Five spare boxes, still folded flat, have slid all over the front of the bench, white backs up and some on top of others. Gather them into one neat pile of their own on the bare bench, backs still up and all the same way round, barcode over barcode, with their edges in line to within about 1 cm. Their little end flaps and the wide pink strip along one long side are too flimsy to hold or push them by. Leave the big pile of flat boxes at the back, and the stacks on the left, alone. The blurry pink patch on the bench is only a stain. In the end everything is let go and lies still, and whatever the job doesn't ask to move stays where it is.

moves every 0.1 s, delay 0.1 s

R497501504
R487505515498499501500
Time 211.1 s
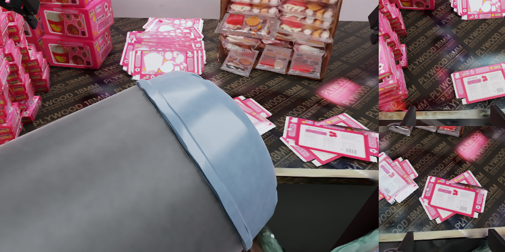C540 R600561388503589545600500493088 L416557398501588547600501496088

R472511531497497502500
R452520550494496504500
R429530568492494505500
R406544582489493506500
R420538566491494505500
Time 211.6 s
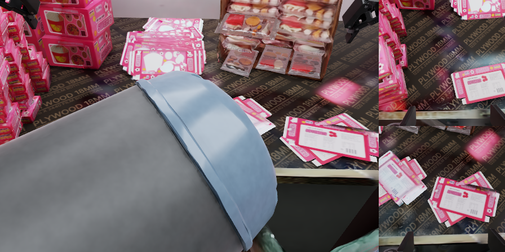C540 R590566398500591541600502496088 L416557398501588547600501496088

R403551570490493505500
R386565570488492505500
R406555555490494504500
R386571556488493504500
R414555538491495503500
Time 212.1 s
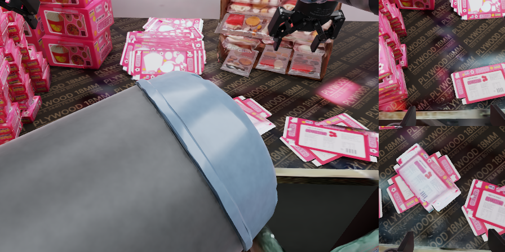C540 R560581418493595530600507503088 L416557398501588547600501496088

R393573538489494503500
R418557526492496502500
R396578525490495502500
R420561517492496501500
R401581513490495501500
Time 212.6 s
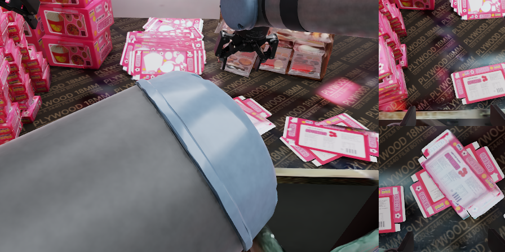C540 R532601428489597520599510508088 L416557398501588547600501496088

R388598506488494501500
R408582502490495500500
R401593494489495500500
R405596487489496499500
R426576488492497499500
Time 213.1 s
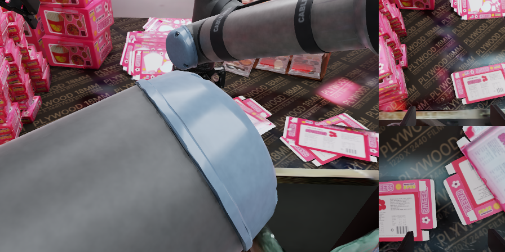C540 R502626429488599508599511512088 L416557398501588547600501496088

R430576484492497499500
R441568483493497499500
R452555484495497499500
R467539488496498499500
R479524492
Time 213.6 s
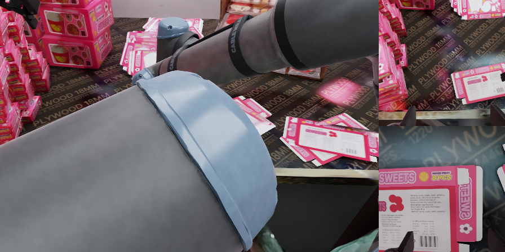C540 R482648424490599500598510514088 L416557398501588547600501496088

R489513496
R494506499
R497503500
R498501500
hold
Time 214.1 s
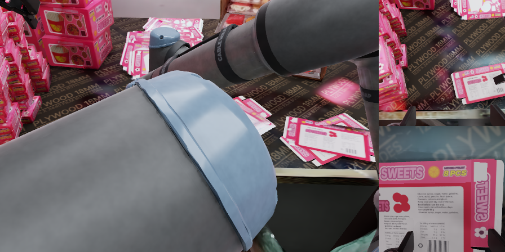C540 R479653422490599498598510515088 L416557398501588547600501496088

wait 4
L499506504499500499500
L497523516496499497500
L497550532492498494500
L501584549487496491500
L511620561481494489500
L512603550484495491500
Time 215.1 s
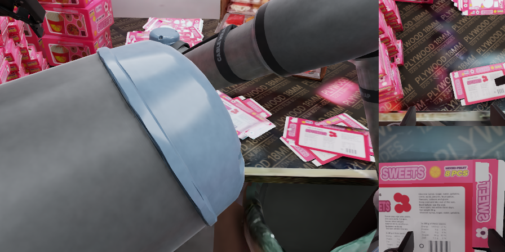C540 R479653422490599498598510515088 L415568404504591542600496498088

L526626549481494492500
L523595533486496494500
L537620529482495495500
L551640521480494496500
L544616514483495498500
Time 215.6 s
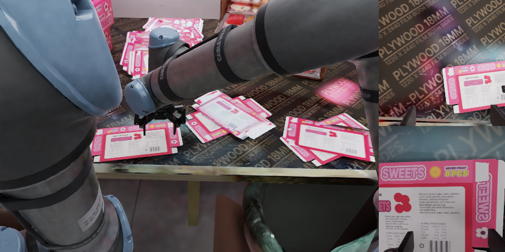C540 R478653422490599498598510515088 L420601418511596526599487505088

L553628503482495499500
L540593498487497500500
L545598490486497501500
L544592484487497502500
L538579483488497502500
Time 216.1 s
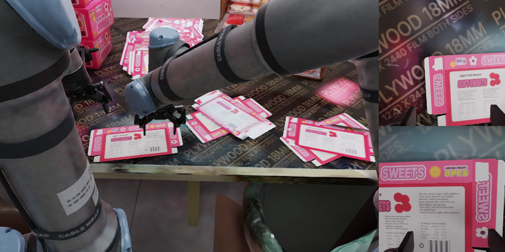C540 R479653422490599498598510515088 L434636421512599510598487511088

L528557486492498502500
L517535490495499501500
L509519494
L504509497
L502505499
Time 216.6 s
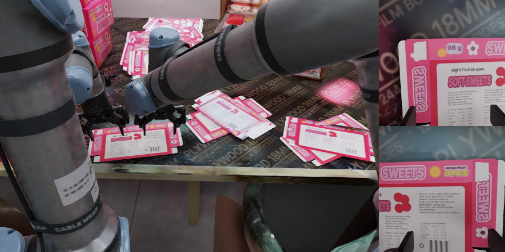C540 R479653422490599498598510515088 L442652417511599502598489514088

L501502499
hold
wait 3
R503503500 L497503500
R506505500 L494505499
R509507500 L491507499
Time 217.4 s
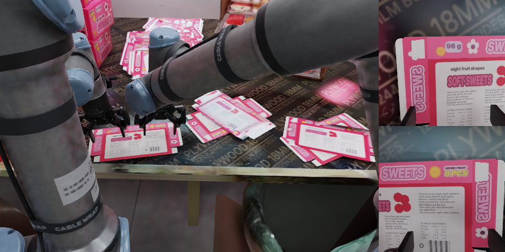C540 R479653422490599498598510515088 L442653417511599502598489514088

R509508500 L490509498
R509509500 L490510498
R508509500 L491510499
R507508500 L492508499
R506508500 L493508499
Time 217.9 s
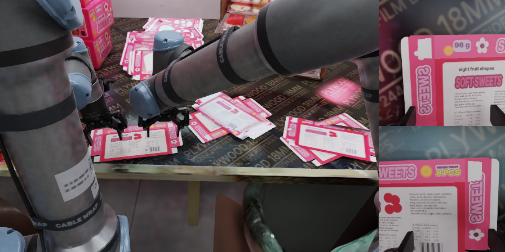C540 R481655422490599498598510515088 L440656416511599502598489514088

R504508500 L494508499
R503508500 L495508499
R503508500 L496507500
R502506500 L497506500
R501506500 L498506500
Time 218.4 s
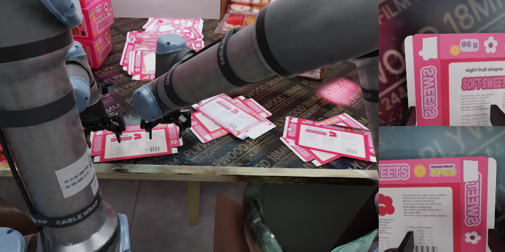C540 R483657423490599498598510515088 L438658416511599502598489514088

R501506500 L498505500
R500506500 L499505500
R500505500 L499504500
R500505499 L499504500
R500505499 L499504500
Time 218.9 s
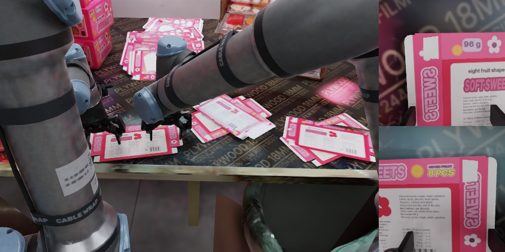C540 R483658423490599498598510515088 L438659416511599502598489514088

R500505499 L499504500
R500505500 L499504500
R500505500 L499503501
R500504500 L499503501
R500504500 L499503501
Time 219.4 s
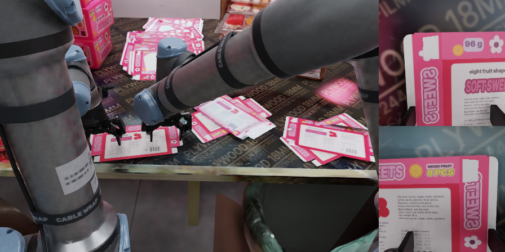C540 R483659423490599498598510515088 L438660416511599502598489514088

R500504500 L499503500
R500504499 L499503500
R499504499 L499503500
R499504499 L499503500
R499504500 L499503500
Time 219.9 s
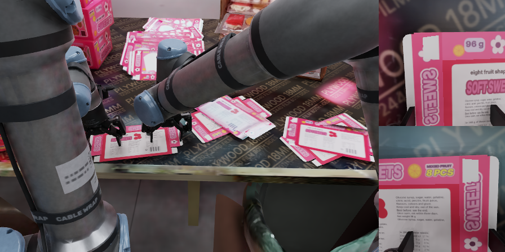C540 R483660423490599498598510515088 L438661416511599502598489514088

R499504500 L499503500
R500503500 L499502500
R500503500 L499502500
R500502499
hold
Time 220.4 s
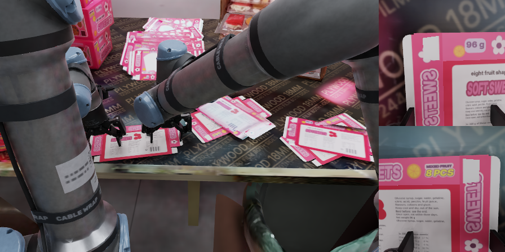C540 R483661423490599498598510515088 L438662416510599502598489514088

hold
R500500500 L500500500
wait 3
R500500500
hold
R500501501
hold
R500502501
R500502500
R500502500
R500502500
R501502500
R501502500
R501502500
R501502500
R501502500
R501502500
R501502500
R501502499
R501502499
R501502500
R501502500
R501500500 L500499500
R501497500 L500498500
R500498500
L500499500
R499499500 L500499501
R498499500 L501500501
R497499500 L502500501
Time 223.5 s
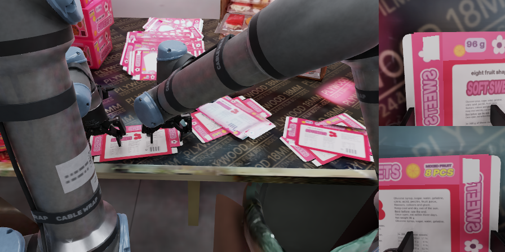C540 R483661423490599498598510515088 L438662416511599501598489514088

R496500500 L503500501
R495500500 L504500502
R494500500 L505500502
R494500499 L505501502
R494500499 L506501501
R494500499 L506501501
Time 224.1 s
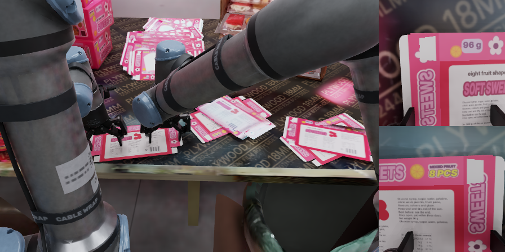C540 R482661423490600498598510514088 L439662416510599502598490514088

R493500499 L506501501
R494498499 L506499501
R494497499 L506497501
R494492499 L506493501
R494489499 L506490500
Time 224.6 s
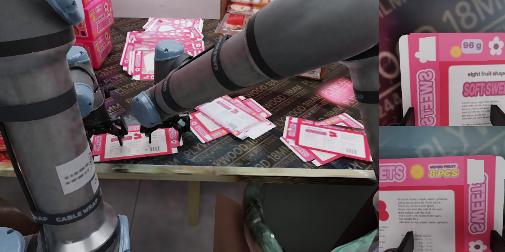C540 R482661423491600498599509514088 L439662417509600501598490515088

R493483499 L506485500
R493478499 L505481500
R493481499 L505485500
R493485499 L505489500
R493489499 L505493500
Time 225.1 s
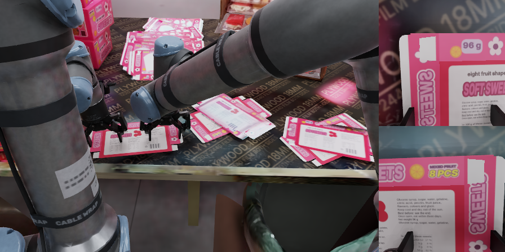C540 R482658423492600498599509514088 L439658417509600501598490515088

R493492499 L505496500
R493494499 L505498500
R493495499 L505499500
R493495500 L505499500
R493495500 L505500500
R493495500 L505500500
R493495499 L505500500
R493495499 L505500500
R493495499 L505500500
R493495499 L505500500
R493496499 L505500500
R493496499 L505500500
R494492498501504502500 L506496505501504499500
R495488497501508502500 L506492509501508499500
R495487497501509502500 L507491511500509499500
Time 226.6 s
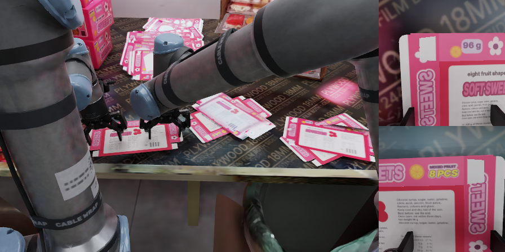C540 R482657423491600498599509513088 L439656417509600502599490514088

R496487496501512502500 L508491515500513499500
R497488496501514502500 L509492517500515499500
R497489495500517501500 L510494520500518499500
R496491496500514501500 L509496516500516499500
R496493496501515501500 L510497517500517499500
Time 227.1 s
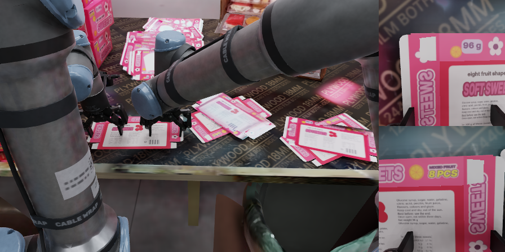C540 R483654422491600499600509500088 L440653422509600501600491501088

R496494495501516501500 L511499518499517499500
R496495495501518502500 L512500519499519499500
R495495496501515502500 L511501516499516499500
R495495496501515502500 L512501516499516499500
R495495497501516502500 L513501517499517499500
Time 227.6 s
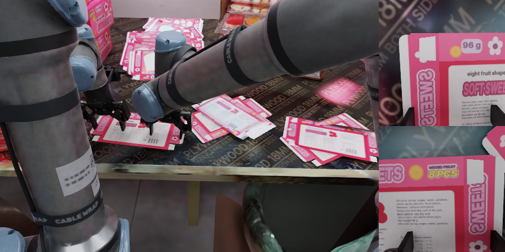C540 R484654420492600500598508483088 L441652428509600499598491484088

R494495497501517502500 L513502518499518499500
R494495497501515502500 L512502515500516499500
R494495498501515502500 L513502515500516499500
R493495498502516502500 L514502515499517499500
R493495498502518501500 L515502516499519499500
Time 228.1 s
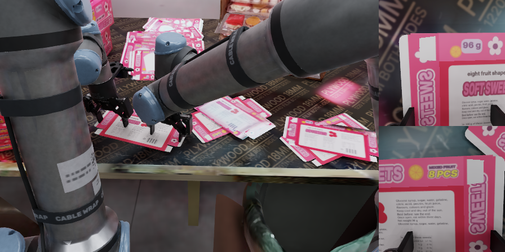C540 R484654419492600502594508467088 L443652433509600498594491468088

R493495499502515501500 L513502513499516499500
R492495499502516501500 L514502513499517499500
R492495499501516502500 L515502514499517499500
R492495499501518502500 L516503515499518499500
R492495500501515502500 L514503512499516499500
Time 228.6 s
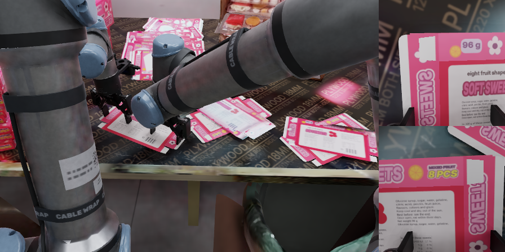C540 R483654418493600504587508451088 L446652439508600496587491452088

R492495501502516502500 L515503512498516499500
R491495501502516502500 L516503512498517499500
R491495501502518501500 L517503513498519499500
R492495502502515501500 L515503510498516499500
R491495502502516501500 L516503511499517499500
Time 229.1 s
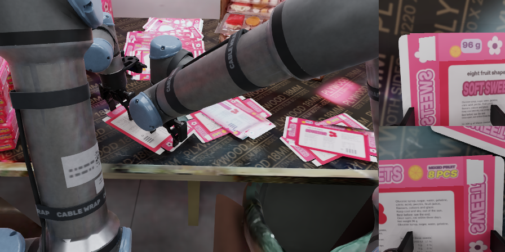C540 R482654417493600505577508437088 L449652444508600495578491438088

R491495503502516501500 L517503511499517499500
R490495503502518501500 L518503512499519500500
R491495504502515501500 L516503509498516500500
R490495504502516501500 L517503509498517500500
R490496505502517501500 L517504509498517500500
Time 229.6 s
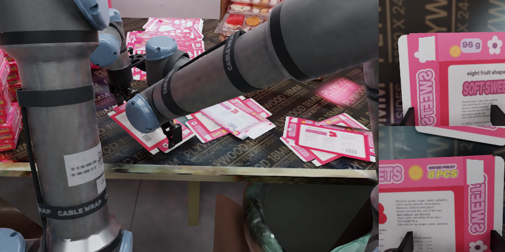C540 R481653417494600506565508425088 L452652449506600494566491425088

R490496505501518501500 L519504510498519499500
R491496505501515501500 L516504507498515499500
R490496506501516501500 L517504507498516499500
R490496507502517501500 L518504507498517500500
R489496508502519501500 L520504508498519500500
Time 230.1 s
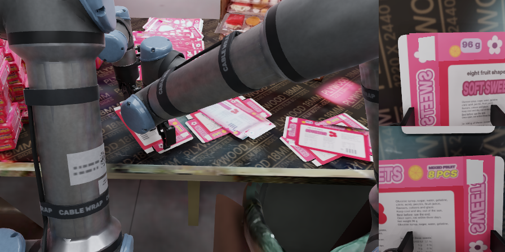C540 R479653416496600507552508415088 L456652453505600493552491415088

R491496508502515501500 L516504505498516500500
R490496509502516501500 L517504506498517500500
R490496509502517501500 L518504506498518500500
R489496510502519501500 L519504506498519500500
R489497511502520501500 L521505507498520500500
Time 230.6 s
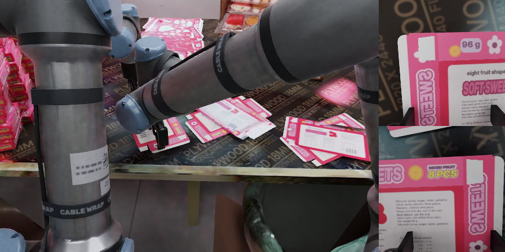C540 R477653417497600508536509407088 L461652457503600492536491407088

R488497512502521500500 L521505507498521500500
R489498513502520500500 L521506506498520500500
R491498512502517500500 L517506503498517500500
R492499512502515500500 L516508502498515500500
R493500512502514500500 L514509501498514500500
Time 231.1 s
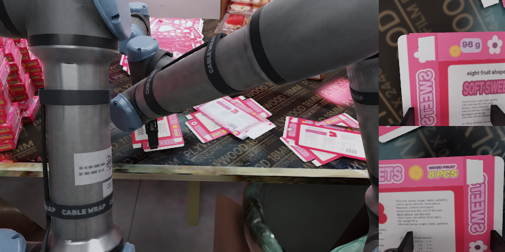C540 R474653418499600509517509402088 L466652461502600492517492402088

R493500512502513500500 L513510500498513500500
R494501512502512500500 L512511499498512500500
R494501512502511500500 L511510499498511500500
R495501512502510500500 L510510498498510500500
R496501512502509500500 L509510498498509500500
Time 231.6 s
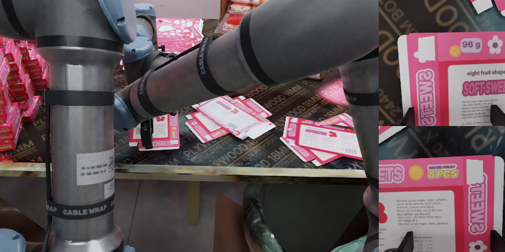C540 R472655419500600509504509400088 L470653463501600492504492400088

R497501512502508500500 L508511497498508500500
R498501511501507500500 L507511497498507500500
R499501511501506500500 L506511497498506500500
R499501511502505500500 L505510496498505501500
R499501511502505501500 L504510496498504501500
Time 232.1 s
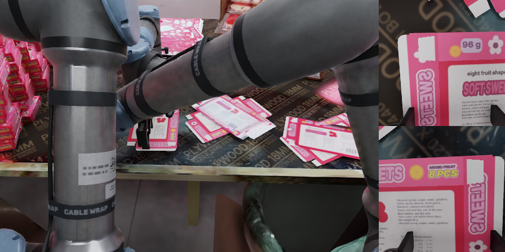C540 R470656420501600509497509400088 L472655464500600491497491400088

R500501510502504501500 L503509496498504501500
R500501511502504501500 L503509496498504500500
R500500510502504500500 L503508496498503500500
R500500510502503500500 L503508496498503500500
R500500510502503500500 L503508495498503500500
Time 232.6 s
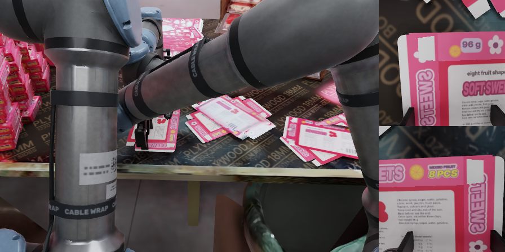C540 R470657421501600509493509401088 L473657464499600491493491401088

R501500510502503500500 L503508495498503500500
R501500510502503500500 L502508495498503500500
R501500510502503500500 L502508495498503500500
R500499510502503500500 L502508495498503500500
R500499510502503500500 L502508496498503501500
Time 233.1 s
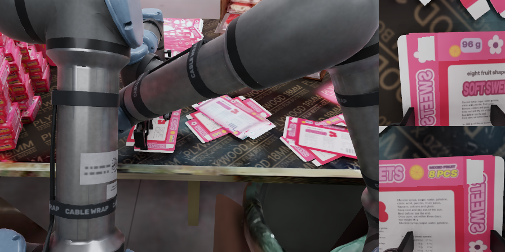C540 R469658421501600509490509401088 L474658465499600491490491401088

R500499510502503500500 L502508496498503501500
R501499510502503500500 L502507495498502501500
R501499509 L501507495
R502499509 L501506495
R502498508 L500505494
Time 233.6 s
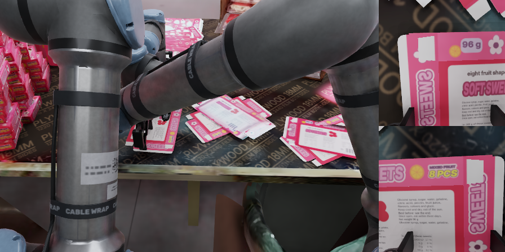C540 R469658422501600509488509401088 L474659465499600491488491401088

R502498508 L500505494
R502498508 L500505494
R502498508 L500504494
R503498508 L500505494
R503498508 L500505494
R503498508 L500504494
R503498508 L499504494
R503498507 L499504494
R503497507 L499504494
R503497507 L499505494
R503498507 L500506493
R503499507 L500507493
R503501507 L500509493
R504503507 L500510493
R503504507 L500511493
R503505507 L500512493
R503505506 L500511493
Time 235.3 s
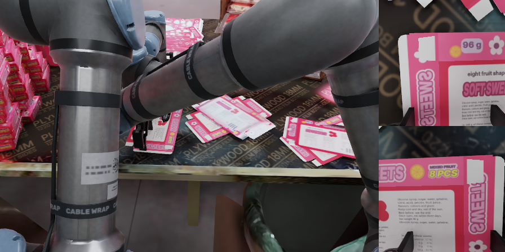C540 R469659422502600509488509401088 L475660465499600491488491401088

R503504506 L500511493
R503503504 L500507495
R503502502 L500504497
R502501500 L500502500
R502501497 L501500502
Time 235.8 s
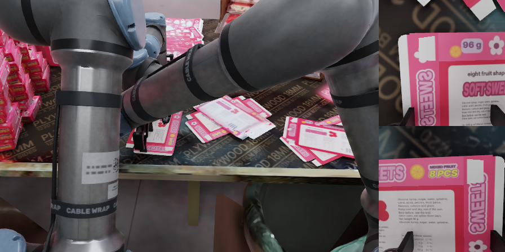C540 R469661422501600509487509401088 L475661465499600491488491401088

R500499495 L501499505
R499497493 L501498507
R500491493 L502492507
R502485494 L503487505
R503483496500499500500 L503485502
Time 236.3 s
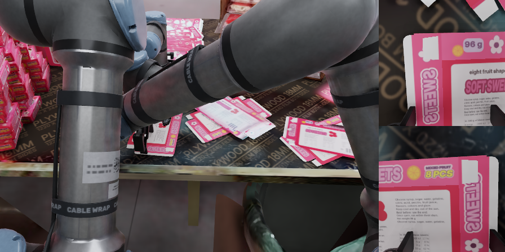C540 R469660421502599510487510401088 L475660467498599490488489401088

R508483497500498500500 L506485500500498500500
R512484497500497500500 L508484499
R516485496500496500500 L510485499501496500500
R519485496500495500500 L512485498501496500500
R520485496500495500500 L513485498500495500500
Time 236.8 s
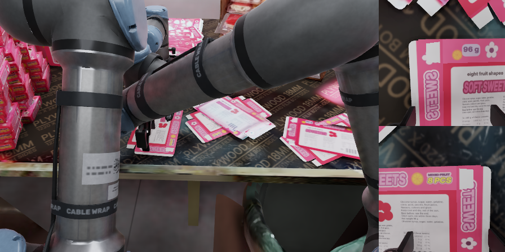C540 R472656420502599510489510401088 L477656467498599489489489401088

R516488497500496500500 L510489498500496500500
R517492497500496500500 L511492498500496500500
R519495497500496500500 L511495498500496499500
R521497496500495500500 L513497498500495499500
R523498496500495501500 L514498497500495499500
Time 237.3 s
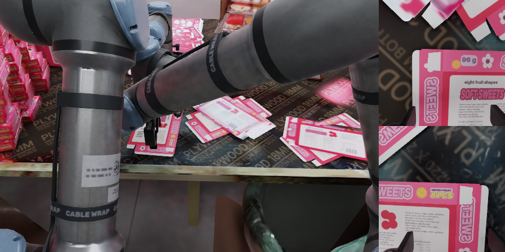C540 R477653419501599510494510401088 L480653466499599489494489401088

R524498496500495501500 L515498497500495500500
R524499496500495501500 L515499497500494500500
R524499496500495500500 L516499497501494500500
R524499496500494500500 L515500496500494500500
R524499496500494500500 L516500496500494500500
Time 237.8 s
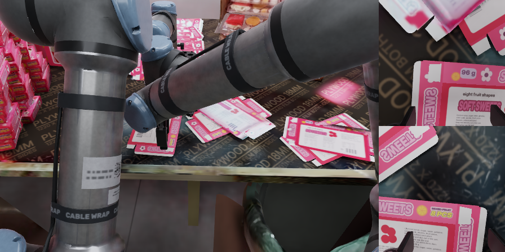C540 R484653418500600510499510401088 L484653465500599489499489401088

R525499496500494500500 L516500496500495500500
R525499496501494500500 L516501496500495500500
R525499496501494500500 L516501496500495500500
R525499496501494500500 L515501496500494500500
R525498497500495500500 L515501496500494500500
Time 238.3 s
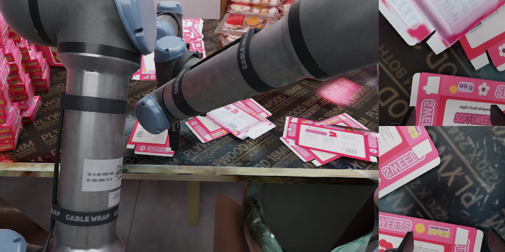C540 R492653417500599510505510401088 L489653464500599489505489401088

R525498497500495500500 L515501496500494500500
R525499497500495501500 L516501496500494500500
R519499497500496501500 L512501497500496500500
R519499497500496501500 L512501497500496500500
R519499497500495500500 L513501497500496500500
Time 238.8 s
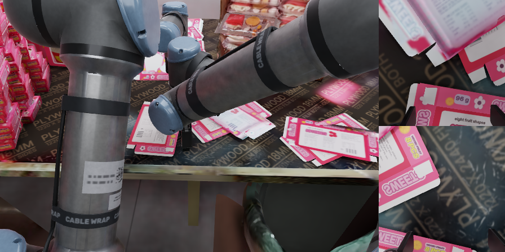C540 R499653416499599510510510401088 L493653463501599490511489401088

R521499497500495500500 L514501496500495500500
R523499497500494500500 L515501496500495500500
R524499497501494500500 L515501496500494500500
R525499497501494500500 L516501496500494500500
R525499497501494500500 L516502496500494500500
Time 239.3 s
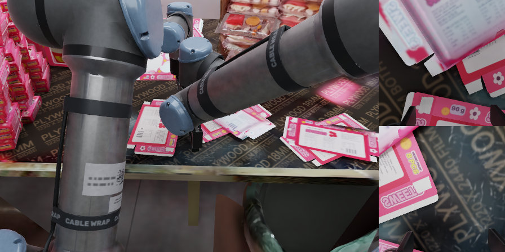C540 R505653416499600510516510402088 L497652462501599490516489402088

R525499497500495500500 L516502496500494500500
R519499497500496500500 L512501497500496500500
R519499497500496501500 L512501496500496500500
R519499497500496501500 L512501496500496500500
R521499497500495501500 L514501496500495500500
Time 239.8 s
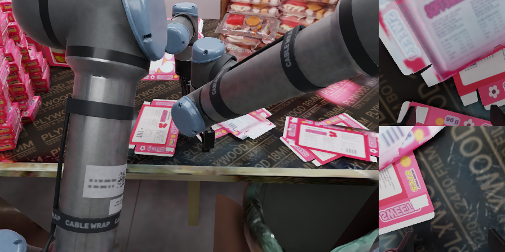C540 R512652415498599510521510403088 L501653461502599490521489403088

R523499497500495500500 L515501496500495500500
R524499497500494500500 L516501495500495500500
R524499497500494500500 L516501495500494500500
R525499498500494500500 L516501495500494500500
R525499498501494500500 L516501495500494500500
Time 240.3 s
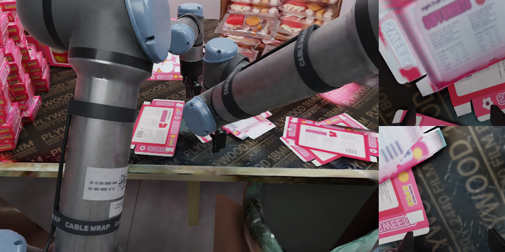C540 R518652414498600509526510404088 L506653460502599490526489404088

R519499498501496500500 L512501497500496500500
R519499498501496500500 L512501496500496500500
R519499498500496500500 L513501496500496500500
R522499498500495500500 L514501496500495500500
R523499498500495500500 L515501495500495500500
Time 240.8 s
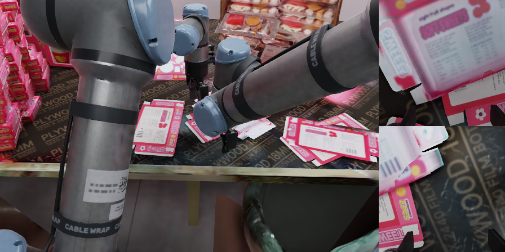C540 R525652414497599510531510405088 L510653458503599490531489406088

R524499497500494500500 L516502495500494499500
R525500497500494501500 L516502495500494499500
R525500497500494501500 L516502495500494500500
R525500497500494501500 L516501495500494500500
R519499498500496500500 L513501496500496500500
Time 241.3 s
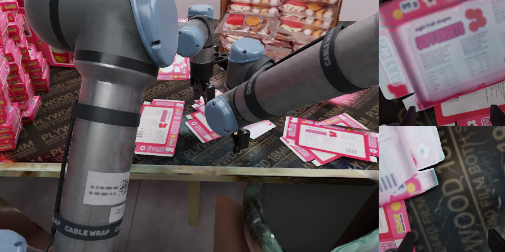C540 R532652413496600509537510407088 L514653457504599490537489408088

R519499498501496500500 L513501496500496500500
R519499498501496500500 L513501496500496500500
R521499498501495500500 L514501495500495500500
R523499498500494500500 L515501495500495500500
R524499498500494500500 L516501494500494500500
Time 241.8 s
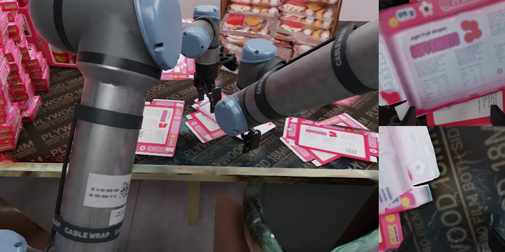C540 R538652413496599509541510409088 L518653456504599490541489409088

R525499498500494500500 L517501494500494500500
R525499498500494500500 L517501494500494500500
R525500498500494500500 L517501494500494500500
R519500498500496500500 L513501496500496500500
R519500498500496500500 L513501496500496500500
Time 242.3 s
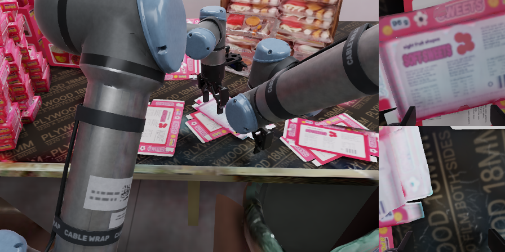C540 R545652413496600509547510412088 L523653454505599490547489412088

R520499498500496500500 L513501495500495500500
R522499499501495500500 L515501495500495500500
R523499499501494500500 L516501494500494500500
R524499499501494500500 L517501494501494500500
R524499498500494501500 L517501494501494500500
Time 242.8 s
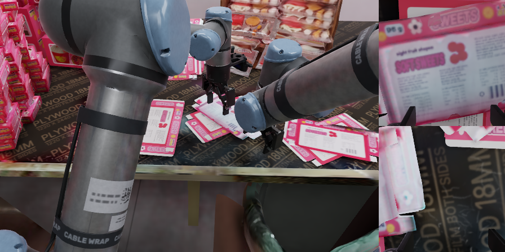C540 R551652412495600509551510414088 L527653453505599491551489415088

R525499498500494501500 L517501494500494500500
R525499498500494501500 L517502494500494500500
R519500498500496500500 L513502495500496500500
R519500498500496500500 L513502495500496500500
R520500499500495500500 L514501494500496500500
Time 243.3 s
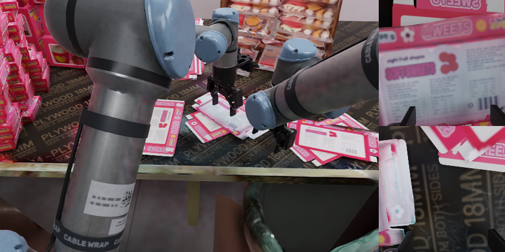C540 R559652412494599508556510418088 L532653451505599491556490418088

R522500499500495500500 L515501494500495499500
R523499498500494500500 L516501494500494499500
R524499498500494500500 L517501494500494500500
R525499498500494500500 L517501493500494500500
R525500498500494500500 L518501493500494500500
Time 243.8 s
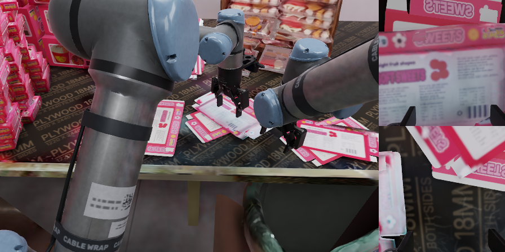C540 R565652412494600508560510421088 L536653449506599492560490421088

R525500498500494500500 L518501493500494500500
R519500498500496500500 L514501495500496500500
R519500498500496500500 L514501495500496500500
R520500498501495500500 L514501495500495500500
R522499498501495500500 L515501494500495500500
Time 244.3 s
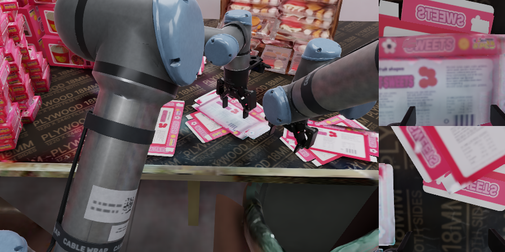C540 R571652412493600507564510424088 L541653448506599492565490424088

R523499499501494500500 L516501493500494500500
R524499499500494500500 L517501493500494500500
R525499499500494500500 L518501493500494500500
R525499499500494500500 L518501493500494500500
R525499500500494500500 L518502493500494500500
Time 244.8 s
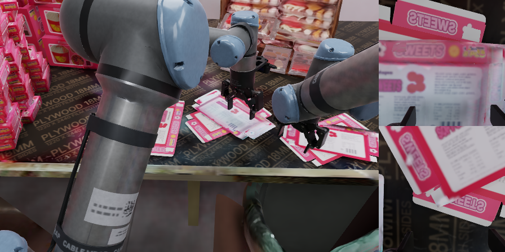C540 R578652412493599507569510428088 L546653446507599492569490428088

R519500500500496500500 L514502494500496500500
R519500500500495500500 L514502494500496500500
R519500500500495500500 L515501494500495500500
R521500499500495500500 L516501493500495500500
R523500499500494500500 L518501493500494500500
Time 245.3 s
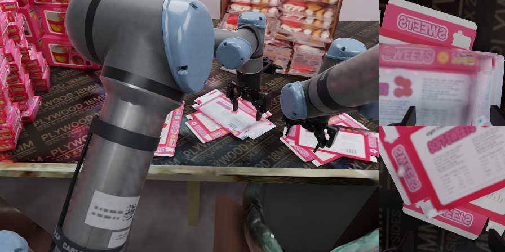C540 R585652412493599507573510432088 L550653444507599493573490432088

R524500499500494500500 L518501492500494500500
R525500500500494500500 L519501492500494500500
R525500500500494500500 L519501492500494500500
R525500500500494500500 L519501492500494500500
R519499500500495500500 L514501494500495500500
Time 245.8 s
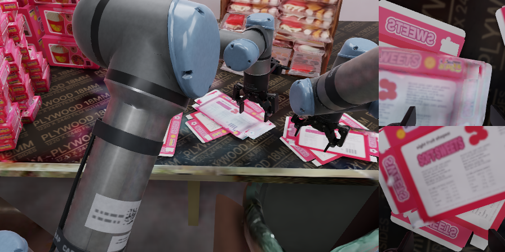C540 R592652412492600506577510437088 L556653442507600493577490437088

R519499500500495500500 L514501494500495500500
R519499500500495500500 L515502494500495500500
R521500500500495500500 L517502493500495499500
R523500500500495500500 L518502492500494499500
R524500500500494500500 L519501492500494499500
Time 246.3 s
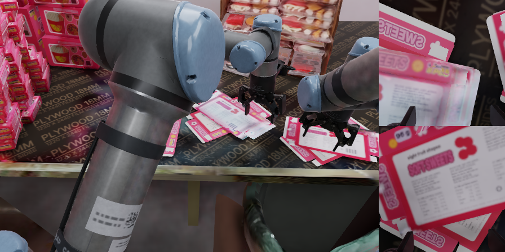C540 R598652412492600506580510441088 L560653440508599494580490441088

R525500500500494500500 L519501492500494500500
R525500500501494500500 L520501492500494500500
R525500500501494500500 L520501492500494500500
R519500500500495500500 L515501493500495500500
R519500500500495500500 L515501493500495500500
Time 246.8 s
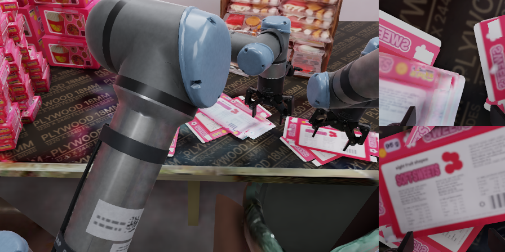C540 R605652412491599505583510446088 L566653438509599494584490446088

R519499500500495500500 L515501493500495500500
R521499500500495500500 L517502493500495500500
R523499500500494500500 L518502492500494500500
R524500500500494500500 L519502492500494500500
R525500500500494500500 L520502491500494500500
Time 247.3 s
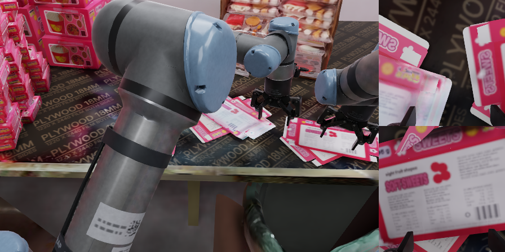C540 R611652412491599505586510450088 L571653436509599495586490451088

R525500500500494500500 L520501491500494500500
R525500500500494500500 L520501491500494500500
R525500500500493500500 L520502491500494500500
R525500500500493500500 L520502491500494500500
R524501501500493500500 L520503491500494500500
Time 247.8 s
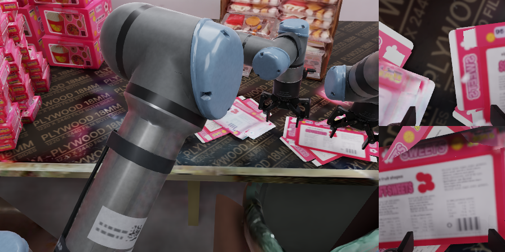C540 R619652413491599504589510456088 L577653433510599496589489456088

R523501501500494500500 L519503491500494501500
R521501501500495500500 L518503492500494501500
R520501500500495500500 L516503493500495501500
R518501500500496500500 L515503493500495500500
R514501500500496500500 L511502495500496500500
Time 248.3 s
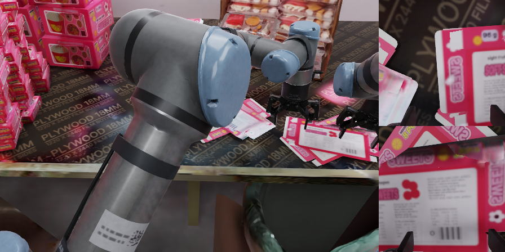C540 R626653413491599503592510462088 L583653431509599496592490462088

R512502500500497500500 L510503495500497500500
R511503500 L509504496
R510503500500497500500 L509505496500497500500
R510504500 L508506497
R509504501 L508506497
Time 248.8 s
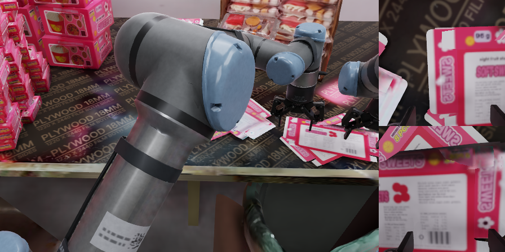C540 R629653413490599503593510465088 L586654429509599497593490465088

R508504501501498500500 L507505497
R507503501 L507505497500498500500
R507503501501498500500 L506505498
R506502501 L506504498
R506502501 L505504498
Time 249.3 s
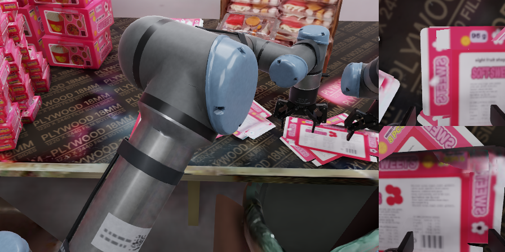C540 R632655413490599503594510467088 L588655429510599497594490467088

R505502501 L504504499500498500500
R504502501500499500500 L503504499
R504503501 L503504499
R503503501 L503505499
R503503500 L503505499
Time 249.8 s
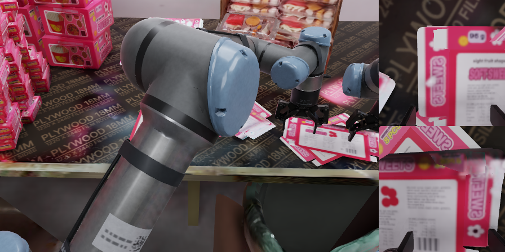C540 R633655413490599503594510468088 L589656428510599497594490468088

R503503500500499500500 L503505499
R503503500 L503505499
R503503501 L502504499
R503503501 L502504499
R503503501 L502504499500499500500
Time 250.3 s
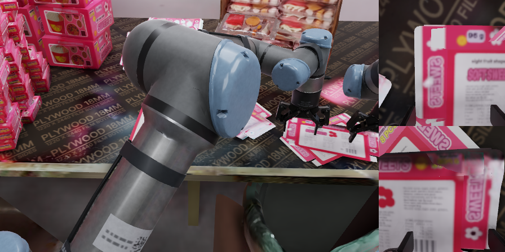C540 R634656413490599503594510468088 L590657428510599497594490469088

R503503501501499500500 L503505499
R502502501 L502504500
L502503500
L501502500
hold
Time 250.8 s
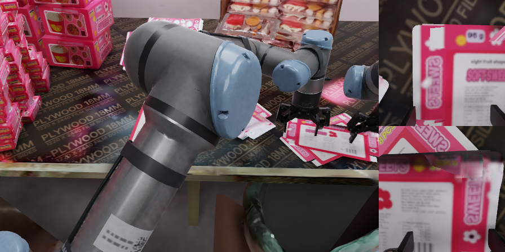C540 R635657414490599503595510469088 L590657428510599497595490469088

hold
hold
R500501500499501500500 L502502503
R501501502499502500500 L503503505500502500500
R501502503499503500500 L504503507
R502501504500503500500 L504503508500504500500
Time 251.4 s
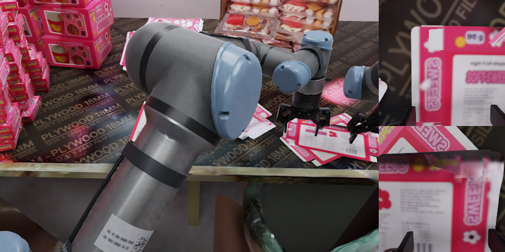C540 R635657413490599503594511469088 L591658428510599497595490469088

R501501504 L503502507500503500500
R501501503 L503502506
R501503503 L501504505
R501505502 L500506503
R500506502 L500507502
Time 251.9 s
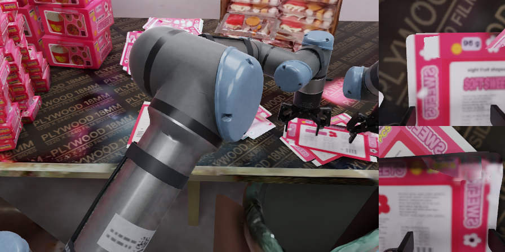C540 R635658414490599503594511467088 L592659430510599497594490467088

R500507501 L500507502
R499506501 L500505501
R498504501 L501504501
R497503501 L502502500
R496502502 L503502500
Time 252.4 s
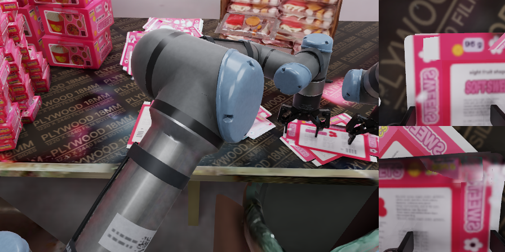C540 R635660415490599503594511467088 L592661430510599497594490466088

R495501502 L504501499
R495501502 L504500498
R495500502 L504500498
R495500502 L504500498
R495500502 L504500498
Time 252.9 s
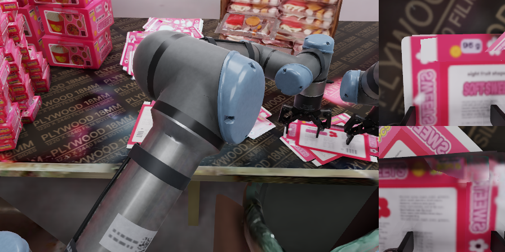C540 R634660415490599503594510467088 L593661430510599497594490467088

R494500503 L505500497
R495498502 L505498497
R495496502 L504496497
R495492502 L504492497
R495488502 L504489496
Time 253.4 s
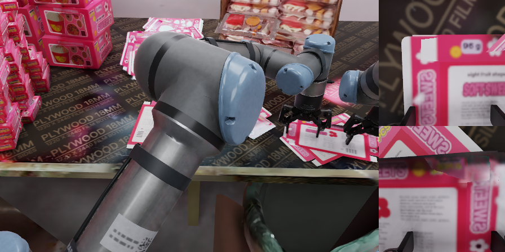C540 R634660415491600503594510466088 L593661430509600497594491467088

R495483503 L505484496
R496480503 L505479496
R496483504 L505480497
R496487503 L505484496
R496491503 L505489496
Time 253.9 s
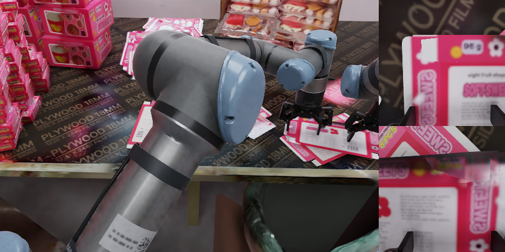C540 R633657415491600503594510466088 L593658430509600497594491467088

R496494503 L505492496
R496496503 L505493496
R496496504 L505494496
R496497504 L505495496
R496497504 L505495496
R496497503 L505495497
R496497503 L505495496
R496497503 L505495496
R496497503 L505495496
R496497503 L505495496
R496498503 L505495496
R496498503 L505495496
R491495503500502500500 L500492498500502499500
R486491503500503500500 L496489500500504499500
R484490503500503500500 L494488500500504499500
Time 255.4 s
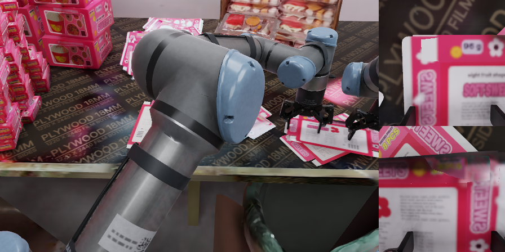C540 R633655415491600503593510466088 L593657430509600497594491467088

R479491503501504501500 L490489502500505499500
R476493503501504501500 L488491503499505499500
R473494503501505501500 L486492504499506499500
R471495504501505501500 L484493504499506499500
R471495504501505501500 L484494504499506499500
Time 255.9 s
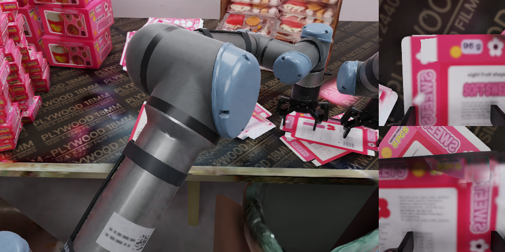C540 R629653414491600503592509461088 L589655432508600497592491462088

R471496504501505501500 L483495504500506499500
R471496504501506501500 L483495504500507498500
R471496504501506501500 L483496504500507498500
R470497504501506501500 L483496504500507498500
R470497504501506501500 L483496504499507499500
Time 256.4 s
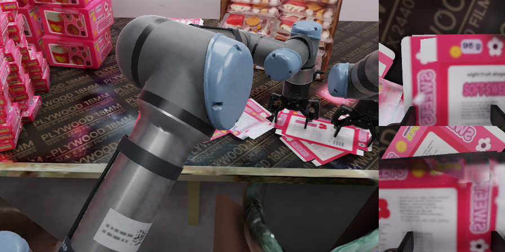C540 R621653414491600504589509456088 L583654434508600496590491457088

R471497504501505500500 L484497504499507499500
R471497504501505500500 L484497504499506499500
R472497504501505500500 L485497503499506499500
R472497504501505501500 L485497503499506499500
R472497504501505501500 L485497503500506499500
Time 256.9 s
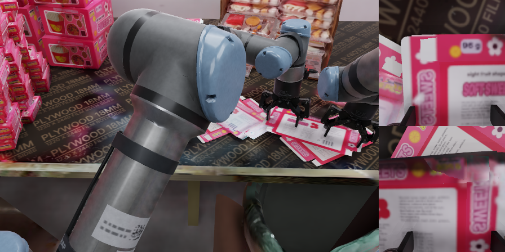C540 R614653414492600504586509450088 L577654436508600495587491451088

R472497504501505501500 L484497504500506499500
R471497505501506501500 L484497504500506499500
R471497505501506501500 L484497504499507499500
R471497505501506500500 L483497504499507499500
R470497505502506500500 L483497504499507499500
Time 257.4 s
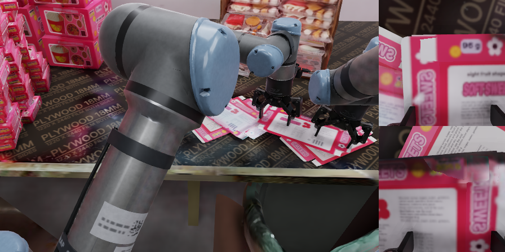C540 R607653414492600504583509445088 L571654438507600495584491446088

R471497505502505500500 L484497503499506499500
R472497505502505501500 L484497503499506499500
R472496505501505501500 L485497503499506499500
R472496505501505501500 L485498503500506498500
R471496505501505501500 L484498503500506498500
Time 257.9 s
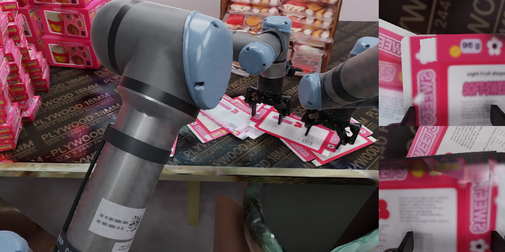C540 R599653414492600505579509440088 L565654440507600494580491441088

R471496505501506501500 L484498503500506498500
R471497505502506500500 L484498503499507499500
R471497505502506500500 L484498503499507499500
R472497505502505500500 L485498502499506499500
R472496505502505501500 L485498502499506499500
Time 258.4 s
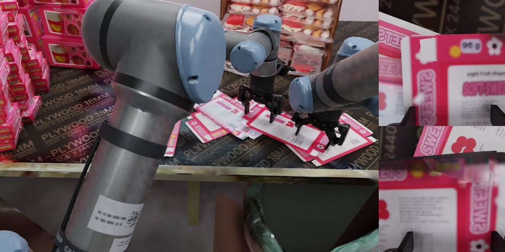C540 R592653414493600505575509435088 L559654442507600494576491436088

R472496505501505501500 L485498502499506499500
R472496506501505501500 L485498502499506499500
R472496506501505501500 L484498502499506499500
R471496506502506501500 L484498502499506499500
R471496506502506500500 L484498502499507499500
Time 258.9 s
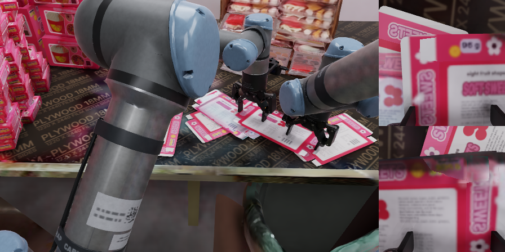C540 R584653414493600505572509431088 L554653444507600494572491432088

R471496506502506500500 L484498502499507499500
R472496506502505500500 L485498502499506499500
R472496506502505501500 L485499502499506500500
R472496506502505501500 L485499502499506500500
R472496506502505501500 L484499502499506500500
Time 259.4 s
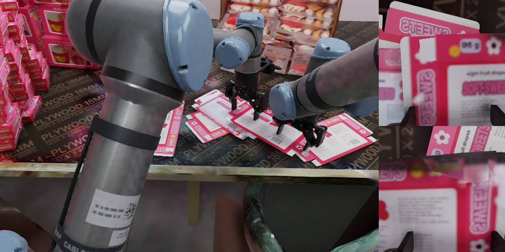C540 R577653414494600506567509426088 L548653446507600493568491427088

R472495507502505501500 L484499502499506500500
R472495507502506501500 L484499502499506499500
R471495507502506501500 L484499502499506499500
R471496507502506501500 L483499502499506499500
R472496507501505501500 L484499501499506499500
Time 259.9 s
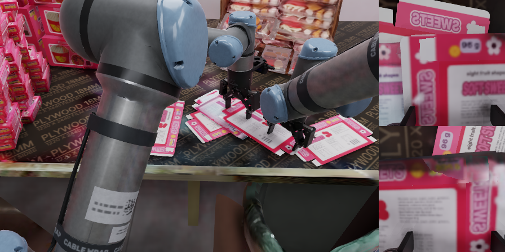C540 R570653414494600507563509423088 L543653448506600493564491423088

R472496507501505500500 L484499501499506499500
R472496507501505500500 L485499501499506500500
R472496507501505500500 L485499501499506500500
R472496507502506501500 L484499501499506500500
R471496507502506501500 L484499501499507500500
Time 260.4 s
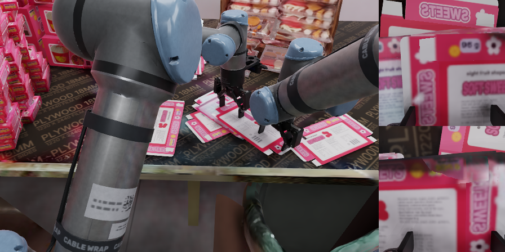C540 R563653414495600507558508419088 L537653450506600493559491420088

R471496507502506501500 L484500501499507499500
R471495508502506501500 L483500501499506499500
R472495508502505501500 L484500501499506499500
R472495508502505501500 L484499501499506500500
R472495508502505501500 L485499501499506500500
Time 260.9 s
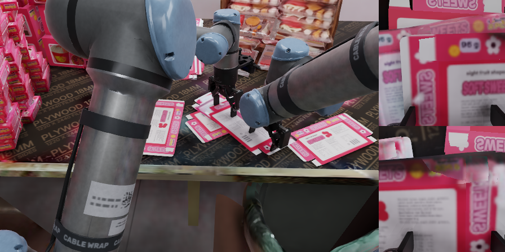C540 R555653414495600507553509416088 L532653451505600492554491416088

R472496508502505500500 L484499501499506500500
R472496508502505500500 L484500501499506500500
R472496508502506500500 L484500501499506500500
R472496508502506501500 L484500500499506500500
R472495508502506501500 L484500500499506500500
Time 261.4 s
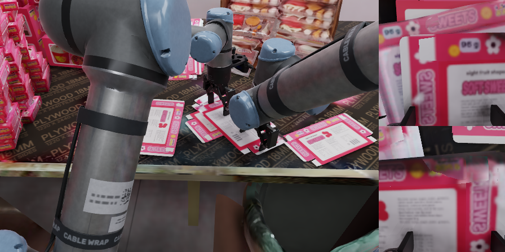C540 R548653415496600508548509413088 L527653453504600492549491413088

R472495508501505501500 L484500500499506499500
R472495508502505501500 L484500500499506499500
R472495508501505501500 L484500500498506499500
R472496508502505500500 L485500500498506500500
R472496508502506500500 L485500500498506500500
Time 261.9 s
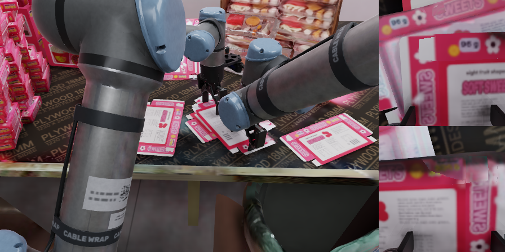C540 R540653415496600508543509410088 L521653454504600492543491410088

R472496508502506500500 L484500500498506500500
R472496508502506501500 L484500500499506500500
R472495508501506501500 L484500500499506500500
R473495508501505501500 L484501499499506500500
R473495509501505501500 L484501500499506500500
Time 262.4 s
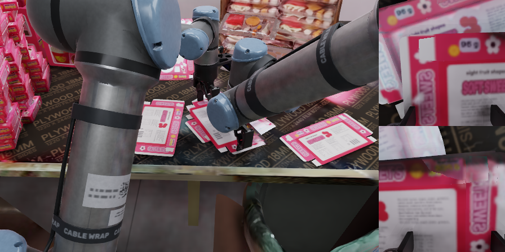C540 R533653416497600508538509408088 L516653456503600492538491408088

R473495509502505500500 L484501499499506500500
R472496509502506500500 L484501499498506500500
R472496509502506500500 L484500499498506500500
R472496509502506500500 L484500499498506500500
R472496509502506501500 L484500499498506500500
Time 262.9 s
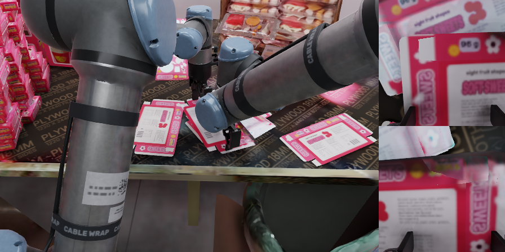C540 R526653416497600508532509406088 L511653457503600492533491406088

R473496509502506501500 L484501499498506499500
R474496509502505501500 L484501499498506499500
R474495510502505501500 L484501499499505500500
R474495510502505500500 L484501499499505500500
R473495510502506500500 L484501499499505500500
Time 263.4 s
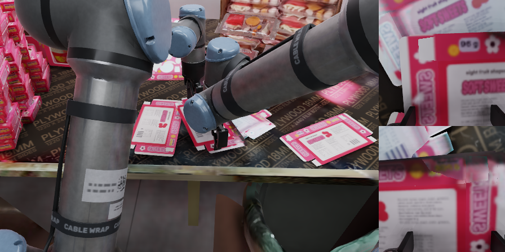C540 R518653417497600509527509404088 L506653458503600491527491404088

R473495510502506500500 L484501499499506500500
R473496510502506500500 L484501499498506500500
R473496510502506500500 L483501499498506500500
R473496510501506500500 L483501499498506500500
R474496510501505501500 L484501498498506500500
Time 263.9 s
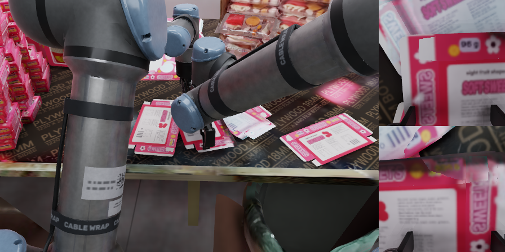C540 R511653417498600509521509403088 L501653460502600492522491403088

R474496510501505501500 L484501498498506500500
R474496510502506501500 L484501498498506500500
R473496510502506501500 L483501497498506500500
R473496510502506500500 L483501497498506500500
R474496510502506500500 L483501498498506500500
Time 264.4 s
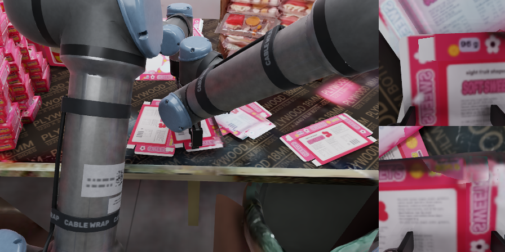C540 R503653418499600509516509402088 L496653461501600491516491402088

R474496511502506500500 L483501498498506500500
R474496511502506500500 L483501498498506500500
R475496511502506500500 L483501498498505500500
R475496511502505500500 L483501498498505500500
R475496511502505500500 L483502497498505500500
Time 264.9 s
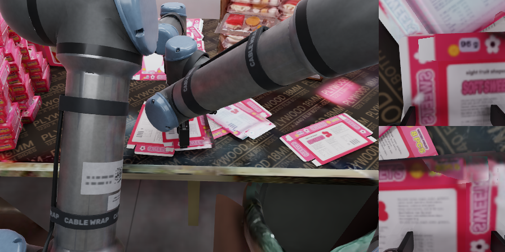C540 R496653419499600509510509401088 L491653462501600491510491401088

R475496511502506500500 L483502497498505500500
R475496511502506500500 L483502497498506500500
R475496511502506500500 L483502497499506500500
R475496512502506500500 L483501498499506500500
R475496512501506500500 L482501498499506500500
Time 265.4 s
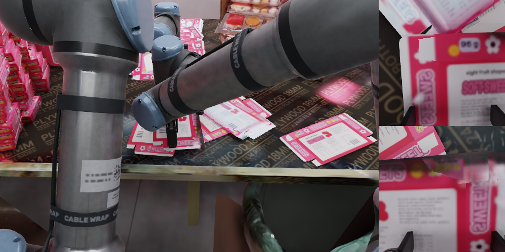C540 R488653419500600509504509401088 L487653463501600491504491401088

R476496512501506500500 L483501498498505500500
R476496512501506500500 L483502498498505500500
R476497512502506501500 L483503498498505500500
R477497512502505501500 L483504497498505500500
R478498512502505500500 L483504497498505501500
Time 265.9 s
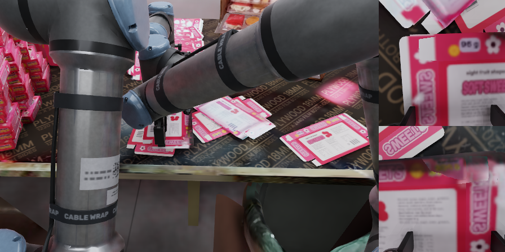C540 R481653420501600509499509400088 L482653464500600491499491400088

R479498512502505500500 L484504497498505501500
R481498511502505500500 L486504496498505501500
R483498511502504500500 L487504496498504500500
R485498511502504500500 L488504496498504500500
R487498511502504500500 L489504496498504500500
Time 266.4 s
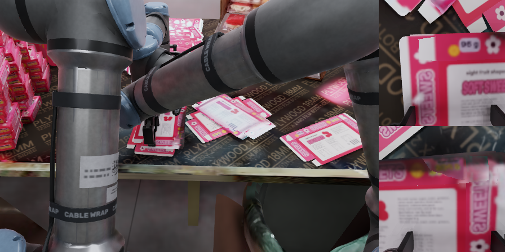C540 R475654421501600509494509401088 L477653465499600491494491401088

R489497510502503500500 L490503496498503500500
R491498510502503500500 L491505495498503500500
R492499510 L492506495
R493500510 L493508495
R494501510501502500500 L493509495
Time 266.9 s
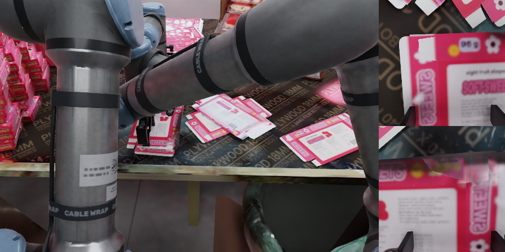C540 R471654421501600509491509401088 L475654465499600491491491401088

R495501509 L494509494498501500500
R495500509 L494509494
R495500509502502500500 L494509494498502501500
R496499508 L495508494
R496499508 L495508493
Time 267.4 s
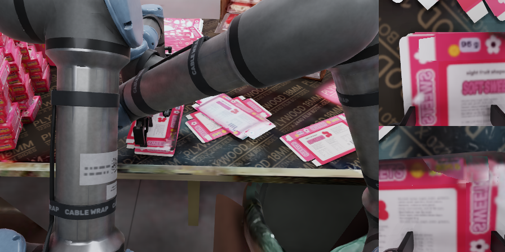C540 R469655422501600509490509401088 L474655465499600491490491401088

R497499509 L495507494
R497499508502502500500 L495507494
R497499508 L495507494
R498499508 L496507494
R498499508 L496507493498501500500
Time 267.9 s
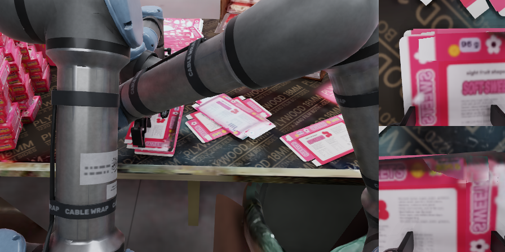C540 R468656422501600509489509401088 L473656466499600491489491401088

R498499508 L496507493
R497499508 L495507493
R497499508 L495507493
R497499508501502500500 L496507493
R498498508 L496506493
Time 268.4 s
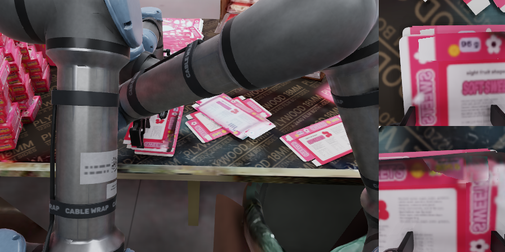C540 R467657422502600509488509401088 L472657466499600492488491401088

R499498508 L497505493
R500497507 L497505493
R500497507 L497504493
R501497507 L498504493
R501497507 L498504493
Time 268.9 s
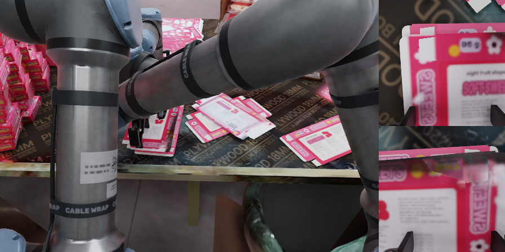C540 R466657422502600509487509401088 L472658466499600491488491401088

R501497507 L498504493
R501497507 L498503493
R501497507 L498503493
R501497507 L498503493
R501497507 L498503492
R501497507 L498503492
R501497507 L498503492
R501497507 L498503493
R506498507 L502504492
R510499506 L506505491
R512502506 L508507491
R512503506 L509509491
R510503506 L507510492
R507503506 L504511492
R505502507 L502510492
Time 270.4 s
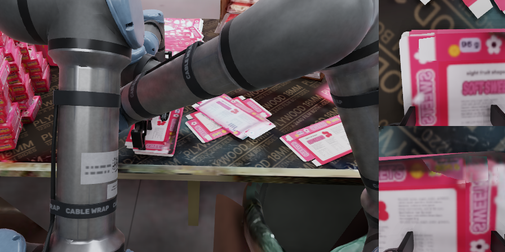C540 R468659422502600508487509401088 L474659465499600492488491401088

R503501507 L501508493
R502501505 L501505495
R502501503 L501503497
R501501500 L501502500
R501501498 L501500502
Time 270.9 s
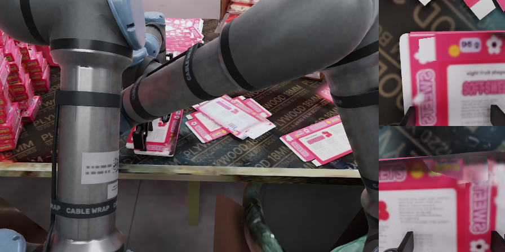C540 R469660422502600509487509401088 L474660465499600491488491401088

R500499495 L501499504
R499497493 L501498507
R500491493 L502492506
R501485495501499500500 L502486505
R502483497 L502484503
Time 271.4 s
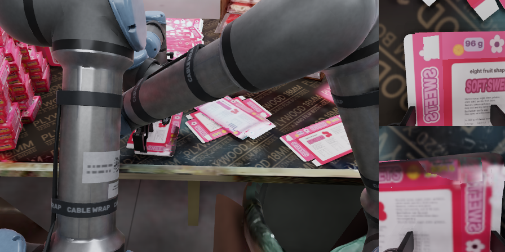C540 R469660421502600510487510401088 L475660467499599490488490401088

R508483499501497500500 L505484502500498500500
R512484500500496500500 L507484502500497500500
R516485501500495500500 L509484503500495500500
R520486502500494500500 L511485503500495500500
R521486501500494500500 L511485503500494500500
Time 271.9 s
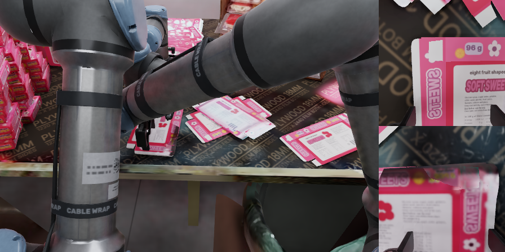C540 R472656421501599510490510401088 L476656468499599489490489401088

R517489501500495500500 L509488502500495500500
R518492501500495500500 L509491502500495500500
R519495502500494500500 L510494502500495500500
R521496502500494500500 L511496502501494500500
R522497503500493501500 L512498502500494500500
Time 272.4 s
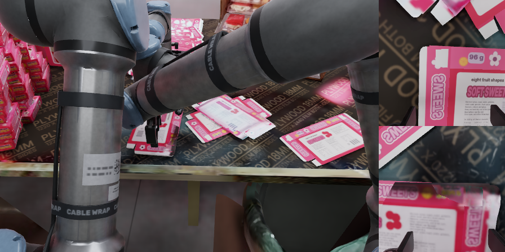C540 R478653421501599510495510401088 L479653468499599489496489401088

R523497503500493501500 L513499501500493500500
R524498503500493501500 L513499502500493499500
R524498502500493500500 L513499502500493499500
R524498502500493500500 L513500502500493499500
R524498502500493500500 L513500502500493500500
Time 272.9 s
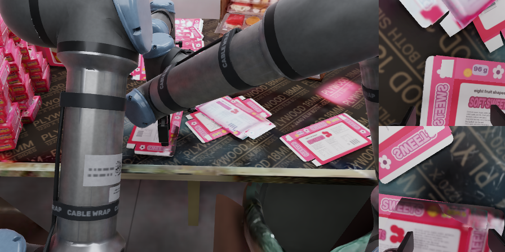C540 R485653422500600510503510401088 L483653469500599490503490401088

R524498503500493500500 L514500501500493500500
R524498503501493500500 L514500501500493500500
R524498503501493500500 L514500501500493500500
R524498503501493500500 L513499501500493500500
R524498504500493500500 L513499501500493500500
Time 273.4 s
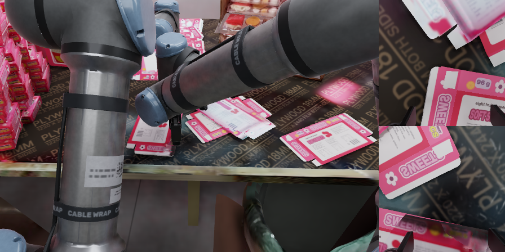C540 R492653423500599510510510401088 L487653470501599490510490401088

R524498504500493501500 L513499501500493500500
R524498504500493501500 L513500501500493500500
R519498503500494501500 L510500501500494500500
R519498503500494500500 L510500501500494500500
R519498503500494500500 L511500501500494500500
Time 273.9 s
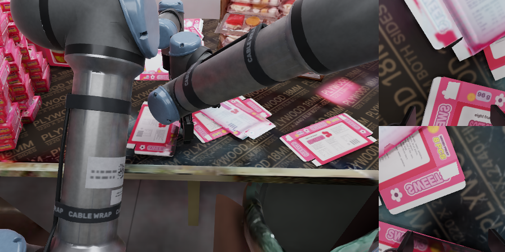C540 R499653424498599510517510402088 L491653471501600490517490402088

R521498503500494500500 L512499501500494500500
R522498504500494500500 L513499500500494500500
R523498504500493500500 L513499500499493500500
R524498504500493500500 L513500500499493500500
R524498504501493500500 L513500501499493500500
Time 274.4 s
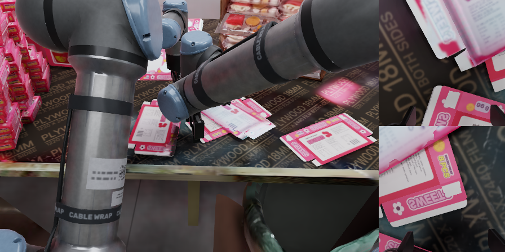C540 R505653425498600510523510403088 L494653471502600490523490403088

R524498504501493500500 L513500501500493500500
R519498503501495501500 L510500500500495500500
R519498503500494501500 L511500500500495499500
R519498503500494501500 L511499500500494499500
R521498504500494500500 L512499500500494499500
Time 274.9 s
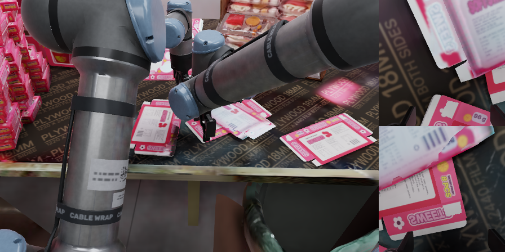C540 R512653427497599510529510405088 L497653471503599490529490405088

R522498505500493500500 L513499500500493500500
R523498505500493500500 L513499500500493500500
R524498505500493500500 L514500500500493500500
R524498505500493500500 L514500500500493500500
R524499505500493500500 L514500500500493500500
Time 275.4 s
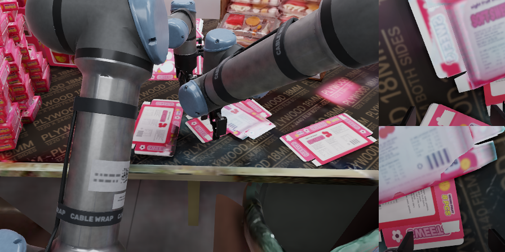C540 R518653428497600509536510407088 L501653472504599491536490407088

R518499504500495500500 L511500500500495500500
R518499504500494500500 L511500500500495500500
R519498504501494500500 L511499500500494500500
R521498504501494500500 L512499500500494500500
R522498505501493500500 L513499499500493500500
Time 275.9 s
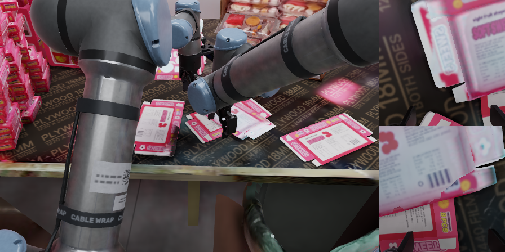C540 R525653429496600509542510410088 L505653472504600491542490410088

R523498505500493501500 L513500499500493500500
R524498505500493501500 L514500499500493500500
R524498505500493501500 L514500499500493500500
R524498505500493500500 L514500499500493500500
R518498504500495500500 L511499500500494500500
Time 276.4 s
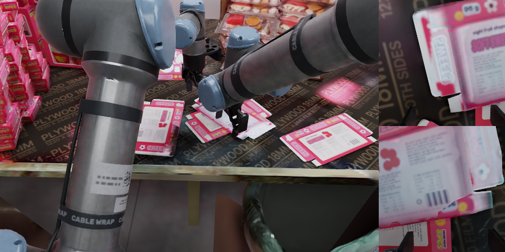C540 R532653431495600509548510413088 L509653472505600491548490413088

R518499505500494500500 L511500499499494500500
R519499505500494500500 L511500499499494500500
R520500505500494500500 L512501499499494500500
R520500505500494500500 L512501499500494500500
R520500505500494500500 L512501499500494499500
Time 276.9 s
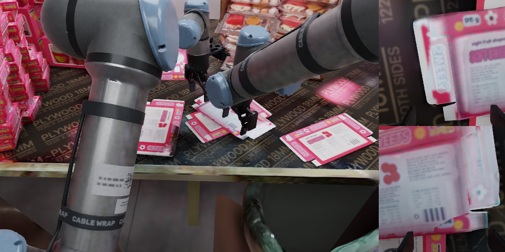C540 R537653433495600508553510416088 L512653472505599491554490416088

R518500504500494500500 L511501499500495499500
R517501504500495500500 L510500499500495499500
R513501503500496500500 L508500500500496500500
R512502503500497500500 L507501500500497500500
R510503503500497500500 L507502500500497500500
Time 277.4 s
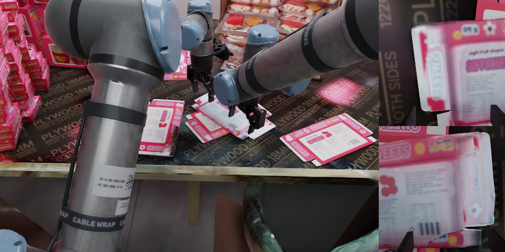C540 R543653434494600508558510419088 L515654472506599492558490419088

R510503503500497500500 L506504499
R509504503500497500500 L506504499500497500500
R508503503 L505504499
R508503502500497500500 L505504499
R507503502 L505503500500498500500
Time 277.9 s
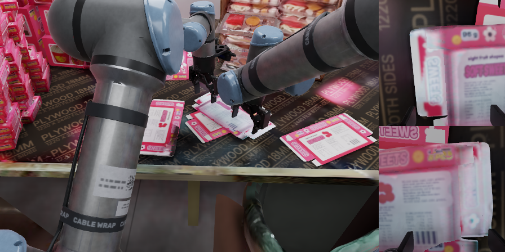C540 R546654435494600508560510421088 L517655472506599492560490421088

R506503502 L504503500
R506503502 L504502500500498500500
R505502502500498500500 L503502500
R504502501 L503502500
R504502501 L503502500
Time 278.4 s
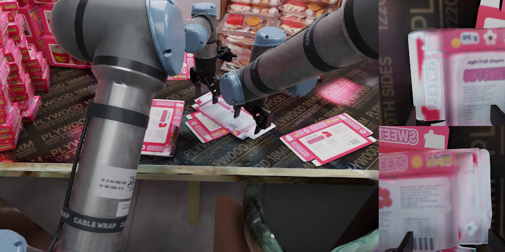C540 R548655435494600508562510422088 L518656472506599492562490422088

R503503501 L502503500500499500500
R503503501 L502503499
R503503501 L502503499
R502503501 L502503499500499500500
R502503501500499500500 L502503499
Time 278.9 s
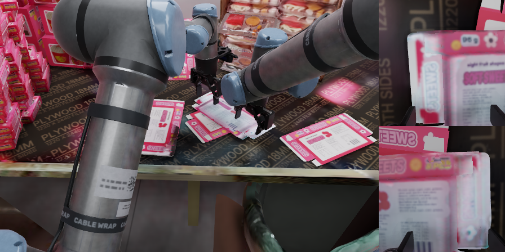C540 R549656436494600507563510423088 L519656472506600492563490423088

R502503501 L501504499
R502503501 L501504499500499500500
R503503500 L501504499
R503503500 L501504499
R502502500 L501503499
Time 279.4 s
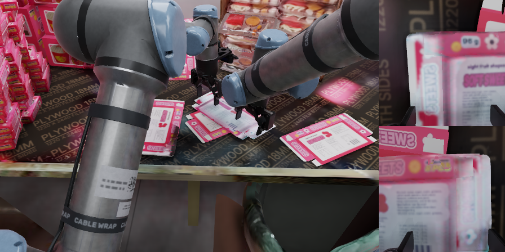C540 R549657436494600507563510423088 L520657472506600493563490423088

L501502499
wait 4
R499501502 L500501500
R497502503 L500502502
R497503504 L500503502
R496502505501501500500 L500503503500501500500
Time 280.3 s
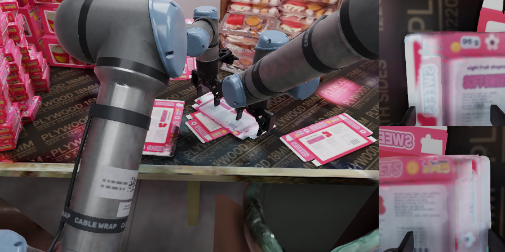C540 R550658436494600507563509423088 L520658472506600492563490423088

R497504504 L500504503
R497506503 L500505503
R498506502 L500506502
R499507501 L500506502
R499506501 L500505501
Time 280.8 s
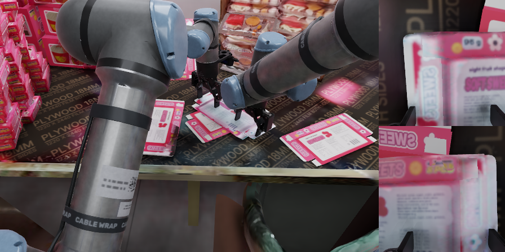C540 R549659437494599508563510423088 L520660472506599492563490423088

R499505502 L501504500
R498503502 L501503498
R497502503 L502502498
R497501504 L502501497
R496500505 L503500497
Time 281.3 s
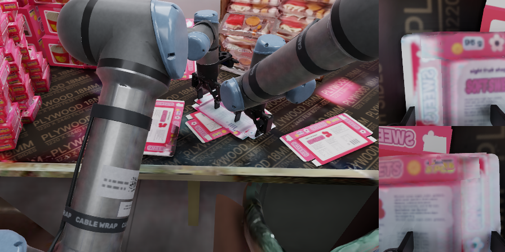C540 R549661437494599508563510423088 L520661472506600492563490423088

R496499505 L503499496
R496499505 L503499496
R496499505 L503498496
R495498506 L504498496
R495497505 L504497496
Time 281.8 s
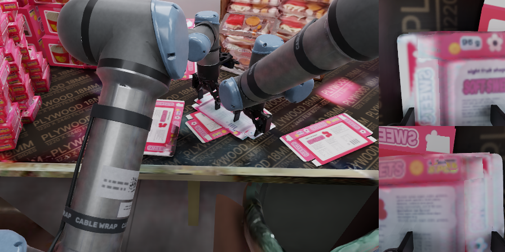C540 R548661438494600507563509423088 L521662471506600493563490423088

R495495505 L504496496
R496490505 L504492496
R496486505 L504488496
R496481505 L504484496
R496476505 L504480496
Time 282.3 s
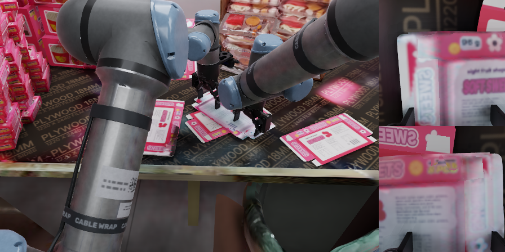C540 R548661438495600507563509422088 L521660471506600493563491423088

R496480505 L504483496
R496484505 L504487496
R496488505 L504492496
R496491505 L504495496
R496493505 L504496496
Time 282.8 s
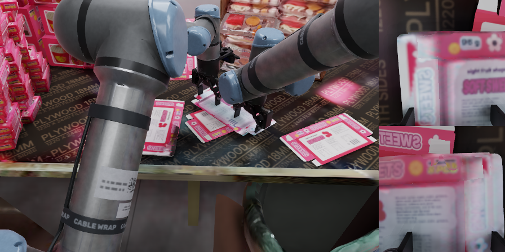C540 R548657438495600507563508422088 L521657471506600493563491423088

R496494505 L505497497
R496494505 L505497497
R496494505 L505498497
R496494505 L505498497
R496494505 L505498496
R496495505 L505499496
R496495505 L504499496
R496495505 L504499496
R496495505 L505499496
R496495505 L505499496
R496495505 L505499496
R491492504501501501500 L501495496499502499500
R486488503501503501500 L498492496499504499500
R485488502501503501500 L497491496499504499500
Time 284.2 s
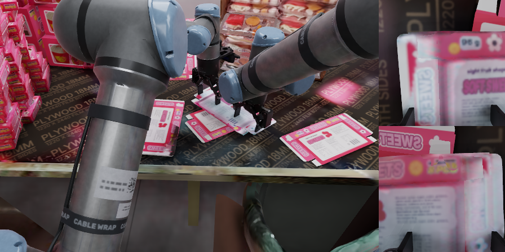C540 R548656438495600507562508422088 L520656471506600493563491423088

R480488502502504501500 L494491496499505499500
R477489501502505501500 L492493496499505499500
R475491501502506501500 L490494497499506499500
R473491500502506501500 L489495496499507499500
R474492500502506501500 L489496496499507500500
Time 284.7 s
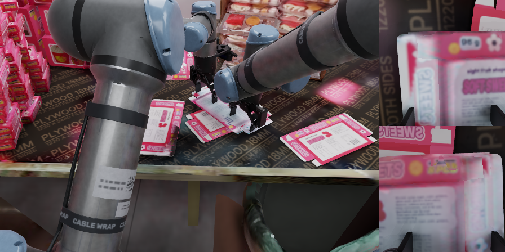C540 R543654437495600507559509419088 L518654471506600493559491420088

R473493501501506501500 L489497496499507500500
R473494501501506501500 L488498496499507500500
R472494501501507501500 L488498496499507500500
R471494501502507501500 L487498496499507499500
R471495501502507500500 L487498496499507499500
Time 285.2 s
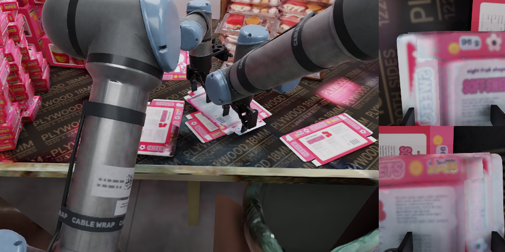C540 R537654435495600507553508416088 L513653471505600492554491416088

R471495501502507500500 L487499496499507499500
R471495502502507500500 L487499496499508499500
R474495503502506501500 L489499496499507500500
R474495503502506501500 L489499496499507500500
R474496503502506501500 L489499496499507500500
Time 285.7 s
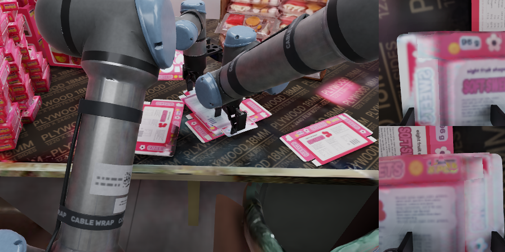C540 R530654433496600507547508412088 L509653471505600492547490412088

R473496503502507501500 L488499495499507500500
R472495503502507501500 L488499495499507500500
R471495503502507501500 L487499495499507500500
R471495503502507501500 L487499495499507500500
R472495503502507500500 L487500495499507499500
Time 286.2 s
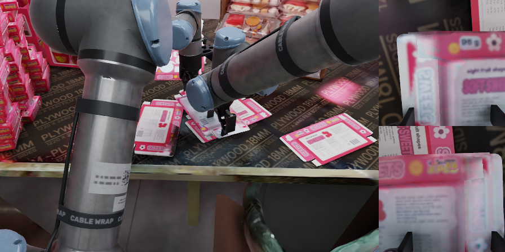C540 R523654431496600508541509409088 L505653471504600491541491409088

R473496504502506500500 L488500495499507499500
R473496504502506500500 L487500495499507499500
R473496504502507500500 L487500495499507500500
R473495504502507501500 L487500495499507500500
R473495504502507501500 L487500494499507500500
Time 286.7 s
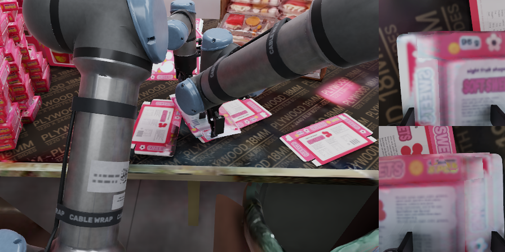C540 R516654430497600508535509407088 L500653470503600491535491407088

R472495505501507501500 L487500495499507500500
R472496505501507501500 L486500495499507500500
R472496505501507500500 L486500495499507500500
R474496504502507500500 L488500494499507500500
R475496505502507500500 L488500494499507500500
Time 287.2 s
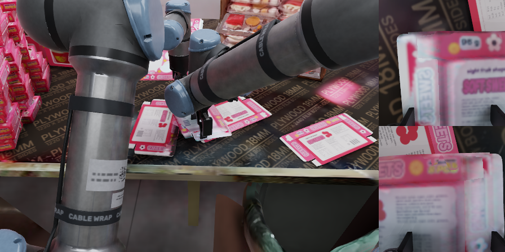C540 R508653428498600508528509404088 L496653470503600491528491404088

R474496505502507500500 L487499494499507500500
R474496505502507500500 L487499494499507500500
R474496505502507501500 L486500493499507500500
R474496505502507501500 L486500493499507500500
R473496505502507501500 L485500493499507500500
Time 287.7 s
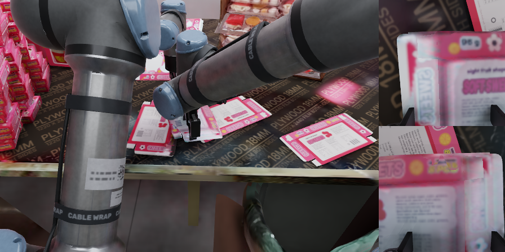C540 R501653427498600509521509403088 L492653469502600491521491403088

R473496505502507500500 L486500493499507500500
R476496505502507500500 L487500492498507500500
R476496505502507500500 L487500492498507500500
R476496505501507500500 L486500492498507500500
R475496505501507500500 L486500492499507500500
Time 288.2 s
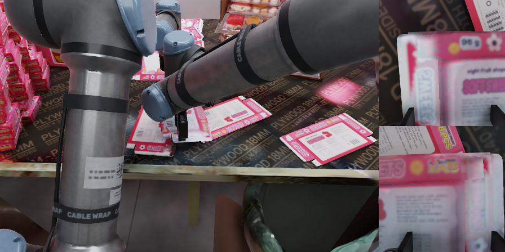C540 R494653426499600509514509401088 L488653469501600491514491401088

R475496505502507500500 L486500491499507500500
R475496505502507500500 L486500491499507500500
R474497505502507500500 L485500491499507500500
R475497505502507500500 L485500491499507500500
R477497505502507500500 L486501491498507500500
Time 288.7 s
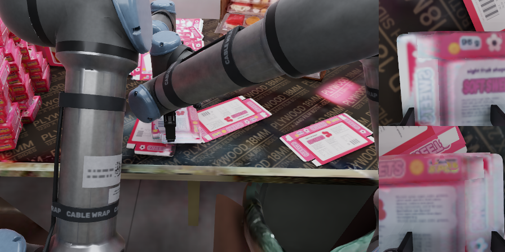C540 R487653425500600509507509401088 L483653468501600491507491401088

R477497505502507500500 L486501491498507500500
R477497505501507500500 L485501490499507500500
R477497505501507500500 L486501491499506500500
R478497505502507500500 L486502491499506500500
R480497506502506500500 L487502491498506500500
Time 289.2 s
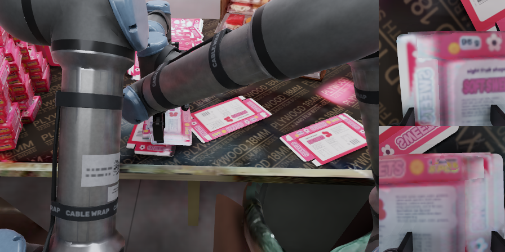C540 R480653424500600509501509400088 L479653468500600491500491400088

R481498505502506500500 L487502490499505501500
R483498506502505500500 L488502491499505501500
R485498506502505500500 L490502491498504501500
R487497506502505500500 L491502491498504500500
R489497506502504500500 L492502491498503500500
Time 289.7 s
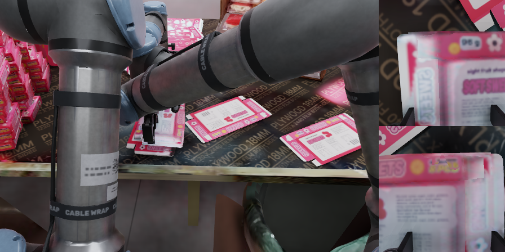C540 R474654423501600509495509401088 L476653467499600491495491401088

R491498506501503500500 L492503491499503500500
R492499507501503500500 L493504492499503500500
R493499507502503500500 L493505492499503500500
R493499507502503500500 L493506492
R494500507502503500500 L493507492
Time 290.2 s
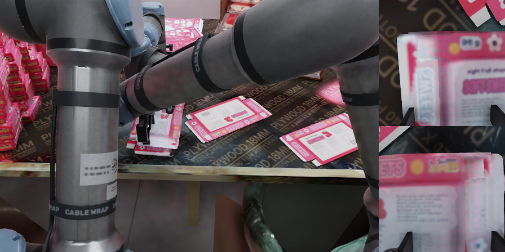C540 R471654423501600509492509401088 L475654466500600491492491401088

R494500507 L494506492498502501500
R495499507 L495505493
R496499508 L495505493
R496499508 L495506493
R496499508501502500500 L495505493499501500500
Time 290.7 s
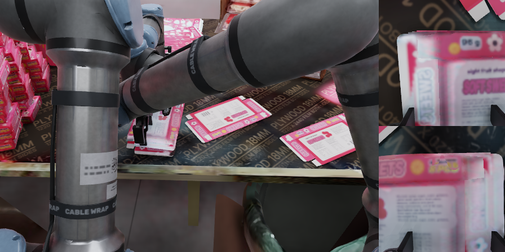C540 R469655423502600509490509401088 L473655466499600491490491401088

R497499507 L495505493
R497498507 L496505492
R497498507 L496505492498502500500
R497499507 L496505492
R497499507502502500500 L495505492
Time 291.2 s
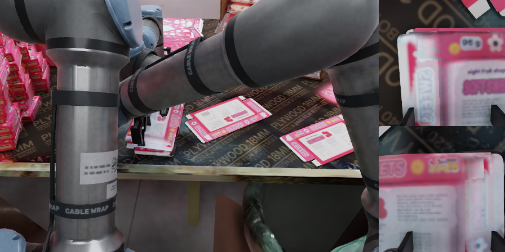C540 R468655423502600509489509401088 L473656466499600491489491401088

R498498507 L495504493
R498498507 L495504493
R498499508 L495505493
R499499507 L496504493
R499498508 L497504493
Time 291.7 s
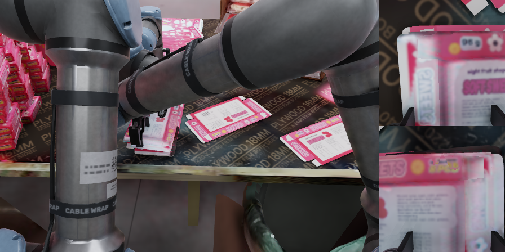C540 R466656422502600509488509401088 L472657466499600491488491401088

R500497508 L497503493
R500497508 L498503493
R501497508 L497502493
R501497508 L498502493
R501497508 L498502494
R501497508 L498501494
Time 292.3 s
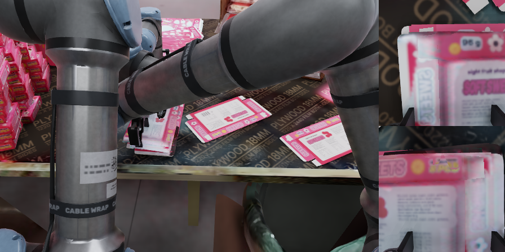C540 R466656422502600509488509401088 L472657466499600491488491401088

R501497508 L498502494
R502497508 L498502493
R502497508 L498502494
R502496508 L498501494
R502496508 L498501494
R502496508 L498501493
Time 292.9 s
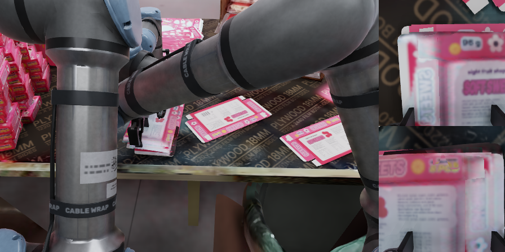C540 R466656422502600509488509401088 L472657466499600491488491401088

R502496508 L498502493
R502496508 L498502494
R502496508 L498501494
R502496508 L498501494
R502497508 L498502494
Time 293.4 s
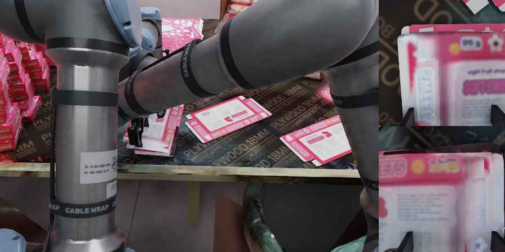C540 R466656422502600509488509401088 L472657466499600491488491401088

R502497508 L498502493
R505498507 L501502493
R509499507 L505503492
R510501506 L506504492
R511503506 L507505492
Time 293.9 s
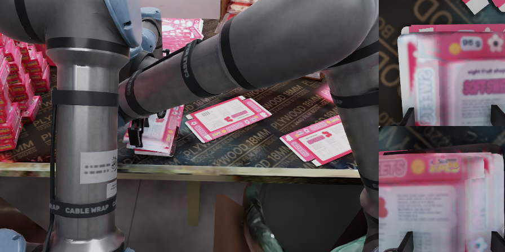C540 R466656422502600509488509401088 L472657465499600491488491401088

R509503507 L505507493
R507503507 L503508493
R505502508 L502508493
R504501508 L500508494
R502501506 L500505496
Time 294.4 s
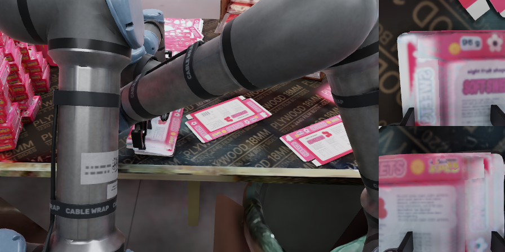C540 R468658422502600509488509401088 L474659465499600491488491401088

R502501504 L500504498
R501502501 L500503500
R501501499 L501502503
R501500496 L501500505
R500498494 L501498507
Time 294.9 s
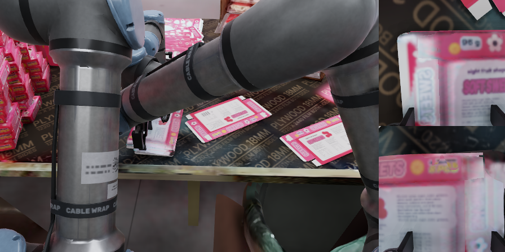C540 R469659422502599510488510401088 L474659465499599490488490401088

R501491494 L501491507
R502485495500498501500 L501486507500499500500
R503484497 L501484505
R508484498500495500500 L501485504500495500500
R513486500500493500500 L501485504501493500500
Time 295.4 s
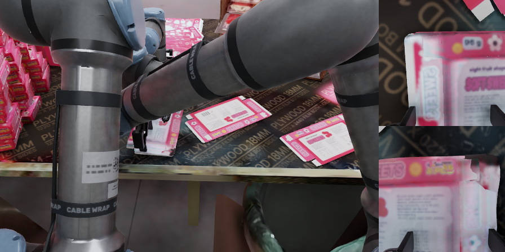C540 R469657421501599511488511401088 L474658467499599489488489401088

R517487501500490500500 L502486504501490500500
R520488501500489500500 L502486504501488500500
R519490501500489500500 L501488504500489500500
R520492502501489500500 L501490504500489500500
R521494502501488500500 L501492504500488500500
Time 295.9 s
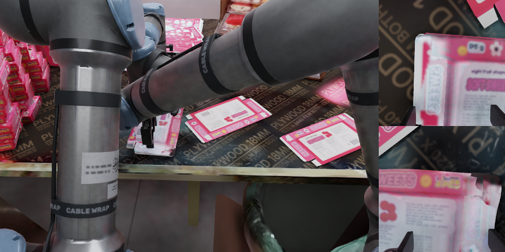C540 R474654421501599510498510401088 L475655467500599489498489401088

R522496503501488500500 L501494504500487500500
R523497503501487500500 L501496504500487500500
R523497503500487501500 L501497504500487500500
R523498503500487501500 L501497503500487500500
R523498504500487501500 L501498502500487500500
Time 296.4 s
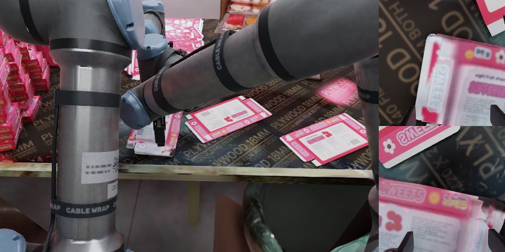C540 R481653422499599511511511401088 L476653468501599489511488401088

R523498504501487500500 L501498502500486500500
R524498504501487500500 L501499502500486500500
R523498504501487500500 L501499502500487500500
R523498505501487500500 L501498501500487500500
R523498505501487500500 L501498501500487500500
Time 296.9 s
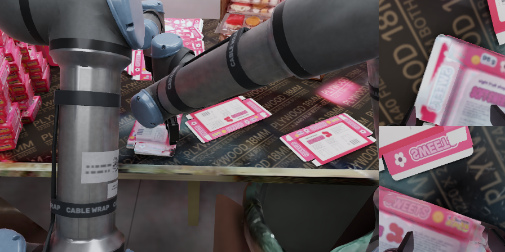C540 R488653423498599511524511404088 L476653468503599489524488404088

R523498506500486500500 L501498500500486500500
R523498506500486501500 L501498500500486500500
R522498506500487501500 L501498500500487500500
R523498506501487501500 L501497500500487500500
R523498507501487500500 L502497499500487500500
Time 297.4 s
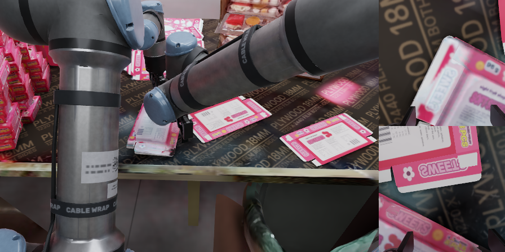C540 R495653425496599511537512408088 L477653468504599489537488408088

R523498507501487500500 L502497499500486500500
R523498507501486500500 L502498499500486500500
R522498507500487500500 L502498499500486500500
R522498508500487501500 L502498498500486500500
R522498508500487501500 L502497498500486500500
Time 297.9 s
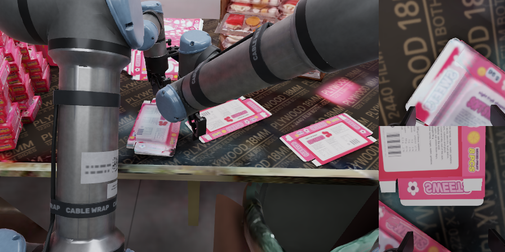C540 R501653427494599511550512414088 L478653467506599489550487414088

R522498509501487501500 L503497497500486499500
R522498509501486501500 L503497497500486499500
R521498508501487500500 L503497497500487499500
R521498509501487500500 L503497497500487500500
R521498509500487500500 L503497497500487500500
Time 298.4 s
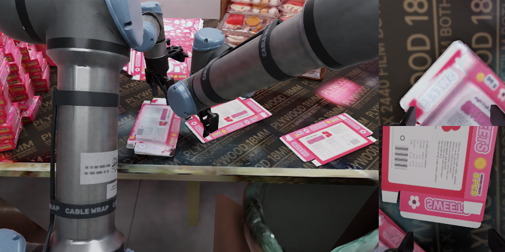C540 R508652430492599510561513422088 L479653466508599489561486422088

R521498510500486500500 L504497496500486500500
R522498510500486501500 L505497496500486500500
R520498510500487501500 L505497496501487500500
R520498510501487501500 L505497496501487500500
R520499511501487500500 L506497495501487500500
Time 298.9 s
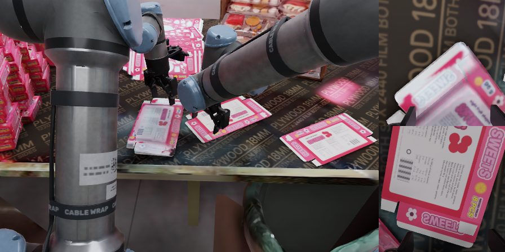C540 R514652433490599509571513431088 L481653465509599490572486432088

R520499512501486500500 L506497495500486499500
R520499512501486500500 L506497494500486499500
R518499511500487500500 L506498495500487499500
R518499511500487500500 L506498495500487500500
R519499512500487501500 L507498494500487500500
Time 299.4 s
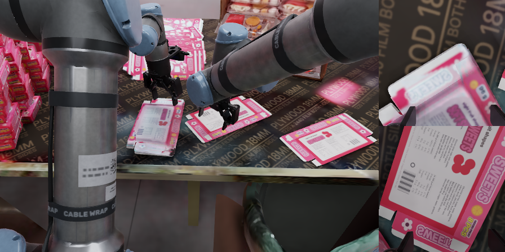C540 R520652436489599508580514442088 L482653463511599491580486442088

R519499512500486501500 L508497494500486500500
R520499513500486501500 L508497493500486500500
R517499511500488500500 L507497494501488500500
R517499512500487500500 L508497494501487499500
R517499512500487500500 L508497494501487499500
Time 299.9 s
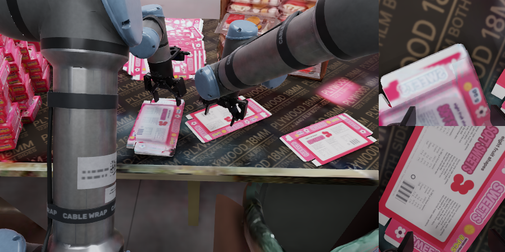C540 R526652440487599506588514454088 L485653461512599493588486454088

R518499513500486500500 L509497493500486499500
R519499514500485501500 L510497492500485499500
R516499512500488501500 L508497494500488500500
R516499513500487501500 L509497493500487500500
R516499513501487500500 L510498493500487500500
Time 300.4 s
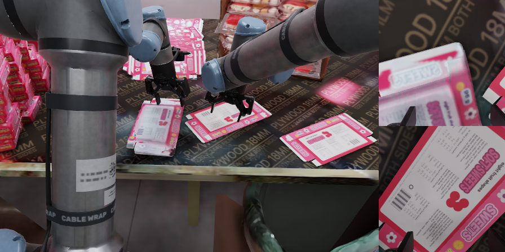C540 R531652443486599504593514467088 L487653459514599495593485467088

R517499514501486500500 L511498492500486500500
R518499515501485500500 L512498492501485499500
R514499512500488500500 L509497494501488499500
R514499513500487501500 L510497493501487499500
R514499513500487501500 L511497493501487500500
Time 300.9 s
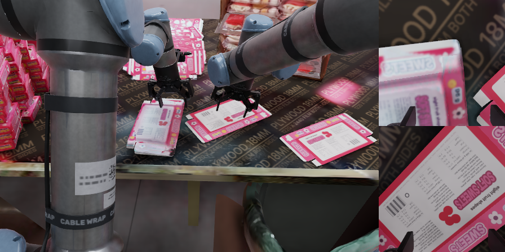C540 R536652448486599503597515480088 L490653457515599497597485480088

R516499515500485501500 L513497491500485500500
R516499515500485501500 L513497491500485500500
R517499516500484500500 L515497490500484500500
R517499517500483500500 L515497490500483499500
R517499517500483500500 L517498490501483499500
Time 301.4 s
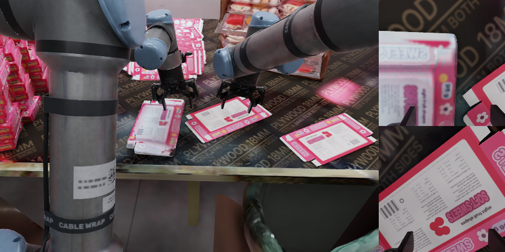C540 R540652452484599501599516495088 L494653454515599499599485495088

R516499516500484500500 L516498491501484499500
R515499517500483501500 L517498490501483499500
R515499517500483501500 L518497490501483499500
R515499518500482501500 L519497490500482499500
R514499516500484501500 L517497491500484500500
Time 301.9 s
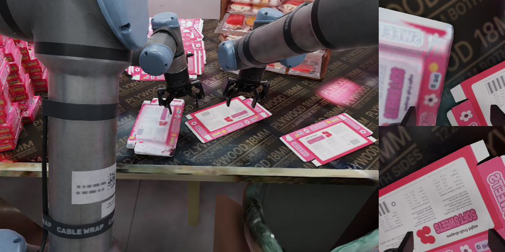C540 R545652457484599498598516512088 L499653451516599502598484513088

R513500515500484500500 L517498491500484500500
R512501515500485500500 L517499492501485500500
R511501514500486500500 L517500492501486500500
R510502513500487500500 L516500493501487500500
R509502512500488500500 L515500494501488500500
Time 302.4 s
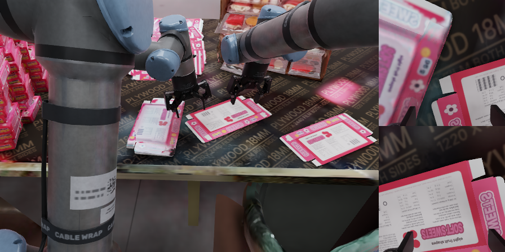C540 R549652462484599495594516528088 L505653448516599504594484528088

R507501509500491500500 L511500495500491500500
R505502508500492501500 L510501496500492499500
R505503507500493501500 L508502497500493499500
R504504507500493501500 L508503497501493499500
R504505506500494500500 L508504497501493500500
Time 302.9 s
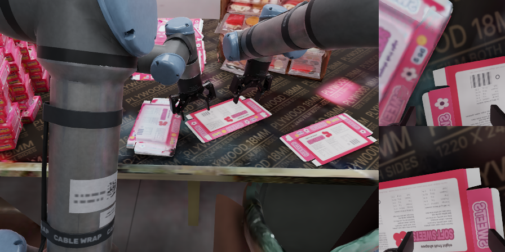C540 R551653464484599494591517538088 L508653447516599506591483538088

R504505506500494500500 L508505497500494500500
R503505505500495500500 L507505498500495500500
R503504505500495500500 L506504498500495500500
R503504504500496500500 L505504498500496500500
R503503504500496500500 L505503498500496500500
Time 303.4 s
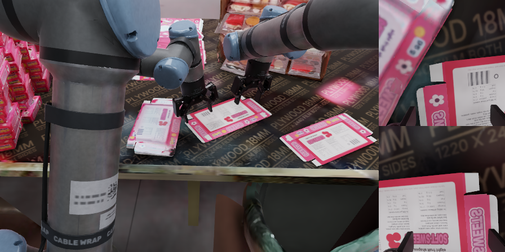C540 R552654466484599493589517543088 L511655446516599507589483543088

R502502504500497500500 L504503499500497500500
R502502503 L503503499
R501502503500498500500 L503503499501498500500
R501503502 L502503499
R501503502500498500500 L502503500501498500500
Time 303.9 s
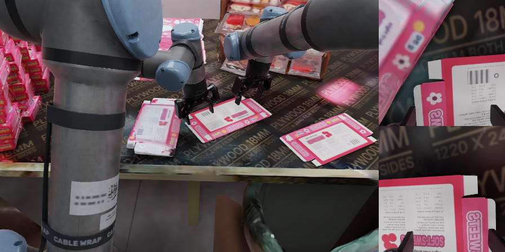C540 R553655467485598492587517546088 L512656445515598508587483546088

R501503502 L502503500
R501503502 L502503500
R501503502500498500500 L502503500500498500500
R501503502 L502503500
R501503502 L502503500
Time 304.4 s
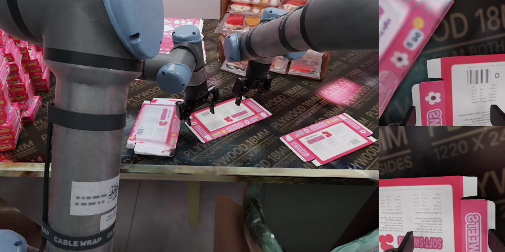C540 R553657467485598492586517547088 L513657445515598509586482547088

R501503502500498500500 L502503500500498500500
R501503502 L502503500
R501502502 L501502500
hold
hold
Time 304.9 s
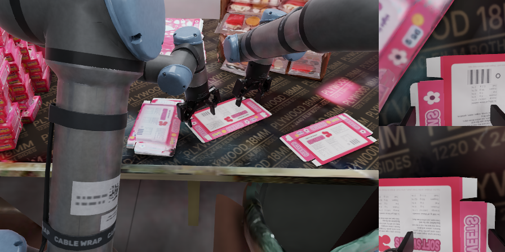C540 R553658467485598491586517549088 L513658445515598509586482549088

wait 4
R498500502 L500501502
R497501505 L500502505
R496502505500499500500 L500503506500499500500
R496503506 L500502507
R497504504 L500503506
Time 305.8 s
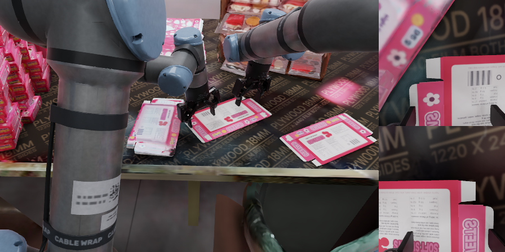C540 R553658469485598491585517549088 L513659446515598509585483549088

R498505503 L499504504
R498505501 L499504503
R499505500 L499504502
R499504500 L499503502
R499504500 L500503502
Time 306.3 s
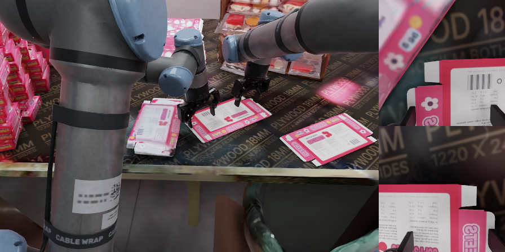C540 R552659470485598491585517550088 L513660446515598509585482550088

R498504499 L500503502
R497504498 L501503502
R496503498 L502502502
R496503497 L503501503
R495502497 L504500503
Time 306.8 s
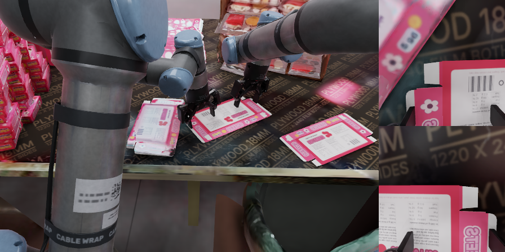C540 R552660469485598491585517550088 L513661447515598509585483550088

R495501497 L504500503
R495501497 L505500503
R495500497 L505500503
R494500497 L505500503
R494500496 L505500503
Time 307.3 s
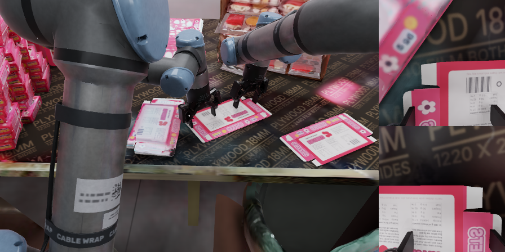C540 R551660469485599492585517550088 L514661447515599509585483550088

R494498496 L505498503
R494497496 L505497502
R494493497 L505493502
R494489497 L505489502
R494484497 L505483502
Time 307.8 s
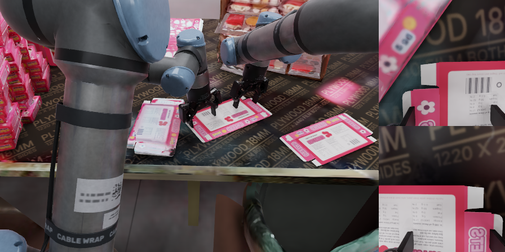C540 R551660469486599492585517549088 L514661448514599508585483550088

R494480498 L504478503
R494483498 L504480503
R494487498 L504484503
R494492498 L504488503
R494495498 L504491503
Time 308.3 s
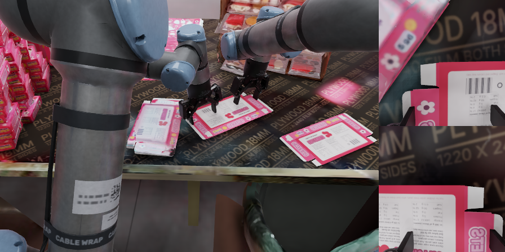C540 R551656469486599492585517549088 L515657447514599508585484550088

R494497498 L504493503
R494498498 L504494503
R494498498 L504494503
R494498498 L504494503
R494498498 L504494502
R494498498 L504494502
R494498498 L504494502
R494498498 L504495502
R494499498 L504495502
R494499498 L504495502
R494499498 L504495502
R494499498 L504495502
R489495498500498501500 L501491500501499499500
R485491498500496501500 L497487498500497499500
R484490498500496501500 L497487498500497499500
R479490498500494501500 L493488496500495498500
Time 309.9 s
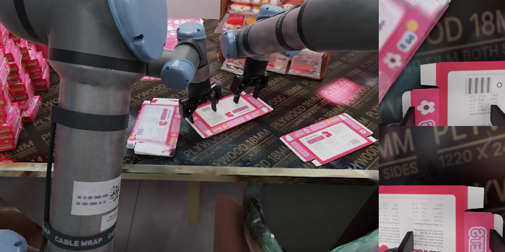C540 R551655469486599492585517550088 L514656447514599508585484551088

R476491498501493502500 L491489496500493498500
R473492498501492502500 L489490494500492498500
R471492498501491502500 L487490493500491497500
R474493498501492502500 L489491495500493498500
R473495498501492502500 L489492495500493497500
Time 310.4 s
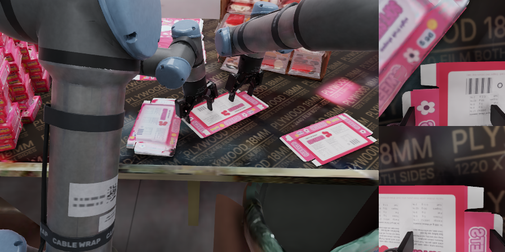C540 R546652469486599492581516556088 L511654445514599508581484557088

R472496498501491502500 L489493495500493497500
R471497498501491503500 L488494494500492497500
R469498498501490503500 L487494494499491497500
R469499497501490503500 L487495494499491498500
R468500497501490503500 L486495494499491498500
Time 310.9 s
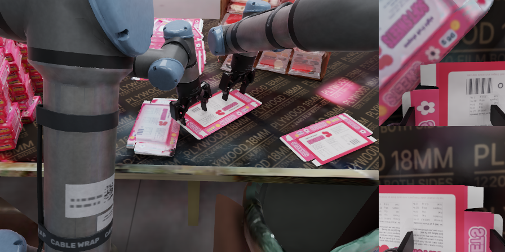C540 R539651469485599492576516563088 L506653442515599508576484563088

R472500497500491502500 L489495495500492498500
R472501497500492502500 L489495495500492498500
R472501496500492502500 L489495495500492497500
R471501496500491502500 L488495495500492497500
R470501496500491502500 L487495495500491497500
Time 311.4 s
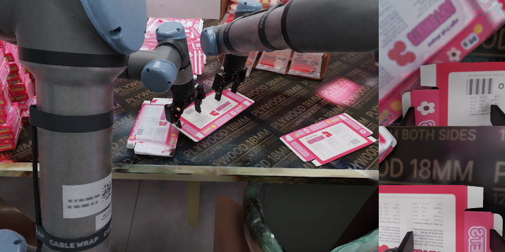C540 R533651469484598492570517569088 L502653439515599507569484570088

R469500496500490503500 L487495495500491497500
R468500495500490503500 L487495495501491497500
R471501495500491503500 L488495496501492497500
R471501495500491502500 L488495496501492498500
R471501495500491502500 L488495496501492498500
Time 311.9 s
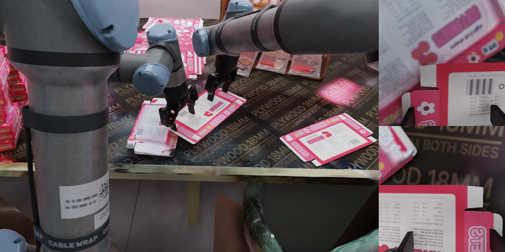C540 R525651469483598492563517576088 L498653436517598508563483576088

R470501495500491502500 L488495496500491498500
R470501495500491502500 L488495496500491497500
R470501494500491503500 L487495496500491497500
R469501494500491503500 L487495496500491497500
R471501494500491503500 L488494497501492497500
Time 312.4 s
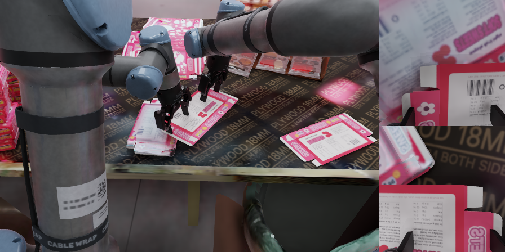C540 R518651469483598492556517581088 L494653434517598508555484582088

R471501494500491502500 L488494498501492497500
R471501494500491502500 L488494498501492497500
R470501494500491502500 L488495498501491497500
R470501494499491502500 L487495497501491498500
R469501493499490503500 L487495497501491498500
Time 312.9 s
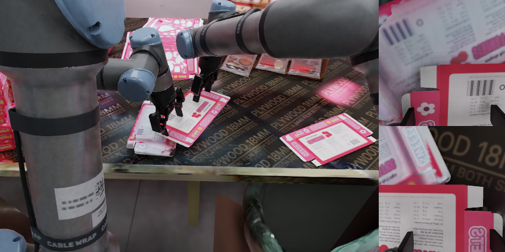C540 R511651468482598491548517586088 L490653431519598509548483586088

R469501493499490503500 L487495497501491498500
R471501493499491503500 L488495498501492498500
R471501493500491502500 L488495498501492497500
R471501493500491502500 L488495498501491497500
R471501492500491502500 L487495499501491497500
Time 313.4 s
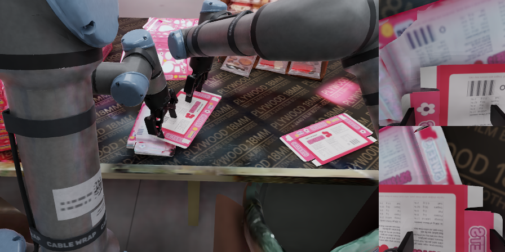C540 R504650468480598490540517590088 L486653429519598510540483590088

R470501492499491502500 L487495499501491497500
R470501492499491502500 L487495499501491497500
R470502492499491502500 L487495499501491498500
R471502492499491503500 L487495499501491498500
R471502491499491503500 L487495499501491498500
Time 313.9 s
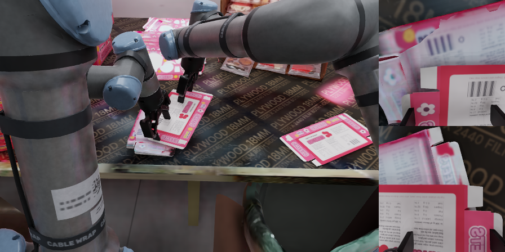C540 R496650467480597489531517593088 L482653427521597511531483594088

R472502491499491503500 L488495499502492498500
R473503491499491502500 L488495500502492498500
R474503491499492502500 L489495500502493498500
R476503492499493501500 L490495501502493498500
R478503492498493501500 L491495501502494498500
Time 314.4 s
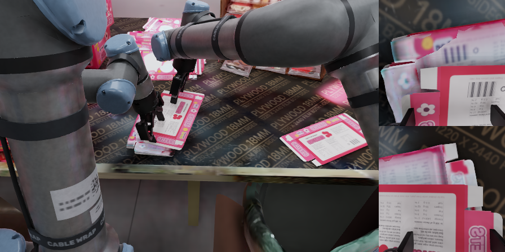C540 R489650466478597488523517596088 L478653425521597512523483596088

R479503492498494501500 L491495502502494498500
R481503492498494501500 L492495502502495498500
R483503492498495501500 L493495503502495498500
R485503492499496501500 L494495503502496498500
R487503492499496501500 L495495504502497499500
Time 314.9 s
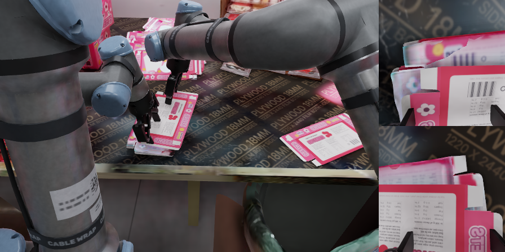C540 R485651466478597486517517597088 L476653424522597513517483597088

R488504493499497501500 L495496504502497499500
R488505493499497501500 L496496504502497499500
R488505493498497501500 L496496504502497499500
R489505493498497501500 L496496505502497499500
R490505493498497501500 L496496505
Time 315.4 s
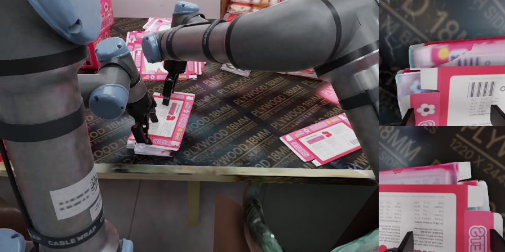C540 R482651465478597486514517597088 L475653423522597514514483598088

R491505493498497501500 L497496505
R491504493 L497496505
R492504493 L497496505502498499500
R492504493 L497496505
R492504493 L497496505
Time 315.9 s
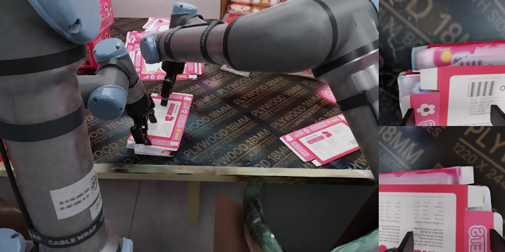C540 R480652465478596485512518598088 L474653423522596514512483598088

R492504493499498500500 L497496505
R492504493 L497496505
R492504493 L497496505502498499500
R492504493499498501500 L497496505
R493504493 L498495505
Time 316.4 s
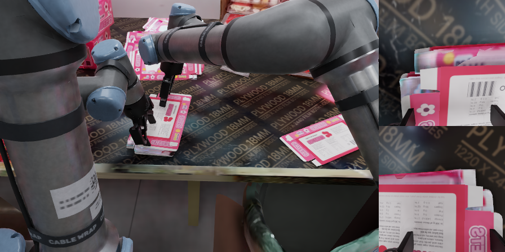C540 R479652465478596485511517598088 L473654422523596514511483598088

R493504493 L498495505
R493504493498498501500 L498495505
R494504493 L498496505
R495504493 L498496506
R495503494 L499495506
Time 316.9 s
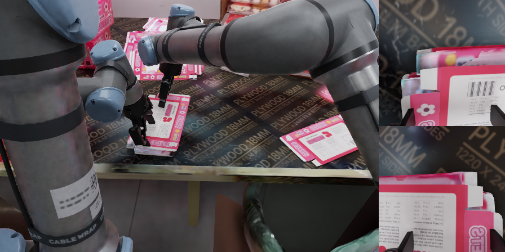C540 R478653464477596485510517598088 L473654422523596515510483598088

R496503494 L499495506
R496502494 L499495506
R496502494 L499495506
R496502494 L499495506
R496502494 L499495506
R496502494 L499495506
R496502493 L499495506
R497502493 L499495506
R497502493 L499495506
R497502493 L499495506
R491504494 L495496506502499500500
R486505494499498500500 L490498506
R484507494 L488500506502498500500
R483509494 L488502506
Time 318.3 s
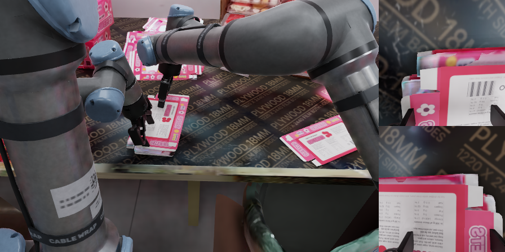C540 R477653464477596485509518598088 L472654422523596515509483598088

R487510494 L491503506
R490510494 L493503506
R493509494 L496502506
R495508494 L497501506
R496505496 L498501504
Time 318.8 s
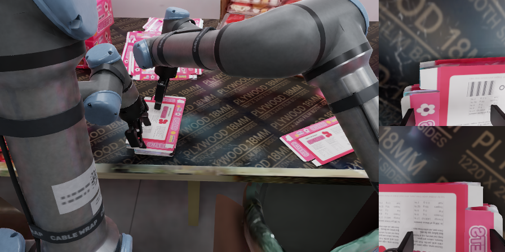C540 R474655464477596485508517598088 L470656422522596515508483598088

R497503498 L498501502
R497502500 L498501500
R498500502 L498501497
R499499504 L498500495
R500498506 L498498493
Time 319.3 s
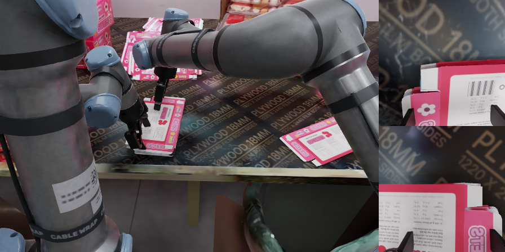C540 R474656465478596484508518598088 L469657422522596516508482598088

R502492506 L500492494
R505487504 L501487495
R505486502500501500500 L502486497
R510487499500502500500 L506487497500502500500
R514487498500503500500 L510489498
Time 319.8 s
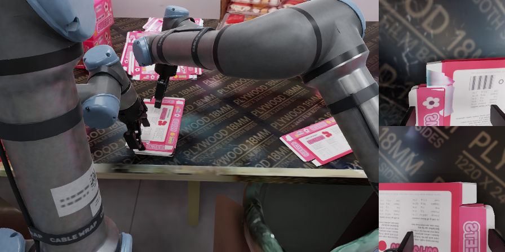C540 R475654466478596483508519598088 L469655420522596517508481598088

R518489497500504500500 L514490498500504500500
R521492496500504500500 L516492498500504500500
R522492496500504500500 L517492498500504500500
R518494497500503500500 L513494499500503500500
R518495496500503500500 L513495499500503500500
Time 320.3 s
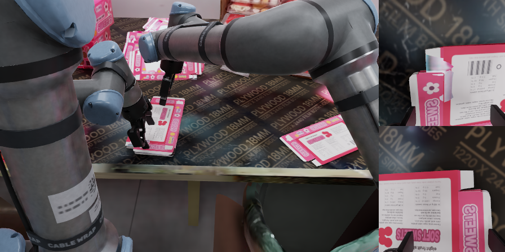C540 R480652465477596484511519598088 L473652419523596516511481598088

R519497496500503500500 L514496499500503500500
R521498496500504500500 L515497498500504500500
R522498495500504500500 L517498498500504500500
R523498495500504500500 L517499497500504500500
R524498495501504500500 L518499497500504500500
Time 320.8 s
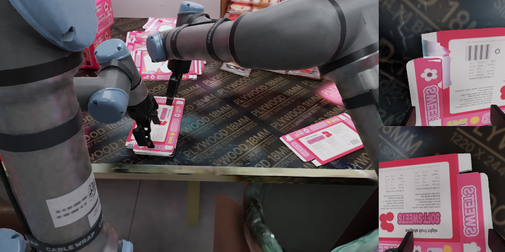C540 R486651464477596485515519597088 L477651419523596515515482597088

R524498495501504500500 L518499497500504500500
R524498495501504500500 L517499498500504500500
R524499495500504500500 L517500498500504500500
R524499495500504500500 L517500498500504501500
R524499495500505500500 L518500498500504501500
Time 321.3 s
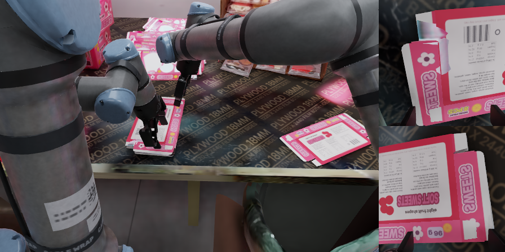C540 R493651463477596486519519596088 L483651418524596514519482596088

R524498495500505500500 L518499498500504501500
R524498495500505500500 L518499498500504500500
R524498495500504500500 L518499498500505500500
R524498495500504500500 L518499498500505500500
R524499495500504500500 L518499498500505500500
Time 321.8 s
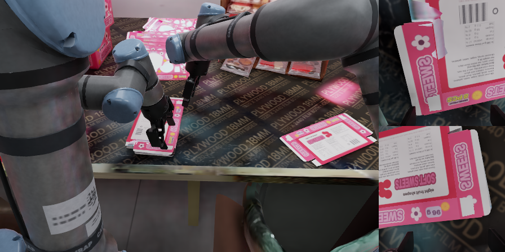C540 R500651462476596487523519595088 L488651417524596513523482596088

R524499494501504500500 L518499498500504500500
R524499494501504500500 L518499497501504500500
R524499494501504500500 L519500497501504500500
R525498494500504500500 L519500498500504500500
R525498495500505500500 L519499498500504500500
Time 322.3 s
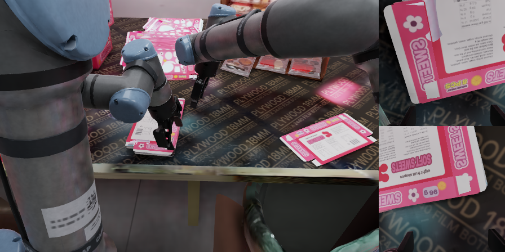C540 R508651461476596488527519594088 L493651416524596512527482594088

R525498495500505500500 L518499498500504500500
R524499495500505500500 L518499498500504500500
R524499494500504500500 L518499498500504500500
R524499494500504500500 L518499498500504500500
R524499494500504500500 L518499498500504500500
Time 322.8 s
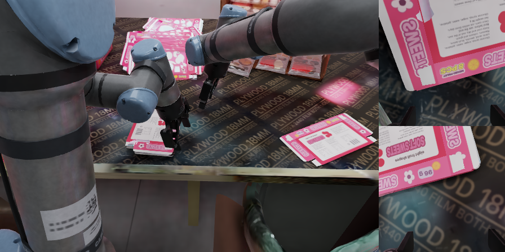C540 R515651459475596489532519593088 L499651416525596511531482593088

R524499494500504500500 L518500498500505500500
R524499494500504499500 L518500498500505500500
R524498494501504499500 L519500498500505501500
R524498494501505499500 L519499498500504501500
R524498494501505500500 L519499498500504501500
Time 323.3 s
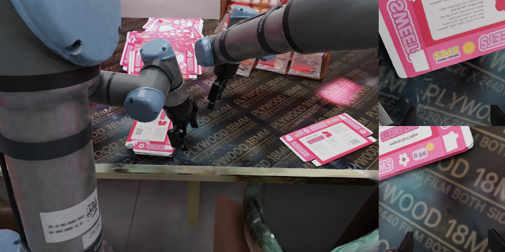C540 R522651458476596490536519592088 L504651415525596509536482592088

R524499494500505500500 L518499498500504500500
R524499494500504500500 L518499498500504500500
R524499494500504500500 L518499499500504500500
R524499494500504500500 L519499499500504500500
R524499494500504500500 L519499498500504500500
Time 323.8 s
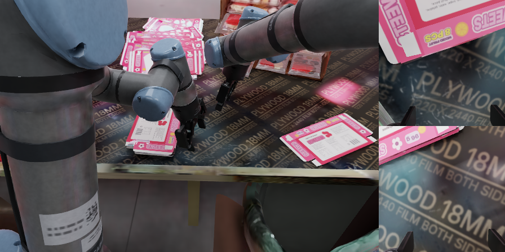C540 R530651457476597491540518590088 L510651415525597508540482590088

R524499494500504500500 L519500498500505500500
R524499494500504500500 L519500498500505500500
R525499494500505500500 L519500498500505500500
R524499494500505500500 L518499498501504500500
R524499494501505500500 L518499498501504500500
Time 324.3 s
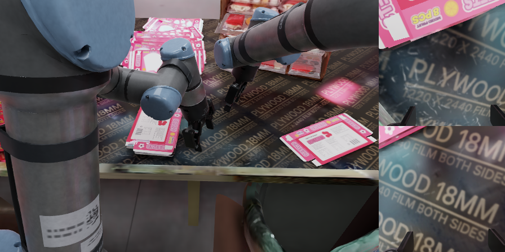C540 R537651455475597492544519588088 L515652414525597507544482588088

R524498494501504500500 L518499499500504500500
R524498494501504500500 L519499499500504500500
R524498494500504500500 L519499499500504500500
R524499494500504500500 L519499498500505500500
R524499494500504500500 L519499498500505500500
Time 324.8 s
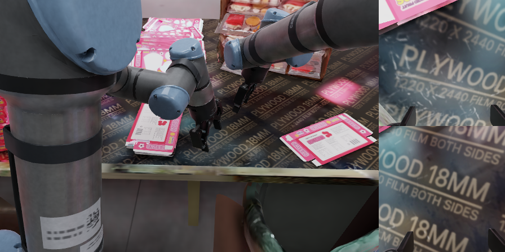C540 R544651454475597493548518586088 L521651414525597506547482586088

R524499493500504500500 L519500498500505500500
R524499493500505500500 L519500499500504500500
R524499493500505500500 L519500499500504500500
R524499493500505500500 L519499499500504500500
R524499494500504500500 L519499499500504500500
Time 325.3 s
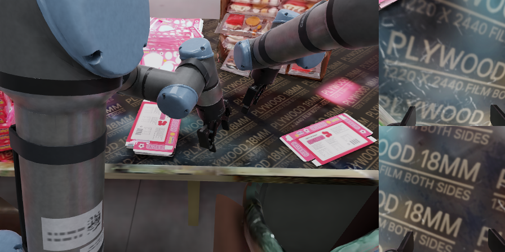C540 R551651452475597494551518584088 L526652413525597505551482584088

R524499494500504500500 L519499498500504500500
R524499494500504500500 L519499498500504500500
R524499493500504500500 L519499498500505501500
R524499493501504499500 L519499499500505501500
R524499493501504499500 L519499499501505501500
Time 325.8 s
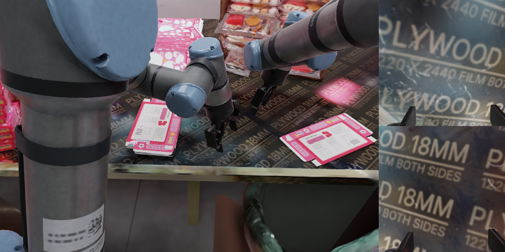C540 R559651450475597495555519581088 L532651413525597504555482582088

R524499493501504499500 L519500499501504500500
R524499493500505500500 L519500499501504500500
R524499493500505500500 L519500499500504500500
R524499493500505500500 L520499499500504500500
R524499494500504500500 L520499499500505500500
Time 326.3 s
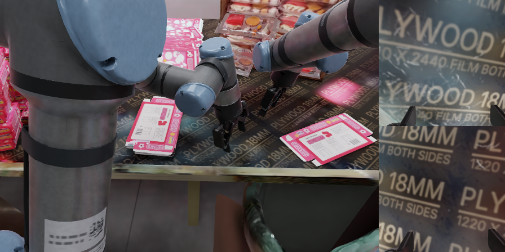C540 R566651449475597496559518579088 L537652413525597504559482579088

R524499494500504500500 L520499498500505500500
R524499494500504500500 L519499498500505500500
R524499493500504500500 L519499498500504500500
R524499493500504500500 L519499499500504500500
R524499493500504500500 L520500499500504500500
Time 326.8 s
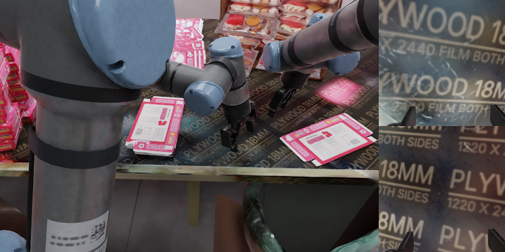C540 R573651447475597497562518576088 L543652412525597502562482576088

R524499493500504500500 L520500499500504500500
R524499493500505500500 L520500499500505500500
R524499493501505500500 L520499499500505500500
R524499493501505500500 L520499499500505500500
R524499493501505500500 L520499499500504500500
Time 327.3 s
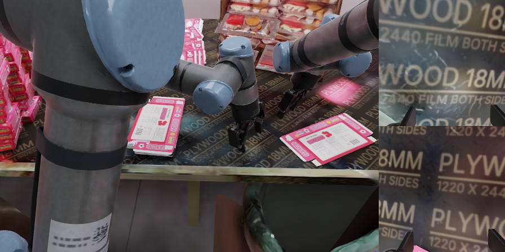C540 R581651446475597498566518573088 L549652412525597501566482573088

R523499493500504500500 L520499498500504500500
R523499493500504500500 L520499498500504500500
R524499493500504500500 L520499498500504500500
R524499492500504500500 L520500499500505500500
R524499492500504499500 L520500499500505500500
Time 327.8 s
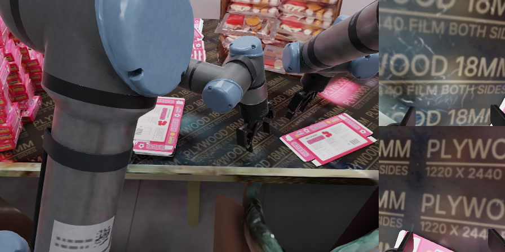C540 R588651444475597500569518570088 L555652411525597500569482571088

R524499492500504499500 L520500499500505500500
R524499492500504499500 L520499499500505500500
R524499492500505500500 L520499499500504500500
R524500492500505500500 L520499499500504500500
R523500492500505500500 L520499499500504500500
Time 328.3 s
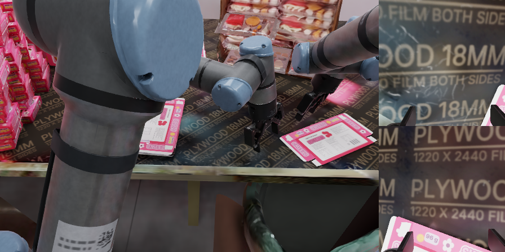C540 R595651442476597500572518567088 L561652411524597499572482567088

R523499493500504500500 L520499499500504500500
R523499493500504500500 L520499499500505500500
R524499493500504500500 L520500499500505500500
R524499492500504500500 L520500499500505500500
R524499492500504500500 L520500499501504500500
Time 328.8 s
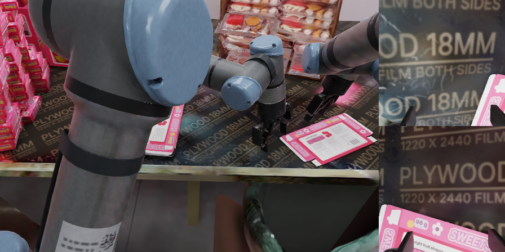C540 R602651440476597501575518564088 L566652411524597498575483564088

R524499492500505500500 L520499499501504500500
R523499492500505500500 L520499499500504500500
R523500492500505500500 L520499499500504501500
R523500492500504500500 L521499499500505501500
R523500492500504500500 L521499499500505500500
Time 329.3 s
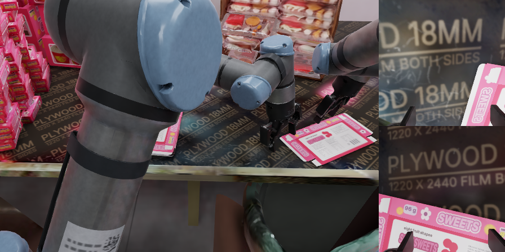C540 R609651438476597502578518560088 L572652411524597497578483561088

R524499492500504500500 L521499499500505500500
R524499492500504500500 L521500499500505500500
R524499492500504499500 L521500499500504500500
R524499492500505499500 L521500499500504500500
R523499493500504499500 L520499499500504500500
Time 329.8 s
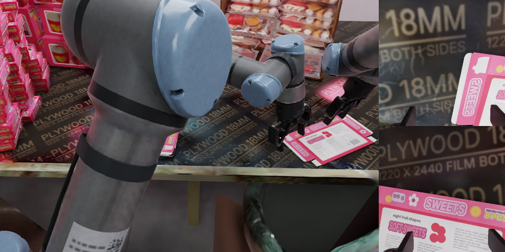C540 R617651436476597503580518557088 L578652411523597496581483557088

R523500492500505500500 L520500499500504500500
R523500492500504500500 L520501499500505500500
R522501493500504500500 L520501499500505500500
R521502493500504500500 L519502499500504500500
R520502494500504500500 L518502499500504500500
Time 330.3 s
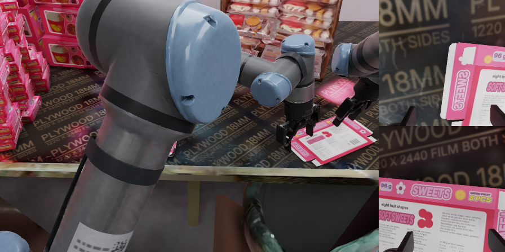C540 R624651434477597504583517553088 L584652411523597495583483553088

R518502494500504500500 L516502499500503500500
R517502495500503500500 L515501499500503500500
R512501497 L511501499
R511503497 L510502499
R509504498500502500500 L509503500500502500500
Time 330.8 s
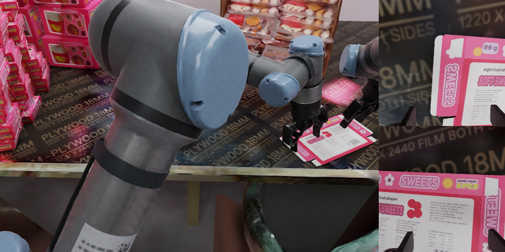C540 R629652433477597505585517550088 L589653411523597495585483550088

R509505497 L508504500
R508505498 L508505500
R508505498 L507505500500502500500
R507505498 L507505500
R506505498500501500500 L506504500
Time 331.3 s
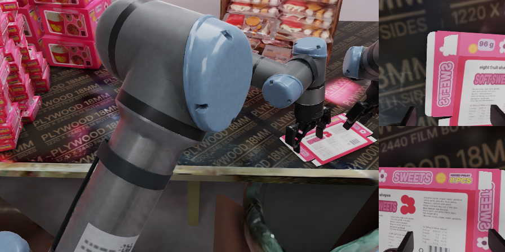C540 R632653432477597505586518549088 L591654410523597494585483549088

R506504498 L506503500
R505504498 L505503500
R505503499500501500500 L504502500500501500500
R504503499 L504503500
R503503499 L503503500
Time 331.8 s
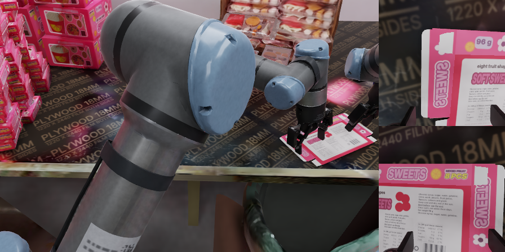C540 R633654432477597505586518548088 L593655410523597494586483548088

R503503499 L503503500
R502503500 L503503500
R502504500501501500500 L503503500
R502504499 L503503500501501500500
R502504499 L502503500
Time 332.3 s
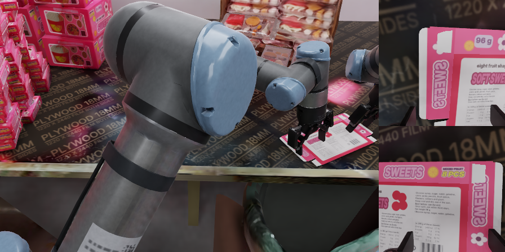C540 R634655432477597505586517548088 L593656410522597494586483548088

R502504498 L502503500
R501504499 L502503500
R501504499 L502503500
R501504499 L502503500
R501504499 L502502500
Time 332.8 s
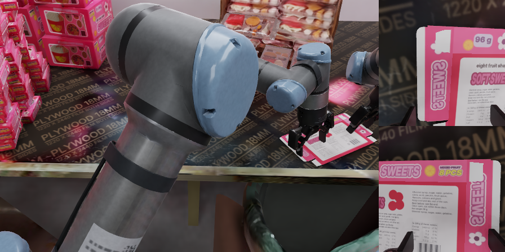C540 R635656432477597506587517547088 L594657410522597495586483547088

R501503499 L502501501
R500502499
hold
hold
hold
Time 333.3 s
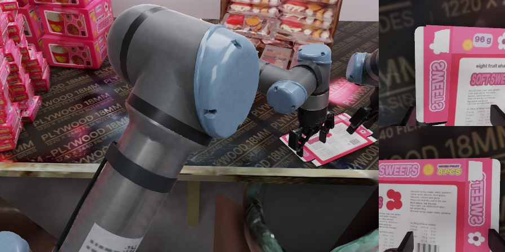C540 R635657431477597506587517547088 L594658410522597495587483547088

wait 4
R501500501500501500500 L501500502499501500500
R502501503 L502501504
R503502504500502500500 L503501506
R503502504 L503502507500502500500
R503502505 L502502507
R502502504 L501502506
R502503503 L501503505
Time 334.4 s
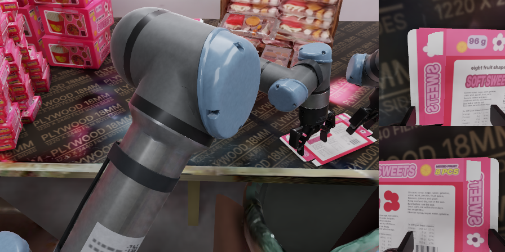C540 R636658432477597506587517546088 L595658412522597494587483546088

R501503502 L500504504
R501504501 L500505503
R501504501 L499505502
R500504501 L500504502
R500504500 L500504502
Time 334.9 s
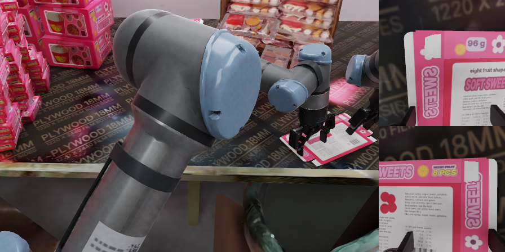C540 R636659432477597506587517545088 L596659412522597494588483545088

R499503500 L500504502
R498503499 L501503502
R497502499 L502502503
R496502498 L503502503
R495502498 L503501503
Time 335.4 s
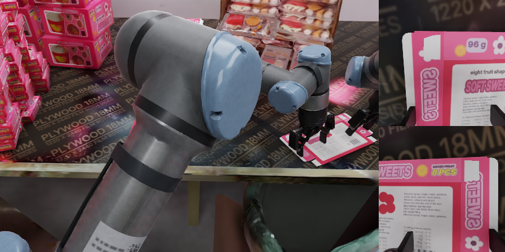C540 R636659432477597507587517545088 L596660413522597494588483545088

R495501498 L504501503
R495500498 L504500503
R494499498 L505500503
R494499498 L505500503
R493500498 L506500503
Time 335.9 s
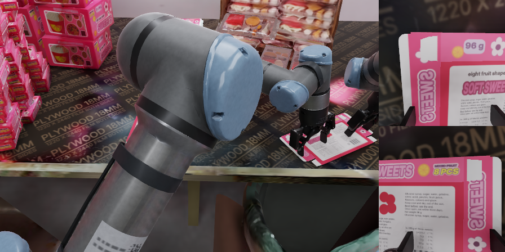C540 R635660432478597507588517545088 L596661413522597493588484545088

R493499498 L506498503
R493498498 L506497503
R494494498 L506493503
R494491498 L506489504
R494486497 L506483503
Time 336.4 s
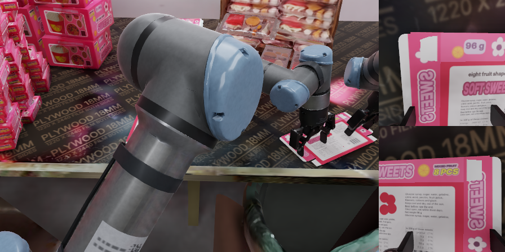C540 R635659432478597508588516545088 L596661413521598493588484545088

R494483497 L506478503
R494485498 L506479504
R494489498 L507483504
R494494498 L506487504
R494498498 L506489503
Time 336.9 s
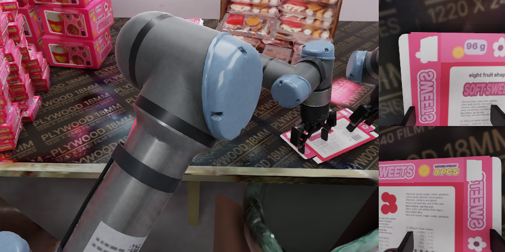C540 R635655432478597508588516545088 L596658413521598493588485545088

R494499498 L506491503
R494500497 L506492503
R494501497 L506494503
R494501497 L506494503
R494501497 L506494503
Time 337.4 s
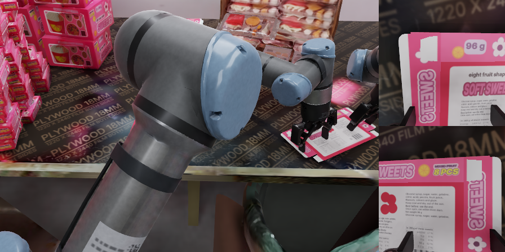C540 R635654432478597507588516545088 L596657413521598493588485545088

R493501497 L506495503
R493501497 L506495503
R493501497 L506494503
R493501497 L506494503
R493502497 L506495503
R493502497 L506495503
R493502497 L506495503
R493502497 L506494503
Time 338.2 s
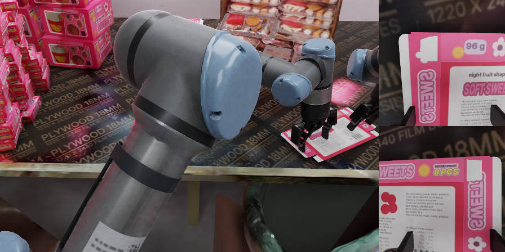C540 R635654432478597507588516545088 L596657413521598493588485545088

R493502497 L506495503
R493501497 L506495503
R493501497 L506495503
R493501497 L506495503
R493501497 L506494503
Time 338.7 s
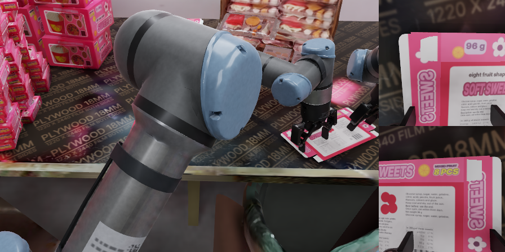C540 R635654432478597507588516545088 L596657413521598493588485545088

R493501497 L506494503
R493502497 L506495503
R493502497 L506495503
R493502497 L506495503
R493502498 L506495503
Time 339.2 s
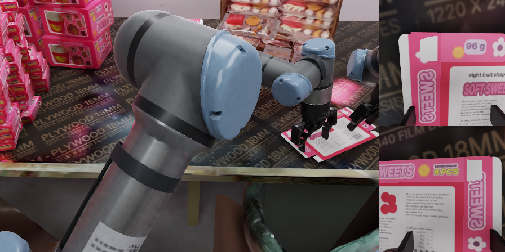C540 R635654432478597507588516545088 L596656413521598493588485545088

R493502497 L506495503
R493501497 L506495503
R493501497 L506495503
R493501497 L506494503
R493501497 L506494503
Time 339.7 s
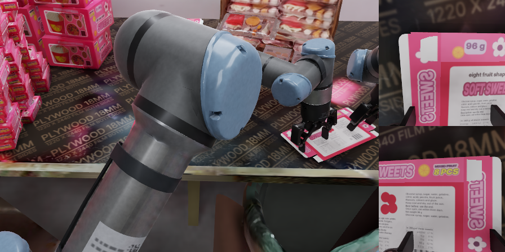C540 R635654432478597507588516545088 L596657413521598493588485545088

R494501497 L506495503
R493502497 L506495503
R493502497 L506495503
R493502498 L506494503
R494502498 L506494503
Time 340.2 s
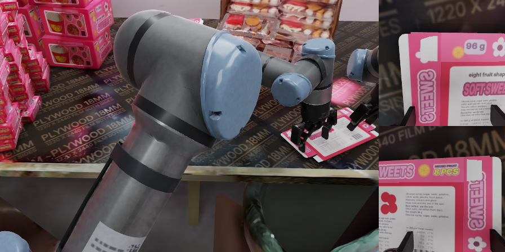C540 R635654432478597507588516545088 L596656413521598493588485545088

R493501497 L506495503
R493501497 L506495503
R490497497498501501500 L502491504501501498500
R487493497499503501500 L498486506501503498500
R486490497499504500500 L496483507501504498500
R482490496498505500500 L491482509501505498500
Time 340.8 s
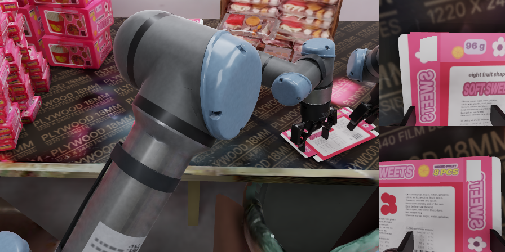C540 R635653432479597508588516544088 L596656413521598493588485544088

R479492495498506501500 L488484510501506499500
R476494494498507501500 L485486510501507499500
R474495494499507501500 L482489510501508499500
R473495495499508501500 L481489511501508499500
R476496495499506501500 L485490509501507499500
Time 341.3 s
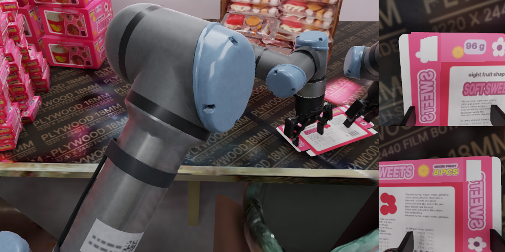C540 R631651432479598508591516538088 L591653416520598492591485539088

R475498495499506500500 L485492509501507499500
R475499495499507500500 L484493509501507499500
R474500496499507500500 L483494510501508499500
R472500496499508501500 L482494511502508499500
R471500495499508500500 L481495511501509499500
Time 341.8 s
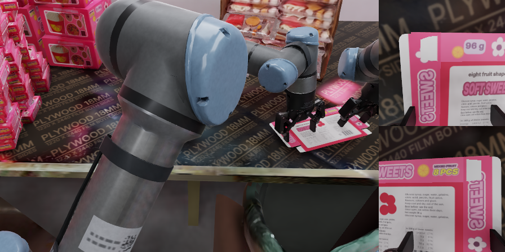C540 R627650431481598509594516531088 L585652418519598490594485531088

R470500495499508501500 L480496511501509499500
R471500496499508501500 L481495511501509499500
R473501496499507501500 L484495509501508499500
R472500496499508500500 L483496509501508499500
R472500496499508500500 L483496509501508499500
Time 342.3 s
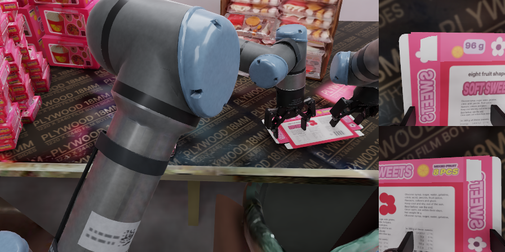C540 R621650430482598510596516522088 L579652421517598489596485523088

R472500496499508501500 L483495510501509499500
R470500496499508501500 L482495510501509499500
R469500496499508501500 L481496511501509499500
R469500496499509501500 L480496511501509499500
R470500497499509501500 L481496511502509498500
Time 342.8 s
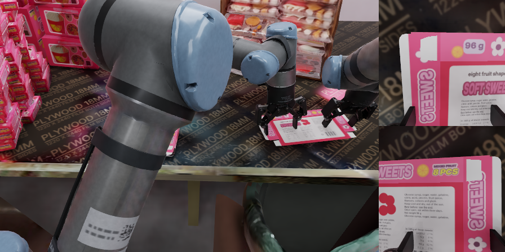C540 R615650429483598511598515513088 L572652424516598488598486514088

R473500497500507500500 L485496508501508499500
R472500498500507500500 L484496508501508499500
R472500498500507500500 L484496509501508499500
R471499498499508501500 L484496509501509499500
R470499498499508501500 L483496510501509499500
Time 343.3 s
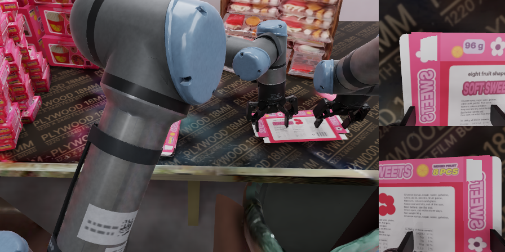C540 R609650427485598512599515504088 L566652426515598488599485505088

R469499498499509501500 L481497510501510499500
R468499498500509501500 L481497510501510499500
R469499498500509501500 L481497510501510499500
R468499498500509500500 L481497510501510499500
R468499498500509500500 L481497510501510499500
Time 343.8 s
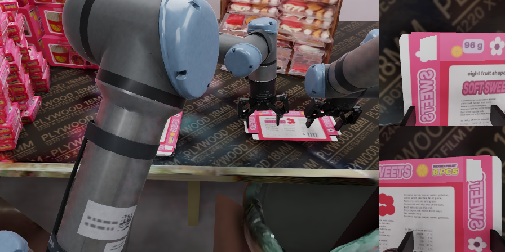C540 R602650426486598513599515494088 L560652429514598487599486495088

R468499498499509500500 L481497510501510499500
R468499498499509501500 L482497509501510499500
R468499499500509501500 L482497509501510499500
R468498499500509501500 L482497509501510499500
R469498499500509501500 L482497509501509499500
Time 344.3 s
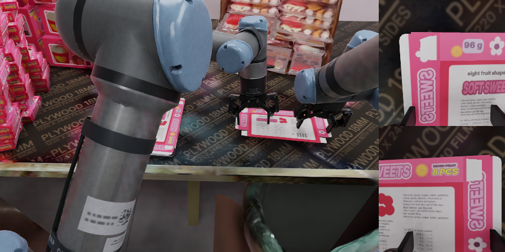C540 R595651425488598513598514484088 L553652432512598486598486485088

R469498500500509501500 L483497509501509499500
R469498500500509501500 L483497509501509499500
R468498500500509501500 L483498509501509499500
R468498500500509501500 L483498508501510499500
R468498500500508501500 L483498508501510499500
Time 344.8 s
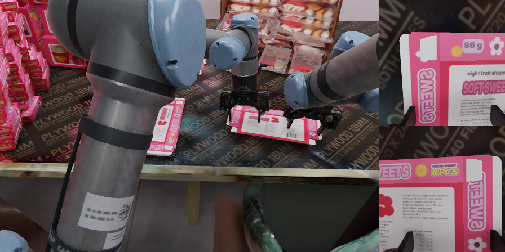C540 R588651424489599513596514474088 L546652436511598486596486475088

R468498500500508501500 L483498508500510499500
R469497500500508500500 L483498508500510499500
R474497501500507500500 L488498506500508499500
R474497501500507500500 L488498506500507499500
R474497501500507501500 L488498506501507499500
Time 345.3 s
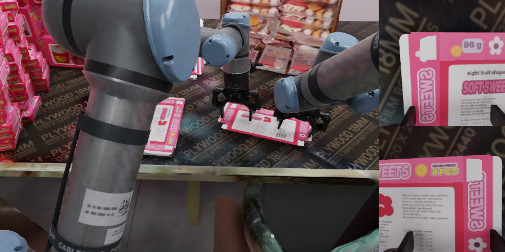C540 R580651423491599513593513465088 L540652438509599486593486466088

R472497501500507501500 L487498506501508499500
R471498501500508501500 L486498506501509499500
R470498501501508501500 L485498507500509499500
R469498501501509501500 L485498507500509499500
R469497502501509501500 L485498507500509499500
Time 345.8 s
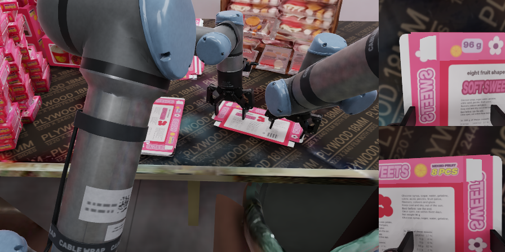C540 R574651422492599513590513457088 L535652441508599486590487458088

R473497502501507501500 L488498506500508499500
R473497502501507501500 L488498505500508499500
R473497502501507501500 L488498505501508499500
R472496502500507501500 L487498506501509499500
R471496502500508501500 L486498506501509499500
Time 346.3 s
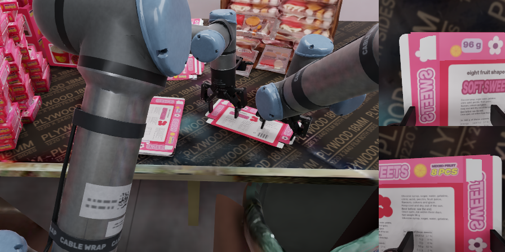C540 R567651421493599514586513450088 L530651443507599486586487451088

R470496502500508501500 L486499506500509499500
R470496503500508501500 L486499506500509499500
R470496503501509501500 L486499506500509499500
R473496503501508501500 L487499505500508499500
R473497503501508501500 L488499505500508499500
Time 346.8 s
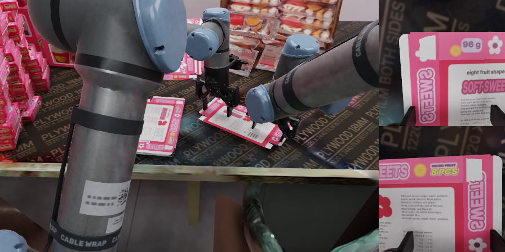C540 R560651421494599513581512442088 L525651446506599486581487443088

R473497503501508501500 L488499504500508499500
R472497504501508501500 L487499504500508499500
R471497504500508501500 L486499504500509499500
R470497504500508501500 L486500504500509499500
R470497504500508501500 L486500504500509499500
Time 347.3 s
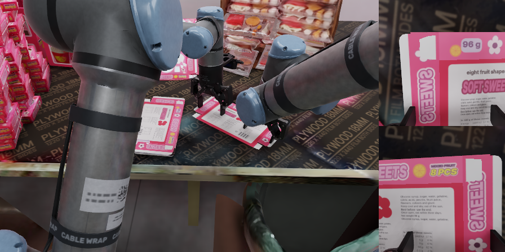C540 R553651420495599513575512435088 L520651448505599486576487436088

R470497504501508501500 L486500504500509499500
R472496504501508501500 L487500504500508499500
R472496504501508501500 L488500504500508499500
R472496504501508501500 L488500504500508499500
R471496504501508501500 L488500504500508499500
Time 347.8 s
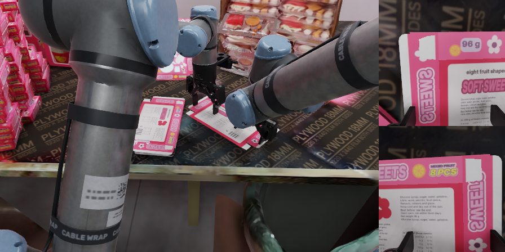C540 R546652420496599513569512429088 L516651450504599487570488430088

R471496504501508501500 L487500504500509499500
R471497504501508501500 L487500503500509499500
R470497505501508501500 L487500503500509499500
R471497505500508501500 L487500503500509499500
R471496505500508501500 L487500503500508499500
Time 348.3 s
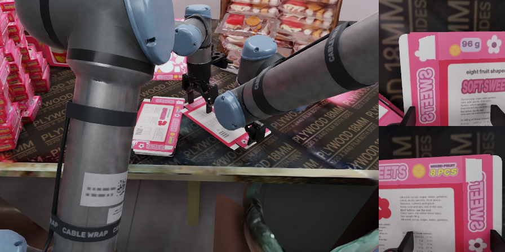C540 R538652419497599513563512423088 L511651452503599487563488424088

R471496505501508501500 L487500503499508499500
R471496505501508501500 L487500503499508500500
R471496505501508501500 L487500503499509500500
R471496506501508501500 L487500503499509500500
R471497506501508501500 L487501502500509499500
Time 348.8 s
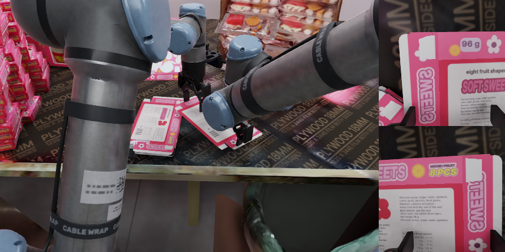C540 R531652419498599512556511418088 L506651454502599487556488418088

R471497506501508501500 L487501502500509499500
R471497506501508501500 L487502502500508499500
R471496506501508501500 L487501502500508499500
R476496506501507501500 L491501501499506499500
R477496506501507501500 L491501500499507499500
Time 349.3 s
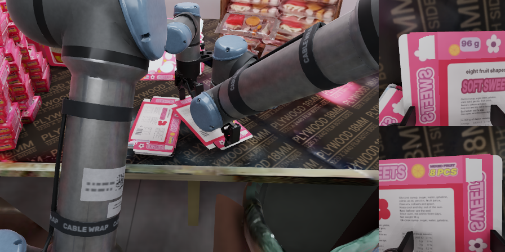C540 R523652419499599512549511413088 L502651456502599488549489414088

R476496506501507501500 L491501500499507499500
R475496506501507501500 L490501500499508500500
R473496507501507501500 L488501501499508500500
R472496507501508501500 L488501501499508500500
R472496507501508501500 L487501501499508499500
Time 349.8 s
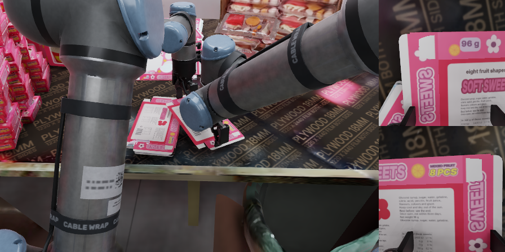C540 R517652419499599511542511410088 L498651458501599488542489410088

R472496507501508501500 L487501501499508499500
R472496508501508501500 L487501501499508499500
R478497507501506501500 L490501500499507499500
R478497508502507501500 L490501499499507500500
R477497508502507501500 L490501499499507500500
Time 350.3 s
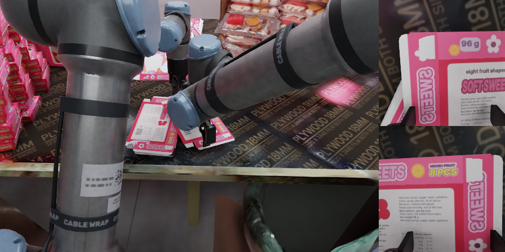C540 R510652419500599511535510407088 L494651459501599488535489407088

R476496508502507501500 L489501499499507500500
R474496508501508501500 L488501500499507499500
R474496508501508501500 L488501500499508499500
R473496509501508501500 L487501500499508499500
R473497509501508501500 L487501500499508499500
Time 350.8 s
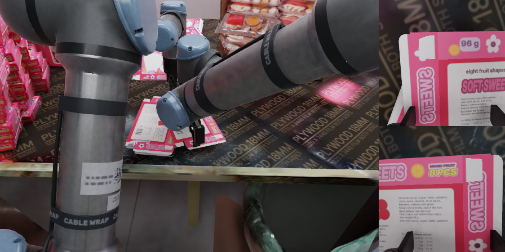C540 R503652419500599511528510404088 L491651461500599489528489405088

R473497509501508501500 L487502500499508500500
R478497508501506500500 L490502499499506500500
R478497508501507500500 L490502498499507500500
R478496508502507500500 L490502498499507499500
R477496509502507501500 L489502498499507499500
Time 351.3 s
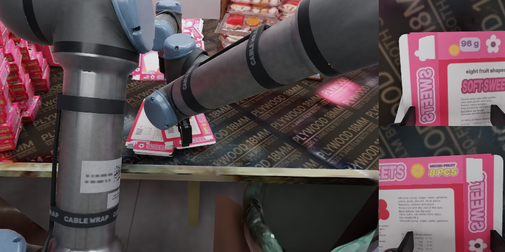C540 R496652419501600510520510403088 L487651462500599489520489403088

R476496509502508501500 L488501499499508499500
R475497510502508501500 L487501499499508499500
R474497510501508501500 L487501499499508500500
R474497510501508501500 L487502499499508500500
R474497510501508501500 L486502499499508500500
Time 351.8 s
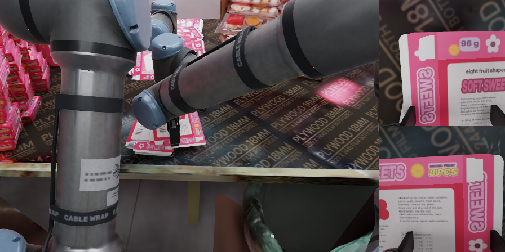C540 R489652420501599510513510401088 L484651463500599490512490401088

R479497509501507501500 L489502498499506500500
R479497510501507501500 L489502498499506500500
R479497510501507501500 L489502498499506499500
R478497510501507500500 L488502498499507499500
R478497510502507500500 L488503498499507499500
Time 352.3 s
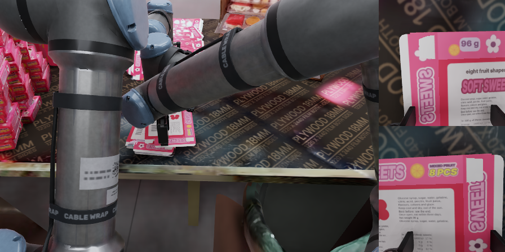C540 R482652420501600509505509401088 L480651464499600490505490401088

R478497510502507500500 L488503497499507500500
R480497510502507500500 L489503497499507500500
R482498510502506501500 L489502497499506500500
R484498510501506501500 L490502497499505500500
R485498510501505501500 L491502497498505500500
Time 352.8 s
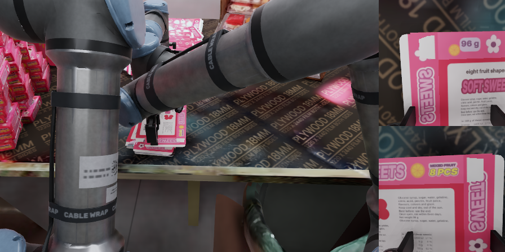C540 R476652421501600509499509400088 L477651464499600491498491400088

R487497509501505500500 L492503497498504500500
R488498509501504500500 L492504496498504500500
R490498509501504500500 L493505496498503500500
R491499509501504500500 L493506496498503500500
R492499508502503500500 L494507496498503500500
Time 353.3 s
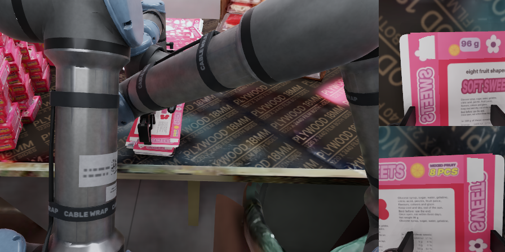C540 R472652421501600509494509401088 L475651465499600491494491401088

R493499508502503500500 L494507495498503500500
R494499508502503500500 L495507495
R495499508502503500500 L495507495
R495499508 L495507495499502500500
R496499508 L495507495
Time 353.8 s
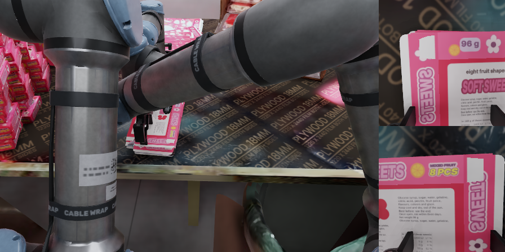C540 R469653422501600509491509401088 L474652465499600491491491401088

R496498507 L496507495
R497498507 L496506495
R497498507501502500500 L496506495498501500500
R497498507 L496506495
R497499507 L496506495498502500500
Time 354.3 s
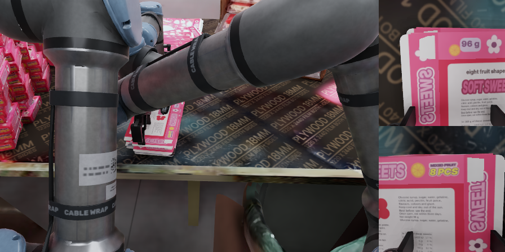C540 R468653422502600509490509401088 L473653465499600491490491401088

R497499507 L496506494
R497499507502502500500 L496506494
R498498507 L496505494
R498498507 L496505495
R498498507 L496505495499501501500
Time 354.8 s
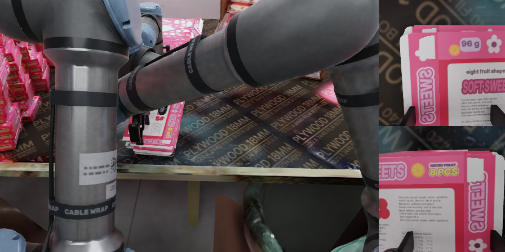C540 R467653422502600509489509401088 L472654465499600491488491401088

R499498507 L497504495
R499498507 L497504495
R500498507 L498503494
R501498507 L498503494
R501498507 L498503494
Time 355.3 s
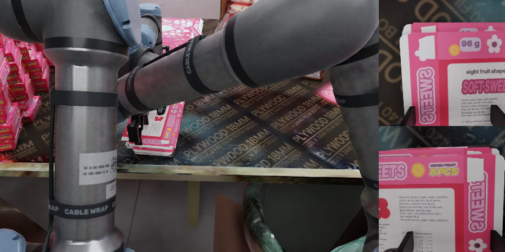C540 R466653422501600509488509401088 L472654466499600492487491401088

R501498507 L499503494
R502498507 L499503494
R502497507 L499503494
R502497507 L499503494
R502497507 L499503494
R502497507 L499503494
R502497507 L499503494
R502497507 L499502494
R506498506 L503503493
R510499505 L507503492
R512500504 L508504492
R513500504 L509504492
R510501505 L506506493
R508502506 L504508493
R505502506 L502508494
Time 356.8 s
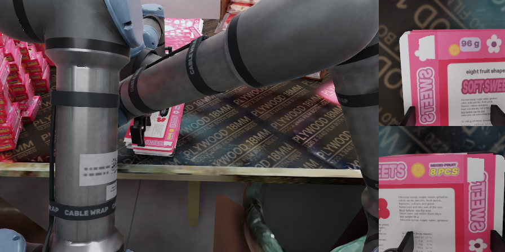C540 R468654422502600509488509401088 L474655465498600492487491401088

R504501506 L501508494
R503501505 L500506496
R502501503 L500504498
R502501500 L501502500
R501501498 L501501503
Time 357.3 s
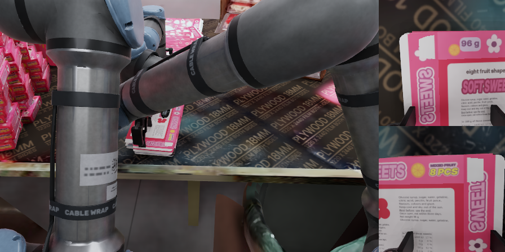C540 R469655422501600509488510401088 L474656465498600491487491401088

R501500495 L501499505
R499498493 L501498507
R499492493 L501492508
R498487493 L501487507
R501482494500497500500 L498483506500497500500
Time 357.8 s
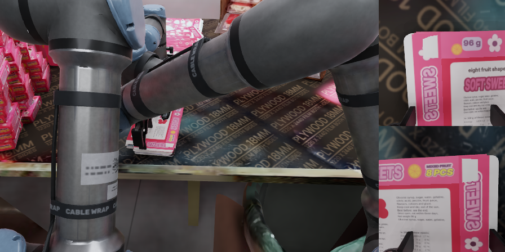C540 R469655421502599511488511401088 L474655466498599490487490401088

R504479495500495500500 L496481505500494500500
R506478495500492500500 L494478505500491500500
R508478495500490500500 L492477506500490499500
R509477495500489500500 L490476505500489499500
R510477495500489500500 L490476505500489500500
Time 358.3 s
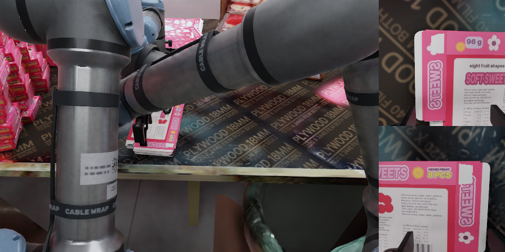C540 R470650419501599511493511401088 L474650468499599489493489401088

R510477496500489500500 L489476505500488500500
R510477496500489500500 L489475505500488500500
R509479496500490500500 L490478505501489500500
R510479497500490500500 L490478504501489500500
R510479497500489500500 L489478504501489500500
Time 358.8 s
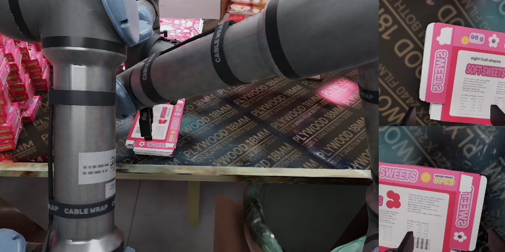C540 R473643418500599511504511401088 L471644469500599489504489401088

R510480497500490500500 L490479503500490500500
R507485498500492500500 L492483503500493500500
R505490498500495500500 L494488502500495500500
R503494499 L496492502
R502496499 L497495501
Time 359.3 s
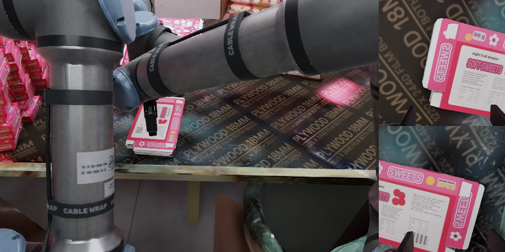C540 R475638417499599511513511401088 L468639470501599489513489401088

R501498500 L498497501
L499497501
L499498501
hold
hold
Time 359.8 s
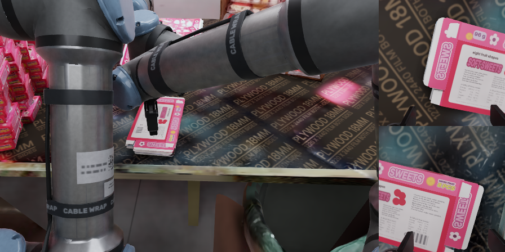C540 R475638417499599511514511402088 L468638470501599489514489402088

hold
hold
hold
hold
hold
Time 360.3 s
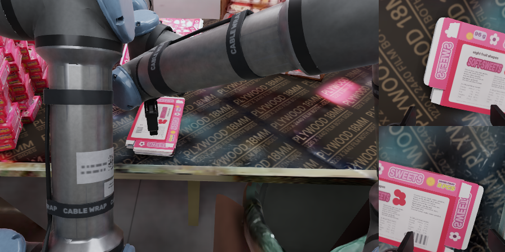C540 R476638417499599511514511402088 L468638470501599489514489402088

hold
hold
hold
hold
hold
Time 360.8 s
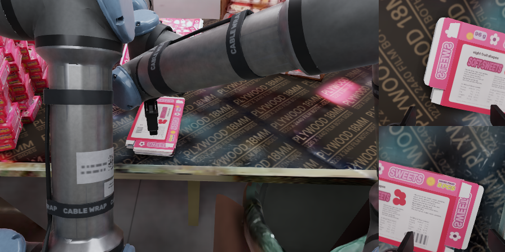C540 R475638417499599511514511402088 L468638470501599490514489402088

hold
hold
hold
hold
hold
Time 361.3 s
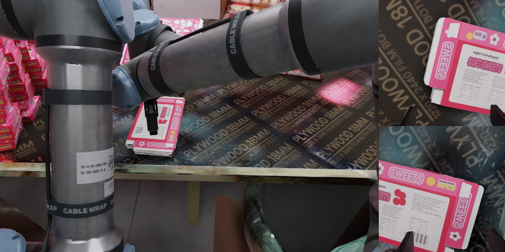C540 R475638417499599511514511402088 L468638470501599490514489402088

done
